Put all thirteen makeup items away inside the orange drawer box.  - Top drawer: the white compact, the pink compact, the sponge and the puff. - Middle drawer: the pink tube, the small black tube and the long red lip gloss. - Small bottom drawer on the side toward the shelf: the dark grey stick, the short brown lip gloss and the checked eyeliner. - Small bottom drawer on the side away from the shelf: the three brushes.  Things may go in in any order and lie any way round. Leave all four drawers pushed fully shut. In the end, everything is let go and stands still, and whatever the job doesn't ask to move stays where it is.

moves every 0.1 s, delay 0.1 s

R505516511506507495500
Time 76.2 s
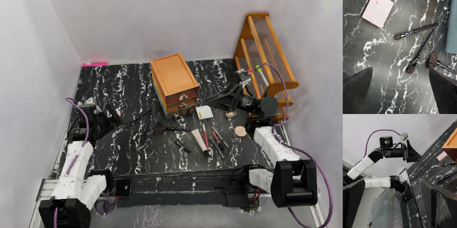C559 R526656362406482530506576565090 L429706365506571571582456537091

R510533522512514489500
R517557533516522480500
R523573541519528472500
R526579542519532466500
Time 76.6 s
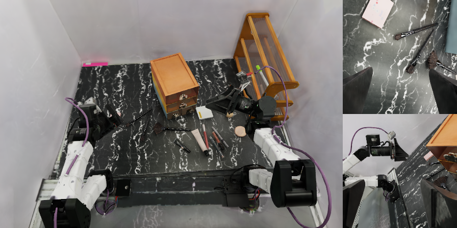C559 R528665367408488538520569569090 L429706365506571571582456537091

R527581542517534461500
R532580542513537458500
R536578542509539456500
R539577540502541456500
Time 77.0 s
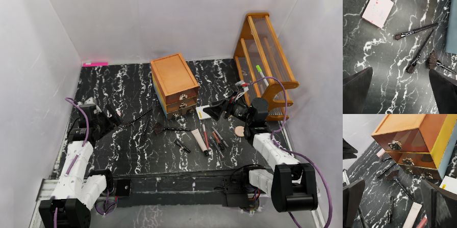C559 R534687377423509564559549564090 L429706365506571571582456537091

R542575538498543456500
R538570536493540459500
R534565532492538461500
R524547526493529471500
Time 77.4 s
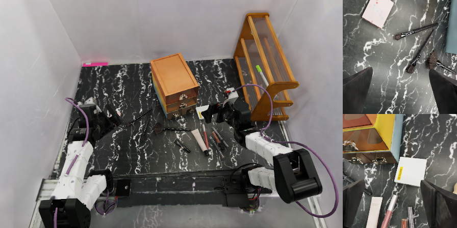C559 R540712386457538582590522538090 L429706365506571570582456537091

R512526524496521481500
R508499523502514490500
R504487520505509496500
R503484514506506499500
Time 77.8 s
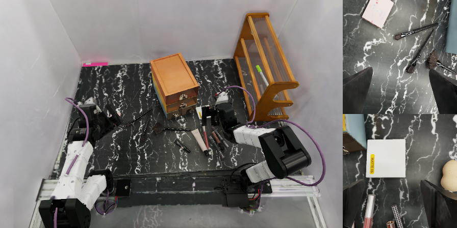C559 R544726389481554582598504520090 L429706365506571570582456537091

R500486510505504500500
R498486509505502501500
R497487509505502501500
R496487509504501501500
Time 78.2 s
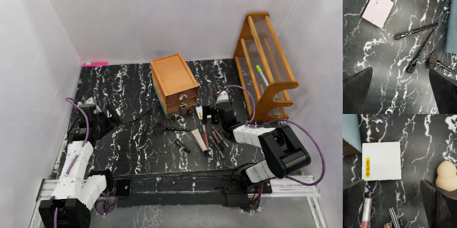C559 R545726390485553583599502517090 L429706365506571570582456537091

R496487509504501501500
R496487509504501501500
R496487509504501501500
R496487509504501501500
R496487509504501501500
R496486509505501502500
R496487508504501502500
R497491506503501501500
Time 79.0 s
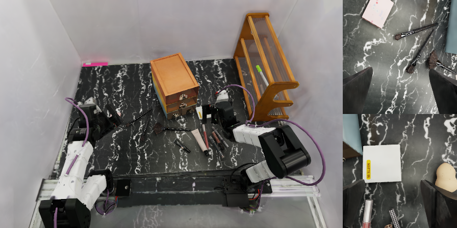C559 R545725391485552584599502516090 L429706365506571570582456537091

R498492505503501501500
R498492505503500501500
R498493504
R498494504
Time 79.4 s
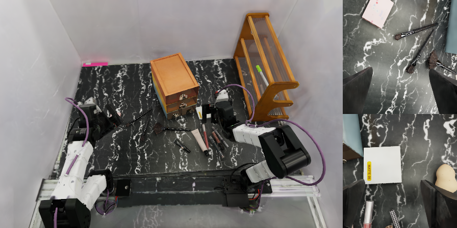C559 R545724391485552584599502516090 L429706365506571570582456537091

R498493504
R498493504
R498494504
R498494504
R498493504
R498493504
R488498509502497500500 L512493509505496494460
R477502515501495499500 L523486517511492487460
R473512521499494497500 L545478526517491478466
R474518524498495497500 L560471532522492472493
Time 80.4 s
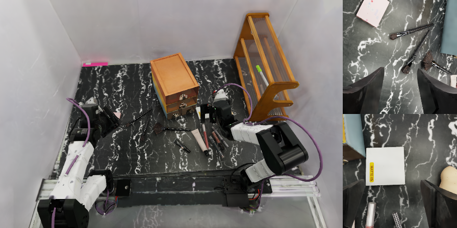C559 R541726393484554583598501518090 L433706366508569572579451538051

R486517523499498497500 L570466534524492467500
R494514520500500498500 L573463536525492465500
R498506516501500499500 L574459535525492463500
R500500515 L574457534524492462500
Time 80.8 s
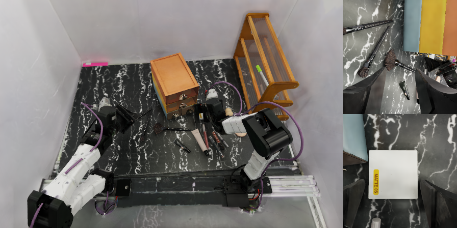C559 R537735397484560578598499520090 L455701372524551582562427527046

R500497513503500500500 L573456532523492461500
R500496511503500500500 L572452529524492460500
R500496509503500500473 L571449527523492459500
R501496508503500500473 L570448525522493458500
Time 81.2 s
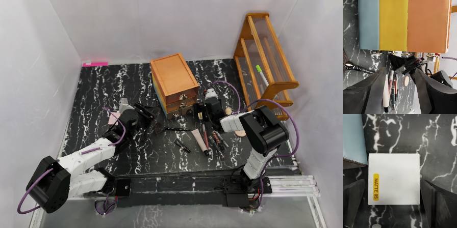C559 R536736398484561578598499520087 L480698378535532588539410517046

R502496507503500499480 L567453523520494461500
R502497507503500499488 L567455522518495463500
R504490503501500499488 L557459519515496470500
R507482499498500498488 L546464514512498477500
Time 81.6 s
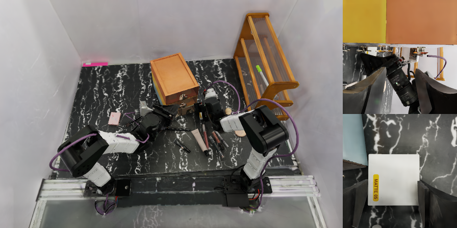C559 R536736398484561578598499520076 L502699383539515591516402509046

R511473498500498499490 L524467509509498483500
R515464498502496501490 L511470506507498488500
R527463486502496502490 L504475503506498491500
R538469471499496501490 L504479502505498493500
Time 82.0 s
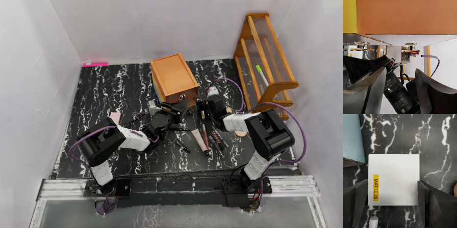C559 R539731398485562577598499520076 L509696386540505592505400504046

R548477453495497499490 L504481502504499494500
R553483442492497498490 L505483501504500495500
R552483445493498499490 L505484501503500495500
R549484449495498499490 L505484501503500495500
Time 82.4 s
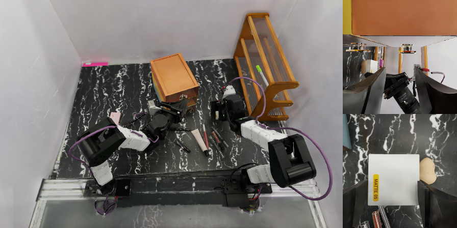C559 R555719388487561578599501516076 L509695386539504592503400503046

R540487462497500499490 L505484501503500495500
R531492472498501499490 L505484501503500495500
R515501482497499499490 L505484501504500495500
R504507489497497499490 L505485501503500496500
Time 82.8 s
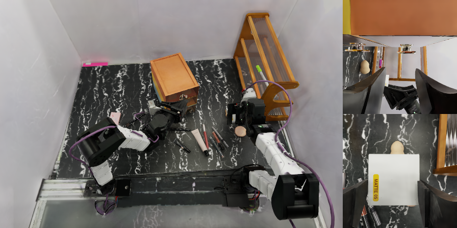C559 R570711379492560580600501509076 L509694386539503592502400503046

R497507493498495499490 L504488501503500496500
R497505496499495500490 L504489501503500497500
R498504497500496500490 L504490500502500497500
R498504498500496500490 L504490500502500497500
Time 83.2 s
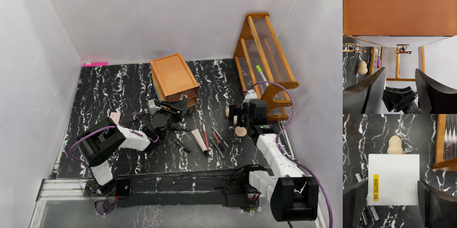C559 R571712377492562578600500510076 L509693386539502592501400502046

R498504498500497500490 L504491500502500498500
R498503498500497500490 L504491501502500498500
R498503498500497500490 L504491501502500498500
R498503498501497500490 L504491501502500498500
R498503499501497500490 L504491500502500498500
R498503499501497500490 L504491500502500498500
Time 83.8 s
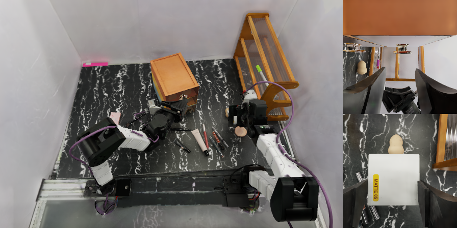C559 R570712377492562578599501510076 L509693386539502592501400501046

R498503499501497499490 L504492500
R498503499501497499490 L503494500
R498503499501497500490 L502494500
R500503499 L502494500
R500503499 L502494500
R498503499501497499490 L502494500
R498503499501497499490 L502494500
R498503499501497500490 L502494500
R500503499 L502495500
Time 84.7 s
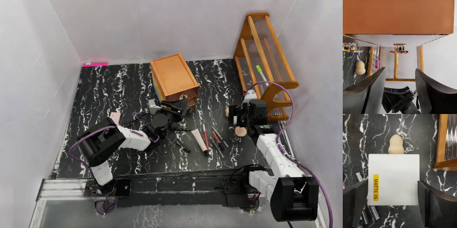C559 R570712377492562578599501510076 L510692386539501592500400501046

R500503499 L501497500
R498503499501497499490
R498503499501497499490
R498503499501497499490
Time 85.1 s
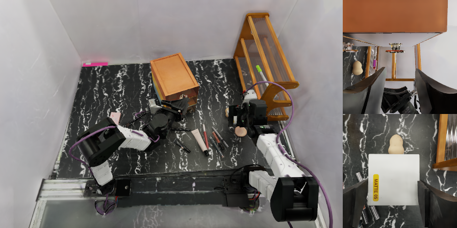C559 R570712377492562578599501510076 L510691386539499592499400500046

R500503499 L494504511501496502500
R500503499 L487507521501492503500
L487508524501493503500
L489509523501495503500
L492506518500499503500
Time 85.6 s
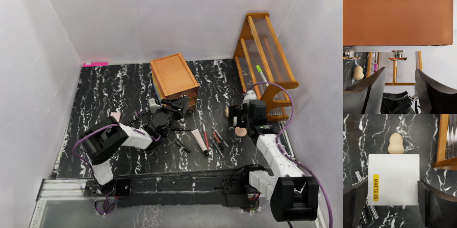C559 R571713377492563577599500511076 L509692390535499594500400499046

R498499501 L497503512500502502500
R498497502 L498502508500503502500
R499496503 L499503506500503502500
R499496503 L499505504500502503466
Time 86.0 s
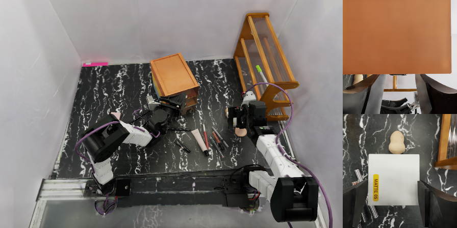C559 R570714376491563577599500512076 L507692393533499594499400499046

R500496503 L500505504499502503466
R494487503501502502490 L500505503499502503475
R488477504500505503490 L500503503500502501485
R477458509501504503490 L499502491500498501485
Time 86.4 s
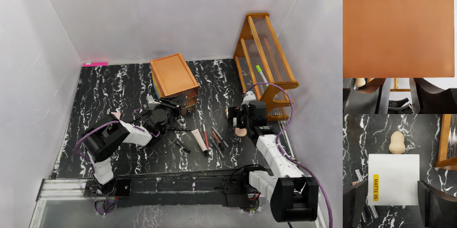C559 R570713376490563577599500513076 L507692394534499594500400499027

R468440514502502504490 L499500480500494501485
R463428519505501504490 L502500467500493501490
R461429519505501504490 L505500457500495501490
R455436515505501505490 L506501453500497502490
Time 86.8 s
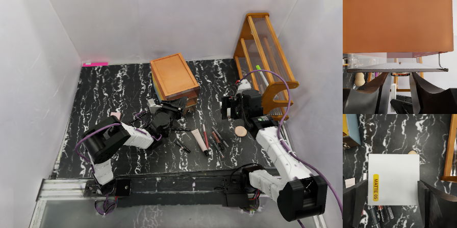C559 R558695381484558580598502518076 L509692389530499595500400499028

R449441512505501505490 L506500454500497502490
R438450509508500507490 L506500455501497502490
R429456509511500509490 L506500455501497503490
R425471504510499509490 L506500456501498503490
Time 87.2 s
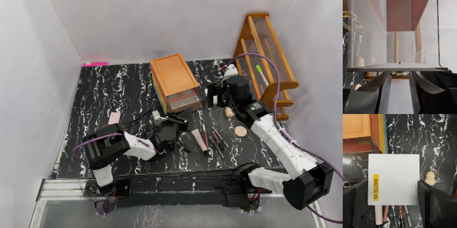C559 R538678384474551582596505527076 L515692374529499596500400499027

R424478503509499509490 L507501456501498504490
R440483502507500508490 L508501458501499504490
R454485501505500506490 L509501460501500504490
R477483504505503506490 L507501470501500503490
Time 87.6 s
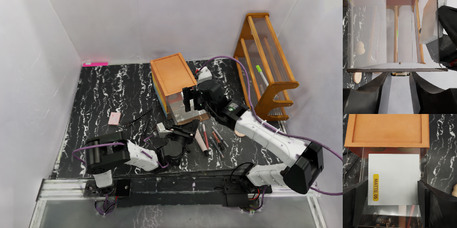C559 R514678380464549580592506538076 L520692359530499595500400499027

R489480507505505506490 L506501478501500503490
R496480508505506506490 L504500487501500503490
R497480508504505505490 L504500491501500503490
R496481507504505505490 L503500495501500503515
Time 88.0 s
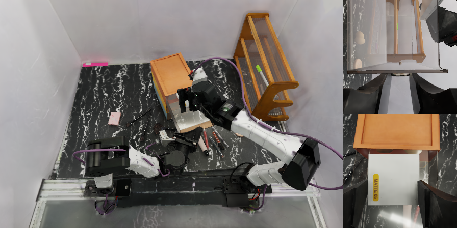C559 R511678380464548580592506538076 L522692352532499595501400499027

R496481507504504505490 L502500497501500503515
R497484506504504505490 L502500499501500503514
R497485506503504505490 L500504500501500504500
R497485506503504505490 L493507491500500505500
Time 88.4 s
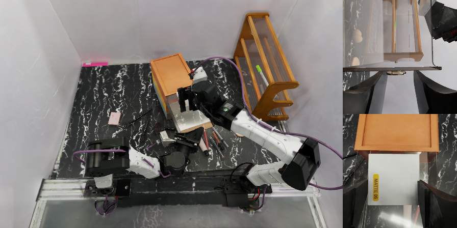C559 R511677380464547581592506538076 L523691351532498595499400498041

R497485506503504504490 L486508481500500506500
R497485506503504504490 L481516478498501510500
R497485506503504504490 L475522482496501514500
R497485506503504504490 L466523489495501518540
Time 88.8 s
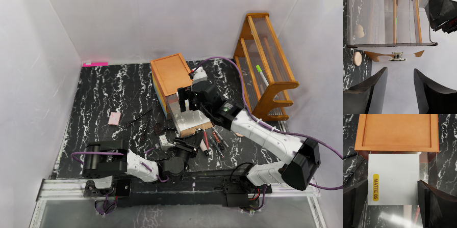C559 R511677380464547581592506538076 L522691345534499594501400498041

R497485506503504504490 L459527491494502522540
R497487505503503504490 L454529488493503525531
R498492503502502503490 L453530487493504527500
R499497502 L454533486493506528500
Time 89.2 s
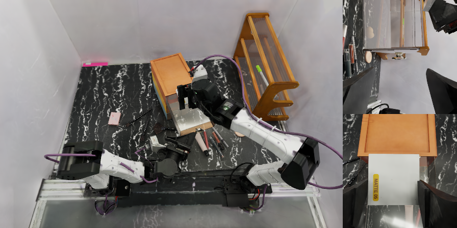C559 R510674382465544583593508535076 L511690341536507593511401503083

R499498501 L454539486493509530500
L453544492492508531500
L452545497492507531500
L448548500492510536500
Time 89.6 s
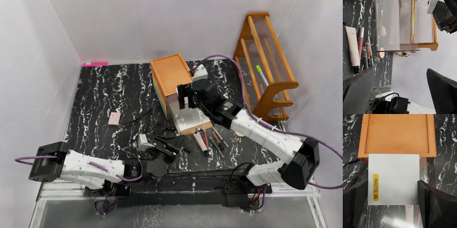C559 R510674382465544583593508535076 L502690338540516590524403506083

L442553502493514542500
L435556510494519546500
L433559514494525548500
L432559523495525548500
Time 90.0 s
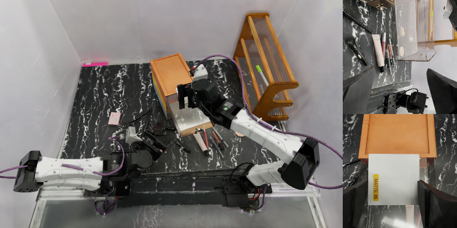C559 R510674382465544583593508535076 L487693342542529586545411508083

L436557525495525546500
L438556528495524546500
L439550530496523543500
L439542536498521541500
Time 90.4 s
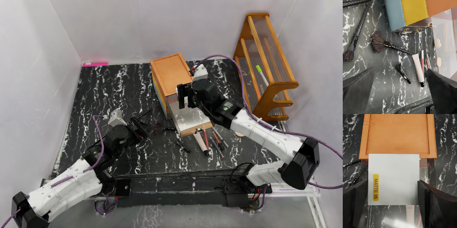C559 R510673382465543583593509535076 L462701358531544584574434507083

L440533542500520539500
L440525546502519538500
L438515551505517536500
L440513549506516534500
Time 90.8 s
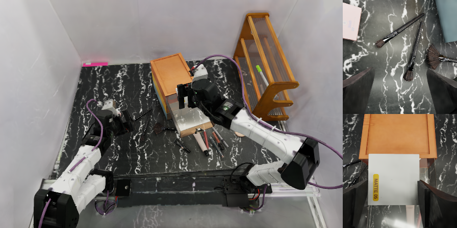C559 R510673382465543583593509535076 L439715371516561578594467506083

L441513547505513531500
L453514534502510524500
L463510525502506517500
L480503515502505510500
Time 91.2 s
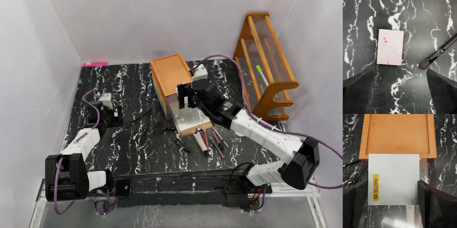C559 R510673382465543583593509535076 L421723382504566575600495499083

L490499508502503505500
L496496505502502502500
L497496503
L497498501
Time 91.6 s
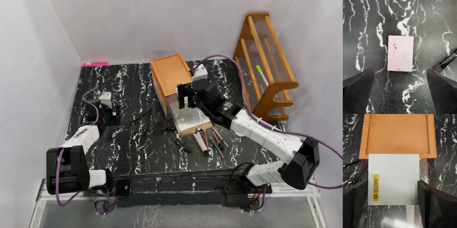C559 R510673382465543583593509535076 L417724385502566575600501496083

L497498501
L498498501
L498498501
L498499501
L498498501
L498498501
L498499500
L498499500
L498499500
L498499500
L498499500
L498499500
hold
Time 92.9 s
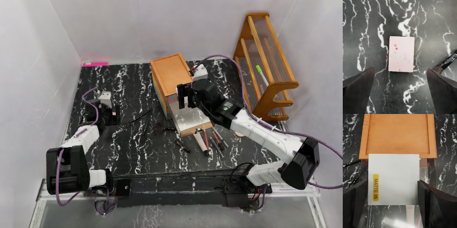C559 R510673382465543583593509535076 L417724385502566576600502497083

hold
L502499501
L502499501
hold
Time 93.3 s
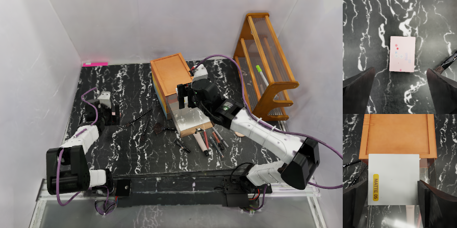C559 R510673382465543583593509535076 L417724385502565576600501496083

hold
hold
R500514498497500498490 L504510505497503501500
R501528497495500495490 L507521510493506501500
R501542496492500492490 L507532514489506501500
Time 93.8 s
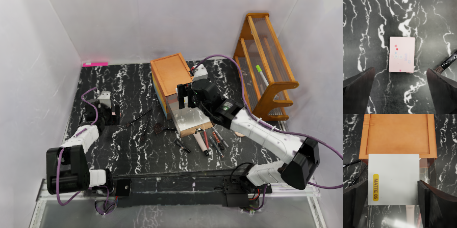C559 R510674382465544583593508535076 L417724386502566575600501496083

R503554496489500490490 L507538514487505501500
R504559496489500489490 L507531510489504500500
R505557496489501489490 L506523508492503500500
R506547495491501491490 L504514505495502500500
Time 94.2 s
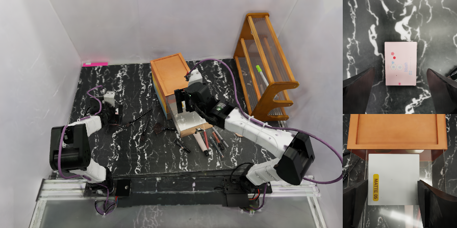C559 R509685382468552579594504535076 L417735390505575566600501492083

R505536496493501493490 L504511503496502500500
R506528495495501495490 L505509500497501500500
R506524496496501495490 L505509499497501500500
R506520496496501496514 L505507498497501500460
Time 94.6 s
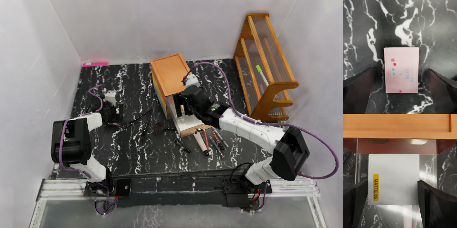C559 R509693382471558576594501535076 L417737391505576564600500491083

R506517496497501497510 L504506498497501500460
R506515496497501497508 L504505497498501500465
R506514496497500497500 L504506496497501500487
R507498496500500500500 L505496488496501500487
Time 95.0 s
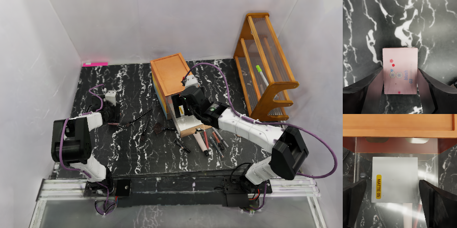C559 R509694382472558576594500534085 L417737392505576564600500491051

R507482496503500503500 L506485480494501500487
R506461497508500508500 L515468476495500499490
R506441497511500512500 L523453476497498500490
R513446495507499509500 L540446478499501500490
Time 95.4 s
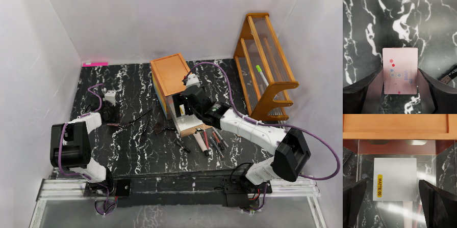C559 R509689382470555578594503535085 L419732389506577563600500490051

R520461493500497505500 L550449475498503501490
R541489493491496496486 L557455472496505501490
R560513493483496489486 L558459471495506501490
R574522497480498487490 L557458472495507501490
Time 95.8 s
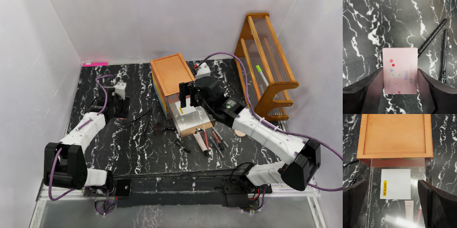C559 R517673384467548581594510533072 L440710386516573567597500477051

R577520498480499489500 L556457474496507502490
R574532497480502491500 L556457475496507502490
R570545496479504492500 L556457476496507502490
R556561497480504493500 L558460478497508502490
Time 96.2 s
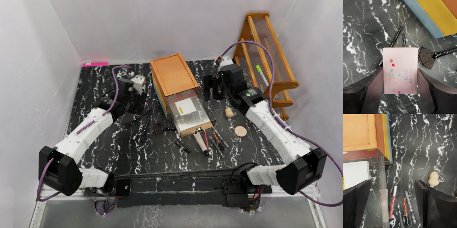C559 R540676389478560577597507523071 L460694382526570566593499464051

R546574500482503495500 L560464481497508503490
R538589496480503495500 L567472486498509503490
R535591495481503497500 L572477491499510502490
R533584493482504498500 L574489498499509502490
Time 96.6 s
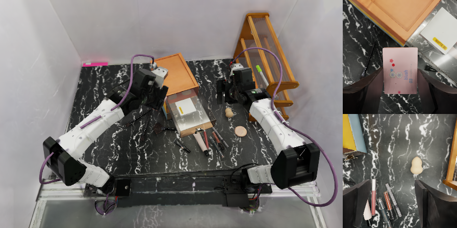C559 R556695391489573568599504512071 L484679379539568563586499449051

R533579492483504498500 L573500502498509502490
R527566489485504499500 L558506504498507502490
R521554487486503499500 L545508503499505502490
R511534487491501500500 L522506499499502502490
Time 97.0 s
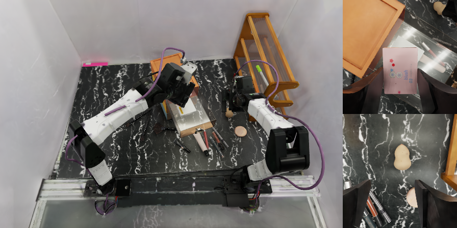C559 R566716390496583556600503503071 L508676381547567557578498438051

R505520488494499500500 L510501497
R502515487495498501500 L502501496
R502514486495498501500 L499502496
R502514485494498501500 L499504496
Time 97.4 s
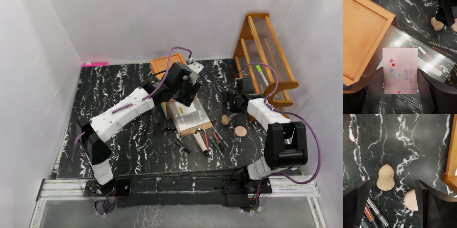C559 R568720391497584555600502501071 L512676381549566557577498436051

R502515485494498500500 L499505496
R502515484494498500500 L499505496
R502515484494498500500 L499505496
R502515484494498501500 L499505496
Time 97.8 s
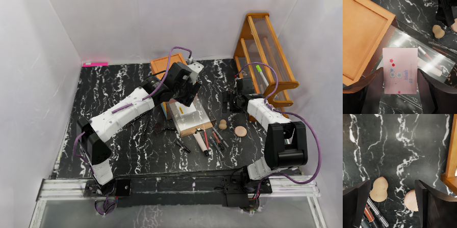C559 R568719391497583555600502501071 L512676381549566557577498436051

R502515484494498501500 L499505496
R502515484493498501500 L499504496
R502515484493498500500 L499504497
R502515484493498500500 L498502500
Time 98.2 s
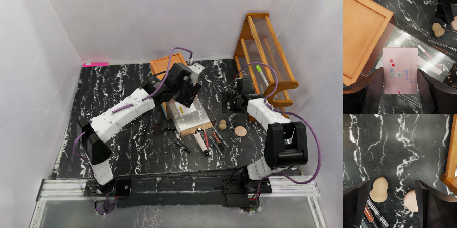C559 R568720391497583555600502501071 L512676380549567556576498435051

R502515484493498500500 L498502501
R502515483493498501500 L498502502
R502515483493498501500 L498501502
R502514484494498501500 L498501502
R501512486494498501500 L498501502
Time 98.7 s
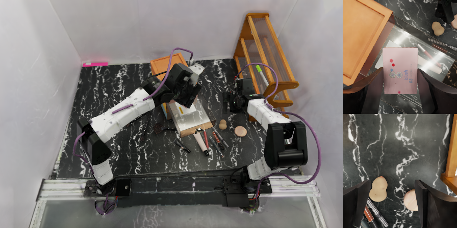C559 R568720391498584555600502501071 L512677380548568555576498435051

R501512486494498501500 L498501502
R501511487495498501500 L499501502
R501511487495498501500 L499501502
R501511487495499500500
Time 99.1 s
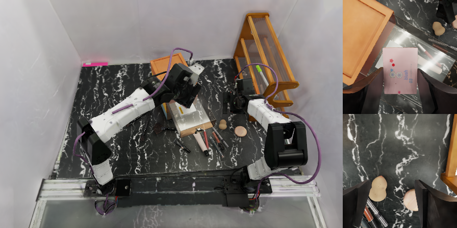C559 R568720391497584554600502501071 L512677380548568556577499436051

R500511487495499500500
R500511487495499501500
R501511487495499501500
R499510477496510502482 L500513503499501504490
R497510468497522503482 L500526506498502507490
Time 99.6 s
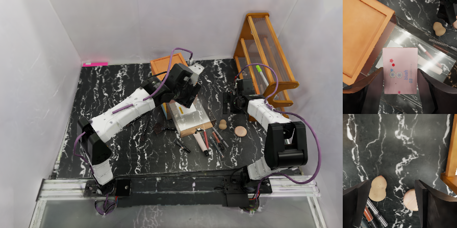C559 R568721390497584554600503501069 L512677380547568556577499436051

R492512448496529505487 L500540505495502510490
R487510437497533506500 L498549503493502512490
R487507444499525506500 L496545501494502511490
R489507455499518505500 L494539498495502510490
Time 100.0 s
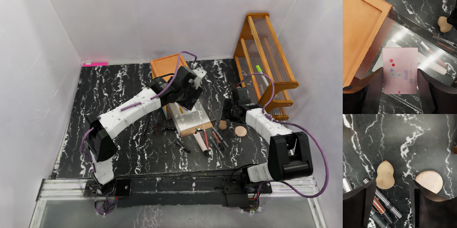C559 R564723379504584554598507481053 L513686381543574553577501436051

R497508472498512503500 L492529497496502508490
R502509481496508501500 L493522498497502506490
R506510484494506499500 L494517498498502505514
R506511484494504498500 L494515498498502505509
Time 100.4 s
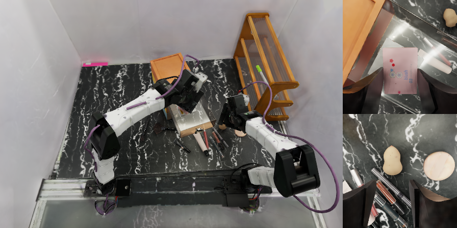C559 R561722374505582556595513472053 L513692381540577550577502436052

R506510485494503498500 L494515498498502504508
R505510485494502498500 L494514498498502504500
R505510485494502498500 L494496498501502500500
R505510485494502498500 L495477499504502496500
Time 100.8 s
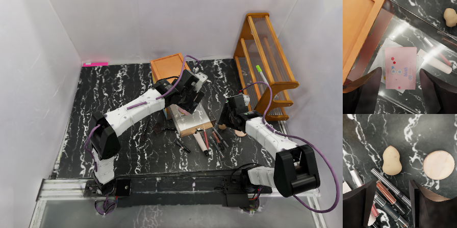C559 R561722373506583556595513470053 L513692381540577550577502436060

R505510485494502498500 L492458500508501492500
R505510485494502498500 L489440502511500489500
R505510485494502498500 L475441497511501488500
R505510486495501498500 L463451492509502490500
R504509488496501498500 L443472488506502493500
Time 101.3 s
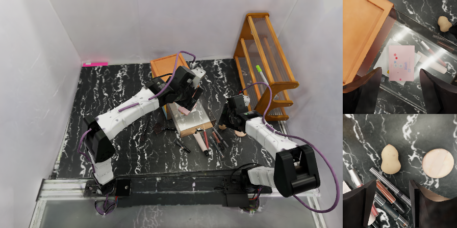C559 R561722373507583555594512470053 L511681381545570555577500437060

R504508489496501498500 L431492486503502496500
R503507490496501499500 L428514492502502497500
R504507490496501499500 L429525501503502497500
R504507490496501499500 L433538509503501498500
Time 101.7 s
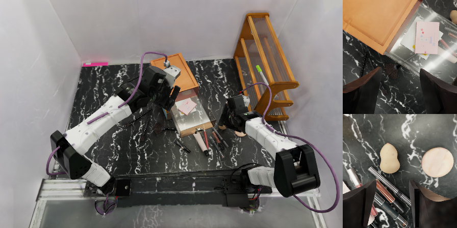C559 R561723372507583555594512469053 L488678378545567560580499441060

R504507490496501499500 L437546515502500500500
R503507490496501499500 L451544511500500501500
R504507490496501499500 L462538507498499501500
R503506491497501499500 L482521501
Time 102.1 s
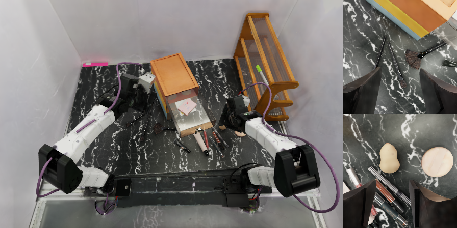C559 R561723372507584554594512469053 L465692382537569561586499448060

R503506492497500499500 L494508499502504498500
R503505492 L502501497503506498500
R503505492 L502500497503505498500
R503505493 L501502496501505499500
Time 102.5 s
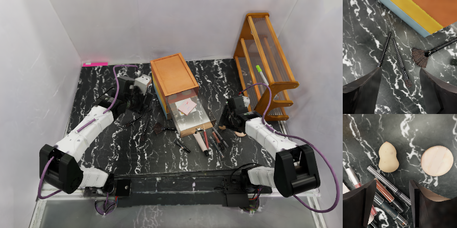C559 R562723372508584554594511469053 L463695383537570562586500449060

R503505493 L501504495501504499500
R503504493 L501504495500504499500
R503504493 L501504495500504499500
R503504493 L500504495500504499500
R503504493 L501504495500504499500
R503504493 L501504495500504499500
R502504494 L501504495500504499500
R502502495 L500504495500504499500
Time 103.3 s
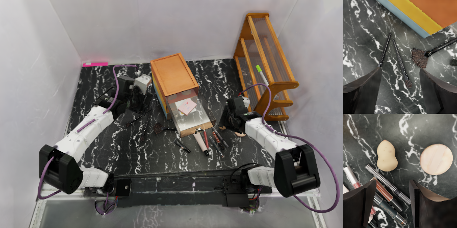C559 R562724370508585552594510469053 L463695383537569562586500449060

R501500498 L500504495500504499500
L500504496500503499500
L500503497
L499503497
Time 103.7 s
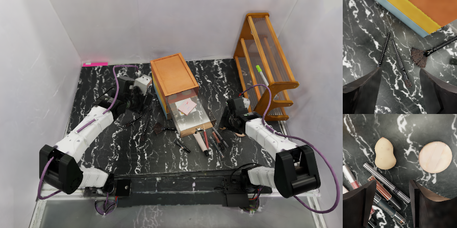C559 R562724370508585552594510469053 L463695382538569561585499447060

L499503497
L499503497
L499503497
L499503497
L499502497
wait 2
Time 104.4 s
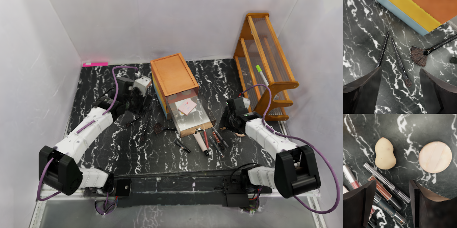C559 R562724370508585552594510469053 L463696381539569560585499447060

hold
hold
hold
R493508508497493497500
R486514517493486494500
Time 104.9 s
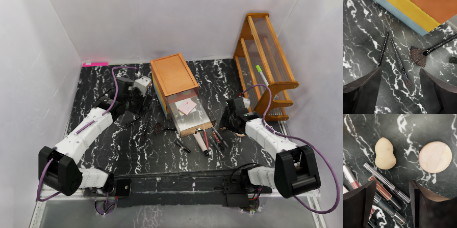C559 R562724370508585552595510469053 L463695381540569560584499446060

R487524523489487493500
R488525531489490494500
R494518530493496497500
R498513526496500499500
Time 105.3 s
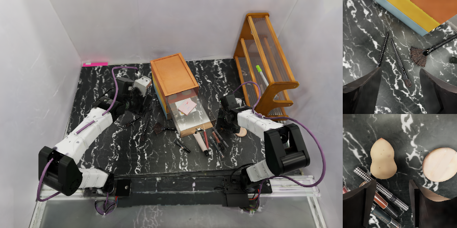C559 R561734372511592538597497477053 L463695381540569560584499446060

R499506520499501500500
R499503518500502500500
R498500516
R498500515501501501500
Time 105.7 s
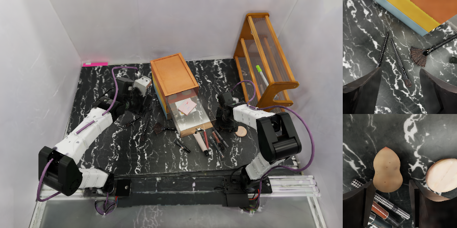C559 R561738374513594533597494477053 L463695381540569560584499446060

R498499512501501501466
R498499512501501501466
R498499511501501501476
R499499510502501501492
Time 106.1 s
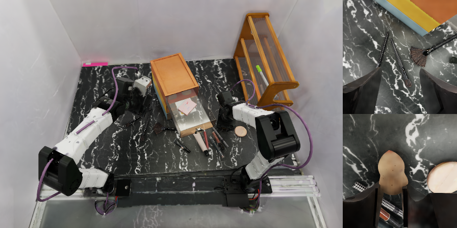C559 R561738375513594532597494477028 L463695381540569560584499446060

R500487506501501501492
R502476503500501500492
R504461503503499503490
R506448506507498505490
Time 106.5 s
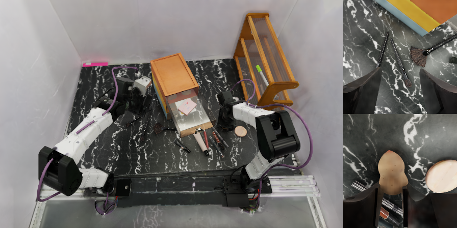C559 R561736375514594531597494477028 L463695381540569560584499446060

R495433499507490507490
R482425490503482506490
R472418486502476505490
R469416483501474504490
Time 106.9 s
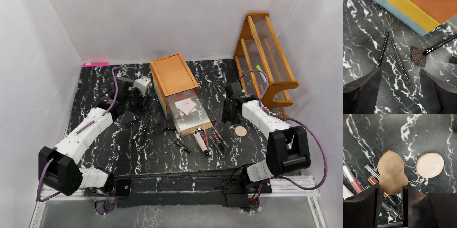C559 R561717376507591540598500483028 L463695381540569560584499446060

R468417483502476504490
R469417484503478504490
R455427482505478506490
R443435479506477507490
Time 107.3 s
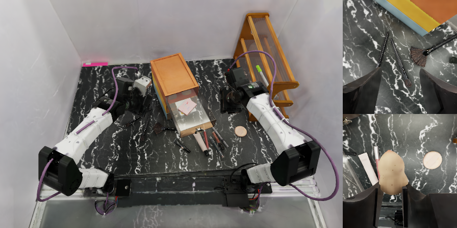C559 R551690374494588547600504505028 L463695381540569560584499446060

R432457479507480506490
R427472483509485506490
R439489486506490505490
R453496490503493503490
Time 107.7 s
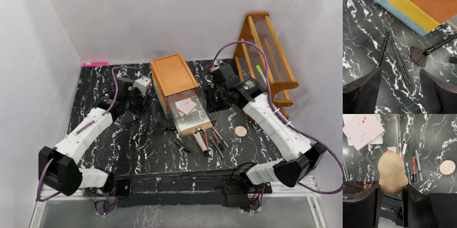C559 R531678366478584550595507530028 L463695381540569560584499446060

R472495501503498503490
R483493507503501504490
R489490510504503504490
R489489510504502505490
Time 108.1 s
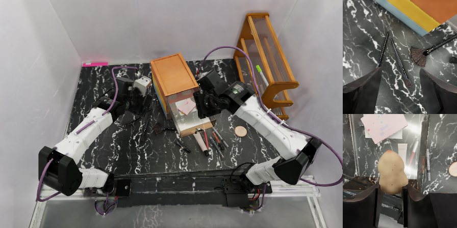C559 R525680362476585547593507535028 L463695381540569560584499446060

R489489510504502505490
R489489509504502505490
R489489509504502505490
R489489509504502505490
R489489509504501504490
R489489510504501504490
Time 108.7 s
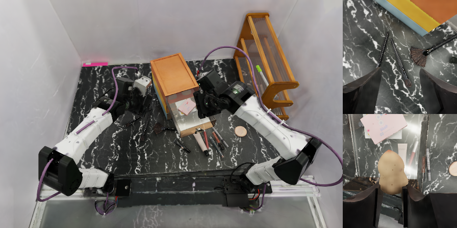C559 R525679362476585547594507535028 L463695381540569560584499446060

R490490509504501504490
R492493507503501503490
R492494506503501503490
R492494506503501503490
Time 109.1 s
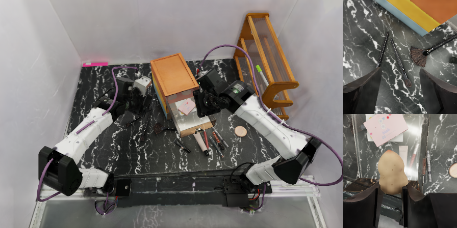C559 R524678363475584549594507534028 L463695381540569560584499446060

R493494506503501503490
R493494506503501503490
R493494506503501503490
R493495506502501503490
R493495506502501503490
R493495506502501503490
R493495506502501503490
R493495506502501503490
R494495505502500502490
R495495504
R497497502
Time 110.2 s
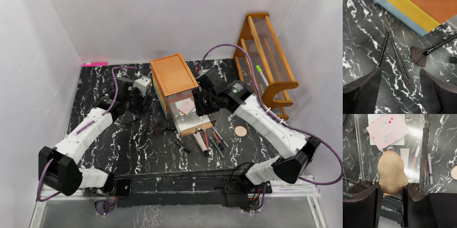C559 R522677364474583550594509534028 L463695381540569560584499446060

R498498501
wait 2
R500515498497498496490
R501530497494497492490
R502545496490497489490
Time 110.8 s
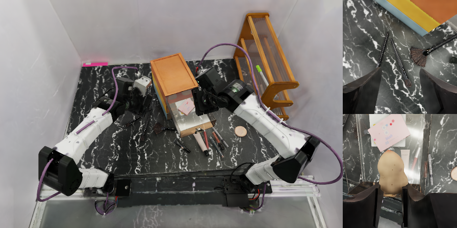C559 R522677365474583550594509534028 L463695381540569560584499446060

R504558495486498486490
R505553495487498487490
R505543495489498489490
R505529495493498492490
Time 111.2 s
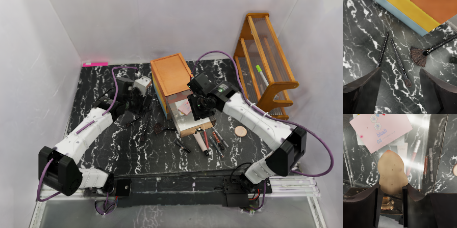C559 R522691365483590540594502534028 L463695381540569560584499446060

R505521495495498494490
R505515494496498495521
R506513494496499496521
R506511494496499496517
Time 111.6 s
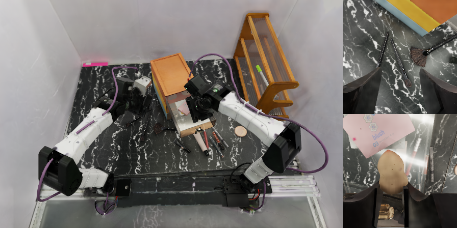C559 R521695365486592537594501534038 L463695381540569560584499446060

R506510494497499496500
R506493494501498500500
R507475494505498504500
R509456494510499508500
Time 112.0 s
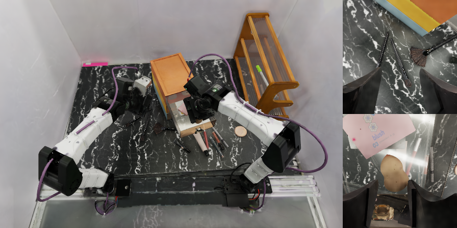C559 R521695365486592537594501534047 L463695381540569560584499446060

R510439494515499512500
R527447486512500508500
R544468478507501501500
R562494467501500496540
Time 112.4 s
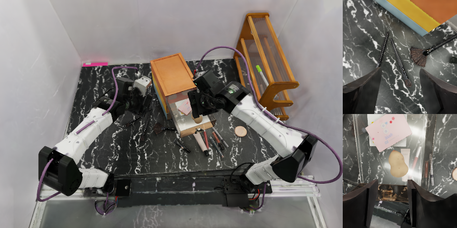C559 R523679364474583550594509534047 L463695381540569560584499446060

R573512460497499494540
R572530473500499495532
R563536488505498499505
R555551506507499499500
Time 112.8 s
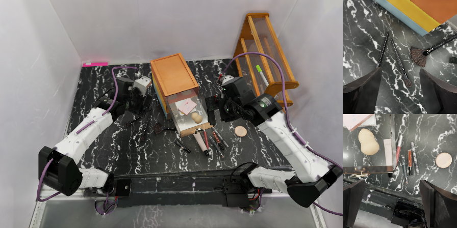C559 R547680356479580557596506526090 L463695381540569560584499446060

R548559521509499499500
R545565527509499498500
R545565529509499497500
R544565526507500497500
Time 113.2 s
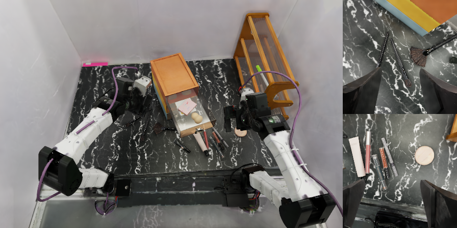C559 R564698360487579560598504517090 L463695381540569560584499446060

R544564522506501497500
R534555513503502498500
R526547505500502499500
R512526503
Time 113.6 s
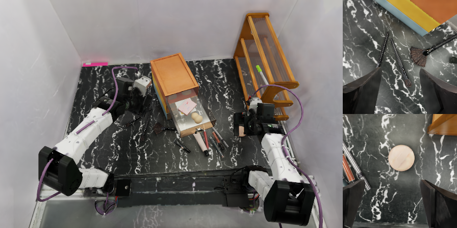C559 R579719363496580560600501506090 L463695381540569560584499446060

R503511503502497500500
R498504502503496501500
R496505499501495501500
R496507497500496501500
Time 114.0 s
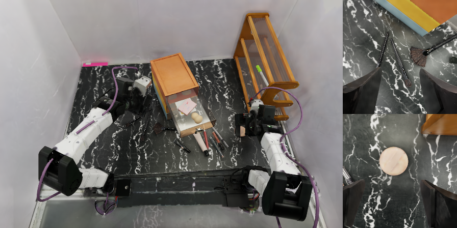C559 R581722365497579562600500505090 L463695381540569560584499446060

R496508495499496501500
R496508495499496501500
R496508494498496502500
R496508494498496502500
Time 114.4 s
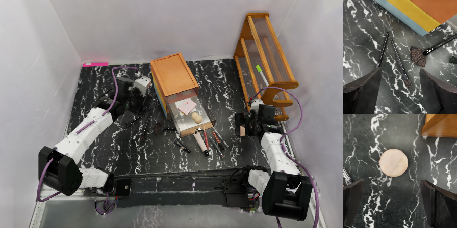C559 R581722366497578562600500505090 L463695381540569560584499446060

R496509494498496502500
R496508494498496501500
R496508494498496501500
R496508494498496501500
R497508494498497501500
R497508494498497501500
R497508494498497502500
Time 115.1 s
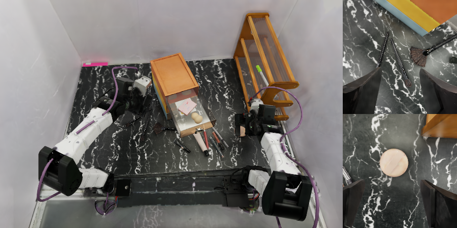C559 R581722366497578562600500506090 L463695381540569560584499446060

R496508494498497502500
R497508494498497502500
R497508494498497501500
R497508494498498501500
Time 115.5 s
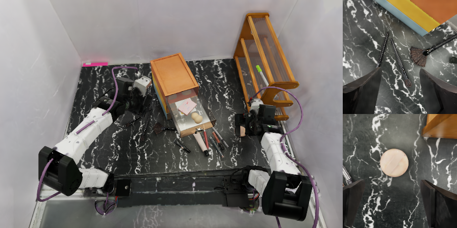C559 R581722366496578562600500507090 L463695381540569560584499446060

R497508494498498501500
R497508494498498501500
R497508494
R497508494
R497508494
R498516503500500500500
R499524511502502499500
R499536512501503499500
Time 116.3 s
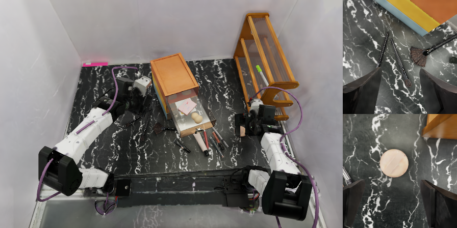C559 R581723366496578563600499507090 L463695381540569560584499446060

R499540512500505499500
R500533509500504500500
R500525508501504500500
R500515506502502501500
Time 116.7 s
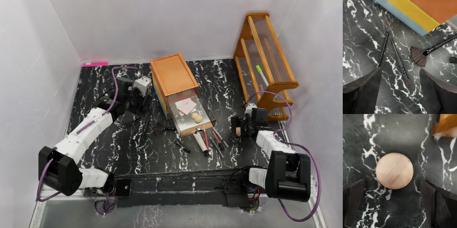C559 R580735368497581559600499505090 L463695381540569560584499446060

R499511504501502501500
R499509501
R498509497
R498509494498500501460
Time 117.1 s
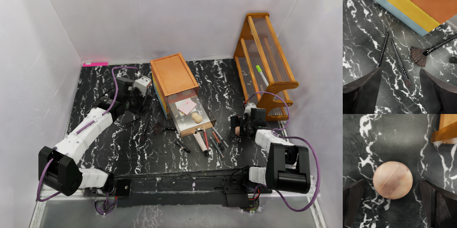C559 R581737371498579561600499504090 L463695381540569560584499446060

R498509492497500500460
R498509492497500500468
R498509491496500500494
R497499484496500501494
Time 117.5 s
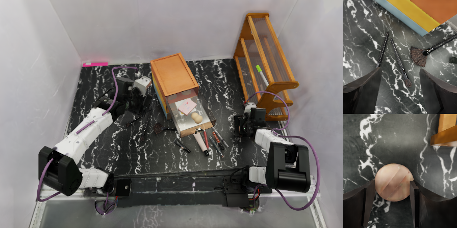C559 R581737372498579562600499504053 L463695381540569560584499446060

R496488477496500501494
R488468479497496501504
R481452486499492500500
R468441497498484500500
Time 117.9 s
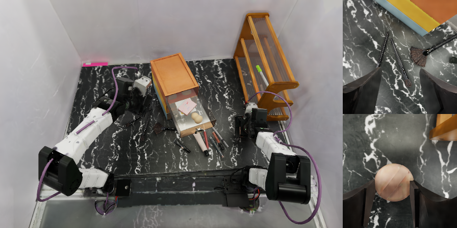C559 R579731369498578563600499505053 L463695381540569560584499446060

R459437502496478500500
R453438502494474500500
R449439501493472501500
R449440502493473501500
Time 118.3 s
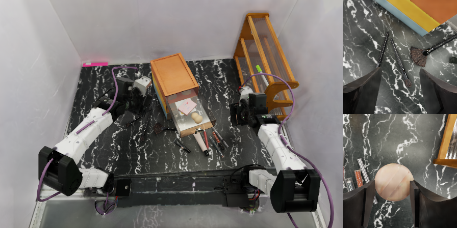C559 R567707376485574566597497525053 L463695381540569560584499446060

R450440503494475500500
R443443504497475500500
R435448504499475500500
R427467499498477499500
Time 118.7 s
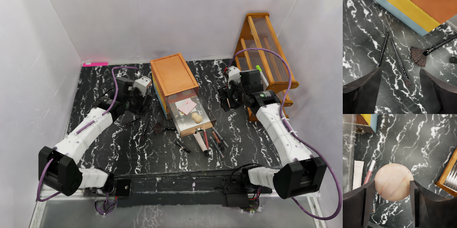C559 R550685382469572562588496548053 L463695381540569560584499446060

R425482496497481499500
R424494495498484499500
R424497497499486500500
R438496499500489501500
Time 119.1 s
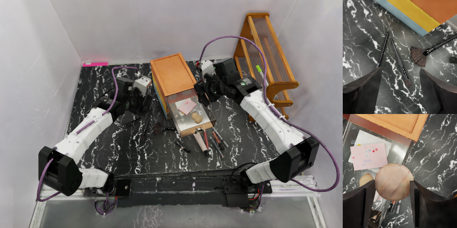C559 R521678382454572551571496570053 L463695381540569560584499446060

R451494501501491502500
R474493502502496502500
R488491503502499502500
R495491502502500502500
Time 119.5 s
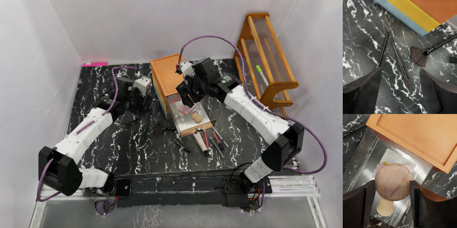C559 R509679381450573547565496576053 L463695381540569560584499446060

R497492502
R498494501
R498495501
R498495501
R498495501
R498495501
R498496501
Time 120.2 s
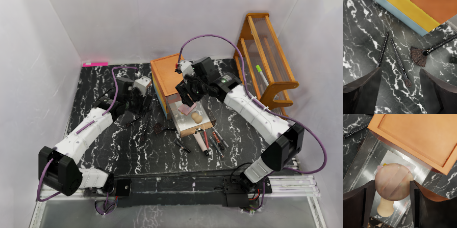C559 R509677382449572547565496576053 L463695381540569560584499446060

R498497501
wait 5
R499512500498500498500
R499524500495499495500
R500535499493499494500
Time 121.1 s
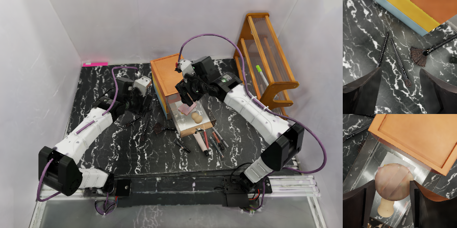C559 R508677382449571548565496576053 L463695381540569560584499446060

R502543498491499492500
R503539496492499493500
R504533495493499494500
R504526495494499495500 L504501490499491498460
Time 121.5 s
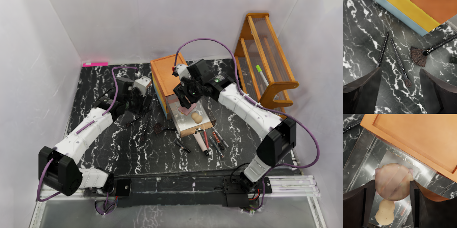C559 R507686383452577543565498576053 L463695381540569560584499446060

R504521495495499496500 L508501480497481496460
R504517496496499496516 L516502460496474495460
R504515495497500497516 L523501445496471493485
R505513495497500497513 L527500437497470492490
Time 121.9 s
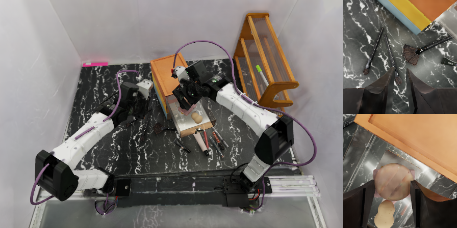C559 R507689383454579541565498576061 L468695374536568563589495455013

R505512495498500497500 L527500437498469491500
R505495495501500500500 L530499440500469490500
R505479495505500503500 L532499443501469490500
R510464497508501505500 L541496450503471489500
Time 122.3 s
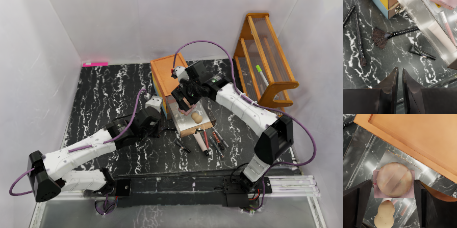C559 R507689383454579541565498576068 L483694351533567567594485469006

R515450499512502508500 L552490457504473487500
R531457496509504507500 L563488478506474487500
R545472491504505505500 L568489494506475488500
R565491489500507502500 L565491517506476490500
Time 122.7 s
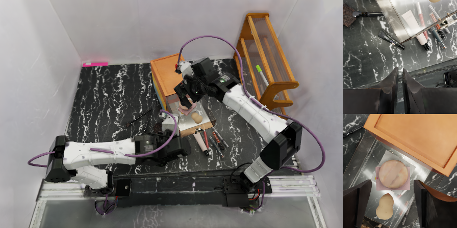C559 R510678383450571549567496574068 L504694335529565571596475484006

R576510483495507499500 L560493530506478493500
R579521483495508499500 L544493535506486494500
R578523485498509500500 L531492537506492496500
R573530486500510501500 L506496536504495498500
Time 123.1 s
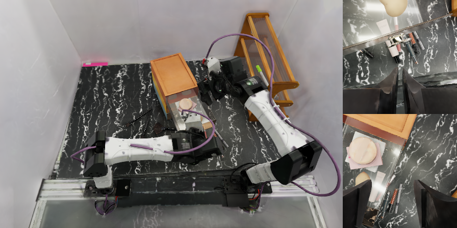C559 R534676383456569557578498563068 L524694341522562575594466500006

R569534489502510501500 L496497534502497500500
R563538489502510501500 L489499539501495501500
R559541488501510501500 L483501543500493503500
R546537487499508501500 L478501551501489503500
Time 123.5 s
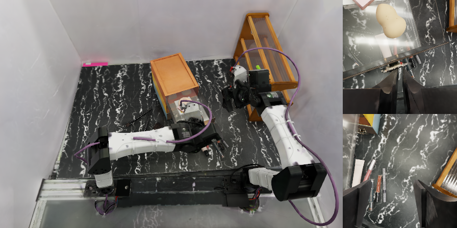C559 R558686380467569564588499547068 L524693352520561577593463505006

R535531487498507501500 L476500555502488503500
R517519492 L476500555502487504500
R505512494 L477500555501487504500
R498507495501496500500 L477501555500487505500
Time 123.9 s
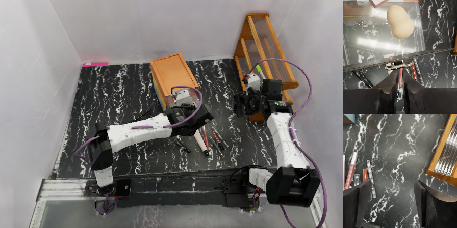C559 R570694378474571566593500536068 L516693368509561579591463518006

R498507494500496500500 L475502554500487506500
R498507493500496500500 L480500547500492505500
R498508493499497500500 L485497541501496504500
R498508493499497501500 L489496529501499504500
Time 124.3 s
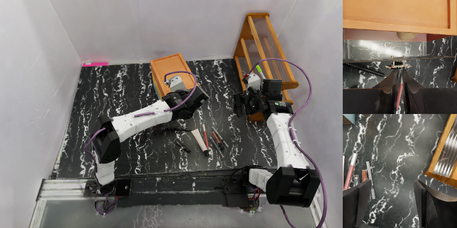C559 R570693379474570567593499537068 L510693385499561579588463530006

R498508493499497501500 L494495522501500503500
R498508493499497501500 L497496515502500503500
R498509492499497500500 L498498512501500503500
R498509492499497500500 L499499508501500503500
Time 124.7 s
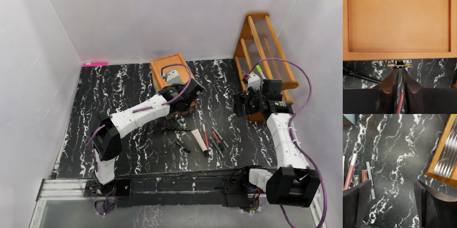C559 R570693379474570567593499537068 L507692391497561579588463531006

R498509492499497500500 L500500507
R498508493499497500500 L499500507501499503500
R498509493499497500500 L499500507501499503500
R498507493499497501500 L499500507501499503500
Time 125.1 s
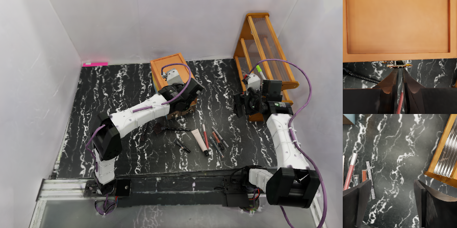C559 R570694378474570567593499537068 L507692391498561579588464531006

R498506495499497501500 L498500506501499503500
R498505495 L498500506502499503500
R499505495 L498500506502499503500
R499505495 L497500506502499503500
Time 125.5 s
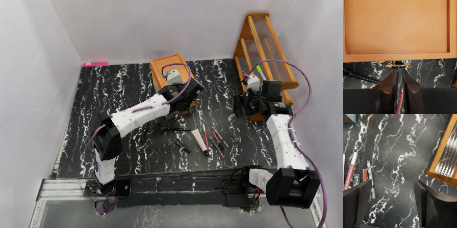C559 R570694378473570566593500538068 L507692391498561579588464530006

R499505495 L497500507502498503500
R499505495 L497500506502498503500
R499505495 L497500506502498503500
R499505495 L497500506502498503500
R500505496 L497500506502498503500
R500504497 L497500506502498503500
R500502498 L498500506501498502500
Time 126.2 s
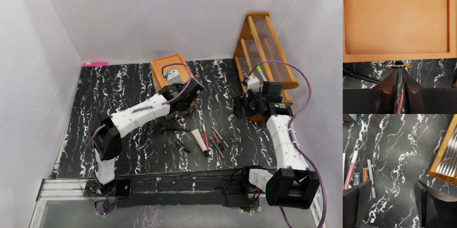C559 R570695377472570566592500539068 L507692391498561579588464530006

R499501498 L498499506502499502500
R499501498 L497499506
R500501498 L496499505502498502500
R500502498 L496498505502498502500
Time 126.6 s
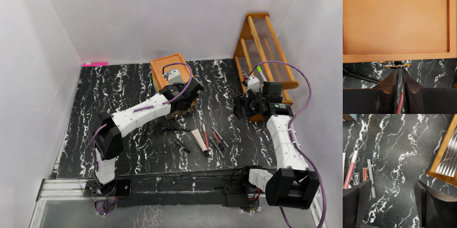C559 R570695377472570566592500539068 L508692391498562579588465530006

R499502499 L496498505502498501500
R500502499 L496498505502498501500
R500502499 L496498505502498501500
R500501499 L496498505502498502500
R500501499 L496498505502498501500
R500501499 L497499487500496501500
R500501499 L498500468498494501500
R500501499 L499514450491491501540
R500501499 L500527435483490500540
R500502499 L502540427475487497535
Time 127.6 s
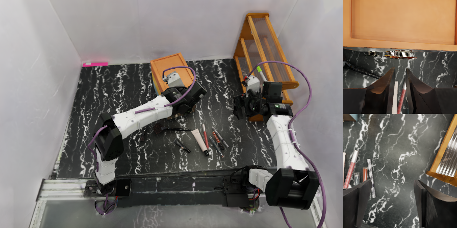C559 R570695377472570566592500540068 L508694385494564577587466535030

R500501499 L501551424470484496508
L501560422466482494505
R500502499 L501562418465482494500
R500501499 L501559421467483493500
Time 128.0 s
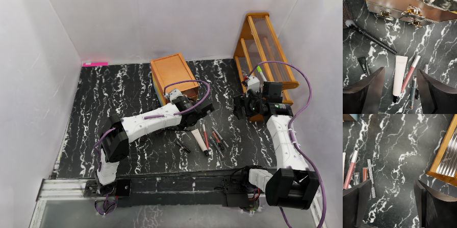C559 R570695377472570566592500540068 L511706368490579560580471552051

R500502499 L500558424469484493500
R500502499 L497548439476488496500
R500501499 L496537452481492498500
R500501499 L497522468488495499500
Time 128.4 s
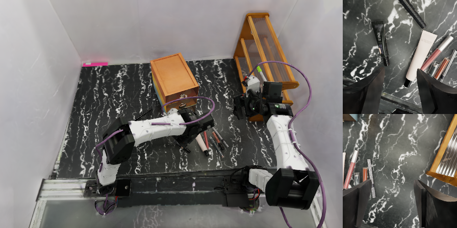C559 R570695377472570566592500540068 L512720352489591540571479567051

R499502499 L497514476491497500500
R499501499 L495510480493498501500
R499501499 L494509480493499502500
R500501499 L492509481493499503500
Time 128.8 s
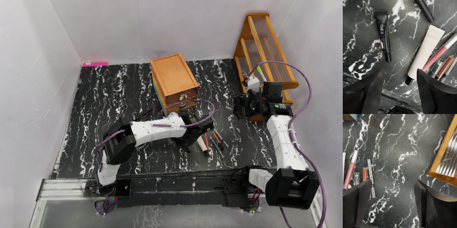C559 R570695377472570566592500540068 L513722350491593536568479570051

R500502499 L492509481493500503500
R500502499 L491509481493500503500
R500501499 L491509481494500504500
R500501499 L491508481494500504500
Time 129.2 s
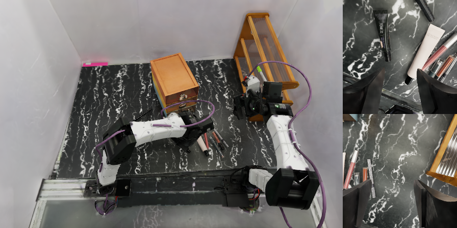C559 R570695377472570566592500540068 L513723349492593536568479571051

R499502499 L491508481494500504500
R500501499 L491508482494500504500
R500501499 L491508482494500504500
R500502499 L491508482494500504500
R499502499 L491508481494500504500
R500501499 L491508482494500504500
L492507483494500503500
R500502499 L492506486495500503500
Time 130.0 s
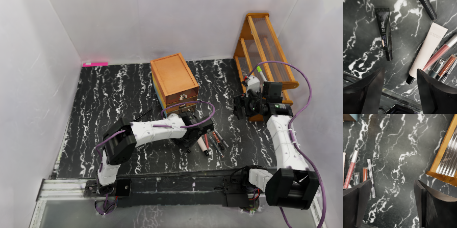C559 R570695377472570566592500540068 L513723348492593535568480571051

R500501499 L491506486495500503500
R499502499 L492505487495500503500
R500501499 L492505487495500503500
R500501499 L493504488496500503500
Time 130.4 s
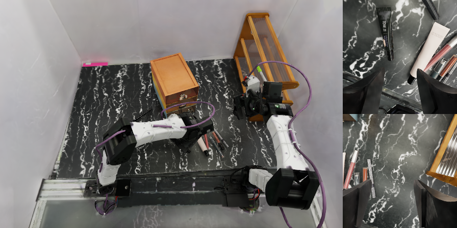C559 R570695377472570566592500540068 L513724348491594534568480571051

R500502499 L493504488496500503500
R499501499 L493504488496500503500
L493504488496500503500
L493504488496500503500
L485514492495498506500
R500501499 L478525497493496510500
R500501499 L474535501493495512500
R500502499 L474540504493495513500
R500502499 L478534506494495511500
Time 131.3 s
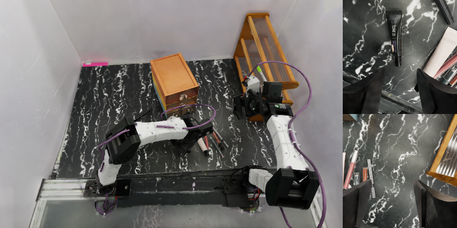C559 R570695377472570566592500540068 L509730347484594530568488572051

R500501499 L485525506495495507500
L491515505497497504500
L494510504498497502500
L496507504
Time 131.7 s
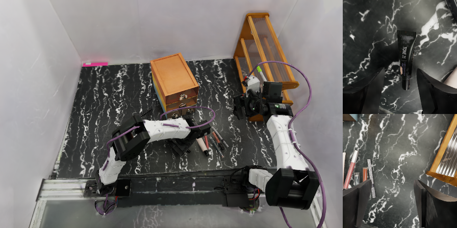C559 R570695377472570566592500540068 L505738348476594526566497575051

L496506504
L496505503499498501460
L496504502499498501460
L496504502499499501460
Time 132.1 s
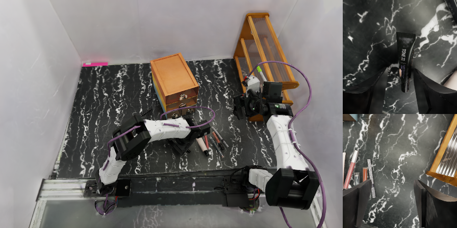C559 R570695377472570566592500540068 L505739348476594525566497575028

L496503502499499501484
L494488502499499501485
L492474501500499500485
L490466504503511499490
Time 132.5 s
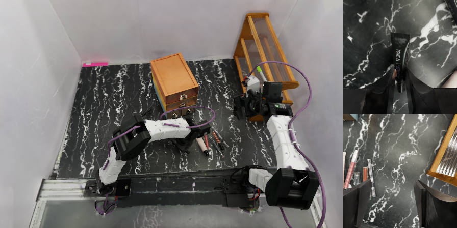C559 R570695377471570566592500540068 L505739348475594525566497575016

L491459507507523497490
L485460508510536496490
L477469508513545497490
L468481502512552499490
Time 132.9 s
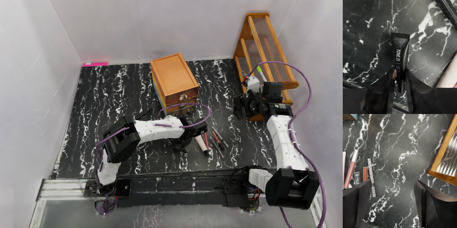C559 R570695377471570565592500540068 L501731347483593531579494562016

L466489499511556500490
L467492495508554498490
L470492492506551495490
L478493495505538494490
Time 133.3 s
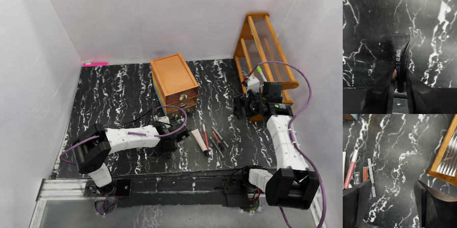C559 R570695377471570565592500540068 L487730342499592540598493518016

L484494498505527494490
L496494502504516495490
L503496504503510496490
L506496505502506497490
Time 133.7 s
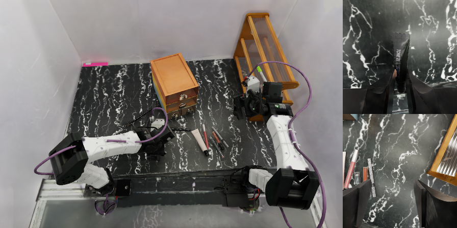C559 R570695377471570565592500540068 L479729340511591540599491493016

L506496505502504497490
L505496504502503497490
L505496504502502497490
L505496504502502496490
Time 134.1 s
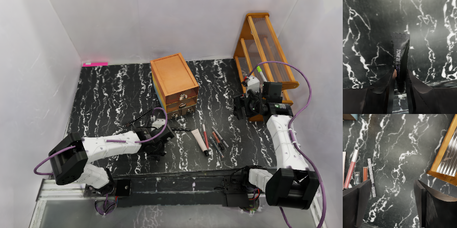C559 R570695377471570565592500540068 L480729340512591540599491490016

L505496504502502496490
L505496504501502497490
L504496504501501497490
L505496504501501497490
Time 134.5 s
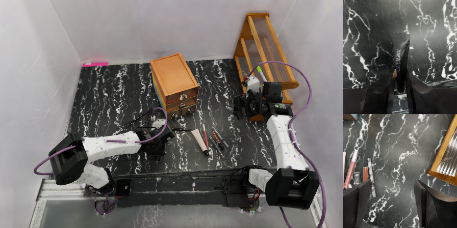C559 R570695377471570565592500540068 L480729340513591540599490490016

L504496504502501497490
L504496504502501497490
L504496504502501497490
L504496504501501497490
L504496504501501497490
L504496504501501497490
L504496504501501497490
L504496504502501497490
L504496503502501497490
L503497503501501497490
L503497502
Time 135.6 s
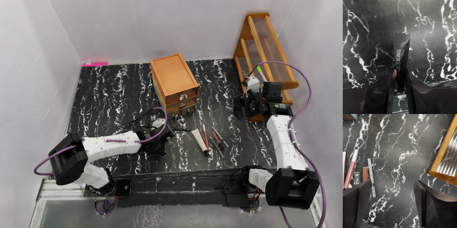C559 R570695377471570565592500540068 L480729341514590541599490490016

L502497502
L502497501
L502497501
R495506500499509501460 L505506499499500501490
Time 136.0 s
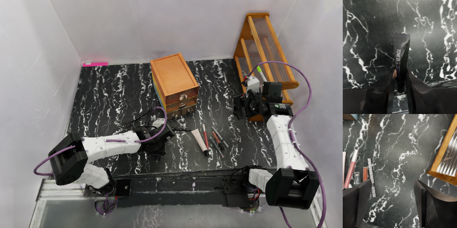C559 R570695377471570565592500540068 L480729341514590540599489489016

R490512500499518501460 L508516496496499504490
R475524496499523503470 L508521496495498506490
R463531493501526505500 L509521497495497506490
R455535492502526507500 L512510500497497503490
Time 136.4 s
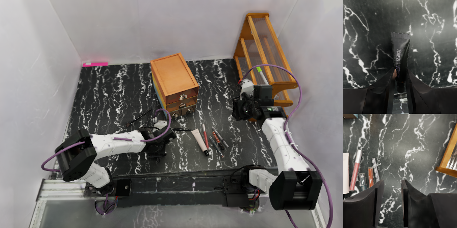C559 R563701374476573564595503532028 L479735339507593536599496490016

R451537494503526508500 L514503502499497500490
R450537494503523508500 L512500502499497499490
R450538493502521507500 L509501501
R462531494501515505500 L508499501500498499514
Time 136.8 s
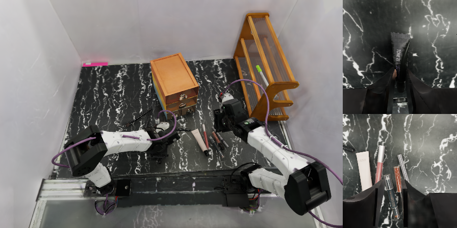C559 R545716367480576562597508522028 L480738339504594534600499492016

R471523495501510503500 L508498501500499499513
R487510502504509502500 L508497501500499499512
R496502506505508502500 L508497501
R501499506505507501500 L501482497499499501500
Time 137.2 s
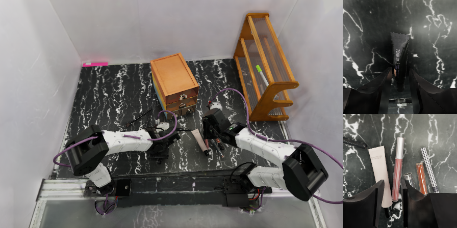C559 R535724363482578560598510517028 L480738339503594533600499493027

R503499506504506500500 L493467493497499504500
R503499505504505500500 L487453503505506505500
R503499504504504500500 L482443513514513505500
R503500504504504499500 L476447522524521501500
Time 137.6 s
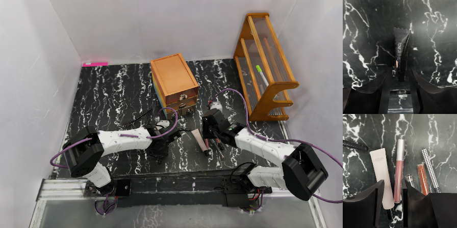C559 R535724363482577561598511515028 L479731339502594534600501491027

R503500504504504499500 L473454529531526497500
R503500504503504499500 L466466523531528494500
R503500503503503499500 L463475517529528493500
R503500503503503499500 L470480514523520493500
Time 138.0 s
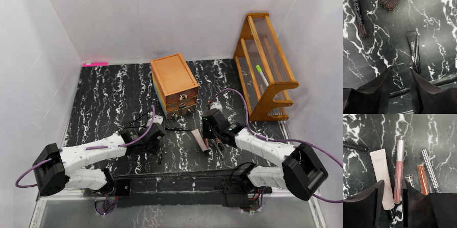C559 R535723363482577562598511515028 L470719343518583553595499469027

R503500503503503499500 L479484511517514493500
R503500503503503499500 L493491508510510495500
R503500503503503499500 L501498504505507498500
R503500503503503499500 L506500502502506500500
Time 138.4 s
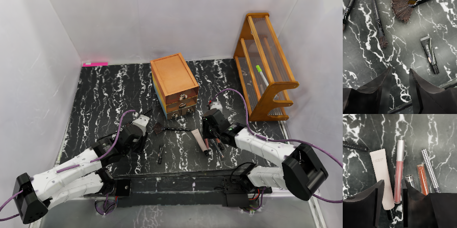C559 R535723364482577562598511515028 L462713346531570564591498458027

R503500503503503500500 L507499502502504499500
R502500502502502500500 L506498503502502498500
R501499502 L506498503
R500498502 L506499503
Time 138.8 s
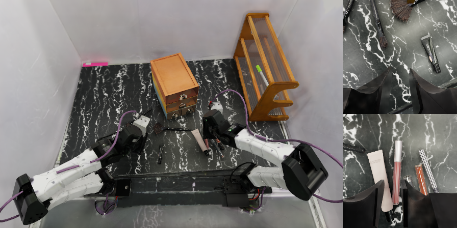C559 R536724364484576563599509513028 L462714346532570564590500456027

R500498502 L505499503
R500498502 L505499503
R500498501 L505499503
R500498501 L506499502
R500498501 L505499502
R500498501 L505499502
R500498501 L505499503
R500498501 L505499502
R500498501 L505499502
L505499502
L505499503
L505499503
L504498502
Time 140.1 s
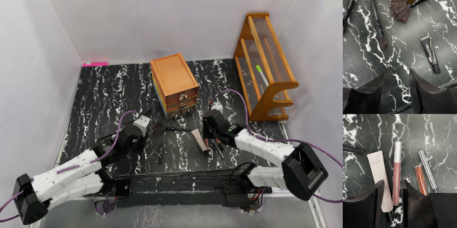C559 R536724364484576564599510513028 L462714346532570564590499456027

L504499502
L504499502
L504499502
L503499502
L503499501
R504507505494500494500 L503499501
R509515509488500488500 L504499501
R506519519484500485500 L503499501
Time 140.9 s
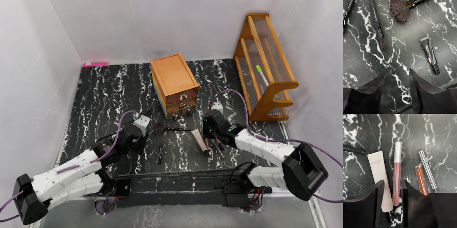C559 R536724365485577563599509512028 L462713346532569564590499456027

R504520524484500484500 L503499502
R500519522488499488500 L503499502
R498518518492498492500 L503499502
R500519509496498495500 L504499501
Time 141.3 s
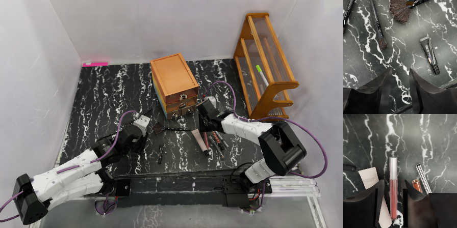C559 R535730373496585553600499509028 L462713346532569564590499456027

R501519506498498498500 L504499501
R500515504 L503500501
R502515501499498499500 L503500501
R504516496497498497500 L502500501
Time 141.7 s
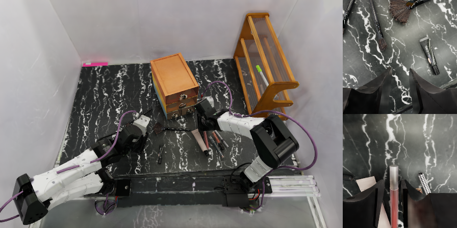C559 R534734375497585553600498509028 L462713346533569564590499456027

R505515495496498497500 L502500501
R505513495496498497473 L502500501
R505511495497498497473 L502500501
R505510495497498497483 L502500501
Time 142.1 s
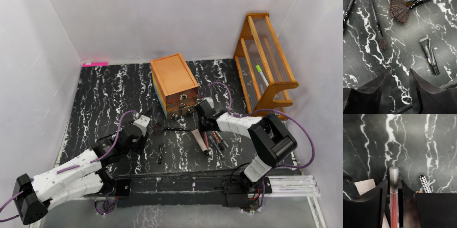C559 R534736375497585552600498509015 L462713346533569564590499456027

R505510495497498497488 L502500501
R508499490496498497488
R511488486496499497488
R511479488497494500490
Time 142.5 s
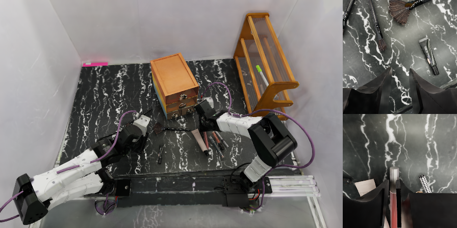C559 R534736375497585552600498509013 L463713346533569565590499456027

R510471492499489503490
R520474510503482504490
R529483524506477503490
R543496528505478501490
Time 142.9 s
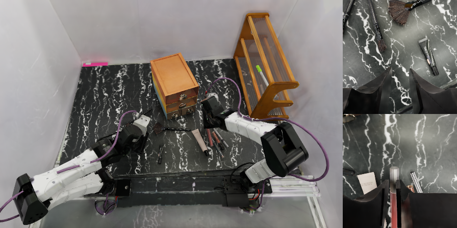C559 R539726377491582556599501514013 L463713346533569565589498455027

R547504527505479500490
R539505520503484499490
R529505515502489499490
R512506508500490500490
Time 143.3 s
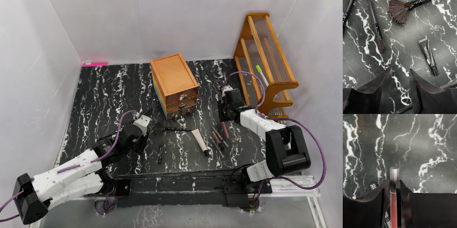C559 R557726386488580559598500520013 L463713347534569565589498455027

R500506503499491501490
R494505501499492501490
R494503501499494501490
R495503501499495501490
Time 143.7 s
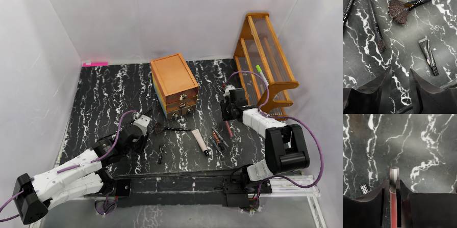C559 R559726387487580559597499524013 L463713347534569565589498455027

R495503500499495501490
R495503500499495501490
R495503500499495501490
R495503500499495502490
R495503500499495502490
R495503500499496501490
R497502501499497501490
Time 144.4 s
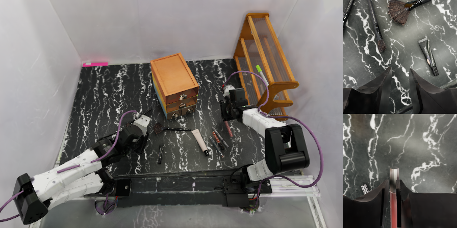C559 R559726387486580559597499525013 L463713347534569565589498455027

R497502501499497501490
R497502501499497501490
R497501501499497501490
R497501501500497501490
R497501501500497501490
R497501501500497501490
R497501501499497501490
R497501500499497501490
R497501500
R498501501
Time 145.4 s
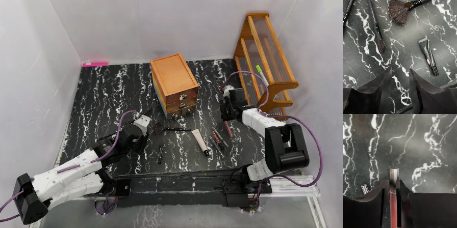C559 R558727387485580558596499527013 L463713347534569564589498455027

hold
hold
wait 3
R499498501
R499497502
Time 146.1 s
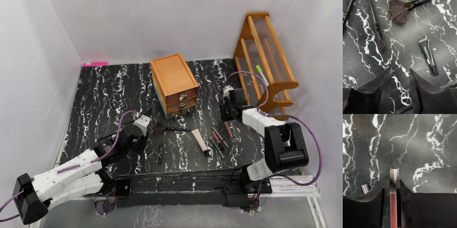C559 R558728387483580557596500528013 L463713347534569564589498455027

R500497502
R500497502
R499506503497501500490
R499515504494501500490
R499520503492502500490
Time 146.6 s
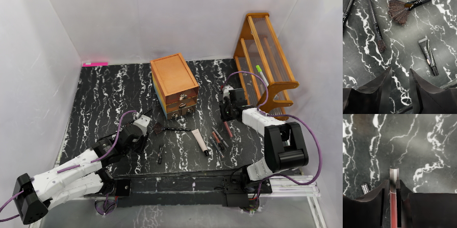C559 R558729387483581556596500528013 L463713347534569564589498455027

R499521501492502500490
R499514501494502500490
R499508503496502500490
R498504503497502500490
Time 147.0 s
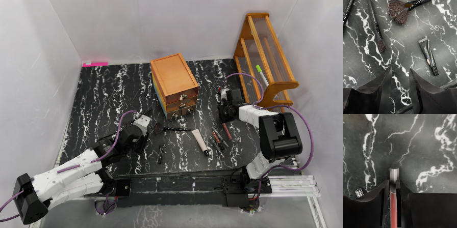C559 R558736388484586549596501528013 L463713347534569564589498455027

R499505500497502500490
R500505497497502500514
R500505495497502500510
R500505495497502500509
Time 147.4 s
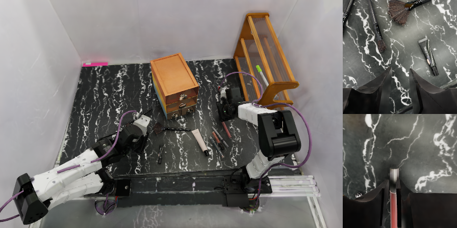C559 R558736389484586549596501528018 L463713347534569564589498455027

R500504495497502500500
R501490488494502500500
R503477481491502499500
R494464478495503502500
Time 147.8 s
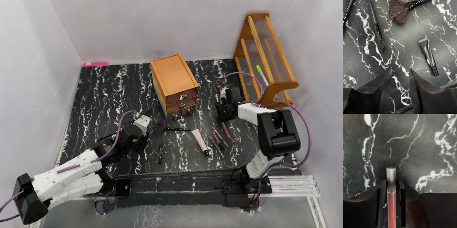C559 R558736388485587547596502528023 L463713347534569564589498455027

R485454477500505504500
R475462466509507507500
R468474457514508508500
R465493438514509508535
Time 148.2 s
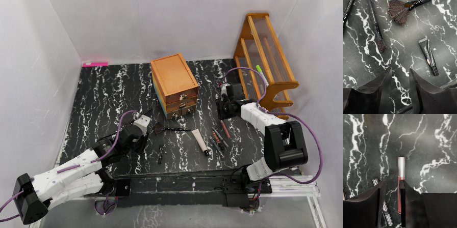C559 R553723384481583552596504528023 L463713347534569564589498455027

R466502431513510509535
R463501435515509511526
R462498439516508512500
R468500450512504510500
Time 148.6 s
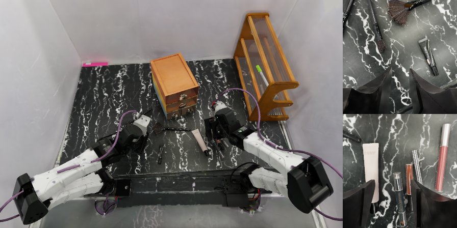C559 R539722360472573562594509533057 L463713347534569564589498455027

R476504460507501507500
R494506481503505503500
R505507495502508500500
R509507501501509499500
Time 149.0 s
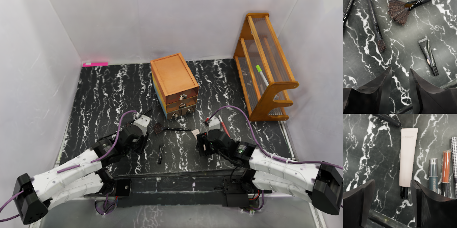C559 R528721347461566565590514540058 L463713347534569564589498455027

R510508501501507498500
R508508500500506498500
R508508500500505498500
R508508500500505498500
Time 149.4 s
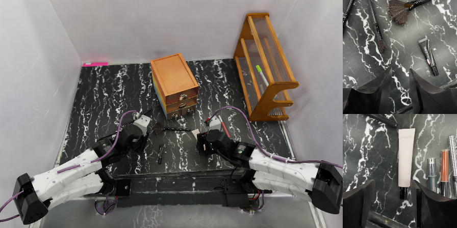C559 R529721347463565566592514537058 L463713347534569564589498455027

R508507500500504499500
R508507500501504499500
R508507500501504499500
R507507499501504499500
R507505500501504499500
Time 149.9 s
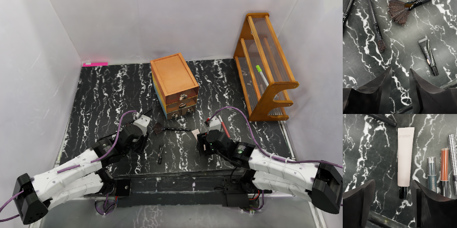C559 R529722347463566566592514537058 L463713347534569564589498455027

R506505500501504499500
R506505500501504499500
R506505500501504499500
R507505500501504499500
R506505501501504499500
R506504500501504499500
R505504500501503499500
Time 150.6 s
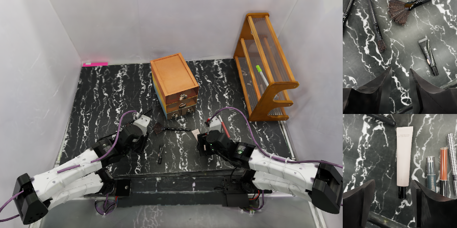C559 R529722347464566566592513536058 L463713347534569564589498455027

R505504500500503499500
R505504500
R505504500
R505504500
R505504500
R505504500
R503513508500501494500
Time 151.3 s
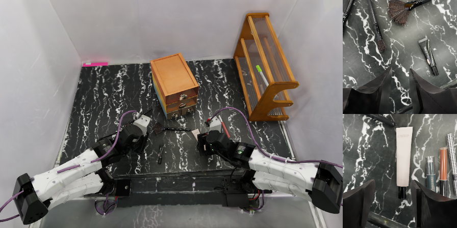C559 R530722347465565567592513536058 L463713347534569564589498455027

R500522515499498489500
R498530519496498486500
R498535520494498485500
R494523516495498490500
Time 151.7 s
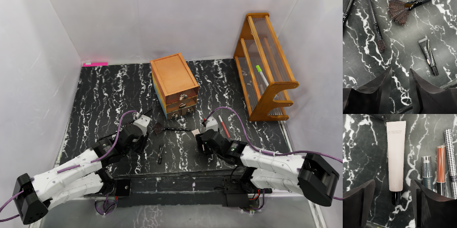C559 R532731349475573563594503534058 L463713347534569564589498455027

R487508516498497496500
R483498515500497500500
R489501510499497499500
R493502506498498499500
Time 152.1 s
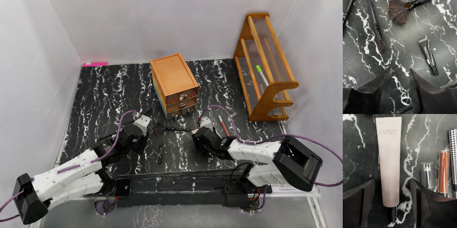C559 R531737353481577561594497533058 L463713347534569564589498455027

R496503503498498499500
R500500500500500500500
hold
hold
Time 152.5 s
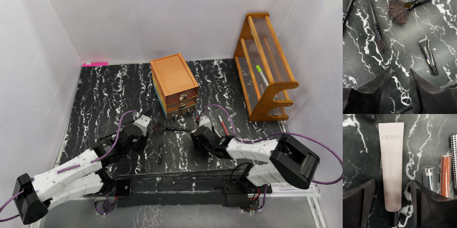C559 R530737354481577561594497533058 L463713347534569564589498455027

hold
R501500499
R500500500
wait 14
R500500500500500500460 L499500501
R500499500500500500460
R501499500500499500460 L514492515503492493532
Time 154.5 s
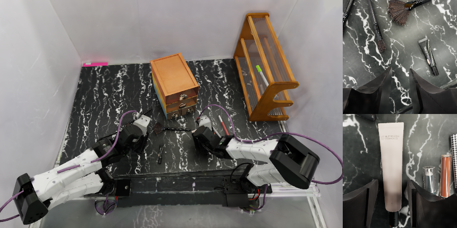C559 R530737354481577561595497532036 L463713347534569564589498455027

R500499500500499500483 L530485528507485486532
R500489497500498501484 L546484542508476483523
R500479494499496502484 L557481552509469481500
R510468495500496503490 L565476559511465480500
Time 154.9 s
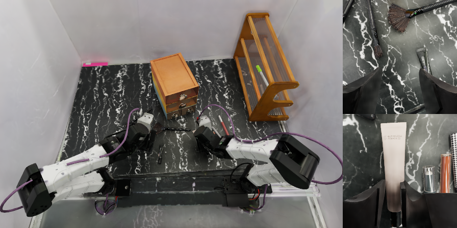C559 R530737353482578560595497532024 L469716352528568568594496465059

R516458499501496505490 L566474561512463479500
R533461504500496504490 L560476558513462483500
R548469505497495501490 L555477554513462486500
R558476507495496498490 L552481551512464489500
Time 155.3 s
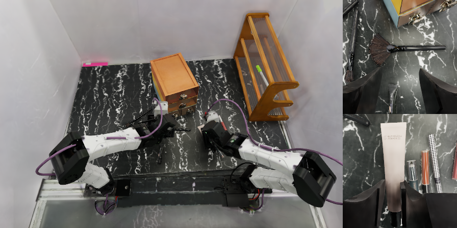C559 R538726355480575563596501529024 L488715368512563577599488494059

R560478507495495498490 L547486546511467492500
R557476509496496499490 L538488536510474494500
R554475512498497500490 L532488528509481495500
R541477512500497501490 L515489515507487498500
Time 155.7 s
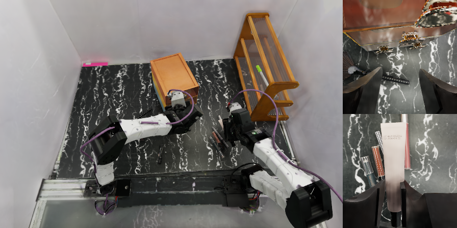C559 R561719359490579560599500517024 L506713382496556582596478519059

R529481512501497501490 L504489508505491499500
R511487508502494502490 L496491503504494501500
R498491506503492502490 L495492501503496501500
R493492505504492502490 L497491502503497501500
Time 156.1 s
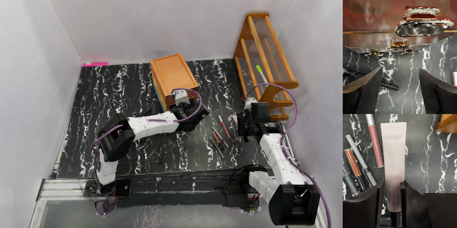C559 R574716362495581558599499511024 L509713385492555583594476524059

R492492506504493502490 L498491502503497501500
R493491506505494502490 L498491502504497501500
R493491506505494502490 L498491502504497501500
R493491507505494502490 L498491502504497501500
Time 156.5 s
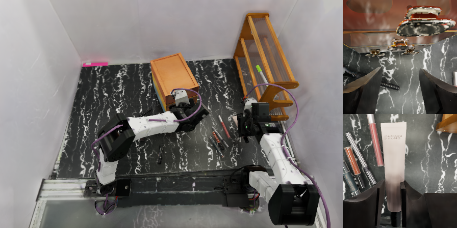C559 R574716361494581558599499512024 L509713385492555583594476525059

R493491507505494502490 L498491502504497501500
R493491507505494502490 L498491502503497501500
R493491507505494502490 L499491502503497501500
R493491507505495502490 L499491502503497501500
R493491507505495503490 L499491502504497500500
R493491507505495503490 L499491502504497500500
R493491507505495503490 L499492502504497501500
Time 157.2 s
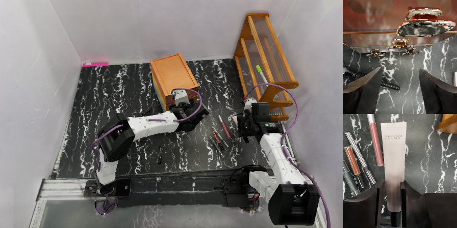C559 R574716361493581558599499513024 L509713385492555583594476525059

R493491507505495502490 L499492502504497501500
R493491507505495502490 L499492502504498501500
R494491507505495502490 L499492502503498501500
R495491507505496502490 L499492502503498501500
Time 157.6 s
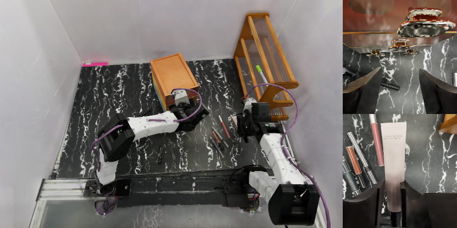C559 R573716361492581558599500514024 L509713385491555583594476525059

R495491507505496501490 L499492502503498500500
R495491507505496501490 L499492502503498500500
R496491507505496501490 L499492502503498500500
R496491507505497501490 L499492502503498500500
R496491507505497501490 L499492502503498500500
R496491507505497501490 L499492502503498500500
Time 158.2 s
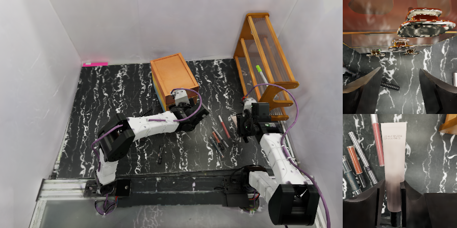C559 R573716361491581558599500514024 L509713385491555583594476525059

R496491507505497501490 L500493501503498500500
R496491507505497501490 L501493501
R496492506505497501490 L501495500
R497492506504497501490 L501497500
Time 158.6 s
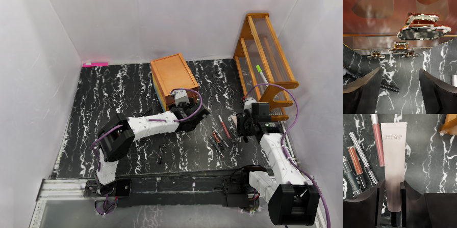C559 R573715361491581558599500515024 L509711385490553584593476526059

R497493506504497501490
R497493506504497501490
R497494505504497501490
R497494505504498501490
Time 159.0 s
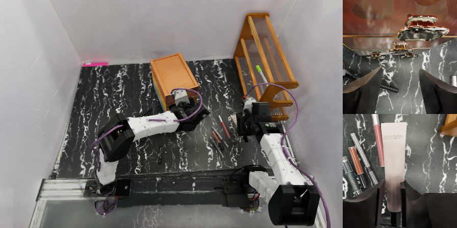C559 R572715362491581558599500515024 L508711385490552585593476526059

R497495505503498501490
R497494505503498501490
R498495505503498501490
R498495505503498501490
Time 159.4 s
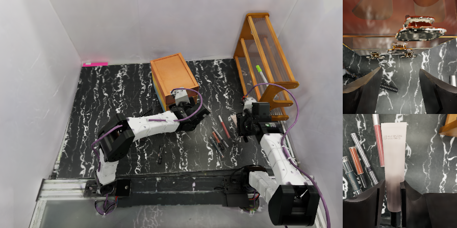C559 R572715362491580559599500515024 L509710385490552585593476526059

R498495505503498501490
R497495505503498501490
R497495505503498501490 L496500511501496499500
R497495504503498501490 L491498522501492498500
R498495505503498501490 L491499528501492498500
R498495504503498501490 L491502529500494499500
R498495505503498501490 L491505524499497501500
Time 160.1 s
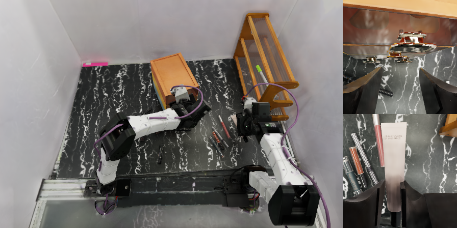C559 R572715362490580559599500516024 L509708389488551585591472530059

R497495504503498501490 L496505518499501501500
R497496504503498500490 L500504512
R497495505503498500490 L501504510
R498496504503498500490 L502505508499502500466
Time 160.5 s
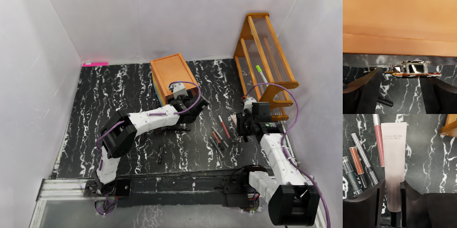C559 R572715362490580559599501516024 L507709394485550585591473532059

R498496504503498500490 L501506506498502499466
R498495505503498500490 L502506506498502499475
R498496504503498500490 L504504506499502497486
R498495505503498501490 L508509486493502496485
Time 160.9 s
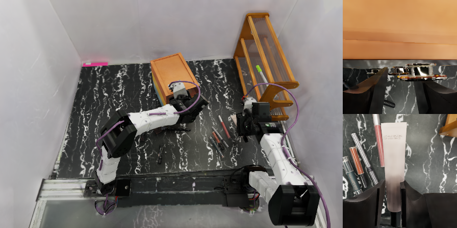C559 R572715362490580559599501516024 L506709394484551585591475532041

R498496504503498500490 L511515465487502494485
R498496504503498500490 L515514451484502494490
R498495504503498500490 L516513441482502493490
R498495505503498500490 L517513437481503492490
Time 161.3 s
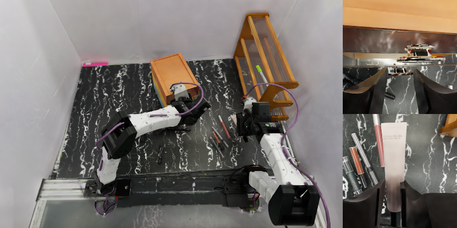C559 R572715362490580559599501516024 L508709388485554583591475532041

R498496505503498500490 L516512438480503492490
R498495504503498500490 L516511437479503491490
R498495504503498500490 L516511437479503491490
R498495504503498500490 L517511436478503491490
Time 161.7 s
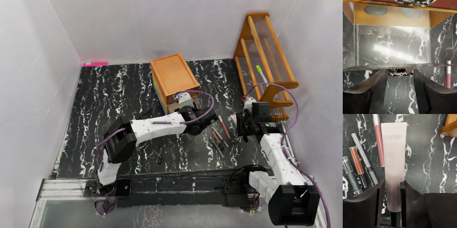C559 R572715362490580559599501516024 L514709374489560579592475532041

R498495505503498500490 L518511434477504491490
R499495504503498500490 L519511437477504491490
R498496504503499501490 L519511440479504491490
R498496504503499501490 L517510449481504492490
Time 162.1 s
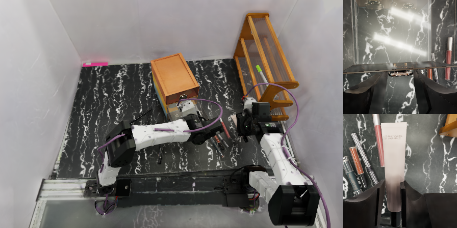C559 R572715362490580559599500516024 L518709361493568573592475532041

R498496504503499501490 L516510458483503493490
R498496504503499501490 L514510467485503493490
R498496504503499501490 L513510473486503494490
R498496504503499501490 L512509477487503494515
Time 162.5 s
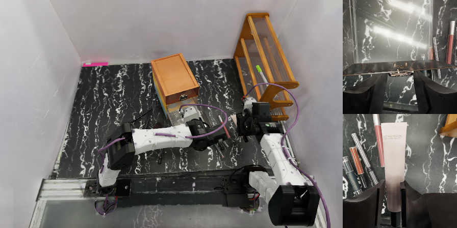C559 R572714362490580559599501516024 L520710353495571570592475532041

R499497504 L512509479487503494515
R499498504 L511509480488503494514
R500499503 L507506487492502496500
R495497500499504500490 L503495486495501497500
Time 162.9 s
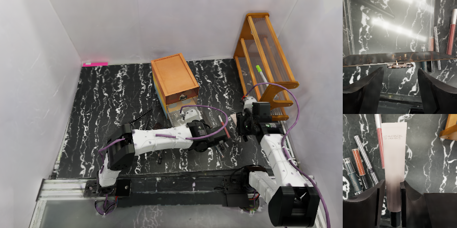C559 R572714362489579560599501517024 L522711349499576565591474532054

R490494497497509500490 L499485482497501498500
R473481503501508501490 L495484481499506498500
R461470507503506503490 L490485483501512498500
R450462513507503504490 L473490486503516499500
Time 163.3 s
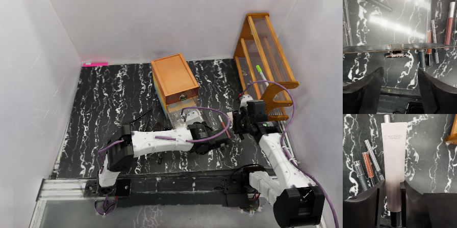C559 R565709364487577562598502518024 L523709345502576564592473529055

R445460517509502506490 L461495487505519500500
R438463520511501507490 L454504488506521501500
R432465524513501509490 L453512489507523501500
R431472524512500509490 L451522491506523501500
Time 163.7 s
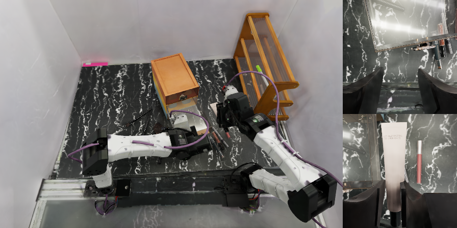C559 R544697367476570567596506528024 L510709341511574566595473515055

R433478522511500508490 L451528492505523502500
R449487516508500505490 L453530493504521502500
R463493511505500503490 L455531492503521501500
R483495509504503502490 L462528494502516501500
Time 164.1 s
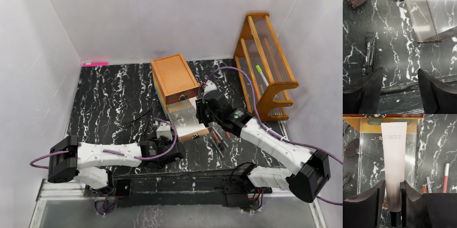C559 R522693370466564569592509538024 L491716337520571568597477495055

R494495508503505501490 L468525494500512501500
R500495508503505501490 L485515495499508500500
R501496507502505501490 L495512496498506501500
R501497506502505501490 L500510497498504501500
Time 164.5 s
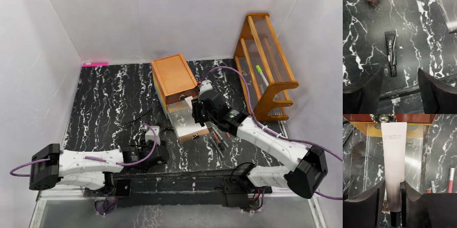C559 R519692371465563569592509538024 L481721336525569568597478486055

R501497506502505501490 L500510497497504501500
R501497506502505501490 L499510496497503501500
R501497506502505500490 L499510496497503501500
R501497506502505500490 L499510496497503501500
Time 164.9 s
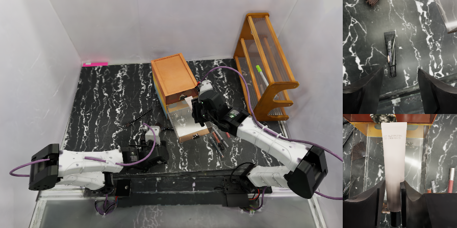C559 R519692371465563569592510538024 L481721336526569568596478485055

R501498506502504500490 L499510496497503501500
R500498504502503500490 L499510497497503501500
R500499504 L499510497497503501500
R500499504 L499510496497503501500
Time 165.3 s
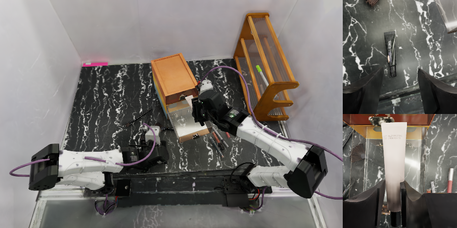C559 R519691371466562571593509537024 L481721336526569568596478485055

R500500503 L499510496497503501500
R500500503 L499510496497503501500
R500500503 L499510497497503501500
R501500503 L499510497497503501500
R501500503 L499510497497503501500
R501500503 L498509497497502501500
R500501502 L498509497498502501500
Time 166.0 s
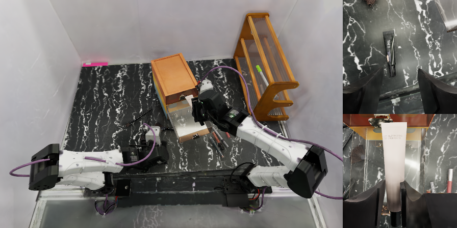C559 R519691372466562571593509536024 L482721336527569567596478484055

R500501502 L497509498498502501500
L497509498498502501500
L497508498498502501500
L498507498
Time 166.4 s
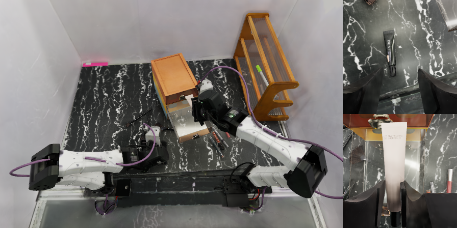C559 R519691372467561572593509535024 L481722336527569567596478484055

L498507498
L498507498
L498507498
L498507498
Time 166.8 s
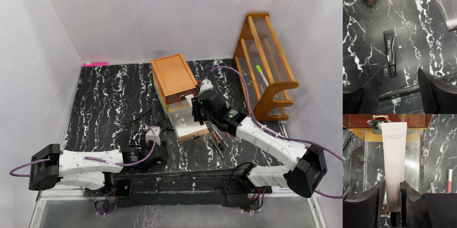C559 R519691372467561572593509535024 L481722336527569567596478484055

L499506498
L500504498
hold
hold
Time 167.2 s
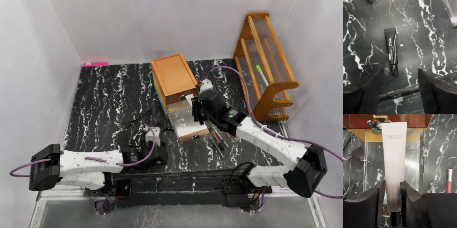C559 R519691372467561572593509535024 L481723335527570566596478483055

hold
hold
R508517489484499491490 L500500500
R515533478468498482490
R512537487466498480490 L500511504498497504500
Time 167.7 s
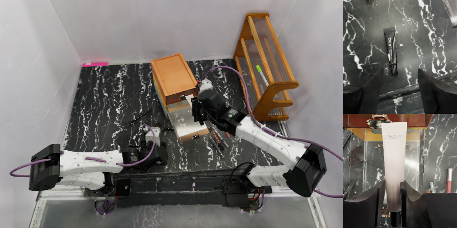C559 R519692372469565570594508535024 L481724335528570565596478483055

R509537496469498482490 L500522507497495508500
R504533506485499491490 L499532511496493513500
R497525514500499499490 L501535513495492514500
R497524509507498501490 L505524514497492509500
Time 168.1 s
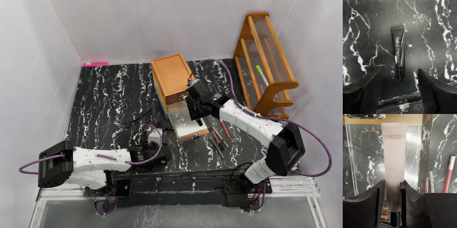C559 R519703375480582553594502533024 L478733336516576563599491486055

R499528506509498500490 L511510514499493503500
R504526502507498498490 L513502512500495499500
R500500500500500500490 L500500500500500500500
R500500500500500500490 L500500500
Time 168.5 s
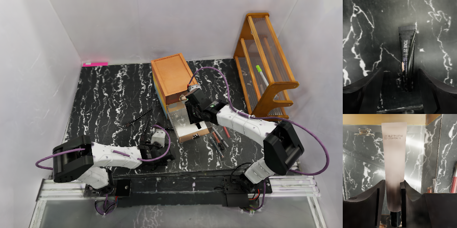C559 R518712376480580556595501533024 L478738338508578562599499489055

R500496500 L496500496
R503504497 L496501497
R505506496 L497501498
R505506496 L497501498
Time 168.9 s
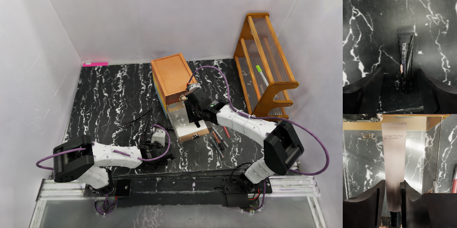C559 R517710377479579558595501533024 L478738339509578562599498489055

R505506496 L497501498
R503504497 L497501497
R501501499499500499490 L497501497
R500500500500500500490 L497501498
L497501498
L497501498
L497501498
L497501498
L497501498
L497501498
L497501498
L497501498
L497501498
L497501498
L497501498
L497501498
L497501498
L497501498
L497501499
L497501499
L498501499
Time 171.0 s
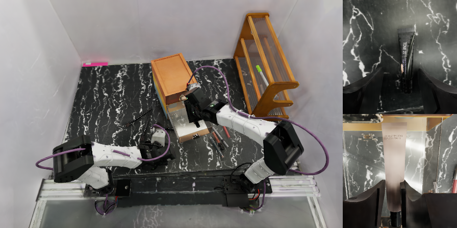C559 R517710377479579558595501533024 L478738339509578562599498489055

L498501499
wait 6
L499500500
hold
L501500500
hold
hold
hold
hold
hold
R501503501502500500490 L502498504501498500500
R502508501503500499490 L503497508501496501500
R504512500503500498490 L505497511501494501500
R505514499503500498490 L508498514502493501500
R503510500503500499490 L509498513503495500500
R502507501503500499490 L509499512503495498500
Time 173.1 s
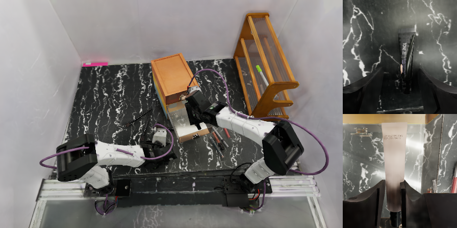C559 R519714376481580558595499532024 L478738339505579561600501491055

R500502502503499500514 L506499511503496498460
R500500500500500500513 L500500500500500500500
R500500500500500500512 L500500500500500500511
L498500499500501501537
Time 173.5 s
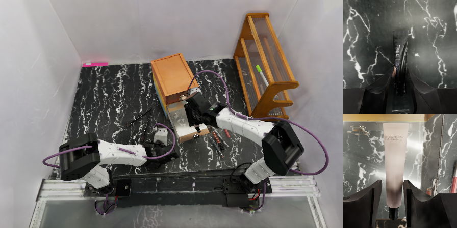C559 R520715376482579558595498532036 L479738339504579561600500493021

L499499500500501500529
L503495499
L504495500
L503495500
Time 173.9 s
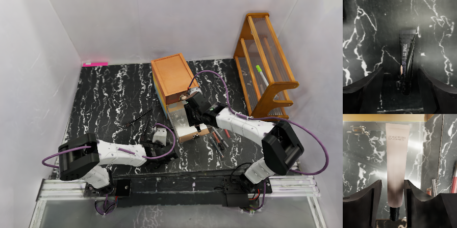C559 R520715376482579558595498532036 L477738339502579561600503493054

L504496500
L505495501
L505495502
L505495502
L505495502
L505495501
L505495502
L505496502
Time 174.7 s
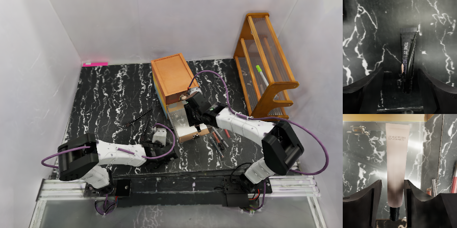C559 R520715376482579558595498532036 L477738339502580560600504493054

L505495502
L505495503
L505495503501500497500
L506495503501500497500
L506495503501500497500
L506495503501500497500
L506495503501500497500
L506495503501500497500
L506495503502500497500
L505496503502500497500
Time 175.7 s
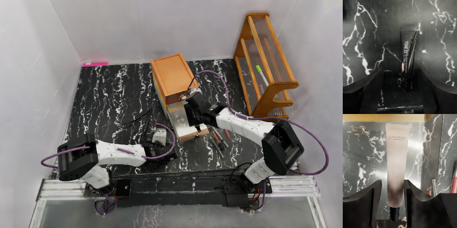C559 R520715376482579558595498532036 L477738338502580560600503492054

L505496504
L505497503
L504497503
L504497503
L504497503
L504497503
L504497503
L504498503
L504498503
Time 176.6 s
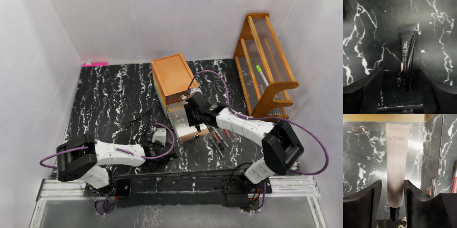C559 R520715376482579558595498532036 L477737338503580560600502492054

L503498503
L502499503
L502499502
L502499502
L502499502
L502499502
L501499502
L501500501500500500500
L500500500
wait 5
R505490493498500498500 L500500500500500500460
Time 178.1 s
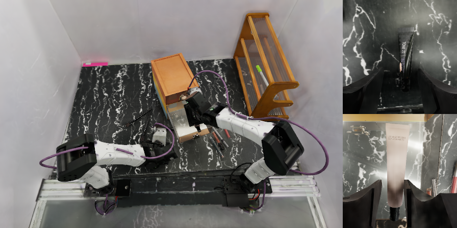C559 R520715376482579558595498532036 L478737338503580560600501492054

R509479486495500495500 L500500500500500500460
R507458487496500497500 L500500500500500500460
R502437492500500500500 L500500500500500500483
R508438498503498503500 L500500500500500500487
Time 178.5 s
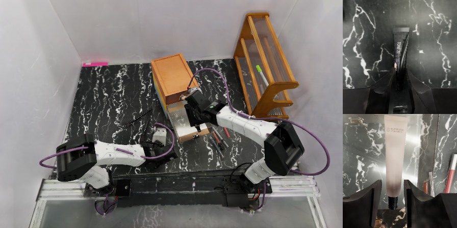C559 R521709373485582555595496532036 L478737338504580560600501492013

R517450499503495502500 L500500500500500500489
R535472506507494503500 L495489499501500499489
R546484516511493504500 L491477497501501498489
R557499518515494505509 L493461503501498496490
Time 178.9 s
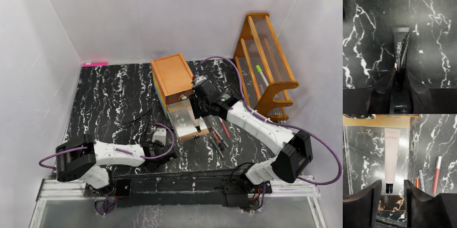C559 R526695375481578560594498533036 L477736338504580560600500492012

R560509517518494506509 L495451509500495495490
R551525511518494505506 L504447521498489496490
R542534508519494505500 L510446530496484497490
R530543502517494504500 L515446535496482498490
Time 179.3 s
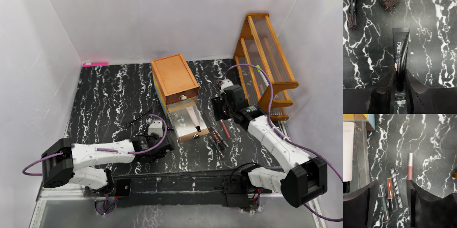C559 R550702376482571568596496528045 L479719343509577563600491498012

R525547499515494504500 L517448537495481498490
R519539498511496503500 L522455539497480498490
R516531498508498502500 L527459542500478498490
R505511504508497502500 L538475536501481499490
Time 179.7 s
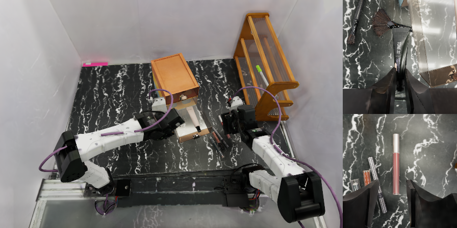C559 R561721371483568571596496527045 L488700357503577563597483516012

R498499508508496502500 L544487532503483500490
R495492510507496503500 L538498524502488501490
R495491509507496503500 L530501520502491501490
R496493507505497502500 L515501510502494501490
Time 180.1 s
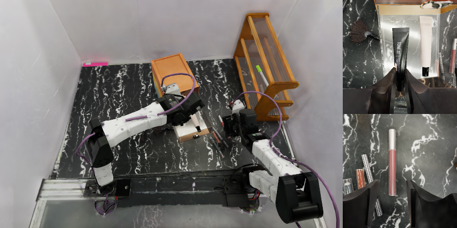C559 R563724371482566573596495527045 L503695367497577564594480529012

R496494506504497502500 L505499505502496501490
R496495505504497502500 L499499502502497502490
R496496505504497502500 L499499502502497502490
R496495505504497502500 L499499503503498502490
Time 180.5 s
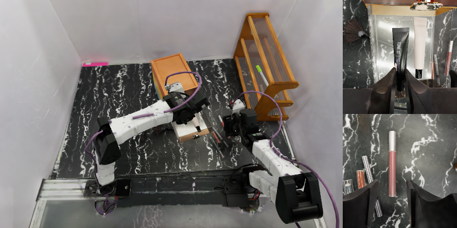C559 R563724371482566573596496527045 L506695369496577563593480531012

R496495505504497502500 L500499503503498502490
R496496505504497502500 L500501503503498502490
R496496505504497502500 L500501503503498502490
R496496504504497502500 L500501503503498502490
R496496504503497502500 L500501503503498502490
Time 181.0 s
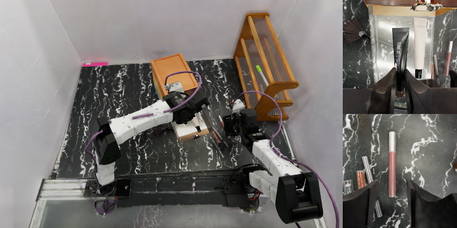C559 R563723371482565574596496527045 L506695369496577563593479531012

R496496504503497502500 L500501503502498502490
R496497504503497502500 L500501502502498502490
R496497504503497502500 L500501502
R497497504503497502500
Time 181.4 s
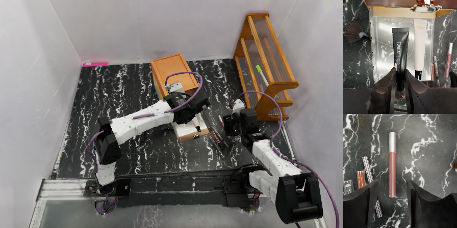C559 R563723371482565574596496527045 L506695369494576564593480532012

R497497504503497502500
R497497504503497501500
R496497504503497501500
R496497504503497501500
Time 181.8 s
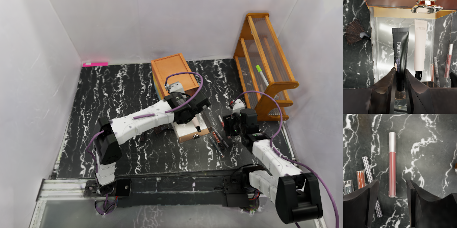C559 R563723371482565574596496528045 L506695369494576565592480532012

R496497504503498502500
R497497504503498502500
R497497504503498502500
R497497504503498502500
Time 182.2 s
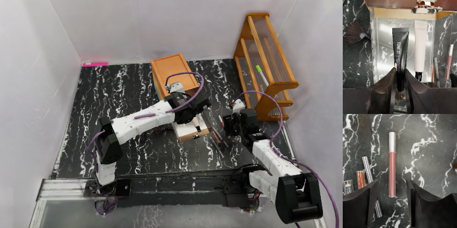C559 R563723371482565574596496528045 L506695369493576565592481533012

R496497504503498502500
R496497504503497502500
R497498503503498501500
R497498503502498501500
R497498502502498501500
R498499502
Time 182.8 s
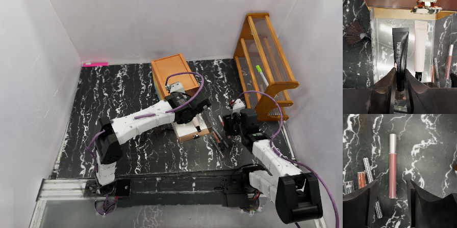C559 R562723372481564574596496528045 L506695369493576565592481533012

R492508508497499503500 L501514500498502504490
R487517515491501505500 L502528501496503508490
R486524518487501505500 L501544500494503512490
R486523520487501505500 L499554499492503515490
R488512520493501504500 L498547498493503513490
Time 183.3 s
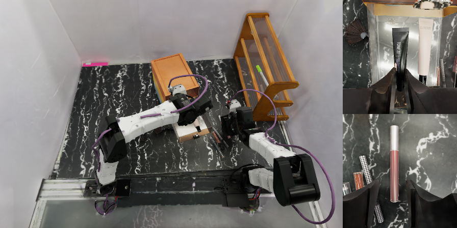C559 R561732372482575564596500527045 L507702370488577562594488533012

R489502521498501504500 L496538498494502511490
R489501519499500503500 L496526497496502508490
R491501516 L496519497497502506490
R493500513500500503500 L496513497497502504516
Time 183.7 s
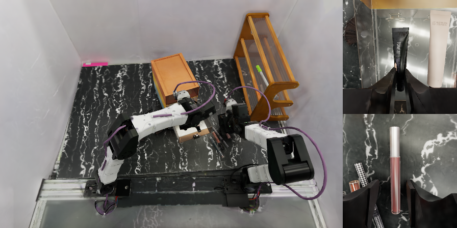C559 R560737375482580558596502526045 L507713370481579558594498533012

R494499512500500502500 L495509498498502503516
R494500510 L495507498498501503514
R495501508 L495507498498501503500
R495501505499500502461 L496492498500502499500
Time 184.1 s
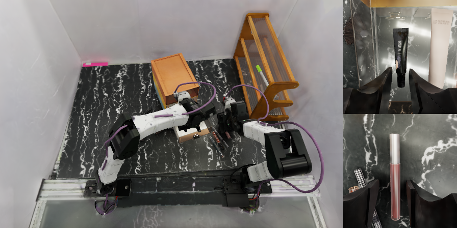C559 R559737377482580558596502527045 L507714369481579558594499533026

R496501503499500502461 L497478499503502495500
R495500503499500502474 L497458500506502490500
R495500502499500502493 L497439501508502485500
R497490494498500502493 L492438507509508485500
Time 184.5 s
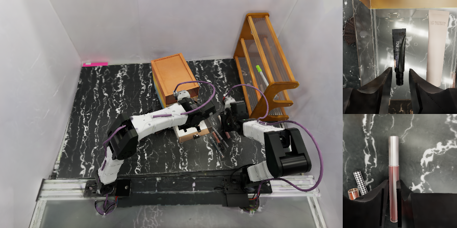C559 R559737378483580558596502526014 L507710370484579560594495533026

R499480487496500502493 L487447513508514488500
R497466485498502501490 L469470518507522497500
R495453489501503501490 L454489520505529504500
R485441494503504501490 L439500521505533509500
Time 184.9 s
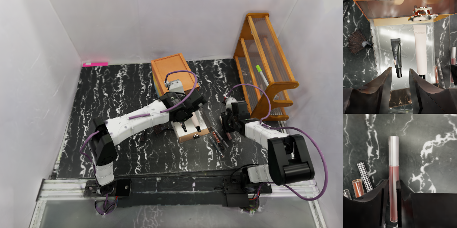C559 R559732375483580557596502526014 L501695372498574568596483521026

R478437495501505500490 L435497522507536509500
R470434496501504501490 L436493522508534507500
R466433497502504502490 L438493521509531506500
R459439498503505504490 L450497516507523504500
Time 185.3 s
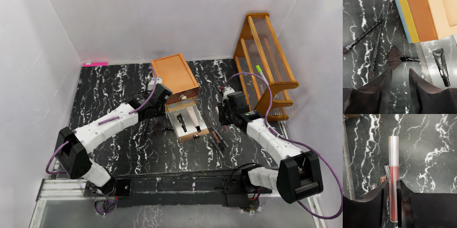C559 R550711376481575563596501528014 L476696378505572569600494500026

R452444500504505505490 L461502510505516503500
R442459501505504506490 L483503506503512501500
R437475502505503506490 L498503503502510499500
R448491499503501504490 L506501502502509498500
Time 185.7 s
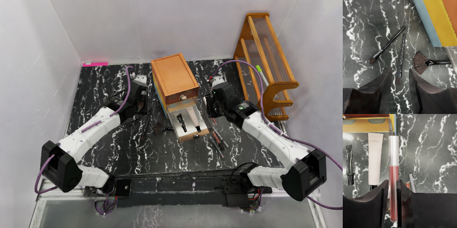C559 R532694376475570567595504531014 L460696381506571570600500491026

R459496499502500503490 L507501501502507497500
R477492505503502504490 L506501500502506497500
R487487509504503505490 L506501500502506496500
R492486510504504505490 L505501500501505496500
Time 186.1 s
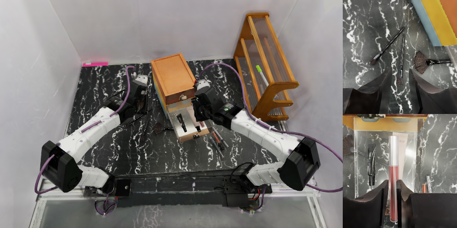C559 R521696373473571565594504535014 L461696381508570571599501488026

R494486509504503504490 L506501500501505496500
R494487509504503504490 L506500500502505496500
R494488509504503504490 L506500500502505496500
R494489508504502503490 L505500501502505496500
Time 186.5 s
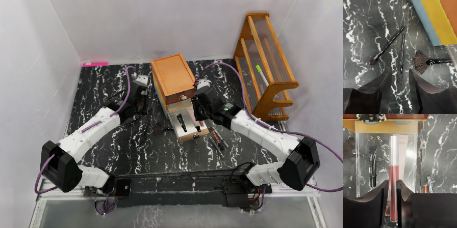C559 R521695373473571565594505534014 L461696381508571570599501487026

R494489508504502503490 L505500500502504496500
R494489508504502503490 L506500500502504496500
R494489508504502503490 L506500500502504496500
R494489508504502504490 L505500500502504496500
R493489508503502504490 L504500501502504496500
R493489508503502504490 L504500501502504496500
R494489507503502503490 L504500501502504496500
R494489507503502503490 L505500500501504496500
R494489507503502503490 L505500500501504496500
R494490507503502503490 L505499500501504497500
R494490507503502503490 L504499500502503497500
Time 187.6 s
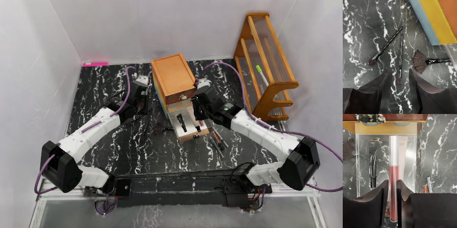C559 R521695374473570566594505533014 L462696381510571570599500486026

R494490507503502503490 L504499501502503497500
R494490507503502503490 L503499501502503497500
R494490507503502503490 L503498501502503497500
R495491506503501503490 L503499500501503497500
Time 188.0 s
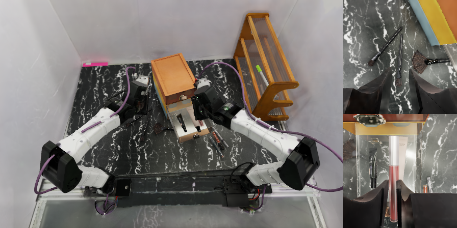C559 R520695374473570566594505533014 L462696381510570570599500486026

R496493504502501502490 L503499500501503498500
R498496503 L503499500501503498500
R499498502 L503499500501503498500
L503499500501503498500
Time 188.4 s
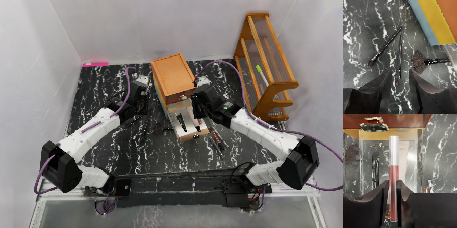C559 R519693375472568568595507532014 L462696381511570570599500485026

L503499500501502498500
L503499500501502497500
R497511495496500496490 L502499500501502498500
R495523489492501491490 L502499500501502498500
R488532487490500489490 L503499500501502498500
R487537486489499488490 L502499500501502498500
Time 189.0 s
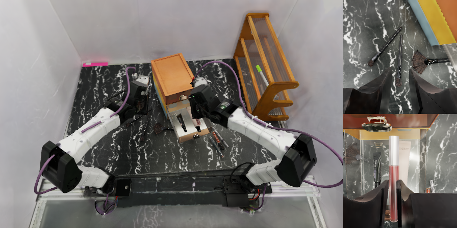C559 R517695375474570566595505532014 L462696381511570570599500485026

R489537492491499493490 L502499500501502498500
R490536498493499498490 L502499500501502498500
R496532501494500500490 L502499500501502498500
R499533500493500501490 L502499500501502498500
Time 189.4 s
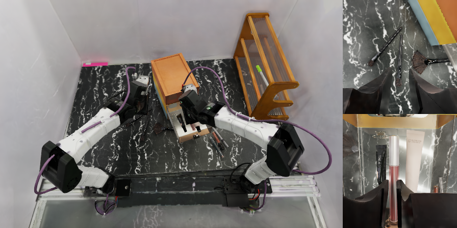C559 R512706373478577560594500534014 L462696381511570570599500485026

R503531496492500499490 L502499500501502498500
R505528493492499499490 L502499500501502498500
R506520493494499499514 L502499500
R507515493495499499510 L501499501
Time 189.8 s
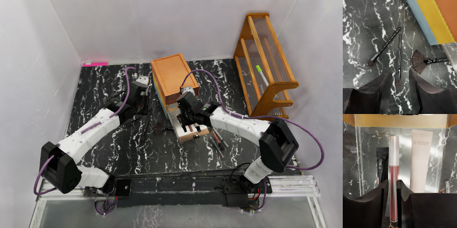C559 R510711374478579557594502534014 L462696381512570571599499484026

R507512494496500499509
R507512494496500499500
R514501485493500495500
R520489476490499492500
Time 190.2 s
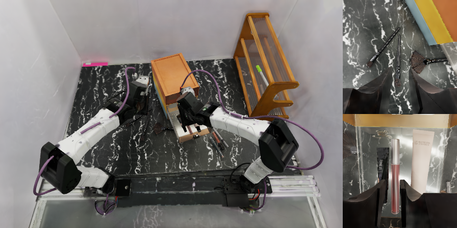C559 R510712374477579557594502534024 L463696381513570571599499483026

R518467476492499493500 L504501491501492500481
R512446481495499496500 L508502480502485501481
R520447489499497498500 L523502464504481501487
R532459493500495497500 L535502451505481502500
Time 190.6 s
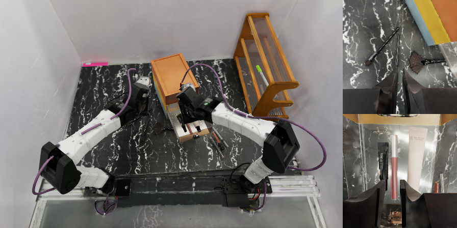C559 R511701372479580556594501534024 L465696378510568572599499487006

R553482502502496497500 L542501446507483502500
R565494512504496499500 L544500447508483502500
R575509512506498500500 L548496450510484501500
R576519509507497501500 L551492452511484501500
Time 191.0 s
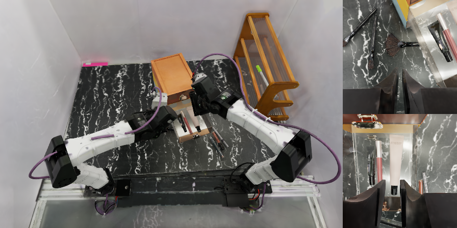C559 R525692376479576561595501531024 L484697360507566575600499491006

R572529504508496501500 L557493455512486499500
R568534503509495501500 L563496459513488498500
R565539501508497500500 L559511474513490500500
R562540499507497500500 L553523487512492503500
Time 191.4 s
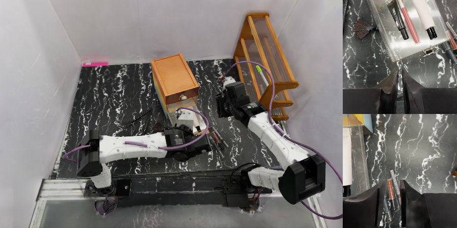C559 R552700378484572567597500523024 L509698343506562579600496495006

R549535496504499500500 L543530510511492502500
R538530494501500501500 L539529526510493499500
R516517495501497501500 L519517535509495500500
R503510496501495501500 L504505540508497501500
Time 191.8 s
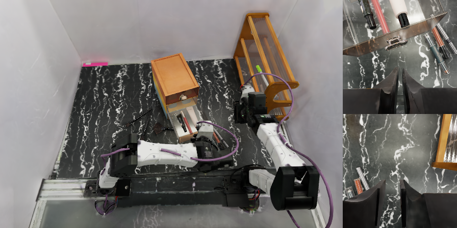C559 R571711378491571570599499514024 L524711342502559581600498499006

R496507496500494501500 L488495544507495503500
R495507495500494501500 L479495544506493506500
R495508493499495501500 L474492550507490506500
R495509493499495501500 L471490556507487506500
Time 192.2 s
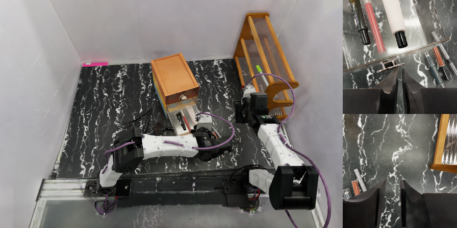C559 R571711379490570571599499515024 L524713355498557582600496505006

R496509492498495501500 L467491559507485507500
R497509492498495501500 L465491560506483509500
R496509492498495501500 L468493558506484509500
R496509492498495501500 L468496557505484511500
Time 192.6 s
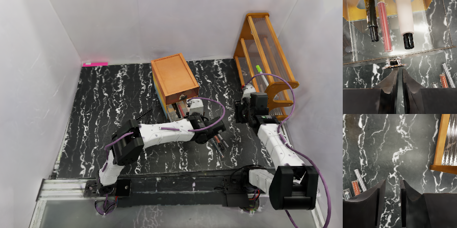C559 R571711379489569571599499516024 L515711374485556581597495522006

R497509492498496501500 L474496551505488509500
R497509492498496501500 L482494548505492506500
R497509492498496501500 L486494535504496505500
R497509492498496501500 L490494526503498504500
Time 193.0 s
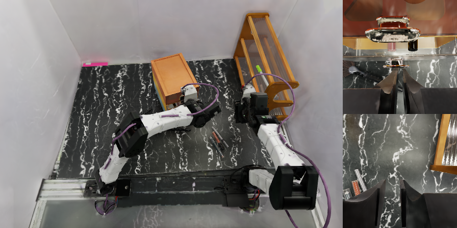C559 R571711379489569571599499516024 L510711387476555580595496531006

R497509492498496501500 L493495516502499504500
R497508493498496501500 L495496510502499504500
R498505495 L497497506501499504500
R498502498 L497497506502499504500
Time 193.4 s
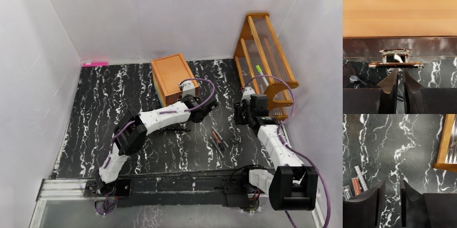C559 R571712377487570570598500518024 L508711391475555580595497531006

R499501498 L497497506502498503500
R500501498 L496498506502498504500
R500501498 L496498506502498503500
R500501498 L496498506502498503500
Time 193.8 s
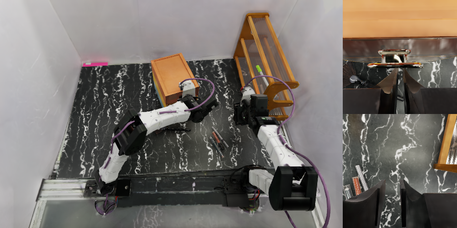C559 R570712377486570570598500519024 L508710391476555580595497531006

R500502498 L496498506502498503500
R500502498 L496498506502498503500
R500502498 L496498506502498503500
R500502498 L496498505502498503500
R500502498 L496498505502498503500
R500501499 L496498505502498502500
L496498505503498502500
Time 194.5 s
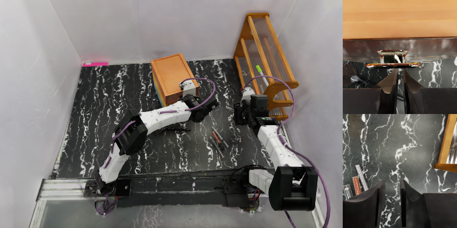C559 R570713377486570570598500519024 L508710391475555580595499531006

L496498505503498502500
L496498505503498502500
L500498487501500501500
L504498468499502501500
L515496469500516501521
L523494473501531502521
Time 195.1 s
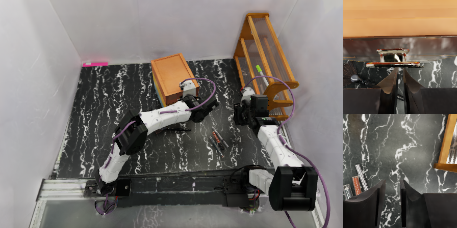C559 R570713377486570570598500520024 L509711390475555580595499530008

L513493479503545505516
L506485489504553504500
L501485488506559505500
L499487488508562506500
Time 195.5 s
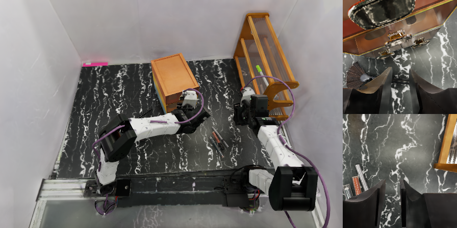C559 R570713377486570570598500520024 L506715382499557582599509495027

L500494484509565507500
L501500478510567509500
L501502474511568508500
L500503471512568506500
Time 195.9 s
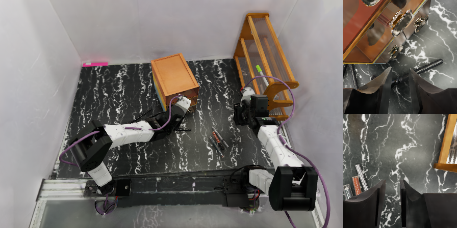C559 R570713377486570570598500520024 L498717378535558574582520446027

L500502469514568503500
L499501468515568501500
L495506466512563500500
L491510463508558500500
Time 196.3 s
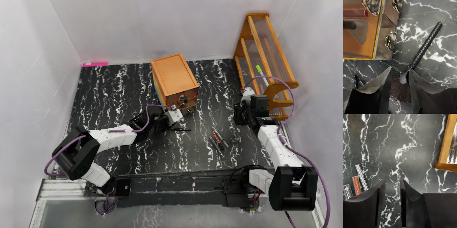C559 R570713377486570570598500520024 L490722375564558551542530414027

L494508470506545498500
L496506476504534498500
L503503477501523496500
L507504477499517497500
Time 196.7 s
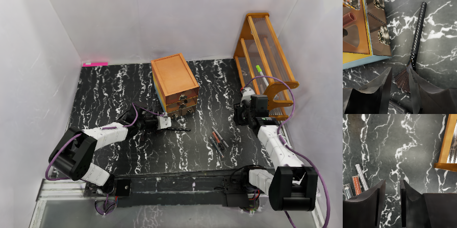C559 R570713377486571569598500520024 L484723374576556533511539408027

L509504477497513497500
L508505478496510497500
L507505479495508497500
L507505480494507497500
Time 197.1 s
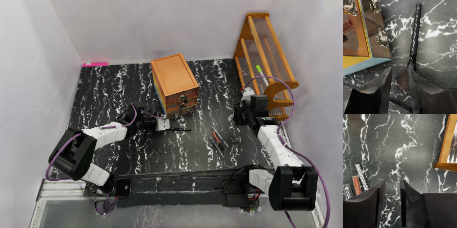C559 R570713377486571569598500520024 L484723373578555529505541409027

L507505480494507497500
L507505480494507497500
L506505480494507497500
L506505481494507497500
L506505481494507497500
L506505481495507497500
L506505481495507497500
L506505481495507497500
L506505481494506497500
L506505481494506497500
L506505481494506497500
L506505481494506497500
L506505481494506497500
L506505481494506497500
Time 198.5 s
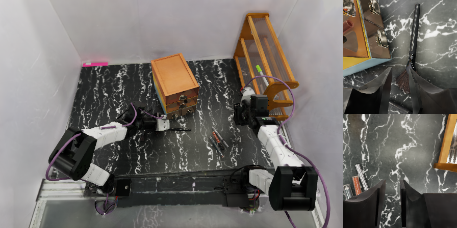C559 R570713377486571569598500520024 L485723373579555528504541409027

L505505483495506497500
L504504486496504498500
L503501492497503498500
L503499495
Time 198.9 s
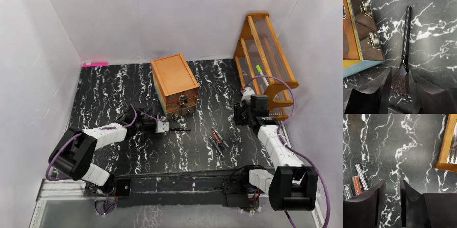C559 R570713377486571569598500520024 L485724370580555524501538408027

L502499496
L502499496
L502499497
L502500497
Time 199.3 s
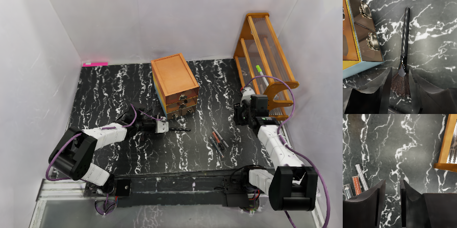C559 R570713377486571569598500520024 L485724369581554523501538407027

L501499497
L510509499496505501500
L519520500494509503500
L522526504492509504500
L524524507494509503500
L520514507497507501500
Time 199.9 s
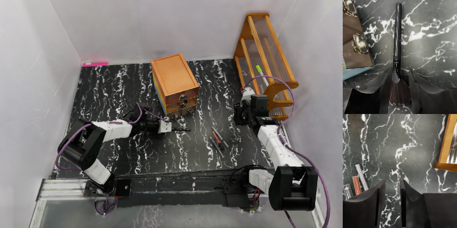C559 R570713377486571569598500520024 L488732369579559514495529404027

L518508507499505500500
L516505505500505500500
L514505504500504500500
L511506502499503500500
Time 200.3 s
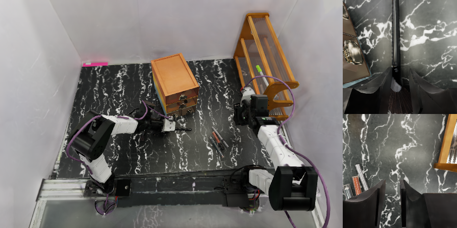C559 R570713377486571569598500520024 L491736371579561510492526404027

L509506500499503500500
L507507499
L506508499498502501500
L505508498498502502479
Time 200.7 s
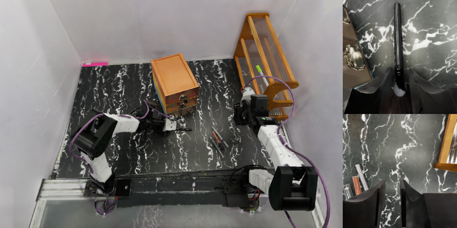C559 R570713377486571569598500520024 L493736372580560509491527404027

L504508498498502502479
R492499506505505499536 L503507498499501503485
R485497512510510498536 L502506498499501503490
R464500516516510497526 L500493496499501503490
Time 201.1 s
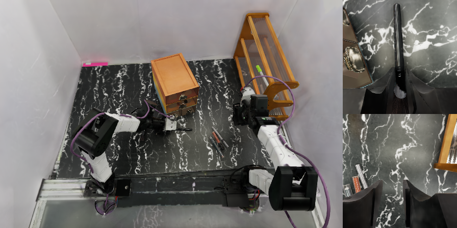C559 R569712377487570570598499519046 L494737372580559508490526404016

R448504517521508497500 L498480494499500502490
R436508514523505497500 L478471495494485504490
R432506515525504498500 L460462498490470506490
R430505515525504500500 L439461495484455504490
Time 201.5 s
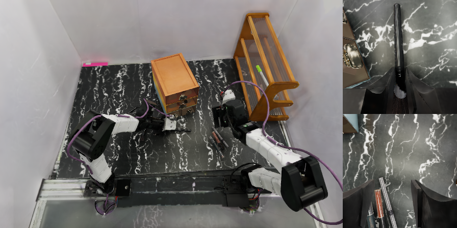C559 R549716379485561578596491525059 L491733370578561509493523403016

R428503514525503502500 L423469488477446503490
R428501513525501500500 L417479483475445500490
R428500511525499498500 L420482482476447497490
R430498511524497498500 L437484488484459496490
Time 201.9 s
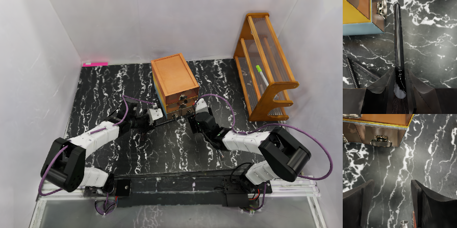C559 R524724379480550585592480533059 L471719368569563535538510408016

R431495512523496500500 L452486493490470496490
R446494510518497501500 L473495496493483498490
R461496506513498502500 L486503496494490500490
R480491505509501503500 L494506497495495501490
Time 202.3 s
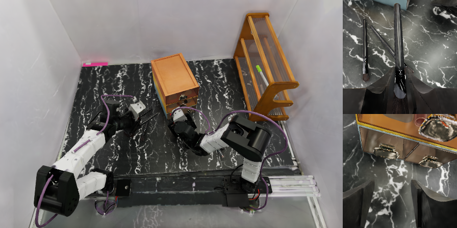C559 R503730380473539588587471539059 L458713367560563549563500422016

R492489504507503503500 L496504499497496501490
R499489503506504503500 L496503500498497501490
R501491502505503502500 L497502501499497501490
R501493500504503502500 L497502502499497501490
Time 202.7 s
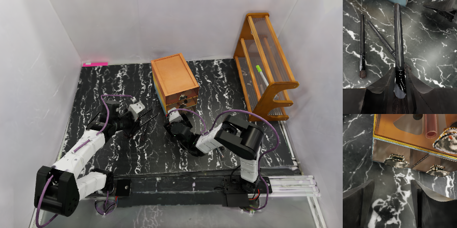C559 R499729381472535590587470539059 L457714366560564548564498423016

R501495500503503501500 L497502502500497501490
R502496499503503501500 L497502502500497501490
R502496499503503501500 L497502502500497501490
R502496499503503501500 L497501502500497501490
R502496499503503501500 L497501502
R501496499502503501500 L497501502
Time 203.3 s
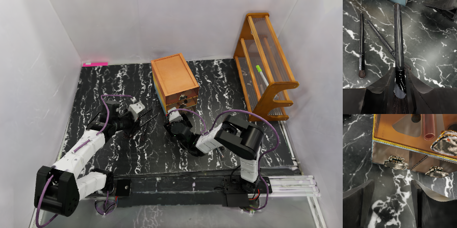C559 R499728381472533590588470538059 L457714366560564548564497423016

R501497499 L497501502
R502499500 L497501502
L497501502
L498501502
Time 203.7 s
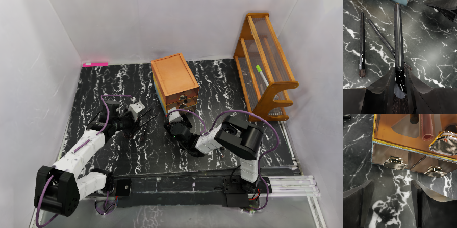C559 R499727381473532591588470536059 L457714366559565548565498424016

L499500502
hold
hold
hold
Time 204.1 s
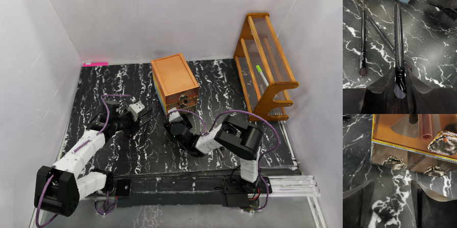C559 R499727381474532591588470536059 L456714366558565549566498425016

hold
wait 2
R499502510500503502500
R498504520501506503500
R496506525500506503500
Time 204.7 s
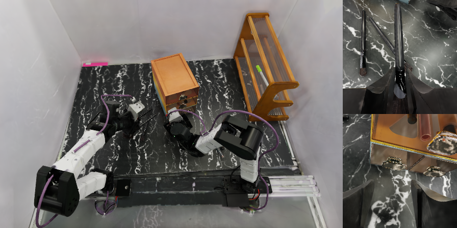C559 R499728382475532591589470535059 L456714366558565549566498425016

R495504525500504502500
R496501519
R495500514499499501500
R495501509
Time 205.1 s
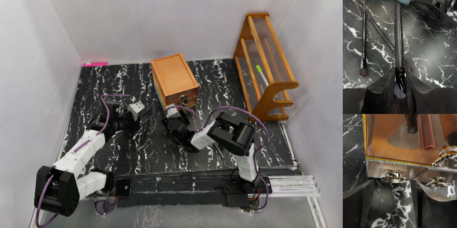C559 R497729388478531593591471531059 L456714366558565549566498425016

R497502507
R498503505498498499466
R498503503498498499466
R499503503498498499476
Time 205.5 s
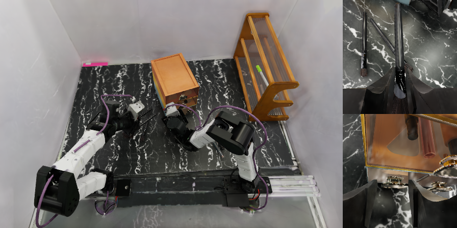C559 R496729390478530593591472531046 L456714366558565549566498425016

R498503502498498499486
R504501487499501502486
R510498472500504504486
R519499456500505504490
R526500443499506504490
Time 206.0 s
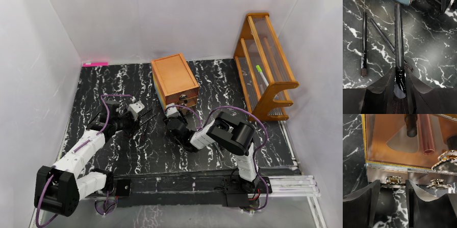C559 R497729387478530593591472530041 L456714366558565549566498425016

R531502439498505501490
R534503439497505499490
R535503441498505498490
R537503443498505498490
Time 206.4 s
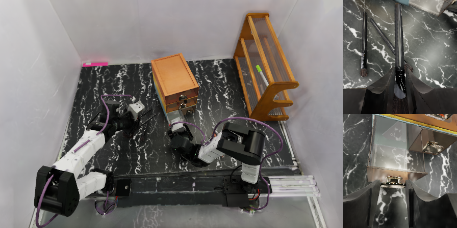C559 R503729368479530593591472530041 L456714366558565549566498425016

R534503449499504498490
R531502454500503497490
R524502466500502498490
R519502475
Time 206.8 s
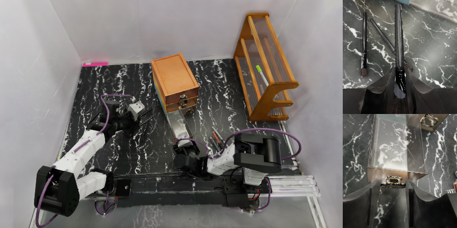C559 R509729351479531593591472530041 L456714366558565549566498425016

R514501484500501499490 L505500495495487499490
R511501488 L510499491490475499490
R509501493500500499516 L523493484486462496490
R508501496500500499516 L531486480485452493490
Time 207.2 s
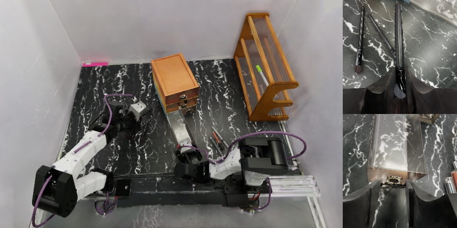C559 R511729346479531593591472530041 L459715364553568551573494432016

R507501498500500499514 L537483478484448491490
R508501499 L539478480486447490490
R517498490499502497500 L541479486487447488490
R524495480499503496500 L540482488488447487490
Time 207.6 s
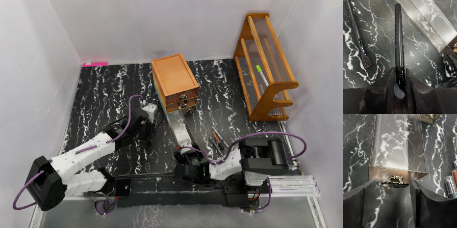C559 R511729345478531593591473531056 L475712354539574555591480463016

R532493479497504495500 L542483497489446485490
R536491484496505495500 L546482505490446482490
R549493491492506493500 L548483522493447482490
R558495491488506491500 L548486533495450482490
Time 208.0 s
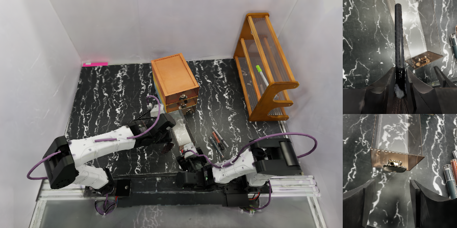C559 R514727339478534591592476532056 L493710352523578557594466508016

R561495493485506493500 L538489534499461487490
R563499497484507495500 L527490529501471491490
R564502503484503491500 L511490517502482495490
R565506508485499485500 L502488510503489498490
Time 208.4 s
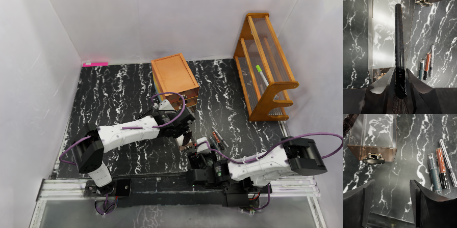C559 R525720338479543588595487529056 L506709361513579560579455541016

R559507511486495485500 L496489505503494500490
R551508511485491485500 L495490504503496502490
R542508514487489489500 L496490504503498502490
R534506516487487493500 L496490503503498503490
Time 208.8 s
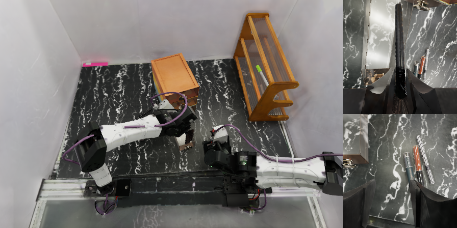C559 R540715344481551584597494525056 L507709362512579560576453546016

R531505518488487495500 L496490503504498503490
R527500519489486499500 L496489504504498503490
R526499520490487500500 L496490504504499503490
R523495521490488502500 L497490503503499503490
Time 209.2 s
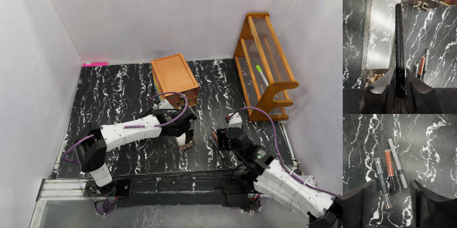C559 R555715354487559579598495519056 L507709362511579561575453546016

R522489523492490504500 L497490503503499503490
R523489525492492504500 L497490503503499503490
R519491519494494504500 L497490503503499503490
R515493514496496503500 L497491503503499503490
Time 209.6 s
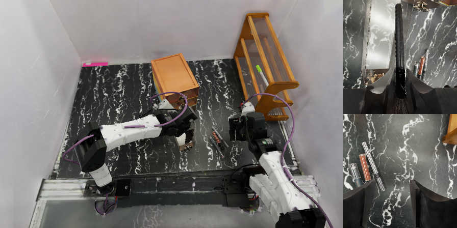C559 R569714361491568572599499513056 L507709362511579561575453546016

R503493507499494503500 L497491503503499503490
R497493503501494502500 L497491503503499503490
R494493501501494502500 L497491503503499503490
R494495500501495502500 L497491503503499503490
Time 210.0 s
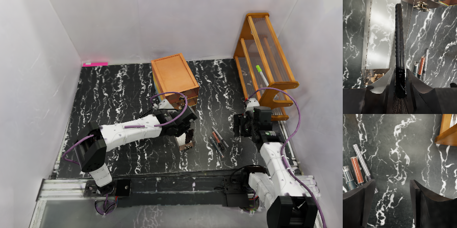C559 R572714364490571569599501513056 L507709362511579561575453546016

R494495500501495502500 L497491503503499503490
R495496500501495502500 L497492502503499502490
R495496500501496502500 L497496501502499502490
R495496500501496502500 L497500500
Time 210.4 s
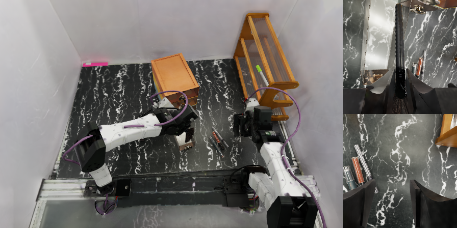C559 R572714364489571570599501514056 L507707363510578562575453546016

R496496500501496502500 L498500500
R496496500501496502500
R496496500501496502500
R495496500501496501500
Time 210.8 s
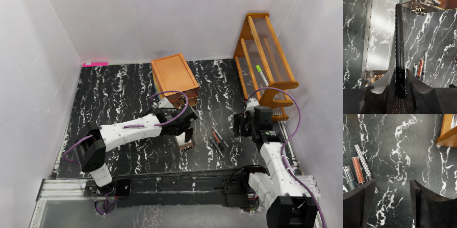C559 R572714364489571570599501514056 L506707363509577563576454546016

R495496500501496501500
R496496500501497501500
R496496500500497501500
R497496500500497501500
R496497500500497501500
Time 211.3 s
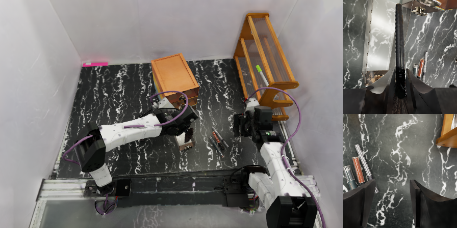C559 R572713364489571570599501515056 L506707363509577563576454546016

R497498499
R496499498
R497499498
R496499498
R496499498
R496499498
R497499498
R497499498
R497499498 L505507505498503496490
R496499498 L509514510496505491490
R497499498 L506522515496505491490
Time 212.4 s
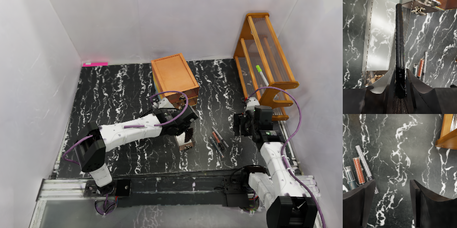C559 R572713364488570570599501515056 L507707363510577563576453546016

R496499498 L501530517497505494490
R497499498 L494529522504503500490
R496499498 L492527527511501503490
R497499498 L496530520512502506490
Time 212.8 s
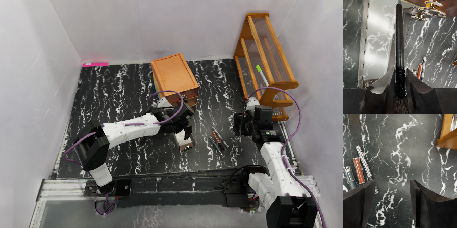C559 R572713364488570570599501515056 L506713368514577563574450545016

R496499498 L498532514513503507490
R497499498 L500530508510504507490
R496499498 L499527505508504506490
R497499498 L499521502505504505490
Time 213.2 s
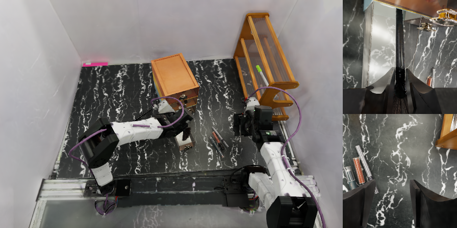C559 R572713364488570570599501515056 L505722372509572569577451540016

R496499498 L498517501504503504490
R497499498 L497513500502503503514
R496499498 L496511499501502503505
R497499498 L496510499501502503500
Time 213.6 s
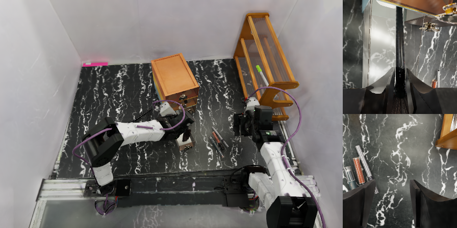C559 R572713364488570570599501515056 L505724373509569571579451537021

R496499498 L496510498501502503500
R497499498 L494500493498501505500
R496499498 L492491488495500508500
R497499498 L496474489497503508500
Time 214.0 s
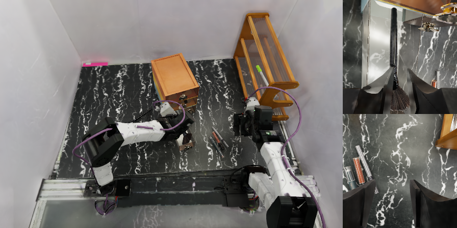C559 R572713364488570570599501515056 L505724372508570571580453537021

R496499498 L504457494500506505500
R497499498 L491462499502518506500
R496499498 L476470502503530510500
R497499498 L454481507507540516523
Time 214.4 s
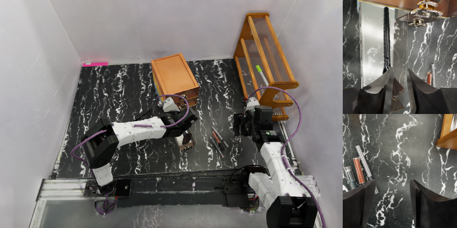C559 R572713364488570570599501515056 L507715371510570571585457531021

R497499498 L440490512511546520523
R497499498 L437501515516549521517
R496499498 L442504516519551521500
R496499498 L448505518522552518500
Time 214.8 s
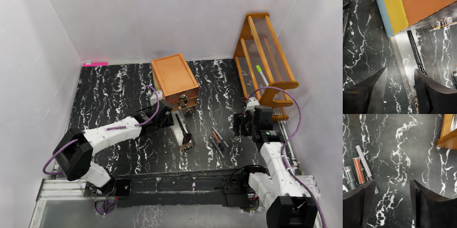C559 R572713364488570570599501516056 L482713375522568570597475494043

R496499498 L452505519525554517500
R497499498 L453505519528554515500
R497499498 L454504517530555513500
R497500498 L455506515528551510500
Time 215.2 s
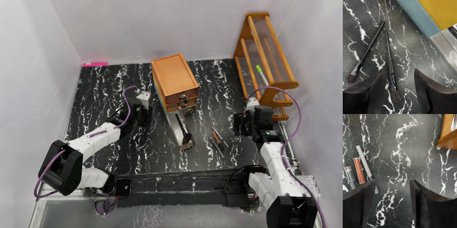C559 R572713364488570570599501516056 L462718380534564569592493461043

R497500498 L456508514527547507500
R498500498 L465507511521536504500
R498500498 L473509509515526502500
R498500498 L493504502510520500500
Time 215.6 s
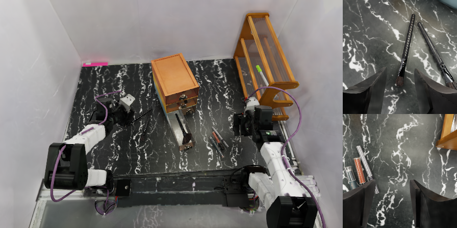C559 R572713364488570570599501516056 L441722386546558567578509438043

R498500498 L506498499509516498500
R498500498 L512494498508513497500
R498500498 L511493499506510496500
R498500498 L510495498505509496500
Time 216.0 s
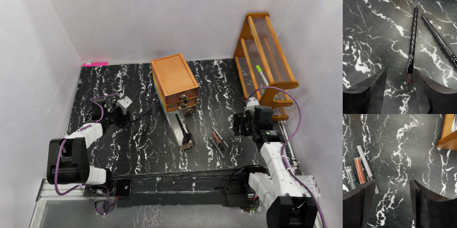C559 R571713364487570570599501516056 L439724386551557565572513432043

R498500498 L509495498505508496500
R499500498 L509495498505508496500
R499501498 L509496498504507496500
R500501498 L509496498504507496500
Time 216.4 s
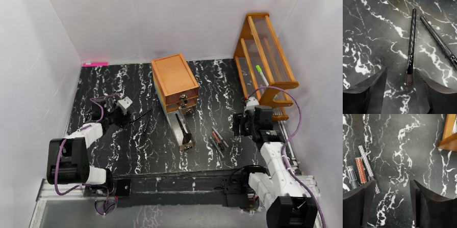C559 R571712364486570570598502518056 L439724386552556564571514431043

R500501498 L508496498504507496500
R500501498 L508496498504507496500
R500501498 L508496498504507496500
R500501498 L508496498504507496500
R500501498 L508496498504506496500
L508497498503506496500
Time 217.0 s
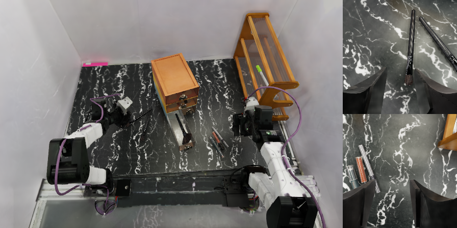C559 R571712364486570570598502518056 L440723386553555564570514430043

L507497498503505496500
L507498497502505496500
L506498497502505497500
L506499497502504497500
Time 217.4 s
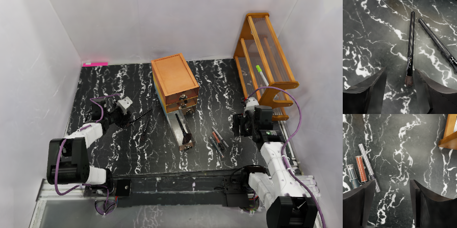C559 R571713364486571569598502518056 L440723386554555564569515429043

L506499497502504497500
L506499497502504497500
L506499497502504497500
L506499497502504497500
L505499497501504497500
L504500497501503498500
L502500498
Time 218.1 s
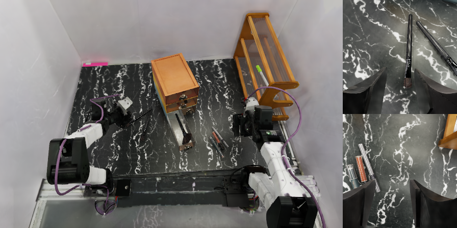C559 R571713364486571569598502518056 L441723386556553564568514428043

hold
L500501498
L500501498
L507511500495502498500
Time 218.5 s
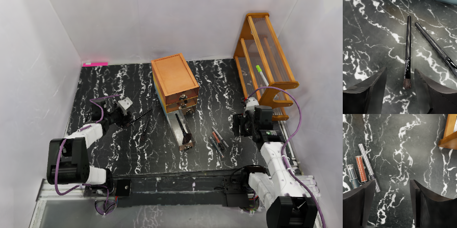C559 R571713364486571569598502518056 L442722386557552563567514427043

L513520502491503497500
L516528503488503497500
L516527506488503497500
L514515511493502498500
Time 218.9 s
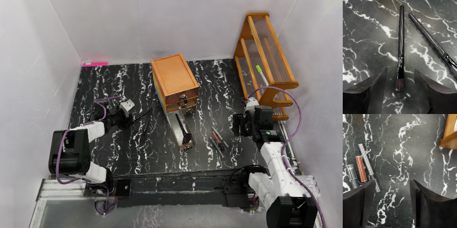C559 R571713364486571569598502518056 L443731384559558556566506425043

L511508514496502498500
L509504513497501499500
L508502511498501499500
L508501509498501499500
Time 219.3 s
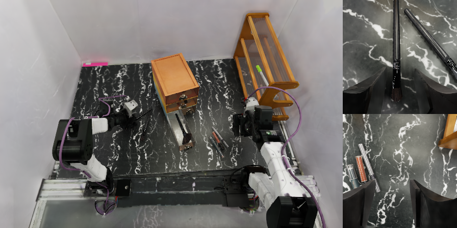C559 R571713364486571569598502518056 L446737386561561551564500423043

L507500508
L506501507
L505502505498501500500
L504502504497500500460
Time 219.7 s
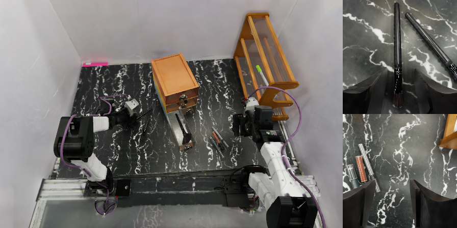C559 R571713364486571569598502518056 L447737387562560551563500423043

L504502503497500500460
L503502501497500501469
L502502501497499501489
L501491496496499501489
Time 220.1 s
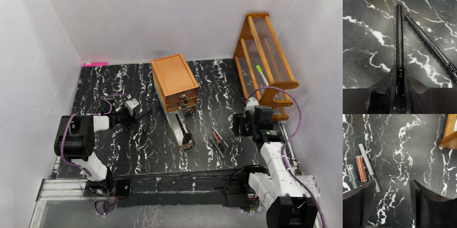C559 R571713364486571569598502518056 L447737388562560550563499422012

L501479490495498501489
L498473485493488504490
L495467483493477507490
L501469476493466509490
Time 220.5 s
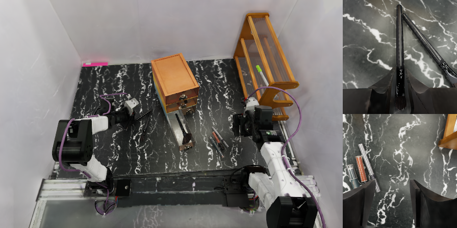C559 R571713364486571569598502518056 L447732386560562551565499424012

L505479464490457509490
L510487452488454508490
L510486450489452508490
L510483451491451507490
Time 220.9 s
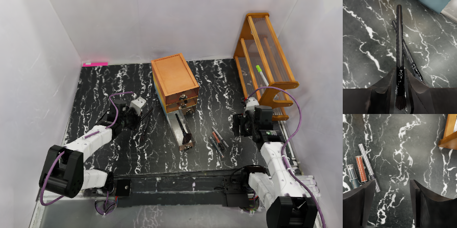C559 R571713364486571569598502518056 L456721376542566562582502443012

L510481453492451507490
L517476461494452506490
L524473469497452505490
L530478478497454504490
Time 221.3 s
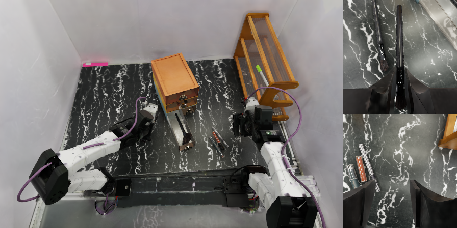C559 R571713364486571569598502518056 L470716359521574564595500469012

L531483485498457505490
L531485495499459505490
L532485502500462505490
L534486507501465504490
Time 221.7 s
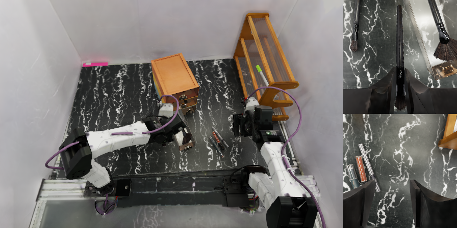C559 R571713364486571569598502518056 L488713354500580560600500500012

L535488508501469504490
L529489508502477504490
L524490507503484503490
L506491504503490504490
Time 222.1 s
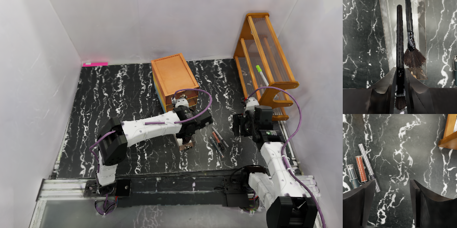C559 R571713364486571569598502518056 L506712358488583554597498525012

L494490502504493505490
L488491500504496506490
L488491500504497506490
L490491501504498506490
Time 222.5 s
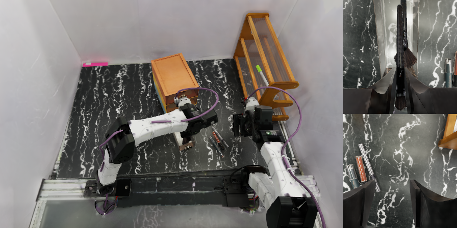C559 R571713364486571569598502518056 L509712358485583553595497530012

L491491502504498505490
L491491502504498505490
L491492502504498505490
L491492502504498505490
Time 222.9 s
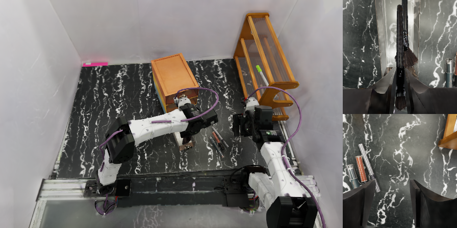C559 R571713364486571569598502518056 L508712358485583553595497531012

L491492502504499505490
L491492502504499505490
L492493502504499505490
L493493502504499505490
L493493503505499504490
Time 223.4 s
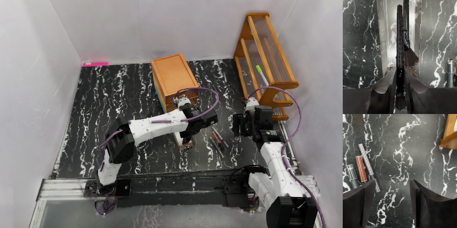C559 R571713364486571569598502518056 L508711358484584553595498531012

L493493503505499504490
L493494503504499505490
L493494503504499505490
L493495503504499505490
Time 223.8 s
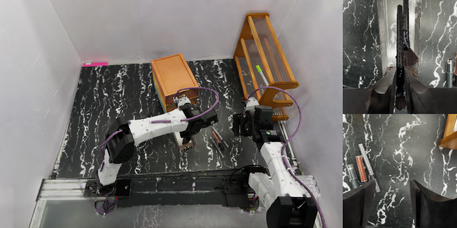C559 R571713364486571569598502518056 L508711358484584553595498532012

L493495503504499505490
L493496503504499505490
L493495503504499505490
L493495503505499505490
L493495503505499505490
L493495503505500505490
L492495503504500505490
L492495503504500505490
L492495503505499505490
L493504513508500503490
L494514524511500502490
L488522529510501505490
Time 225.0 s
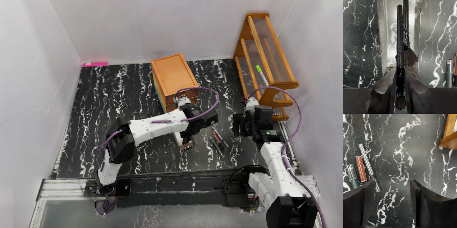C559 R571713364486571569598502518056 L508713358484583554595498532012

L484522531509503508490
L481518537511502511490
L479518538512501513490
L484520527514501514490
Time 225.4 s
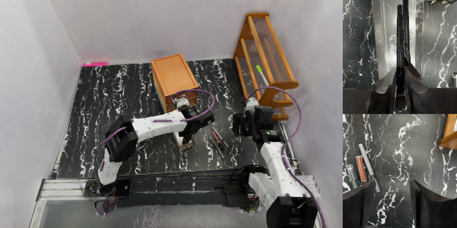C559 R571713364486571569598502518056 L506719365483580557595498530012

L488521516516501514490
L489517508514500512490
L490512505512500510490
L492505504509500507514
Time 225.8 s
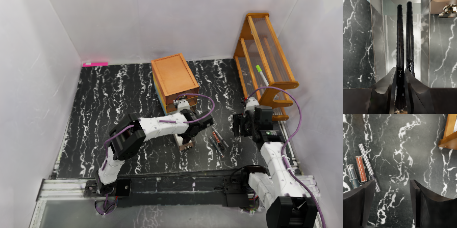C559 R571713364486571569598502518056 L504726369477574563595504530012

L491501505508499506506
L491499505507499506505
L490499504506499506500
L487485500505498507500
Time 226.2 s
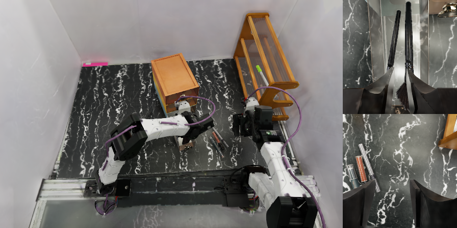C559 R571713364486571569598502518056 L504727369477572565596504529018

L485472495503497508500
L484461496504501510500
L485451498505505509500
L483457509510509504500
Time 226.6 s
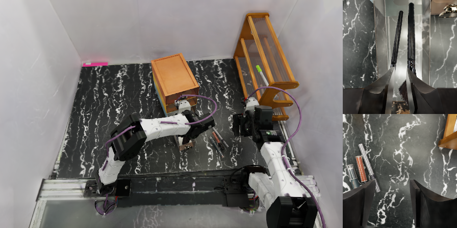C559 R571713364486571569598502518056 L503724368475572564595507530018

L482460519514512499500
L471465524518514497528
L466469526519515497528
L464478522518518496521
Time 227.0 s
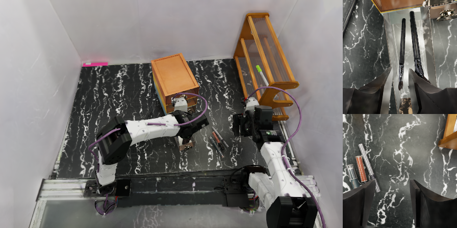C559 R571713364486571569598502518056 L498717368484569571598504518035

L468483517516520495500
L467487511517523494500
L467490509517524493500
L464495505518525493500
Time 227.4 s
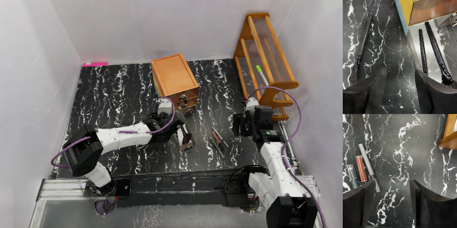C559 R571713364486571569598502518056 L483717370500561579600499501046

L465497502518525493500
L465501500516523493500
L466503498515521493500
L470503500512514494500
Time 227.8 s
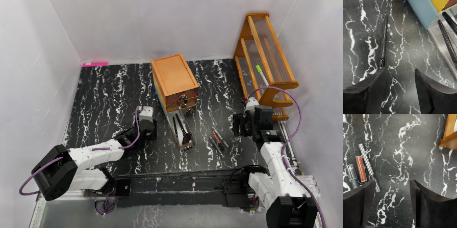C559 R571713364486571569598502518056 L466722368518553583598494482046

L475503501509508496500
L490497503507506497500
L498495503505504498500
L503494503504503499500
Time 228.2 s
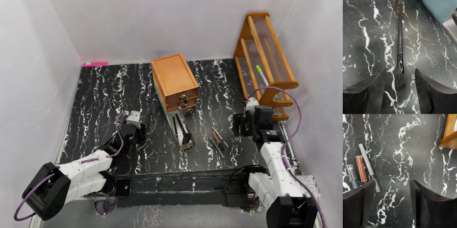C559 R571713364486571569598502518056 L457724367525548584597492476046

L502494503504502499500
L500495503504501500500
L500495503504501500500
L499496503503500500500
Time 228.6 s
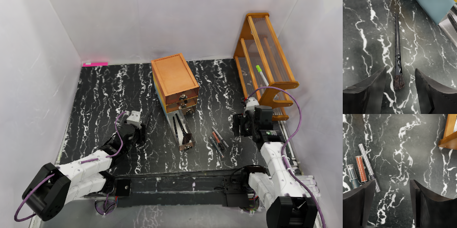C559 R571713364486571569598502518056 L458724367527547584596491474046

L499496502503500499500
L499496502503500499500
L499496503503499499500
L498496503503499500500
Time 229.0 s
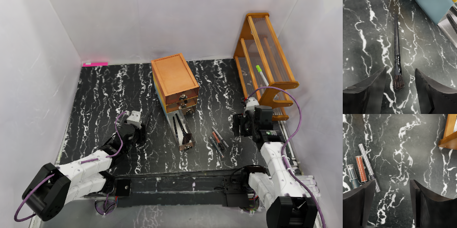C559 R571713364486571569598502518056 L458724367528547584596491473046

L498497503503499500500
L498497503503499500500
L498497503503499500500
L499497503503499500500
L499497502
L499497502
L498498502
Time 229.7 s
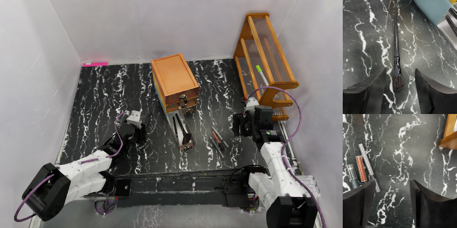C559 R571713364486571569598502518056 L458723367528546584596491473046

L497499502
L497499502
L497499502
L498499501
L498499501
L498499501
L497499501
L499509507497499503500
L501519513493499506500
L502525516491498508500
L503524518491498508500
L505511518496498505500
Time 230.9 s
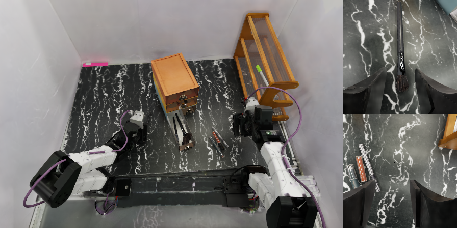C559 R571713364486571569598502518056 L457733368523558579597496475046

L507500520500498502500
L506497519501498501500
L504498516501498501500
L501500512500498501500
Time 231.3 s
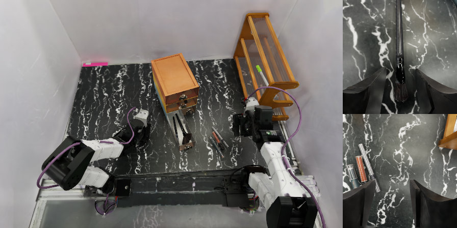C559 R571713364486571569598502518056 L459737371520563575597499475046

L500502509
L499502507499498502500
L499503505498498502500
L498504503498498502460
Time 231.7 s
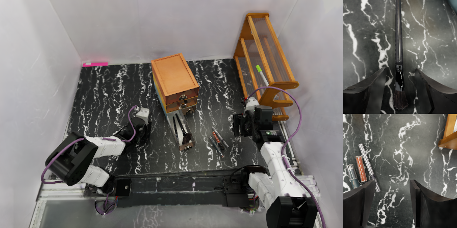C559 R571713364486571569598502518056 L460737373520562576597499476046

L497504502498498502460
L497503500498499501466
L497503500497499502489
L493492493496499502489
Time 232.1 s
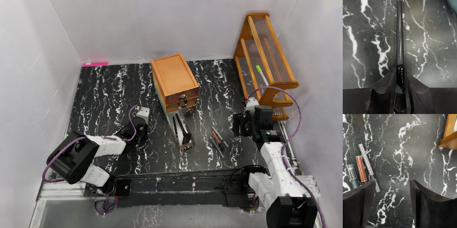C559 R571713364486571569598502518056 L460737374519562576597499476012

L489480487494499503489
L489473483496492503490
L492468485499484501490
L502471482498479502490
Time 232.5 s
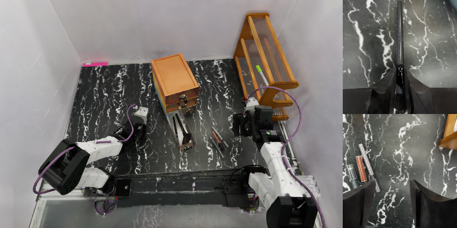C559 R571713364486571569598502518056 L458732371518564575597499478012

L508477476495476504490
L515475473494476505490
L517473471494475505490
L518474470493475506490
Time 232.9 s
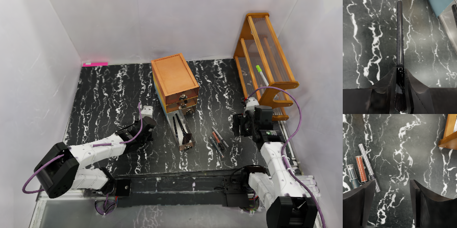C559 R571713364486571569598502518056 L467723364509567574599498490012

L518474468493475506490
L521473472493475506490
L522473476494476506490
L529478483491477505490
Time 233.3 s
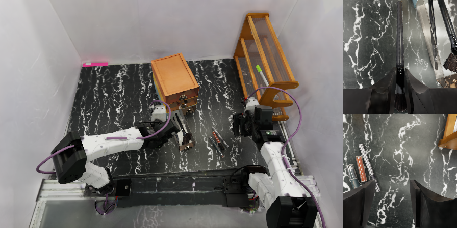C559 R571713364486571569598502518056 L482715356498574568600498505012

L533484487489478504490
L533490499489479504490
L532496507489480503490
L524497509492485503490
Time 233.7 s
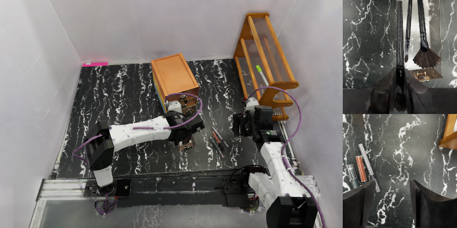C559 R571713364486571569598502518056 L499710356488580559597498523012

L519496510496490502490
L503495504498494503490
L494494501499496504490
L488495500499496504490
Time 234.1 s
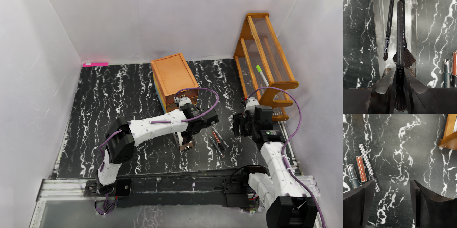C559 R571713364486571569598502518056 L509711359486583554595496530012

L488495500499497504490
L490496501500497504490
L490495501500497504490
L491495501500498503490
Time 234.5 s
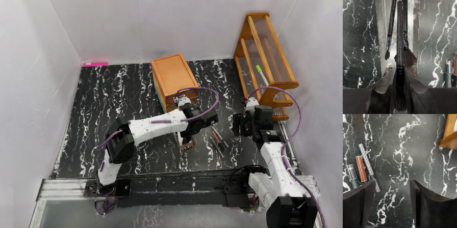C559 R571713364486571569598502518056 L508711358485583554595497531012

L491496501500498504490
L491497501500498504490
L491496501501498504490
L491496501501498504490
L491496501501498504490
L491496501500498504490
L491496501500498504490
L492497501501498503490
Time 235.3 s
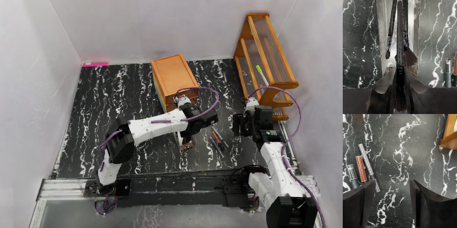C559 R571713364486571569598502518056 L508710358485583553595497532012

L492498502501498503490
L493498502501498503490
L493498502501498503490
L492498502501498503490
L493498502501498503490
L492499502501498503490
L492498502501498503490
L492499502501499503490
L492498502501499503490
L492499502501499503490
L495508510503501503490
L497517518506502502490
L491526524506503505490
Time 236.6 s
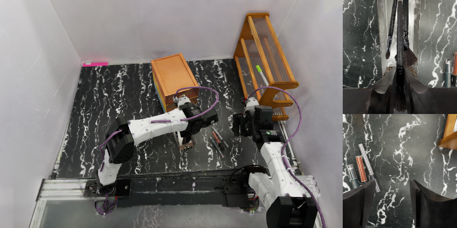C559 R571713364486571569598502518056 L508711359485583553595497532012

L484529527506504508490
L482524533508503511490
L481522536511501513490
L487521527514500513490
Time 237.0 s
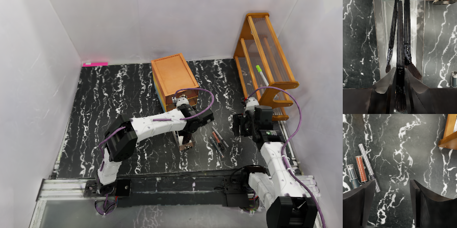C559 R571713364486571569598502518056 L506719365483581555595499531012

L490522515516500513490
L491518506514500511490
L492513502511500509490
L494506502509500506514
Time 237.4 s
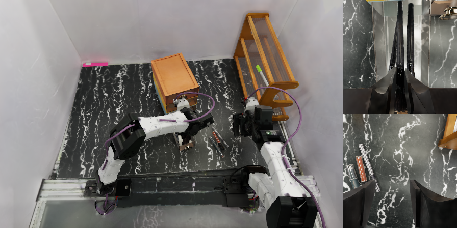C559 R571713364486571569598502518056 L503726369476575562595505531012

L493502503507499504508
L492500504506499504507
L492500502505499504500
R497504493500505500460 L490485498503499506500
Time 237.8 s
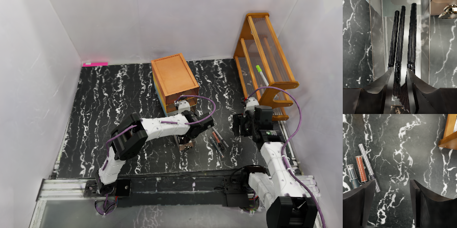C559 R571713364486571569598502518056 L504727369476573564595504531020

R494509486500511500460 L487471494502499508500
R483513478503513500470 L485461491501503509500
R474521472503514500500 L485455490502507508500
R462521474506512502500 L484462489504513503500
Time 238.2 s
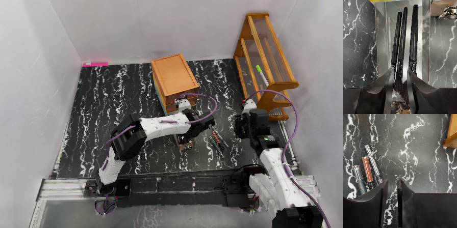C559 R565712361487567573599502516015 L503723368474573564595507530020

R456517480509512504500 L485465491506517497500
R449518482509510505500 L474474486505521496500
R444516486511509506500 L470482484503523495500
R441514487511508507500 L463489480502525497500
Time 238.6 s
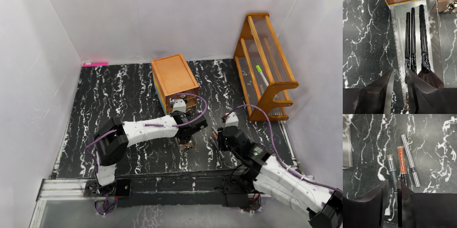C559 R545717350478563575597504525015 L495716363484572568598506517020

R438513487511507507500 L459492479501526498500
R441512486511506506500 L455494476501528499500
R441508486511504506500 L451496475501529499500
R451501491510502506500 L452498475502527499500
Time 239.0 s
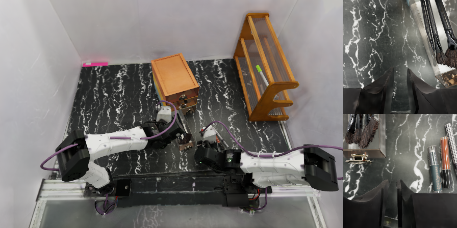C559 R526727341476562575595498531015 L480715354502573569600504493020

R461498494509501505500 L455500476502526498500
R480495500507503505500 L465501482502519499500
R491494503506504503500 L471504487502513499500
R498493506506504502500 L484505493501508501500
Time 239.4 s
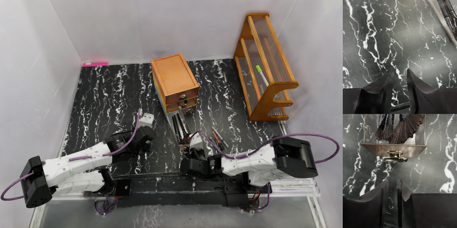C559 R514729337473559576594499534015 L466713347520570569597499474020

R500492506506504502500 L491508496499505503500
R501493506505503501500 L497508498499503504500
R502494505505503501500 L498507498499502503500
R502494505505503500500 L497506499499502503500
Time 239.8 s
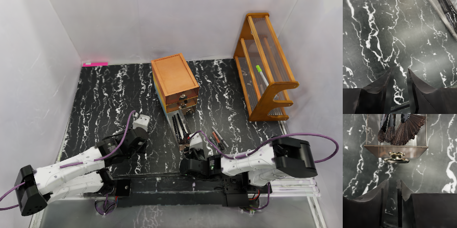C559 R513729337473558576594501533015 L463713346523569569595498470020

R502494505505503500500 L497505499499501503500
R502494505505503500500 L497505499
R502494505505503500500 L497505499
R502494505505503500500 L497504499
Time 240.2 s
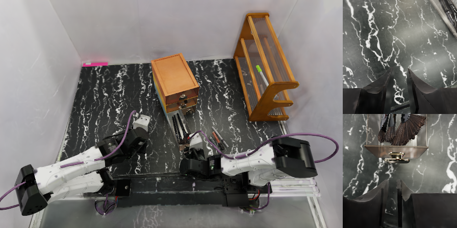C559 R513729337473558577594501533015 L463713346523569568595498470020

R502495505504503500500 L497504499
R502497503503502500500 L497504499
R502499502 L497504499
R502500501 L497504499
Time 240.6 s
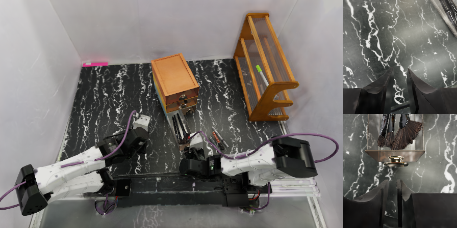C559 R513727338474555579595501531015 L463713346523570568595499470020

R502501501 L497503499
R502501500 L497504499
R502501500 L498503499
R502501500 L498503499
R502501500 L498503499
R502501500 L498503499
R502501500 L498503500
R502501500 L498503500
R502501500 L498503500
R502501500 L499503499
R502501500 L499503500
R502501500 L499502500
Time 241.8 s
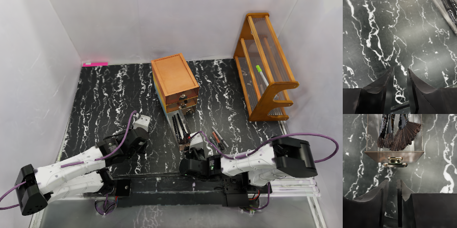C559 R513727338474555579595500531015 L463714346522570568595500469020

R502501500
R502501500
R502501500
R494504508499496498500
R486507515497491497500
R481506526498491499500
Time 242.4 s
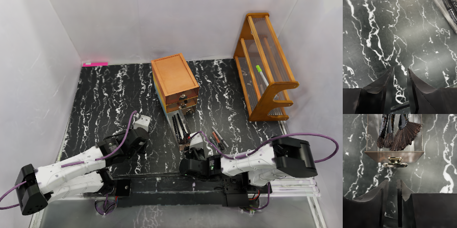C559 R513727339474555579595499532015 L463714346522570568595500469020

R478505532500491501500
R472499539505491505500
R468493546510491507500
R467491553513492509500
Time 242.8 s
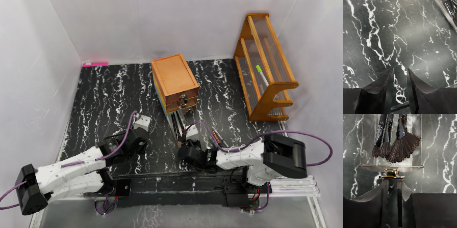C559 R511729350474555580594497533015 L463714346522570568595500469020

R467488555515493509500
R467486556515493510500
R465483557516493510500
R465483557515494510500
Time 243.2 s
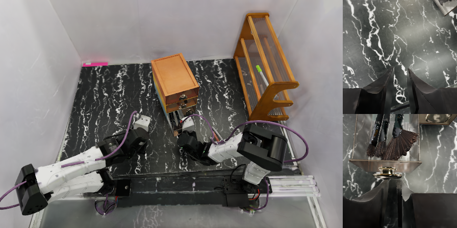C559 R507732365474547584594494533015 L463714346522570568595500469020

R467485556513494508500
R471483548510494507500
R474480542508495507500
R477479532506495506500
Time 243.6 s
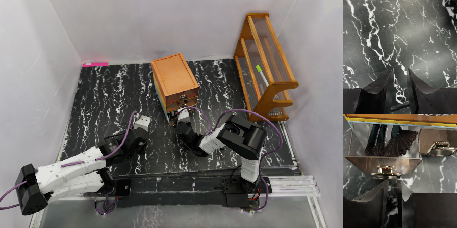C559 R502734380474541588595493532015 L463714346522570568595500469020

R480481525505495506500
R483484518504496506500
R487488514503497506500
R488490510503496505500
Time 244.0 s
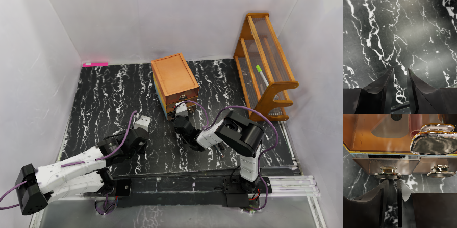C559 R500731386473538589595494531015 L463714346522570568595500469020

R489491508503496505500
R489491507503496505500
R489491507503496505500
R489491507503496505500
R489490507503496505500
R489490507503496505500
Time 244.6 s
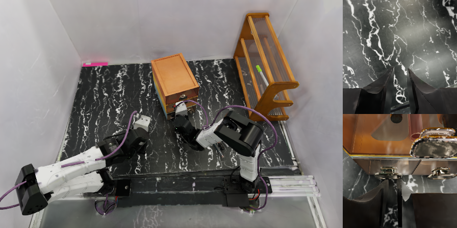C559 R499731387473537589595495531015 L463714346522570568595500469020

R490490506503496504500
R491491505503497504500
R491491505503497504500
R491491505503497504500
R491491505503497504500
R491491505503497504500
R491491505503497504500
R491491505503497504500
R491491505502497504500
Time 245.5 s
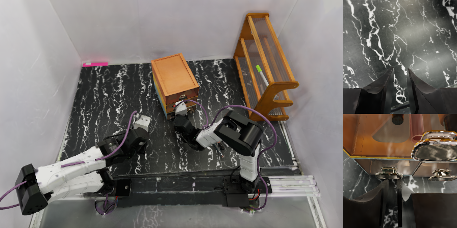C559 R499730387472537589595495532015 L463714346522570568595500469020

R504495488500501502500
R516499472498506501500
R526498458493504499525
R535497450487502496525
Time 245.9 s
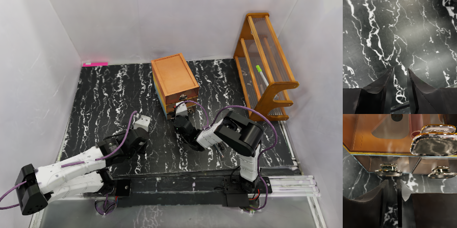C559 R500731385473538588595495531018 L463714346522570568595500469020

R547497448481500494518
R558504446476499491500
R565517439472498488500
R569526434470497486500
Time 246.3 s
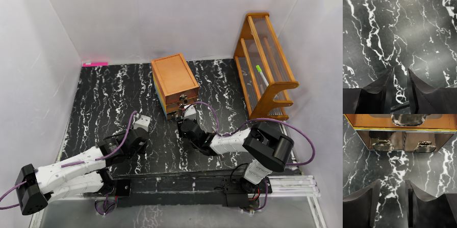C559 R509723372471546584594499533039 L463714346522570568595500469020

R570530432469497485500
R571531430469497484500
R570529430470497485500
R570528429470498485500
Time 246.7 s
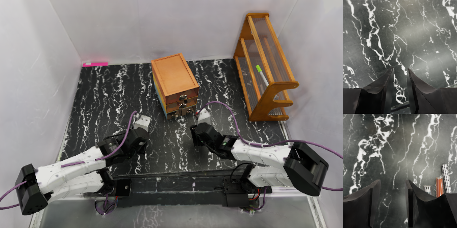C559 R525722358472563572593500537039 L463714346522570568595500469020

R570526430470495484500
R569523430471493482500
R564519435474492484500
R558514440476492485500
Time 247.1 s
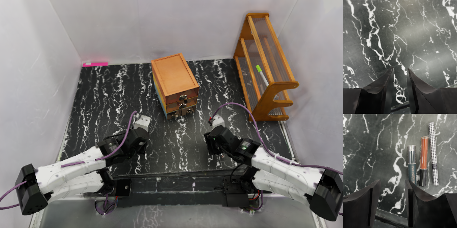C559 R540722345474576559592502539039 L463714346522570568595500469020

R545509454481495489500
R534505466486497492500
R521505476489497494500
R513505482492497496500
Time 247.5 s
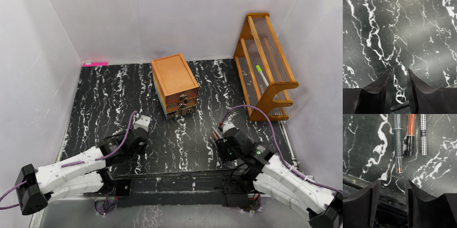C559 R552722336477584550592501540039 L463714346522570568595500469020

R509505485494497496500
R506505487495498497500
R506504489496498497500
R506504490496499498500
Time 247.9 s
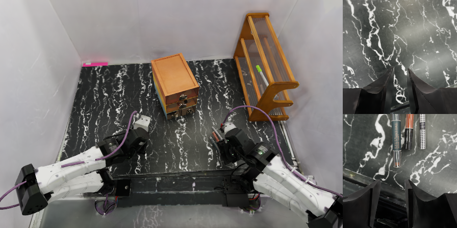C559 R553723334478585548591501541039 L463714346522570568595500469020

R506504490496499498500
R506504490496499498500
R505504490496499497500
R505504490496498497500
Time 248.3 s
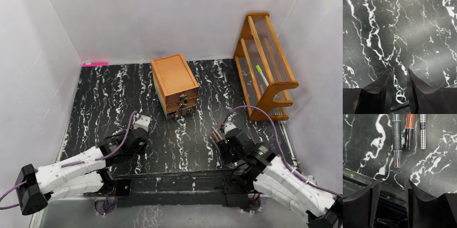C559 R553723334477585548591501541039 L463714346522570568595500469020

R505504492496499497500
R504503493497499498500
R504503494497499498500
R504503494497499498500
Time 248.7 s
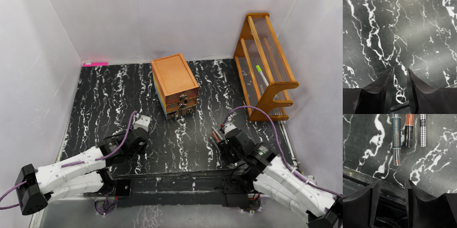C559 R554723333478586547591501541039 L463714346522570568595500469020

R504502494497499498500
R503503494497499498500
R503502494497499498500
R503502494497499498500
R504502494497500498500
R504502494497500498500
R504502494497500498500
R503502495
R503502495
R503502496
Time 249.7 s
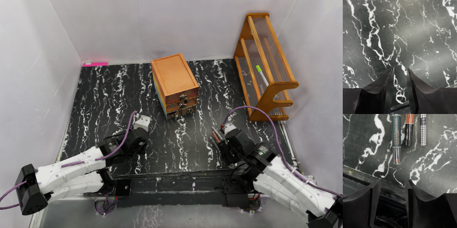C559 R554723333478586546591501542039 L463714346522570568595500469020

R502502496
R502502496
R493506509501498502493 L516497512504494489538
R484510523505497504493 L532493525507487479538
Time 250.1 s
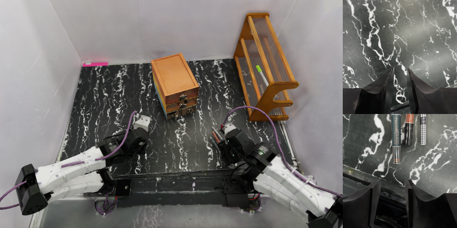C559 R554723333478586546591501542039 L463714346522570568595500469025

R482517528504497504494 L550493539511481470527
R483524528503497502500 L563492549514477465500
R489527519 L569493552516474462500
R493527513501498501500 L571491553518473461500
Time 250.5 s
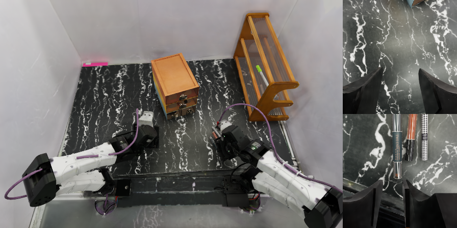C559 R551727339477586546590501543032 L474717356522561576598485484057

R496524506 L571490550519473461500
R499521502 L571485550521472460500
R499518500501499501500 L572482551522471462500
R500517498 L572483551522471463500
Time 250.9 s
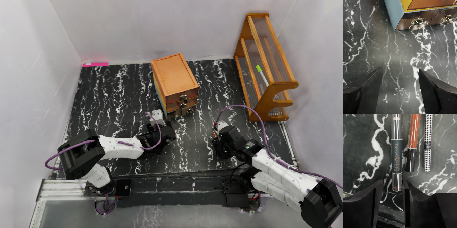C559 R550733341477585547590501543032 L490726369513547587594466505057

R501515498 L569487546521473467500
R501514497 L564492541519474471500
R502513496499500499500 L554494531515481478500
R502512495 L544495522511487484500
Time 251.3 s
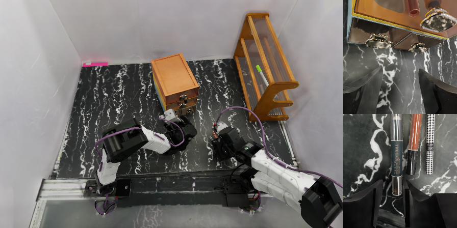C559 R549735341476585547590501543032 L510729383499530595580443518057

R503511495498500499475 L526492511507493490500
R503511495498500499475 L515489505504496493500
R502510495498500499483 L510489500503498495500
R502510495498500499492 L509490499502499496500
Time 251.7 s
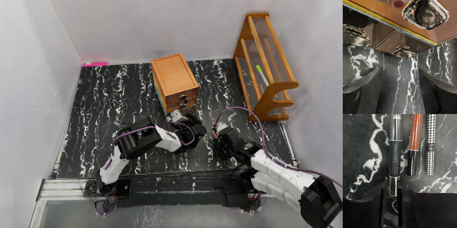C559 R549736341477585547590501543015 L516730388493524597574436521057

R508498488495500497492 L510490499502500496500
R513486482492500495492 L510491498502501496500
R515472492494499496490 L511491498501501497500
R516463504496498498490 L510492498501501497500
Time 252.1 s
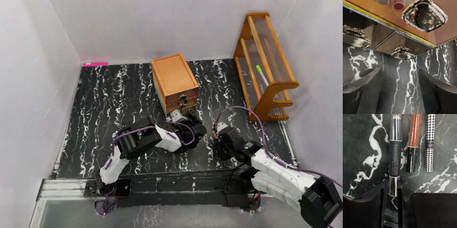C559 R550734340478587545590500544015 L516729388493523597573435521057

R527465523498503499490 L510493498
R537470533497506499490 L510493498
R543476537496509498490 L510493498
R542477538496510499490 L509493498
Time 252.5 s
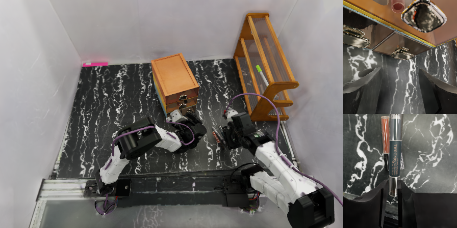C559 R560721350484586548595500532015 L516729388493523597573435521057

R531479532499506500490 L510493498
R521481526501504501490 L508494497
R509489513 L507495497
R501495504 L507496497
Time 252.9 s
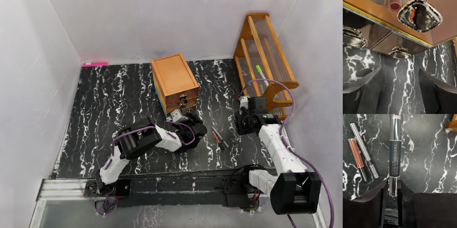C559 R572715362491587548598499520015 L517728388493523597572434520057

R497500498 L506496498
R497500498 L506495498
R497500498 L506496498
R497500498 L506496498
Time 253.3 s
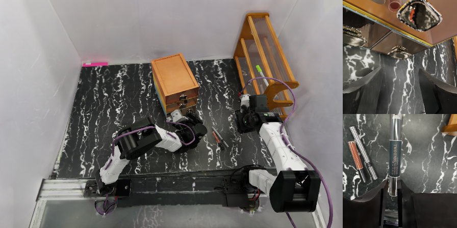C559 R572714362491587549598499521015 L517728388493523597572434520057

R497500498 L506496498
R497500498 L506496498
R497500498 L506496498
R498500498 L505496498
R498500498 L504497498
L504497499
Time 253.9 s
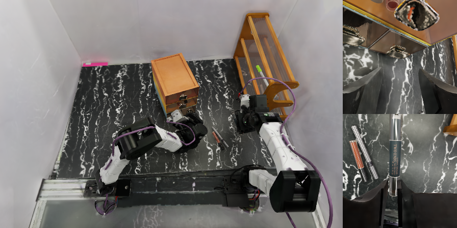C559 R571714362490587548598500522015 L518728388494523597572433520057

L503497499
L503497498
L503498498
L503498498
L503498498
L503498498
L503498498
L503498499
L502498500
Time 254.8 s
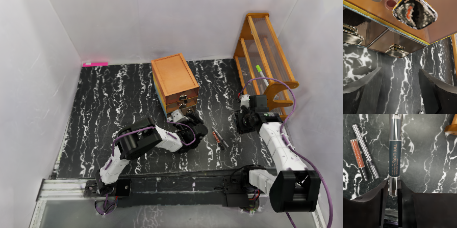C559 R571714362489587548598500522015 L518728388494522597572433520057

hold
hold
hold
L491504510499496502500
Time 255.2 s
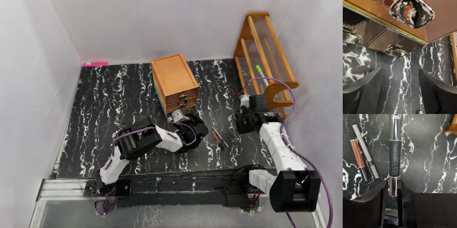C559 R571714362489587548598500522015 L519727388494523597572433520057

L484508520499492503500
L484509526499492503500
L484511528499493503500
L488512523499497503500
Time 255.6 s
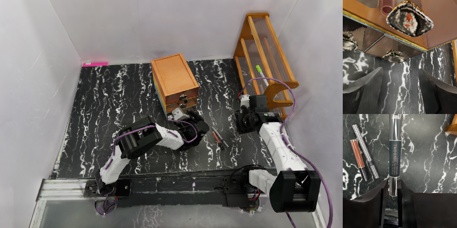C559 R571714362489587548598500522015 L518727392490522597571433523057

L494508517499500502500
L499505512
L502503510499503500500
L503503508499503500466
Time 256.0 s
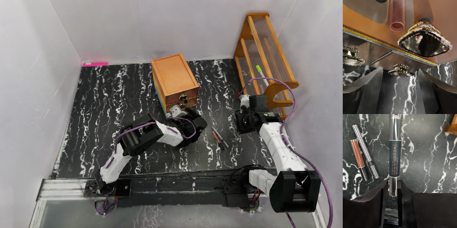C559 R571714362489587548598500522015 L515729396486522597571434525057

L502505506499503500466
L502505505499503500476
L502504504499503500485
L506505486493506498485
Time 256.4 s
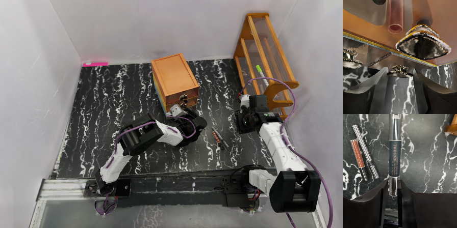C559 R571714362489587548598500522015 L515729397487523597571435525040

L511506467487510496485
L514507452482514495490
L516508441480516495490
L516508437480517495490
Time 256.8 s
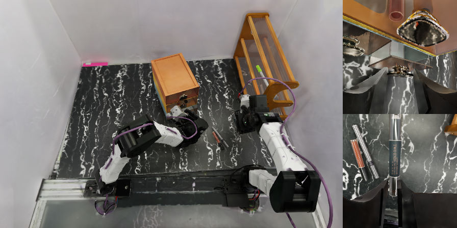C559 R571714362489587548598500522015 L517729390492530595571434526040

L515507438480516495490
L515507439480516495490
L514506439481517496490
L513506440481517496490
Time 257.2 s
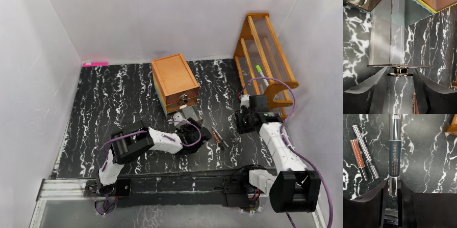C559 R571714362489587548598500522015 L523730374507543590570434526040

L513506440481517496490
L511506444483516497490
L509505449485514497490
L506505459488512498490
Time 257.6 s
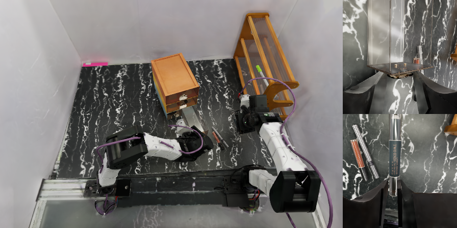C559 R571714362489587548598500522015 L529730360521554582569433527040

L503504467490510499490
L501504475492509500490
L499504479493508500490
L498504482493507500515
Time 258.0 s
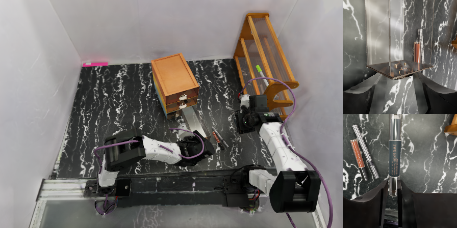C559 R571714362489587548598500522015 L531730354525556579569433526040

L499503483493507500515
L499503485494506500513
L497502489496504500500
R489497510506505501490 L488496485497503503500
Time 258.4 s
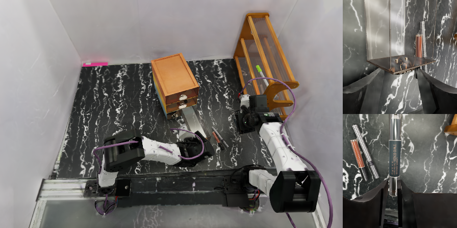C559 R571714362489587548598500522015 L532731351528559576570434526053

R478493520512509503490 L480491479498503505500
R454491527518509507490 L462490477497518517500
R439491531522508510490 L447491479497532528500
R427495528521506512490 L431490486499541537500
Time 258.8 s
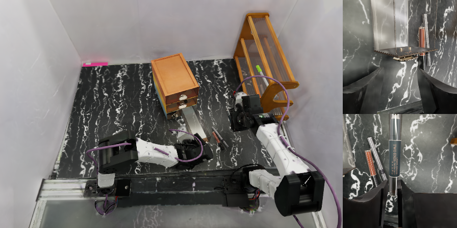C559 R561711365486582556597501523015 L527728346529562573576439521053

R423497526520506513490 L423489490501546541500
R425498524518505513490 L419490492505548542500
R429501520516504512490 L419491490508549541500
R446505514512503508490 L424492490511547537500
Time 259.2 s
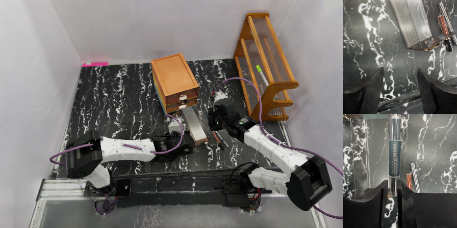C559 R535710369473571566595508530015 L507720345533569564593466489053

R461508508508501505490 L430492491513544533500
R481506507506503503490 L446495493511533524500
R494504507504504502490 L461497495509524516500
R500502507504505501490 L477504495504515510500
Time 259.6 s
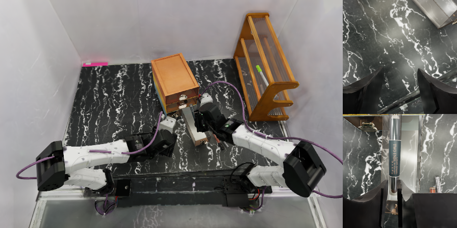C559 R523712370468566568593510535015 L489713343537569562589493455053

R502503506503505501490 L487510496501510508500
R502504505503505500490 L493512496499507506500
R502504505502505500490 L495512497498505504500
R502505504502504500490 L496512497497504503500
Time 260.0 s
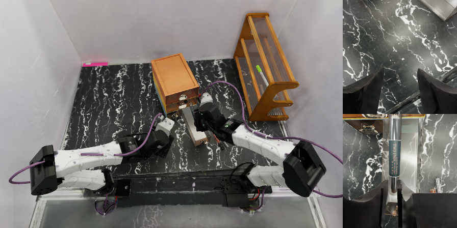C559 R522711370468565569594510534015 L485712343538569562585500448053

R501505504502504500490 L496512496497503502500
R501505504502504500490 L496512496497503502500
R501505504502504500490 L497512496497503502500
R501504504502504500490 L497511496497503502500
R501504504502504500490 L497511496497503502500
R501504504502504500490 L497511496497503502500
R501504504502504500490 L497511497497503502500
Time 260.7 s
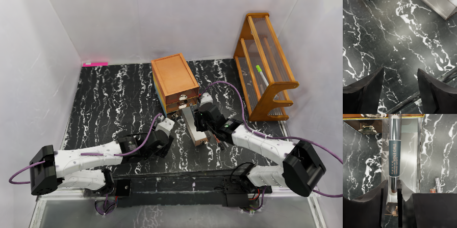C559 R522712370468565569594510533015 L485712343538569562585501447053

R501504504502503500490 L498511497497503501500
R501504504502503500490 L498510497498503501500
R501504504502503501490 L499508498
R502503503502503501490 L499507498
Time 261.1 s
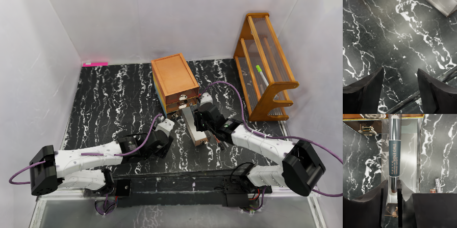C559 R522712371469565570594510533015 L484713342537570560584501446053

R502504502502503500490 L500505498
R502505502 L500505499
R503505501 L500505499
R502505501 L501505499
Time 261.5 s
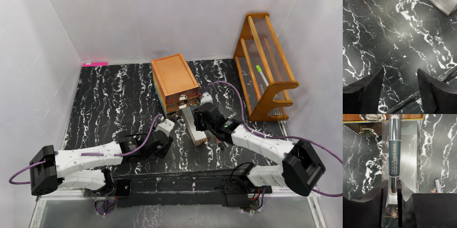C559 R522711371469564570594510533015 L484714342537571560584502446053

R502505501 L501505499
R502505501 L501505499
R502505501 L501505499
R502505501 L501505499
R502505501 L501504499
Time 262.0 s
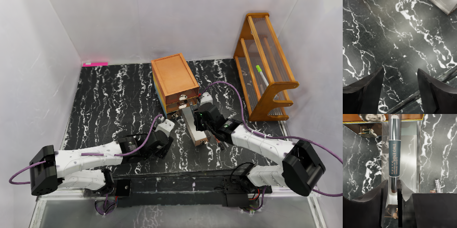C559 R522711371469564571594510532015 L484714342537571560584502446053

R502505500
R502503501 L502499500
L502499501
hold
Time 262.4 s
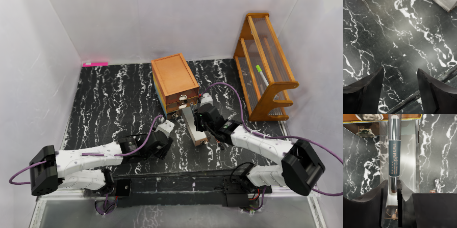C559 R523712371470563571595509531015 L484715342538572559583501445053

hold
R501502500
R501502500
hold
hold
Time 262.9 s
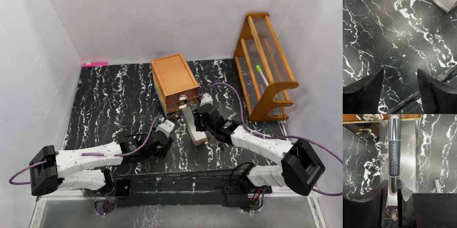C559 R523712371470563572595509531015 L484715342538571559583501445053

hold
R505510501499499497490
R509520503498498494490
R510534502494498491490
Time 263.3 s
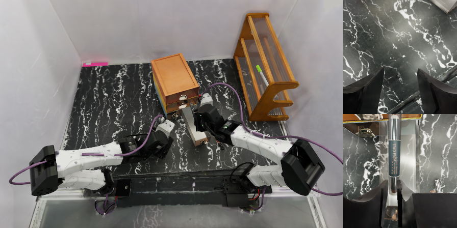C559 R523714371471564571595509531015 L484715342538571559583501445053

R508542501492497488490
R503540500491497489490
R501536500491497490490
R499525501493498493490
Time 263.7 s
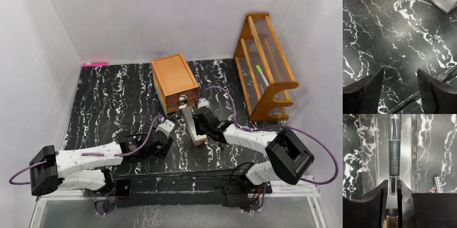C559 R525727371479573565595501530015 L484715342538571559583501445053

R498516502496498495490
R495506504498498498490
R495501505
R497501504498498499514
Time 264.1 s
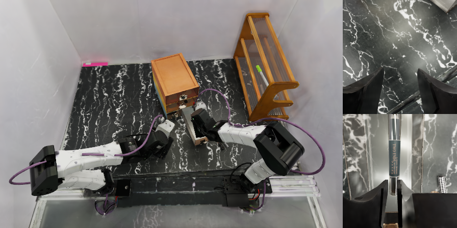C559 R526733371483577561595498530015 L484715342538571559583501445053

R497501501498498499508
R498501499497497499507
R499500499498498498500
R501485498501498501500
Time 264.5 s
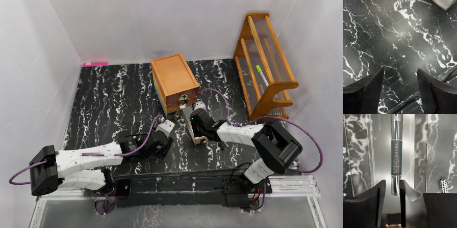C559 R525734371482577561595498530023 L484715342538571559583501445053

R502471496504497504500
R505454494508497507500
R507443491510497509500
R517460474502493504500
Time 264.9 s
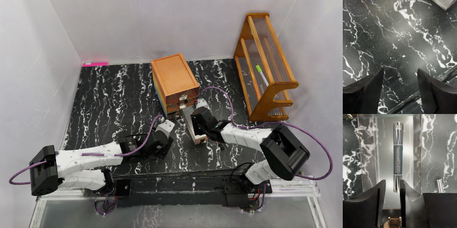C559 R524725372477571567595502530023 L484715342538571559583501445053

R527483460492489498500
R546506444484487491500
R560517434479486486500
R563526436480487486500
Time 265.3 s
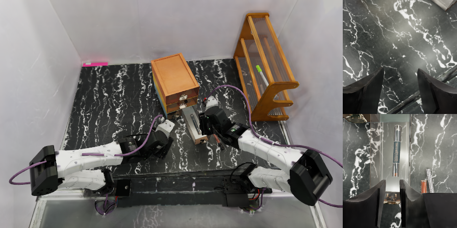C559 R532714365471568568594506534023 L484715342538571559583501445053

R560532441482489487500
R548536454485492489500
R536535465487495491500
R519522476490495495500
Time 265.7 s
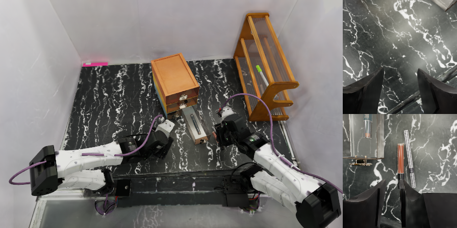C559 R550720353476576560593501536023 L484715342539571559583501445053

R508513484493495497500
R502507487494494498500
R500505489495495499500
R501505489495495499500
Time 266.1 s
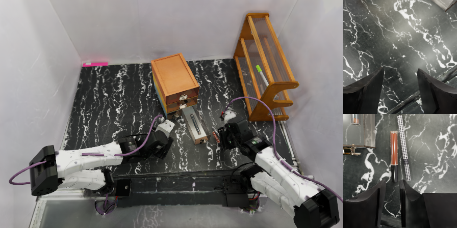C559 R553723351478578558593500536023 L484715342539571559583501445053

R501505489495496499500
R501505489495496499500
R501505489495496499500
R501505489495496499500
R501505489495496499500
R501505489495496499500
R501505490495496499500
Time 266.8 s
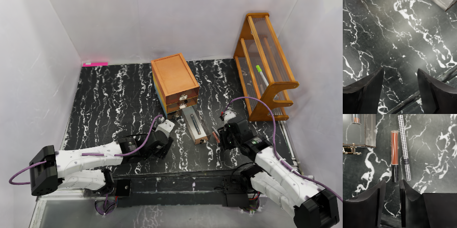C559 R553723351477579557593500537023 L484715342539571559583501445053

R501505491496497499500
R501504493497498499500
R501503493497498499500
R501503493497498499500
R501504493497498499500
R501503494497498499500
R501503494497498499500
R502503494497498499500
R501503494497498499500
R501503494497498499500
R501503494497498499500
R501502494498498500500
R501502494498498500500
R495508503501499501506
R489514512503500502506
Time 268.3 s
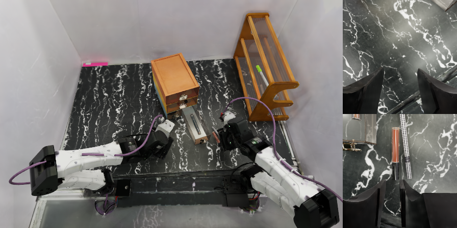C559 R553724350477580556593500538024 L484715342539571559583501445053

R489521513503501502500
R491522512503502501500
R494518509503502501500
R496514507503502502500
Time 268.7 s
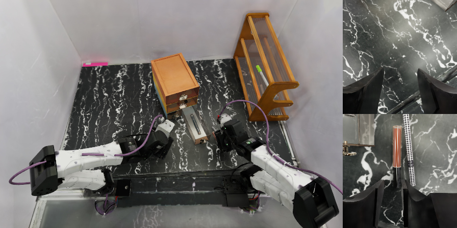C559 R552732350478581554592500538028 L484715342539571559583501445053

R497509506503502502500
R497508505502502502500
R498506503
R498505503
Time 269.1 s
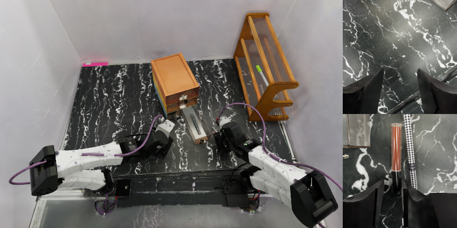C559 R551736351478581555593500538028 L484715342539571559583501445053

R499504502
R499504501501501501500
R499502500500500500477
R500502499499500500477
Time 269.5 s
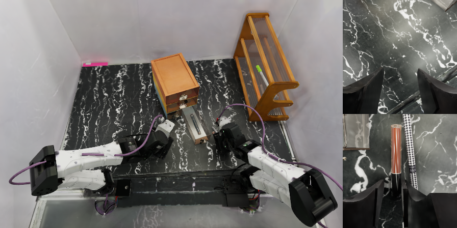C559 R551737351478580556593500537025 L484715342539571559583501445053

R500502499499500500485
R500502498499500500492
R504491490495500498492
R509481482491500496492
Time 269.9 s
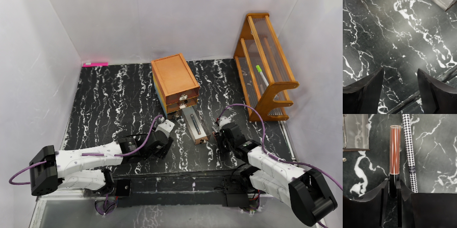C559 R551737352478580556593499537014 L484715342539571559583501445053

R500461489493501501490
R489443501498501508490
R476442511501501513490
R469450513500501514490
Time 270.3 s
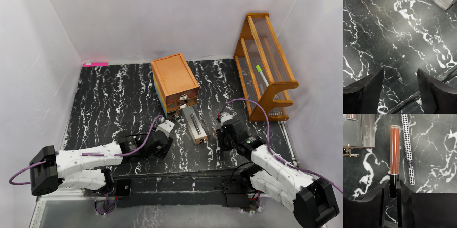C559 R549723353476579557593502537014 L484715342539571559583501445053

R453457531505503518490
R437459551511504521490
R431470556512504520490
R432474558514505519490
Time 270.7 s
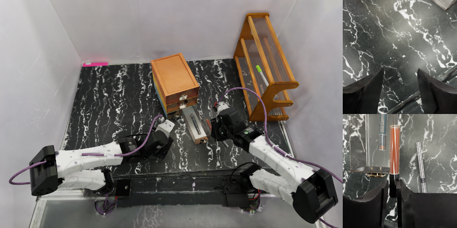C559 R539717360468575558593512535014 L484715342539571559583501445053

R447478546511504515490
R458478536510503512490
R473478525508502509490
R482479517507502507490
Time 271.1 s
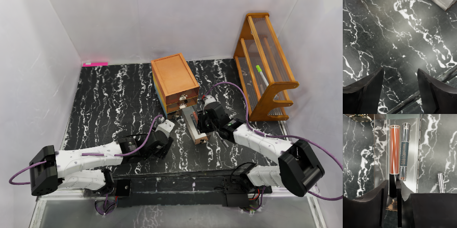C559 R525718369463570561592518534014 L484715342539571559583501445053

R488480513506502506490
R490481511505501505490
R490482510505501505490
R491482509504501504490
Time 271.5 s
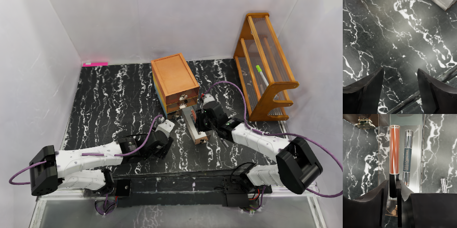C559 R523717371462569562592520534014 L484715342539571559583501445053

R491483509504500504490
R491483509504500504490
R491484509504500504490
R491484508504500504490
R492484508504500504490
R492484508504500504490
R492484508504500504490
R491484508504500504490
R491484508504500504490
R492485508504500504490
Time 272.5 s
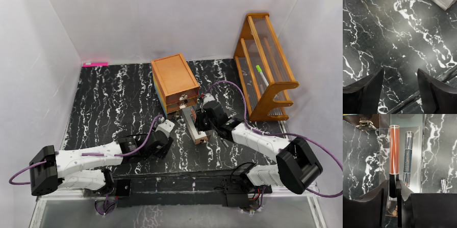C559 R523717371462568563592520534014 L484715342539571559583501445053

R493487507503500503490
R494488506503500503490
R494488505503500503490
R494489505503500503490
R494489505503500503490
R494489505502500503490
R494489505502500503490
R494489505502500502490
R494489505502500502490
R493499507500499499490
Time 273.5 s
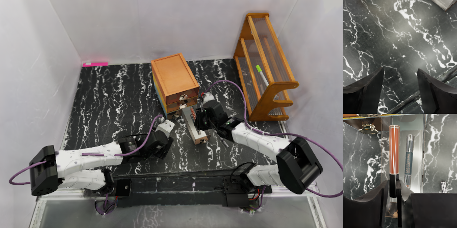C559 R522715372461567564592521534014 L484715342539571559583501445053

R493509508498497496490
R494523507494498493490
R495531505492498492490
R495525504494498493490
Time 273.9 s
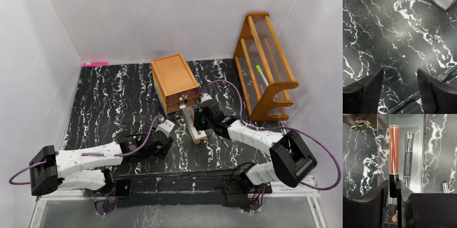C559 R522721373465572559593518533014 L484715342539571559583501445053

R495519504495498495490
R495508505498498497490
R494502506
R495498505501498499514
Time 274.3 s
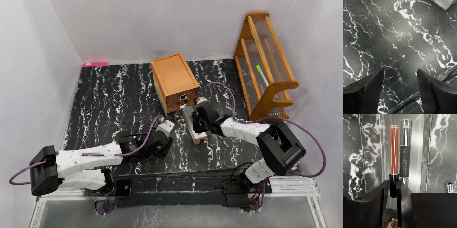C559 R522730372469579553594515532014 L484715342539571559583501445053

R495496505502498500507
R495495505502498500506
R495494505
R496480504506498503500
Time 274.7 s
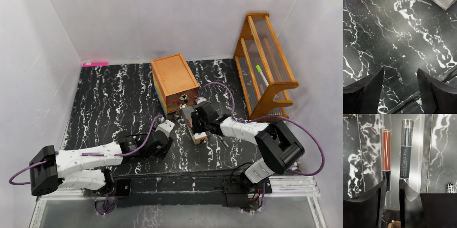C559 R522730373470579553594515532021 L484715342539571559583501445053

R497466503510498506500
R502452500513497508500
R508444496515496509500
R525465477506489501500
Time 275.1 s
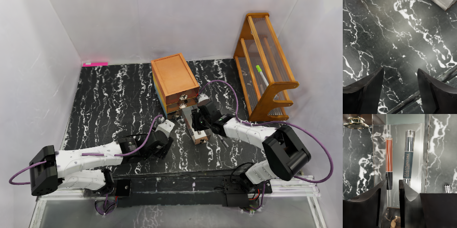C559 R521721374464572560592518534021 L484715342539571559583501445053

R540492459495483492500
R558511449489480484522
R569519445488478480522
R570527451490481481516
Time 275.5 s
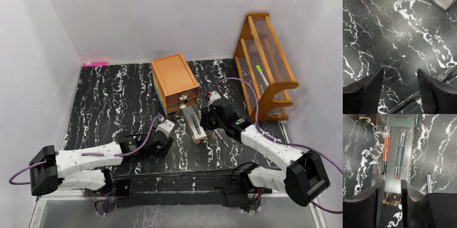C559 R532711368460568561589514542034 L484715342539571559583501445053

R566533457493483482500
R549540465492488485500
R536541471491492489500
R517528479493493494500
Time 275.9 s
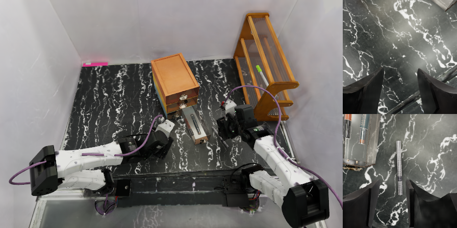C559 R553718360468576556588502547042 L484715342539571559583501445053

R506516485495494497500
R500507489496494499500
R498505491497495500500
R498505491497496500500
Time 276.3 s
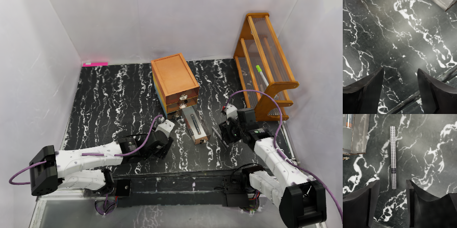C559 R557722358470579554587499549042 L484715342539571559583501445053

R498505491496497501500
R498505491496497501500
R499505491496497501500
R498505491496497501500
R498505491496497501500
R498505491496497501500
R498505491496497501500
R498505491496497501500
R498505491496497501500
R498505491496497501500
R499505491497497500500
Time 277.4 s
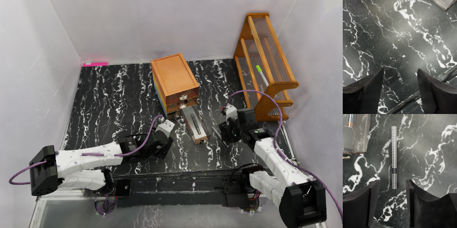C559 R556722358469579553586500551042 L484715342538571559583501445053

R500504493497498500500
R500503495
R500502497
R500502498
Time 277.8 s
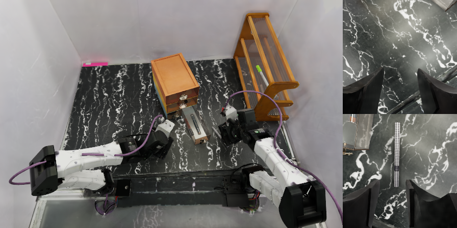C559 R556723356468580551585501552042 L484715342538571559583501445053

R500502498
R500502498
R500501498
R500502498
R500502498
R498508513504504500500
R496514528508507499500
R494522530507508499500
R493524528506507499500
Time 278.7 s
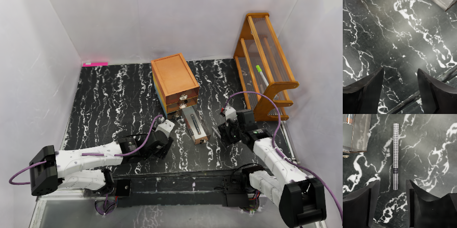C559 R556726358469580551586500551042 L484715342538571559583501445053

R494518523506506500500
R495512520507505501500
R496507518506504501500
R496507514505503501500
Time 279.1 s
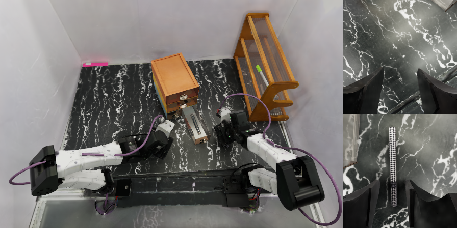C559 R554735361472581551587499549042 L484715342538571559583501445053

R497505510504503500500
R497504508504502500500
R498503507503502500500
R499503506502502500500
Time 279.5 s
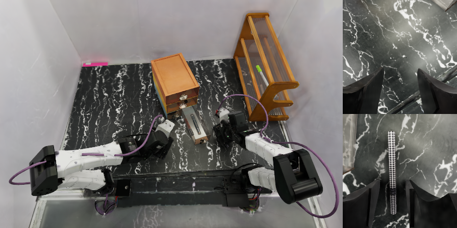C559 R554737362472581551587499549042 L484715342538571559583501445053

R499502505502502500460
R499501503501502500460
R500501502501503500471
R500502501501502500493
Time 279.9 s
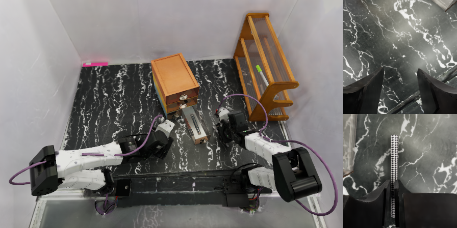C559 R553737363472580552587499549009 L484715342538571559583501445053

R502490494501502500492
R503478487501502500492
R494457494505506505492
R484442505508510510492
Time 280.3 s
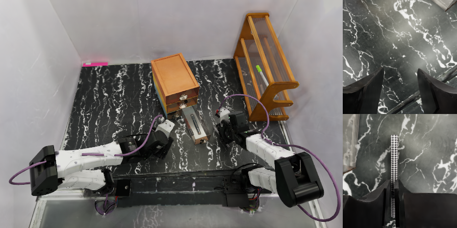C559 R554734362471579554587498549009 L484715342538571559583501445053

R465438518506515516492
R452439526502520519492
R435450533503518522492
R425458539507517524492
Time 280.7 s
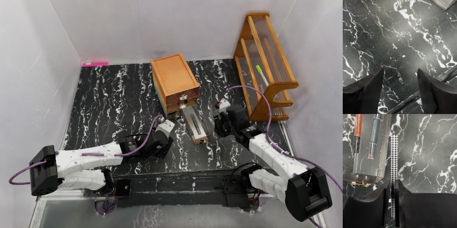C559 R542717365464571561589508544009 L484715342538571559583501445053

R436476531506513518492
R449482525506510514492
R470479522507508511492
R483478520508507508492
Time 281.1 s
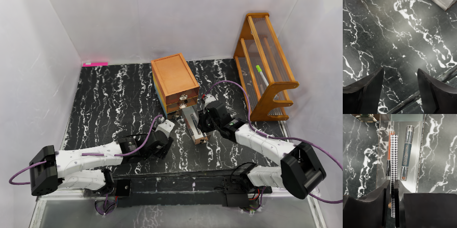C559 R524716369460569560590519539009 L484715342538571559583501445053

R490478517508506507492
R492479516507506506492
R492480514507505505492
R493481514507504505492
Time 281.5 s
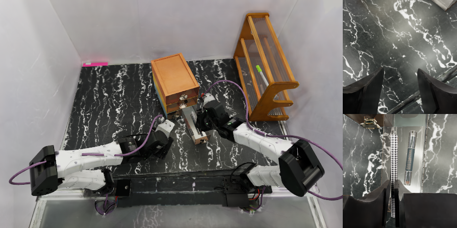C559 R523715370460568561591521537009 L484715342538571559583501445053

R492481514507504505492
R492481514507504505492
R492481513507504504492
R493481513506504504492
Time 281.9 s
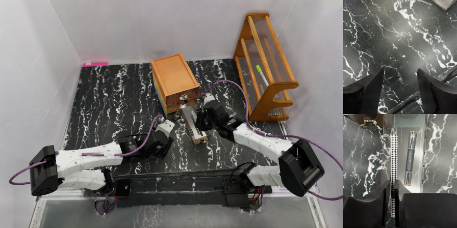C559 R523715370460568562591521536009 L484715342538571559583501445053

R493481513506504504492
R493481513506504504492
R493483512506504504492
R494483511506504504492
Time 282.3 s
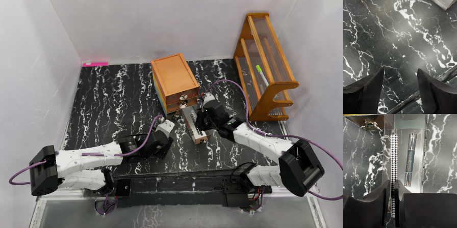C559 R523715371460567562591521536009 L484715342538571559583501445053

R493483512506504504492
R493483511506503504492
R493483511506503504492
R493484511506503504492
R493483511506503504492
R493484511506503504492
R493483511506503504492
R493484511506503504492
R493483511506503504492
R493484511506503504492
R493483511506503504492
R494491517503505502492
R494498523501506501492
R493513522497506498492
R494525518494505495492
R495523514495504496492
R495516514497504497492
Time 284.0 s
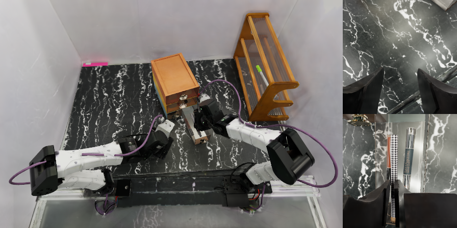C559 R522724372465575556592518534009 L484715342538571559583501445053

R495505514500504500492
R494498515502504501492
R494493515504504502514
R494491514504504502508
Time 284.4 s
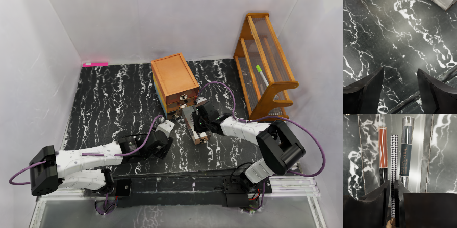C559 R522730372469581551593515533009 L484715342538571559583501445053

R494489514505504503507
R494488514505504503500
R495475513509503505500
R496462512512503508500
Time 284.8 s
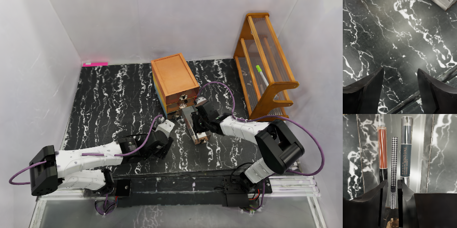C559 R522731372469581550593515533017 L484715342538571559583501445053

R498444511517503511500
R501431508521503514500
R519445498514500506500 L519495503504491494460
R535467489506497497500 L537490507508483487460
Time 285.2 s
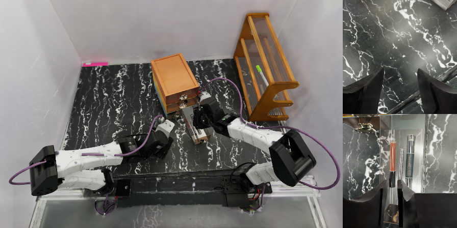C559 R522716374461569561591520535017 L484715342538571559584501445048

R555481490499498490500 L561494505510478486465
R566486490496498486500 L581492504512477483492
R573479494497501486500 L589499507512477484500
R573470499500501487500 L589503510513477484500
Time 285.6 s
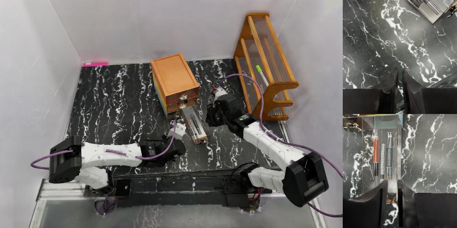C559 R539708373467570564593514532017 L500719341532567567590501456006

R570464504503503489500 L581510514512478489500
R568465505503504490500 L573517514512480495500
R554473505502505492500 L558515520510483496500
R541478506502505494500 L543513524509486498500
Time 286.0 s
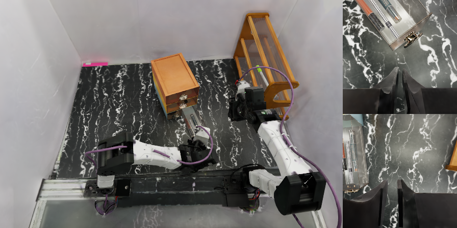C559 R563699375481571567597505523017 L526726344524559577596498471006

R520485504502501496500 L523504530507492498500
R507490503 L514497534507498497500
R501492503 L498490545510495497500
R500491504 L490487554514492497500
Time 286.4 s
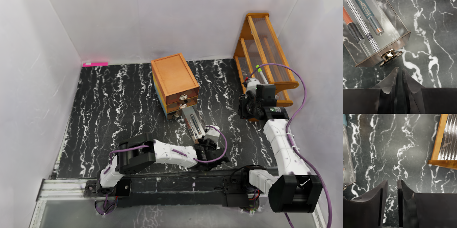C559 R570697375485572568598501520017 L535730351520556580597498477006

R501491505 L482489557516489498500
R501491505 L478489561519486498500
R501491505 L476488563520485499500
R501490505 L475489564520484499500
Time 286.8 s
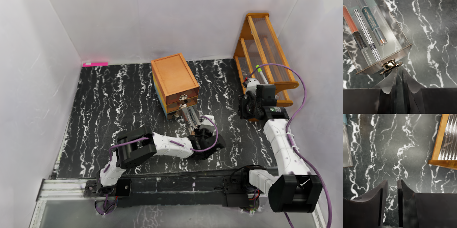C559 R570697375485572567598501521017 L531729366515547587599496485006

R501490505 L474494562518485501500
R501490505 L473498560516485502500
R501490505 L477500552512490503500
R501490505 L482501544507494503500
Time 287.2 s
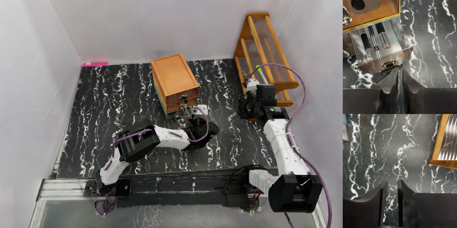C559 R570697375485572567598501521017 L524728384504535594600496497006

R501491505 L488500532504497502500
R501495503 L494499523502500501500
R500498502 L498499514
L499500510501501501500
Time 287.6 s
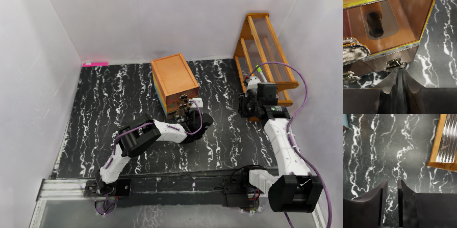C559 R570695376485571569598500521017 L519728394499532595600498501006

L501501506
L499501506
L499501506
L499501506
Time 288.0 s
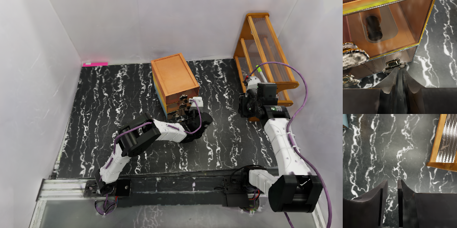C559 R570695376485571569598500521017 L519728394500532595600499500006

L500501505
L500501506
L500501505
L499501505
L499500505
L499500505
L499500505
L499501505
L499500505
L499500505
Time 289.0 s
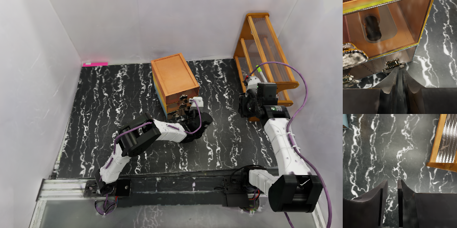C559 R570695376485571569598500521017 L519728395501532595600499499006

L499500505
L499500505
L498497487501496500500
L496494470501494502500
L495485455500494503540
L493475444500496504540
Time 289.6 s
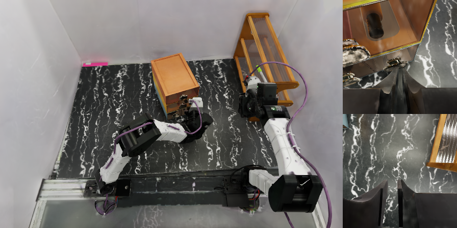C559 R570695376485571569598500521017 L518729393498532595600500502011

L489455443501498502540
L480439450503498499516
L480441464504498497511
L483451474503498497500
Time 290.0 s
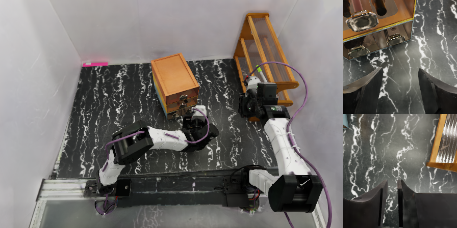C559 R570695376485571569598500521017 L519719377500533594600501500058

L488474483
L490491488
L492497491501499503500
L494495492
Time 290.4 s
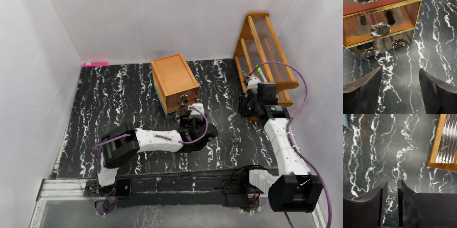C559 R570695377485571569598500521017 L517710374500532595600499500059

L495495492
L495494492
L495494492
L495494492
L495495493
L495494492
L495494493
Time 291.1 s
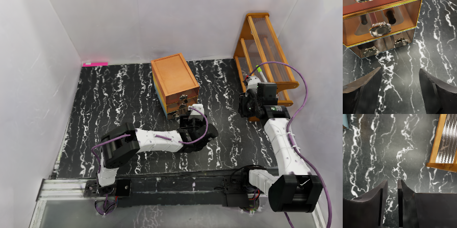C559 R570695377485571569598500521017 L517711373500532595600499500059

L495493495
L495493496
L495493496
L496493496
L495493496
L496493496
L497494496
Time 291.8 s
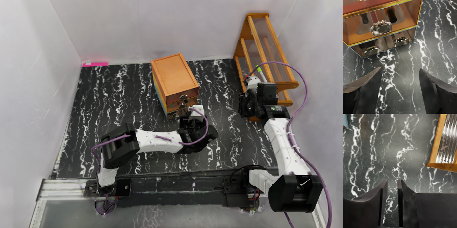C559 R570695377485571569598500521017 L516711373499532595600500500059

L498494497
L498494497
L498494497
L498494497
L498494497
L498494497
L498495497
L498497498
hold
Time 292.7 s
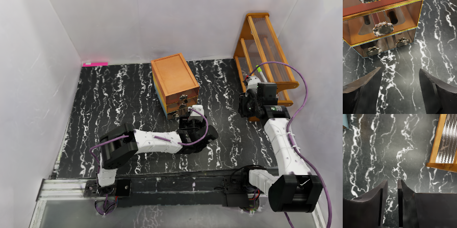C559 R570695377485571569598500521017 L516709372499531595600500501059

hold
hold
hold
hold
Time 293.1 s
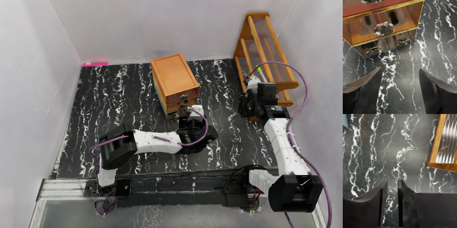C559 R570695377485571569598500521017 L516709372499530595600500501059

hold
hold
hold
hold
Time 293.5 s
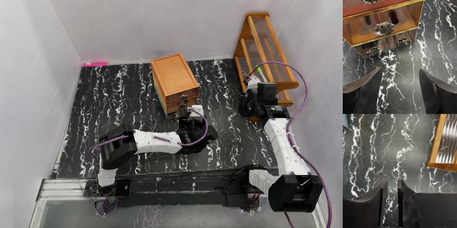C559 R570695377485571569598500521017 L515709372499530595600500501059

hold
hold
hold
hold
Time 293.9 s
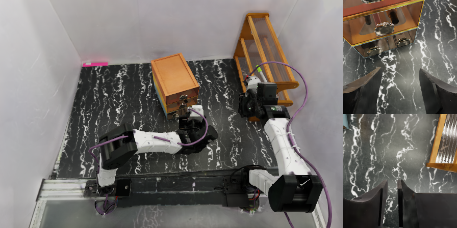C559 R570695377485571569598500521017 L515709372499530595600500501059

done
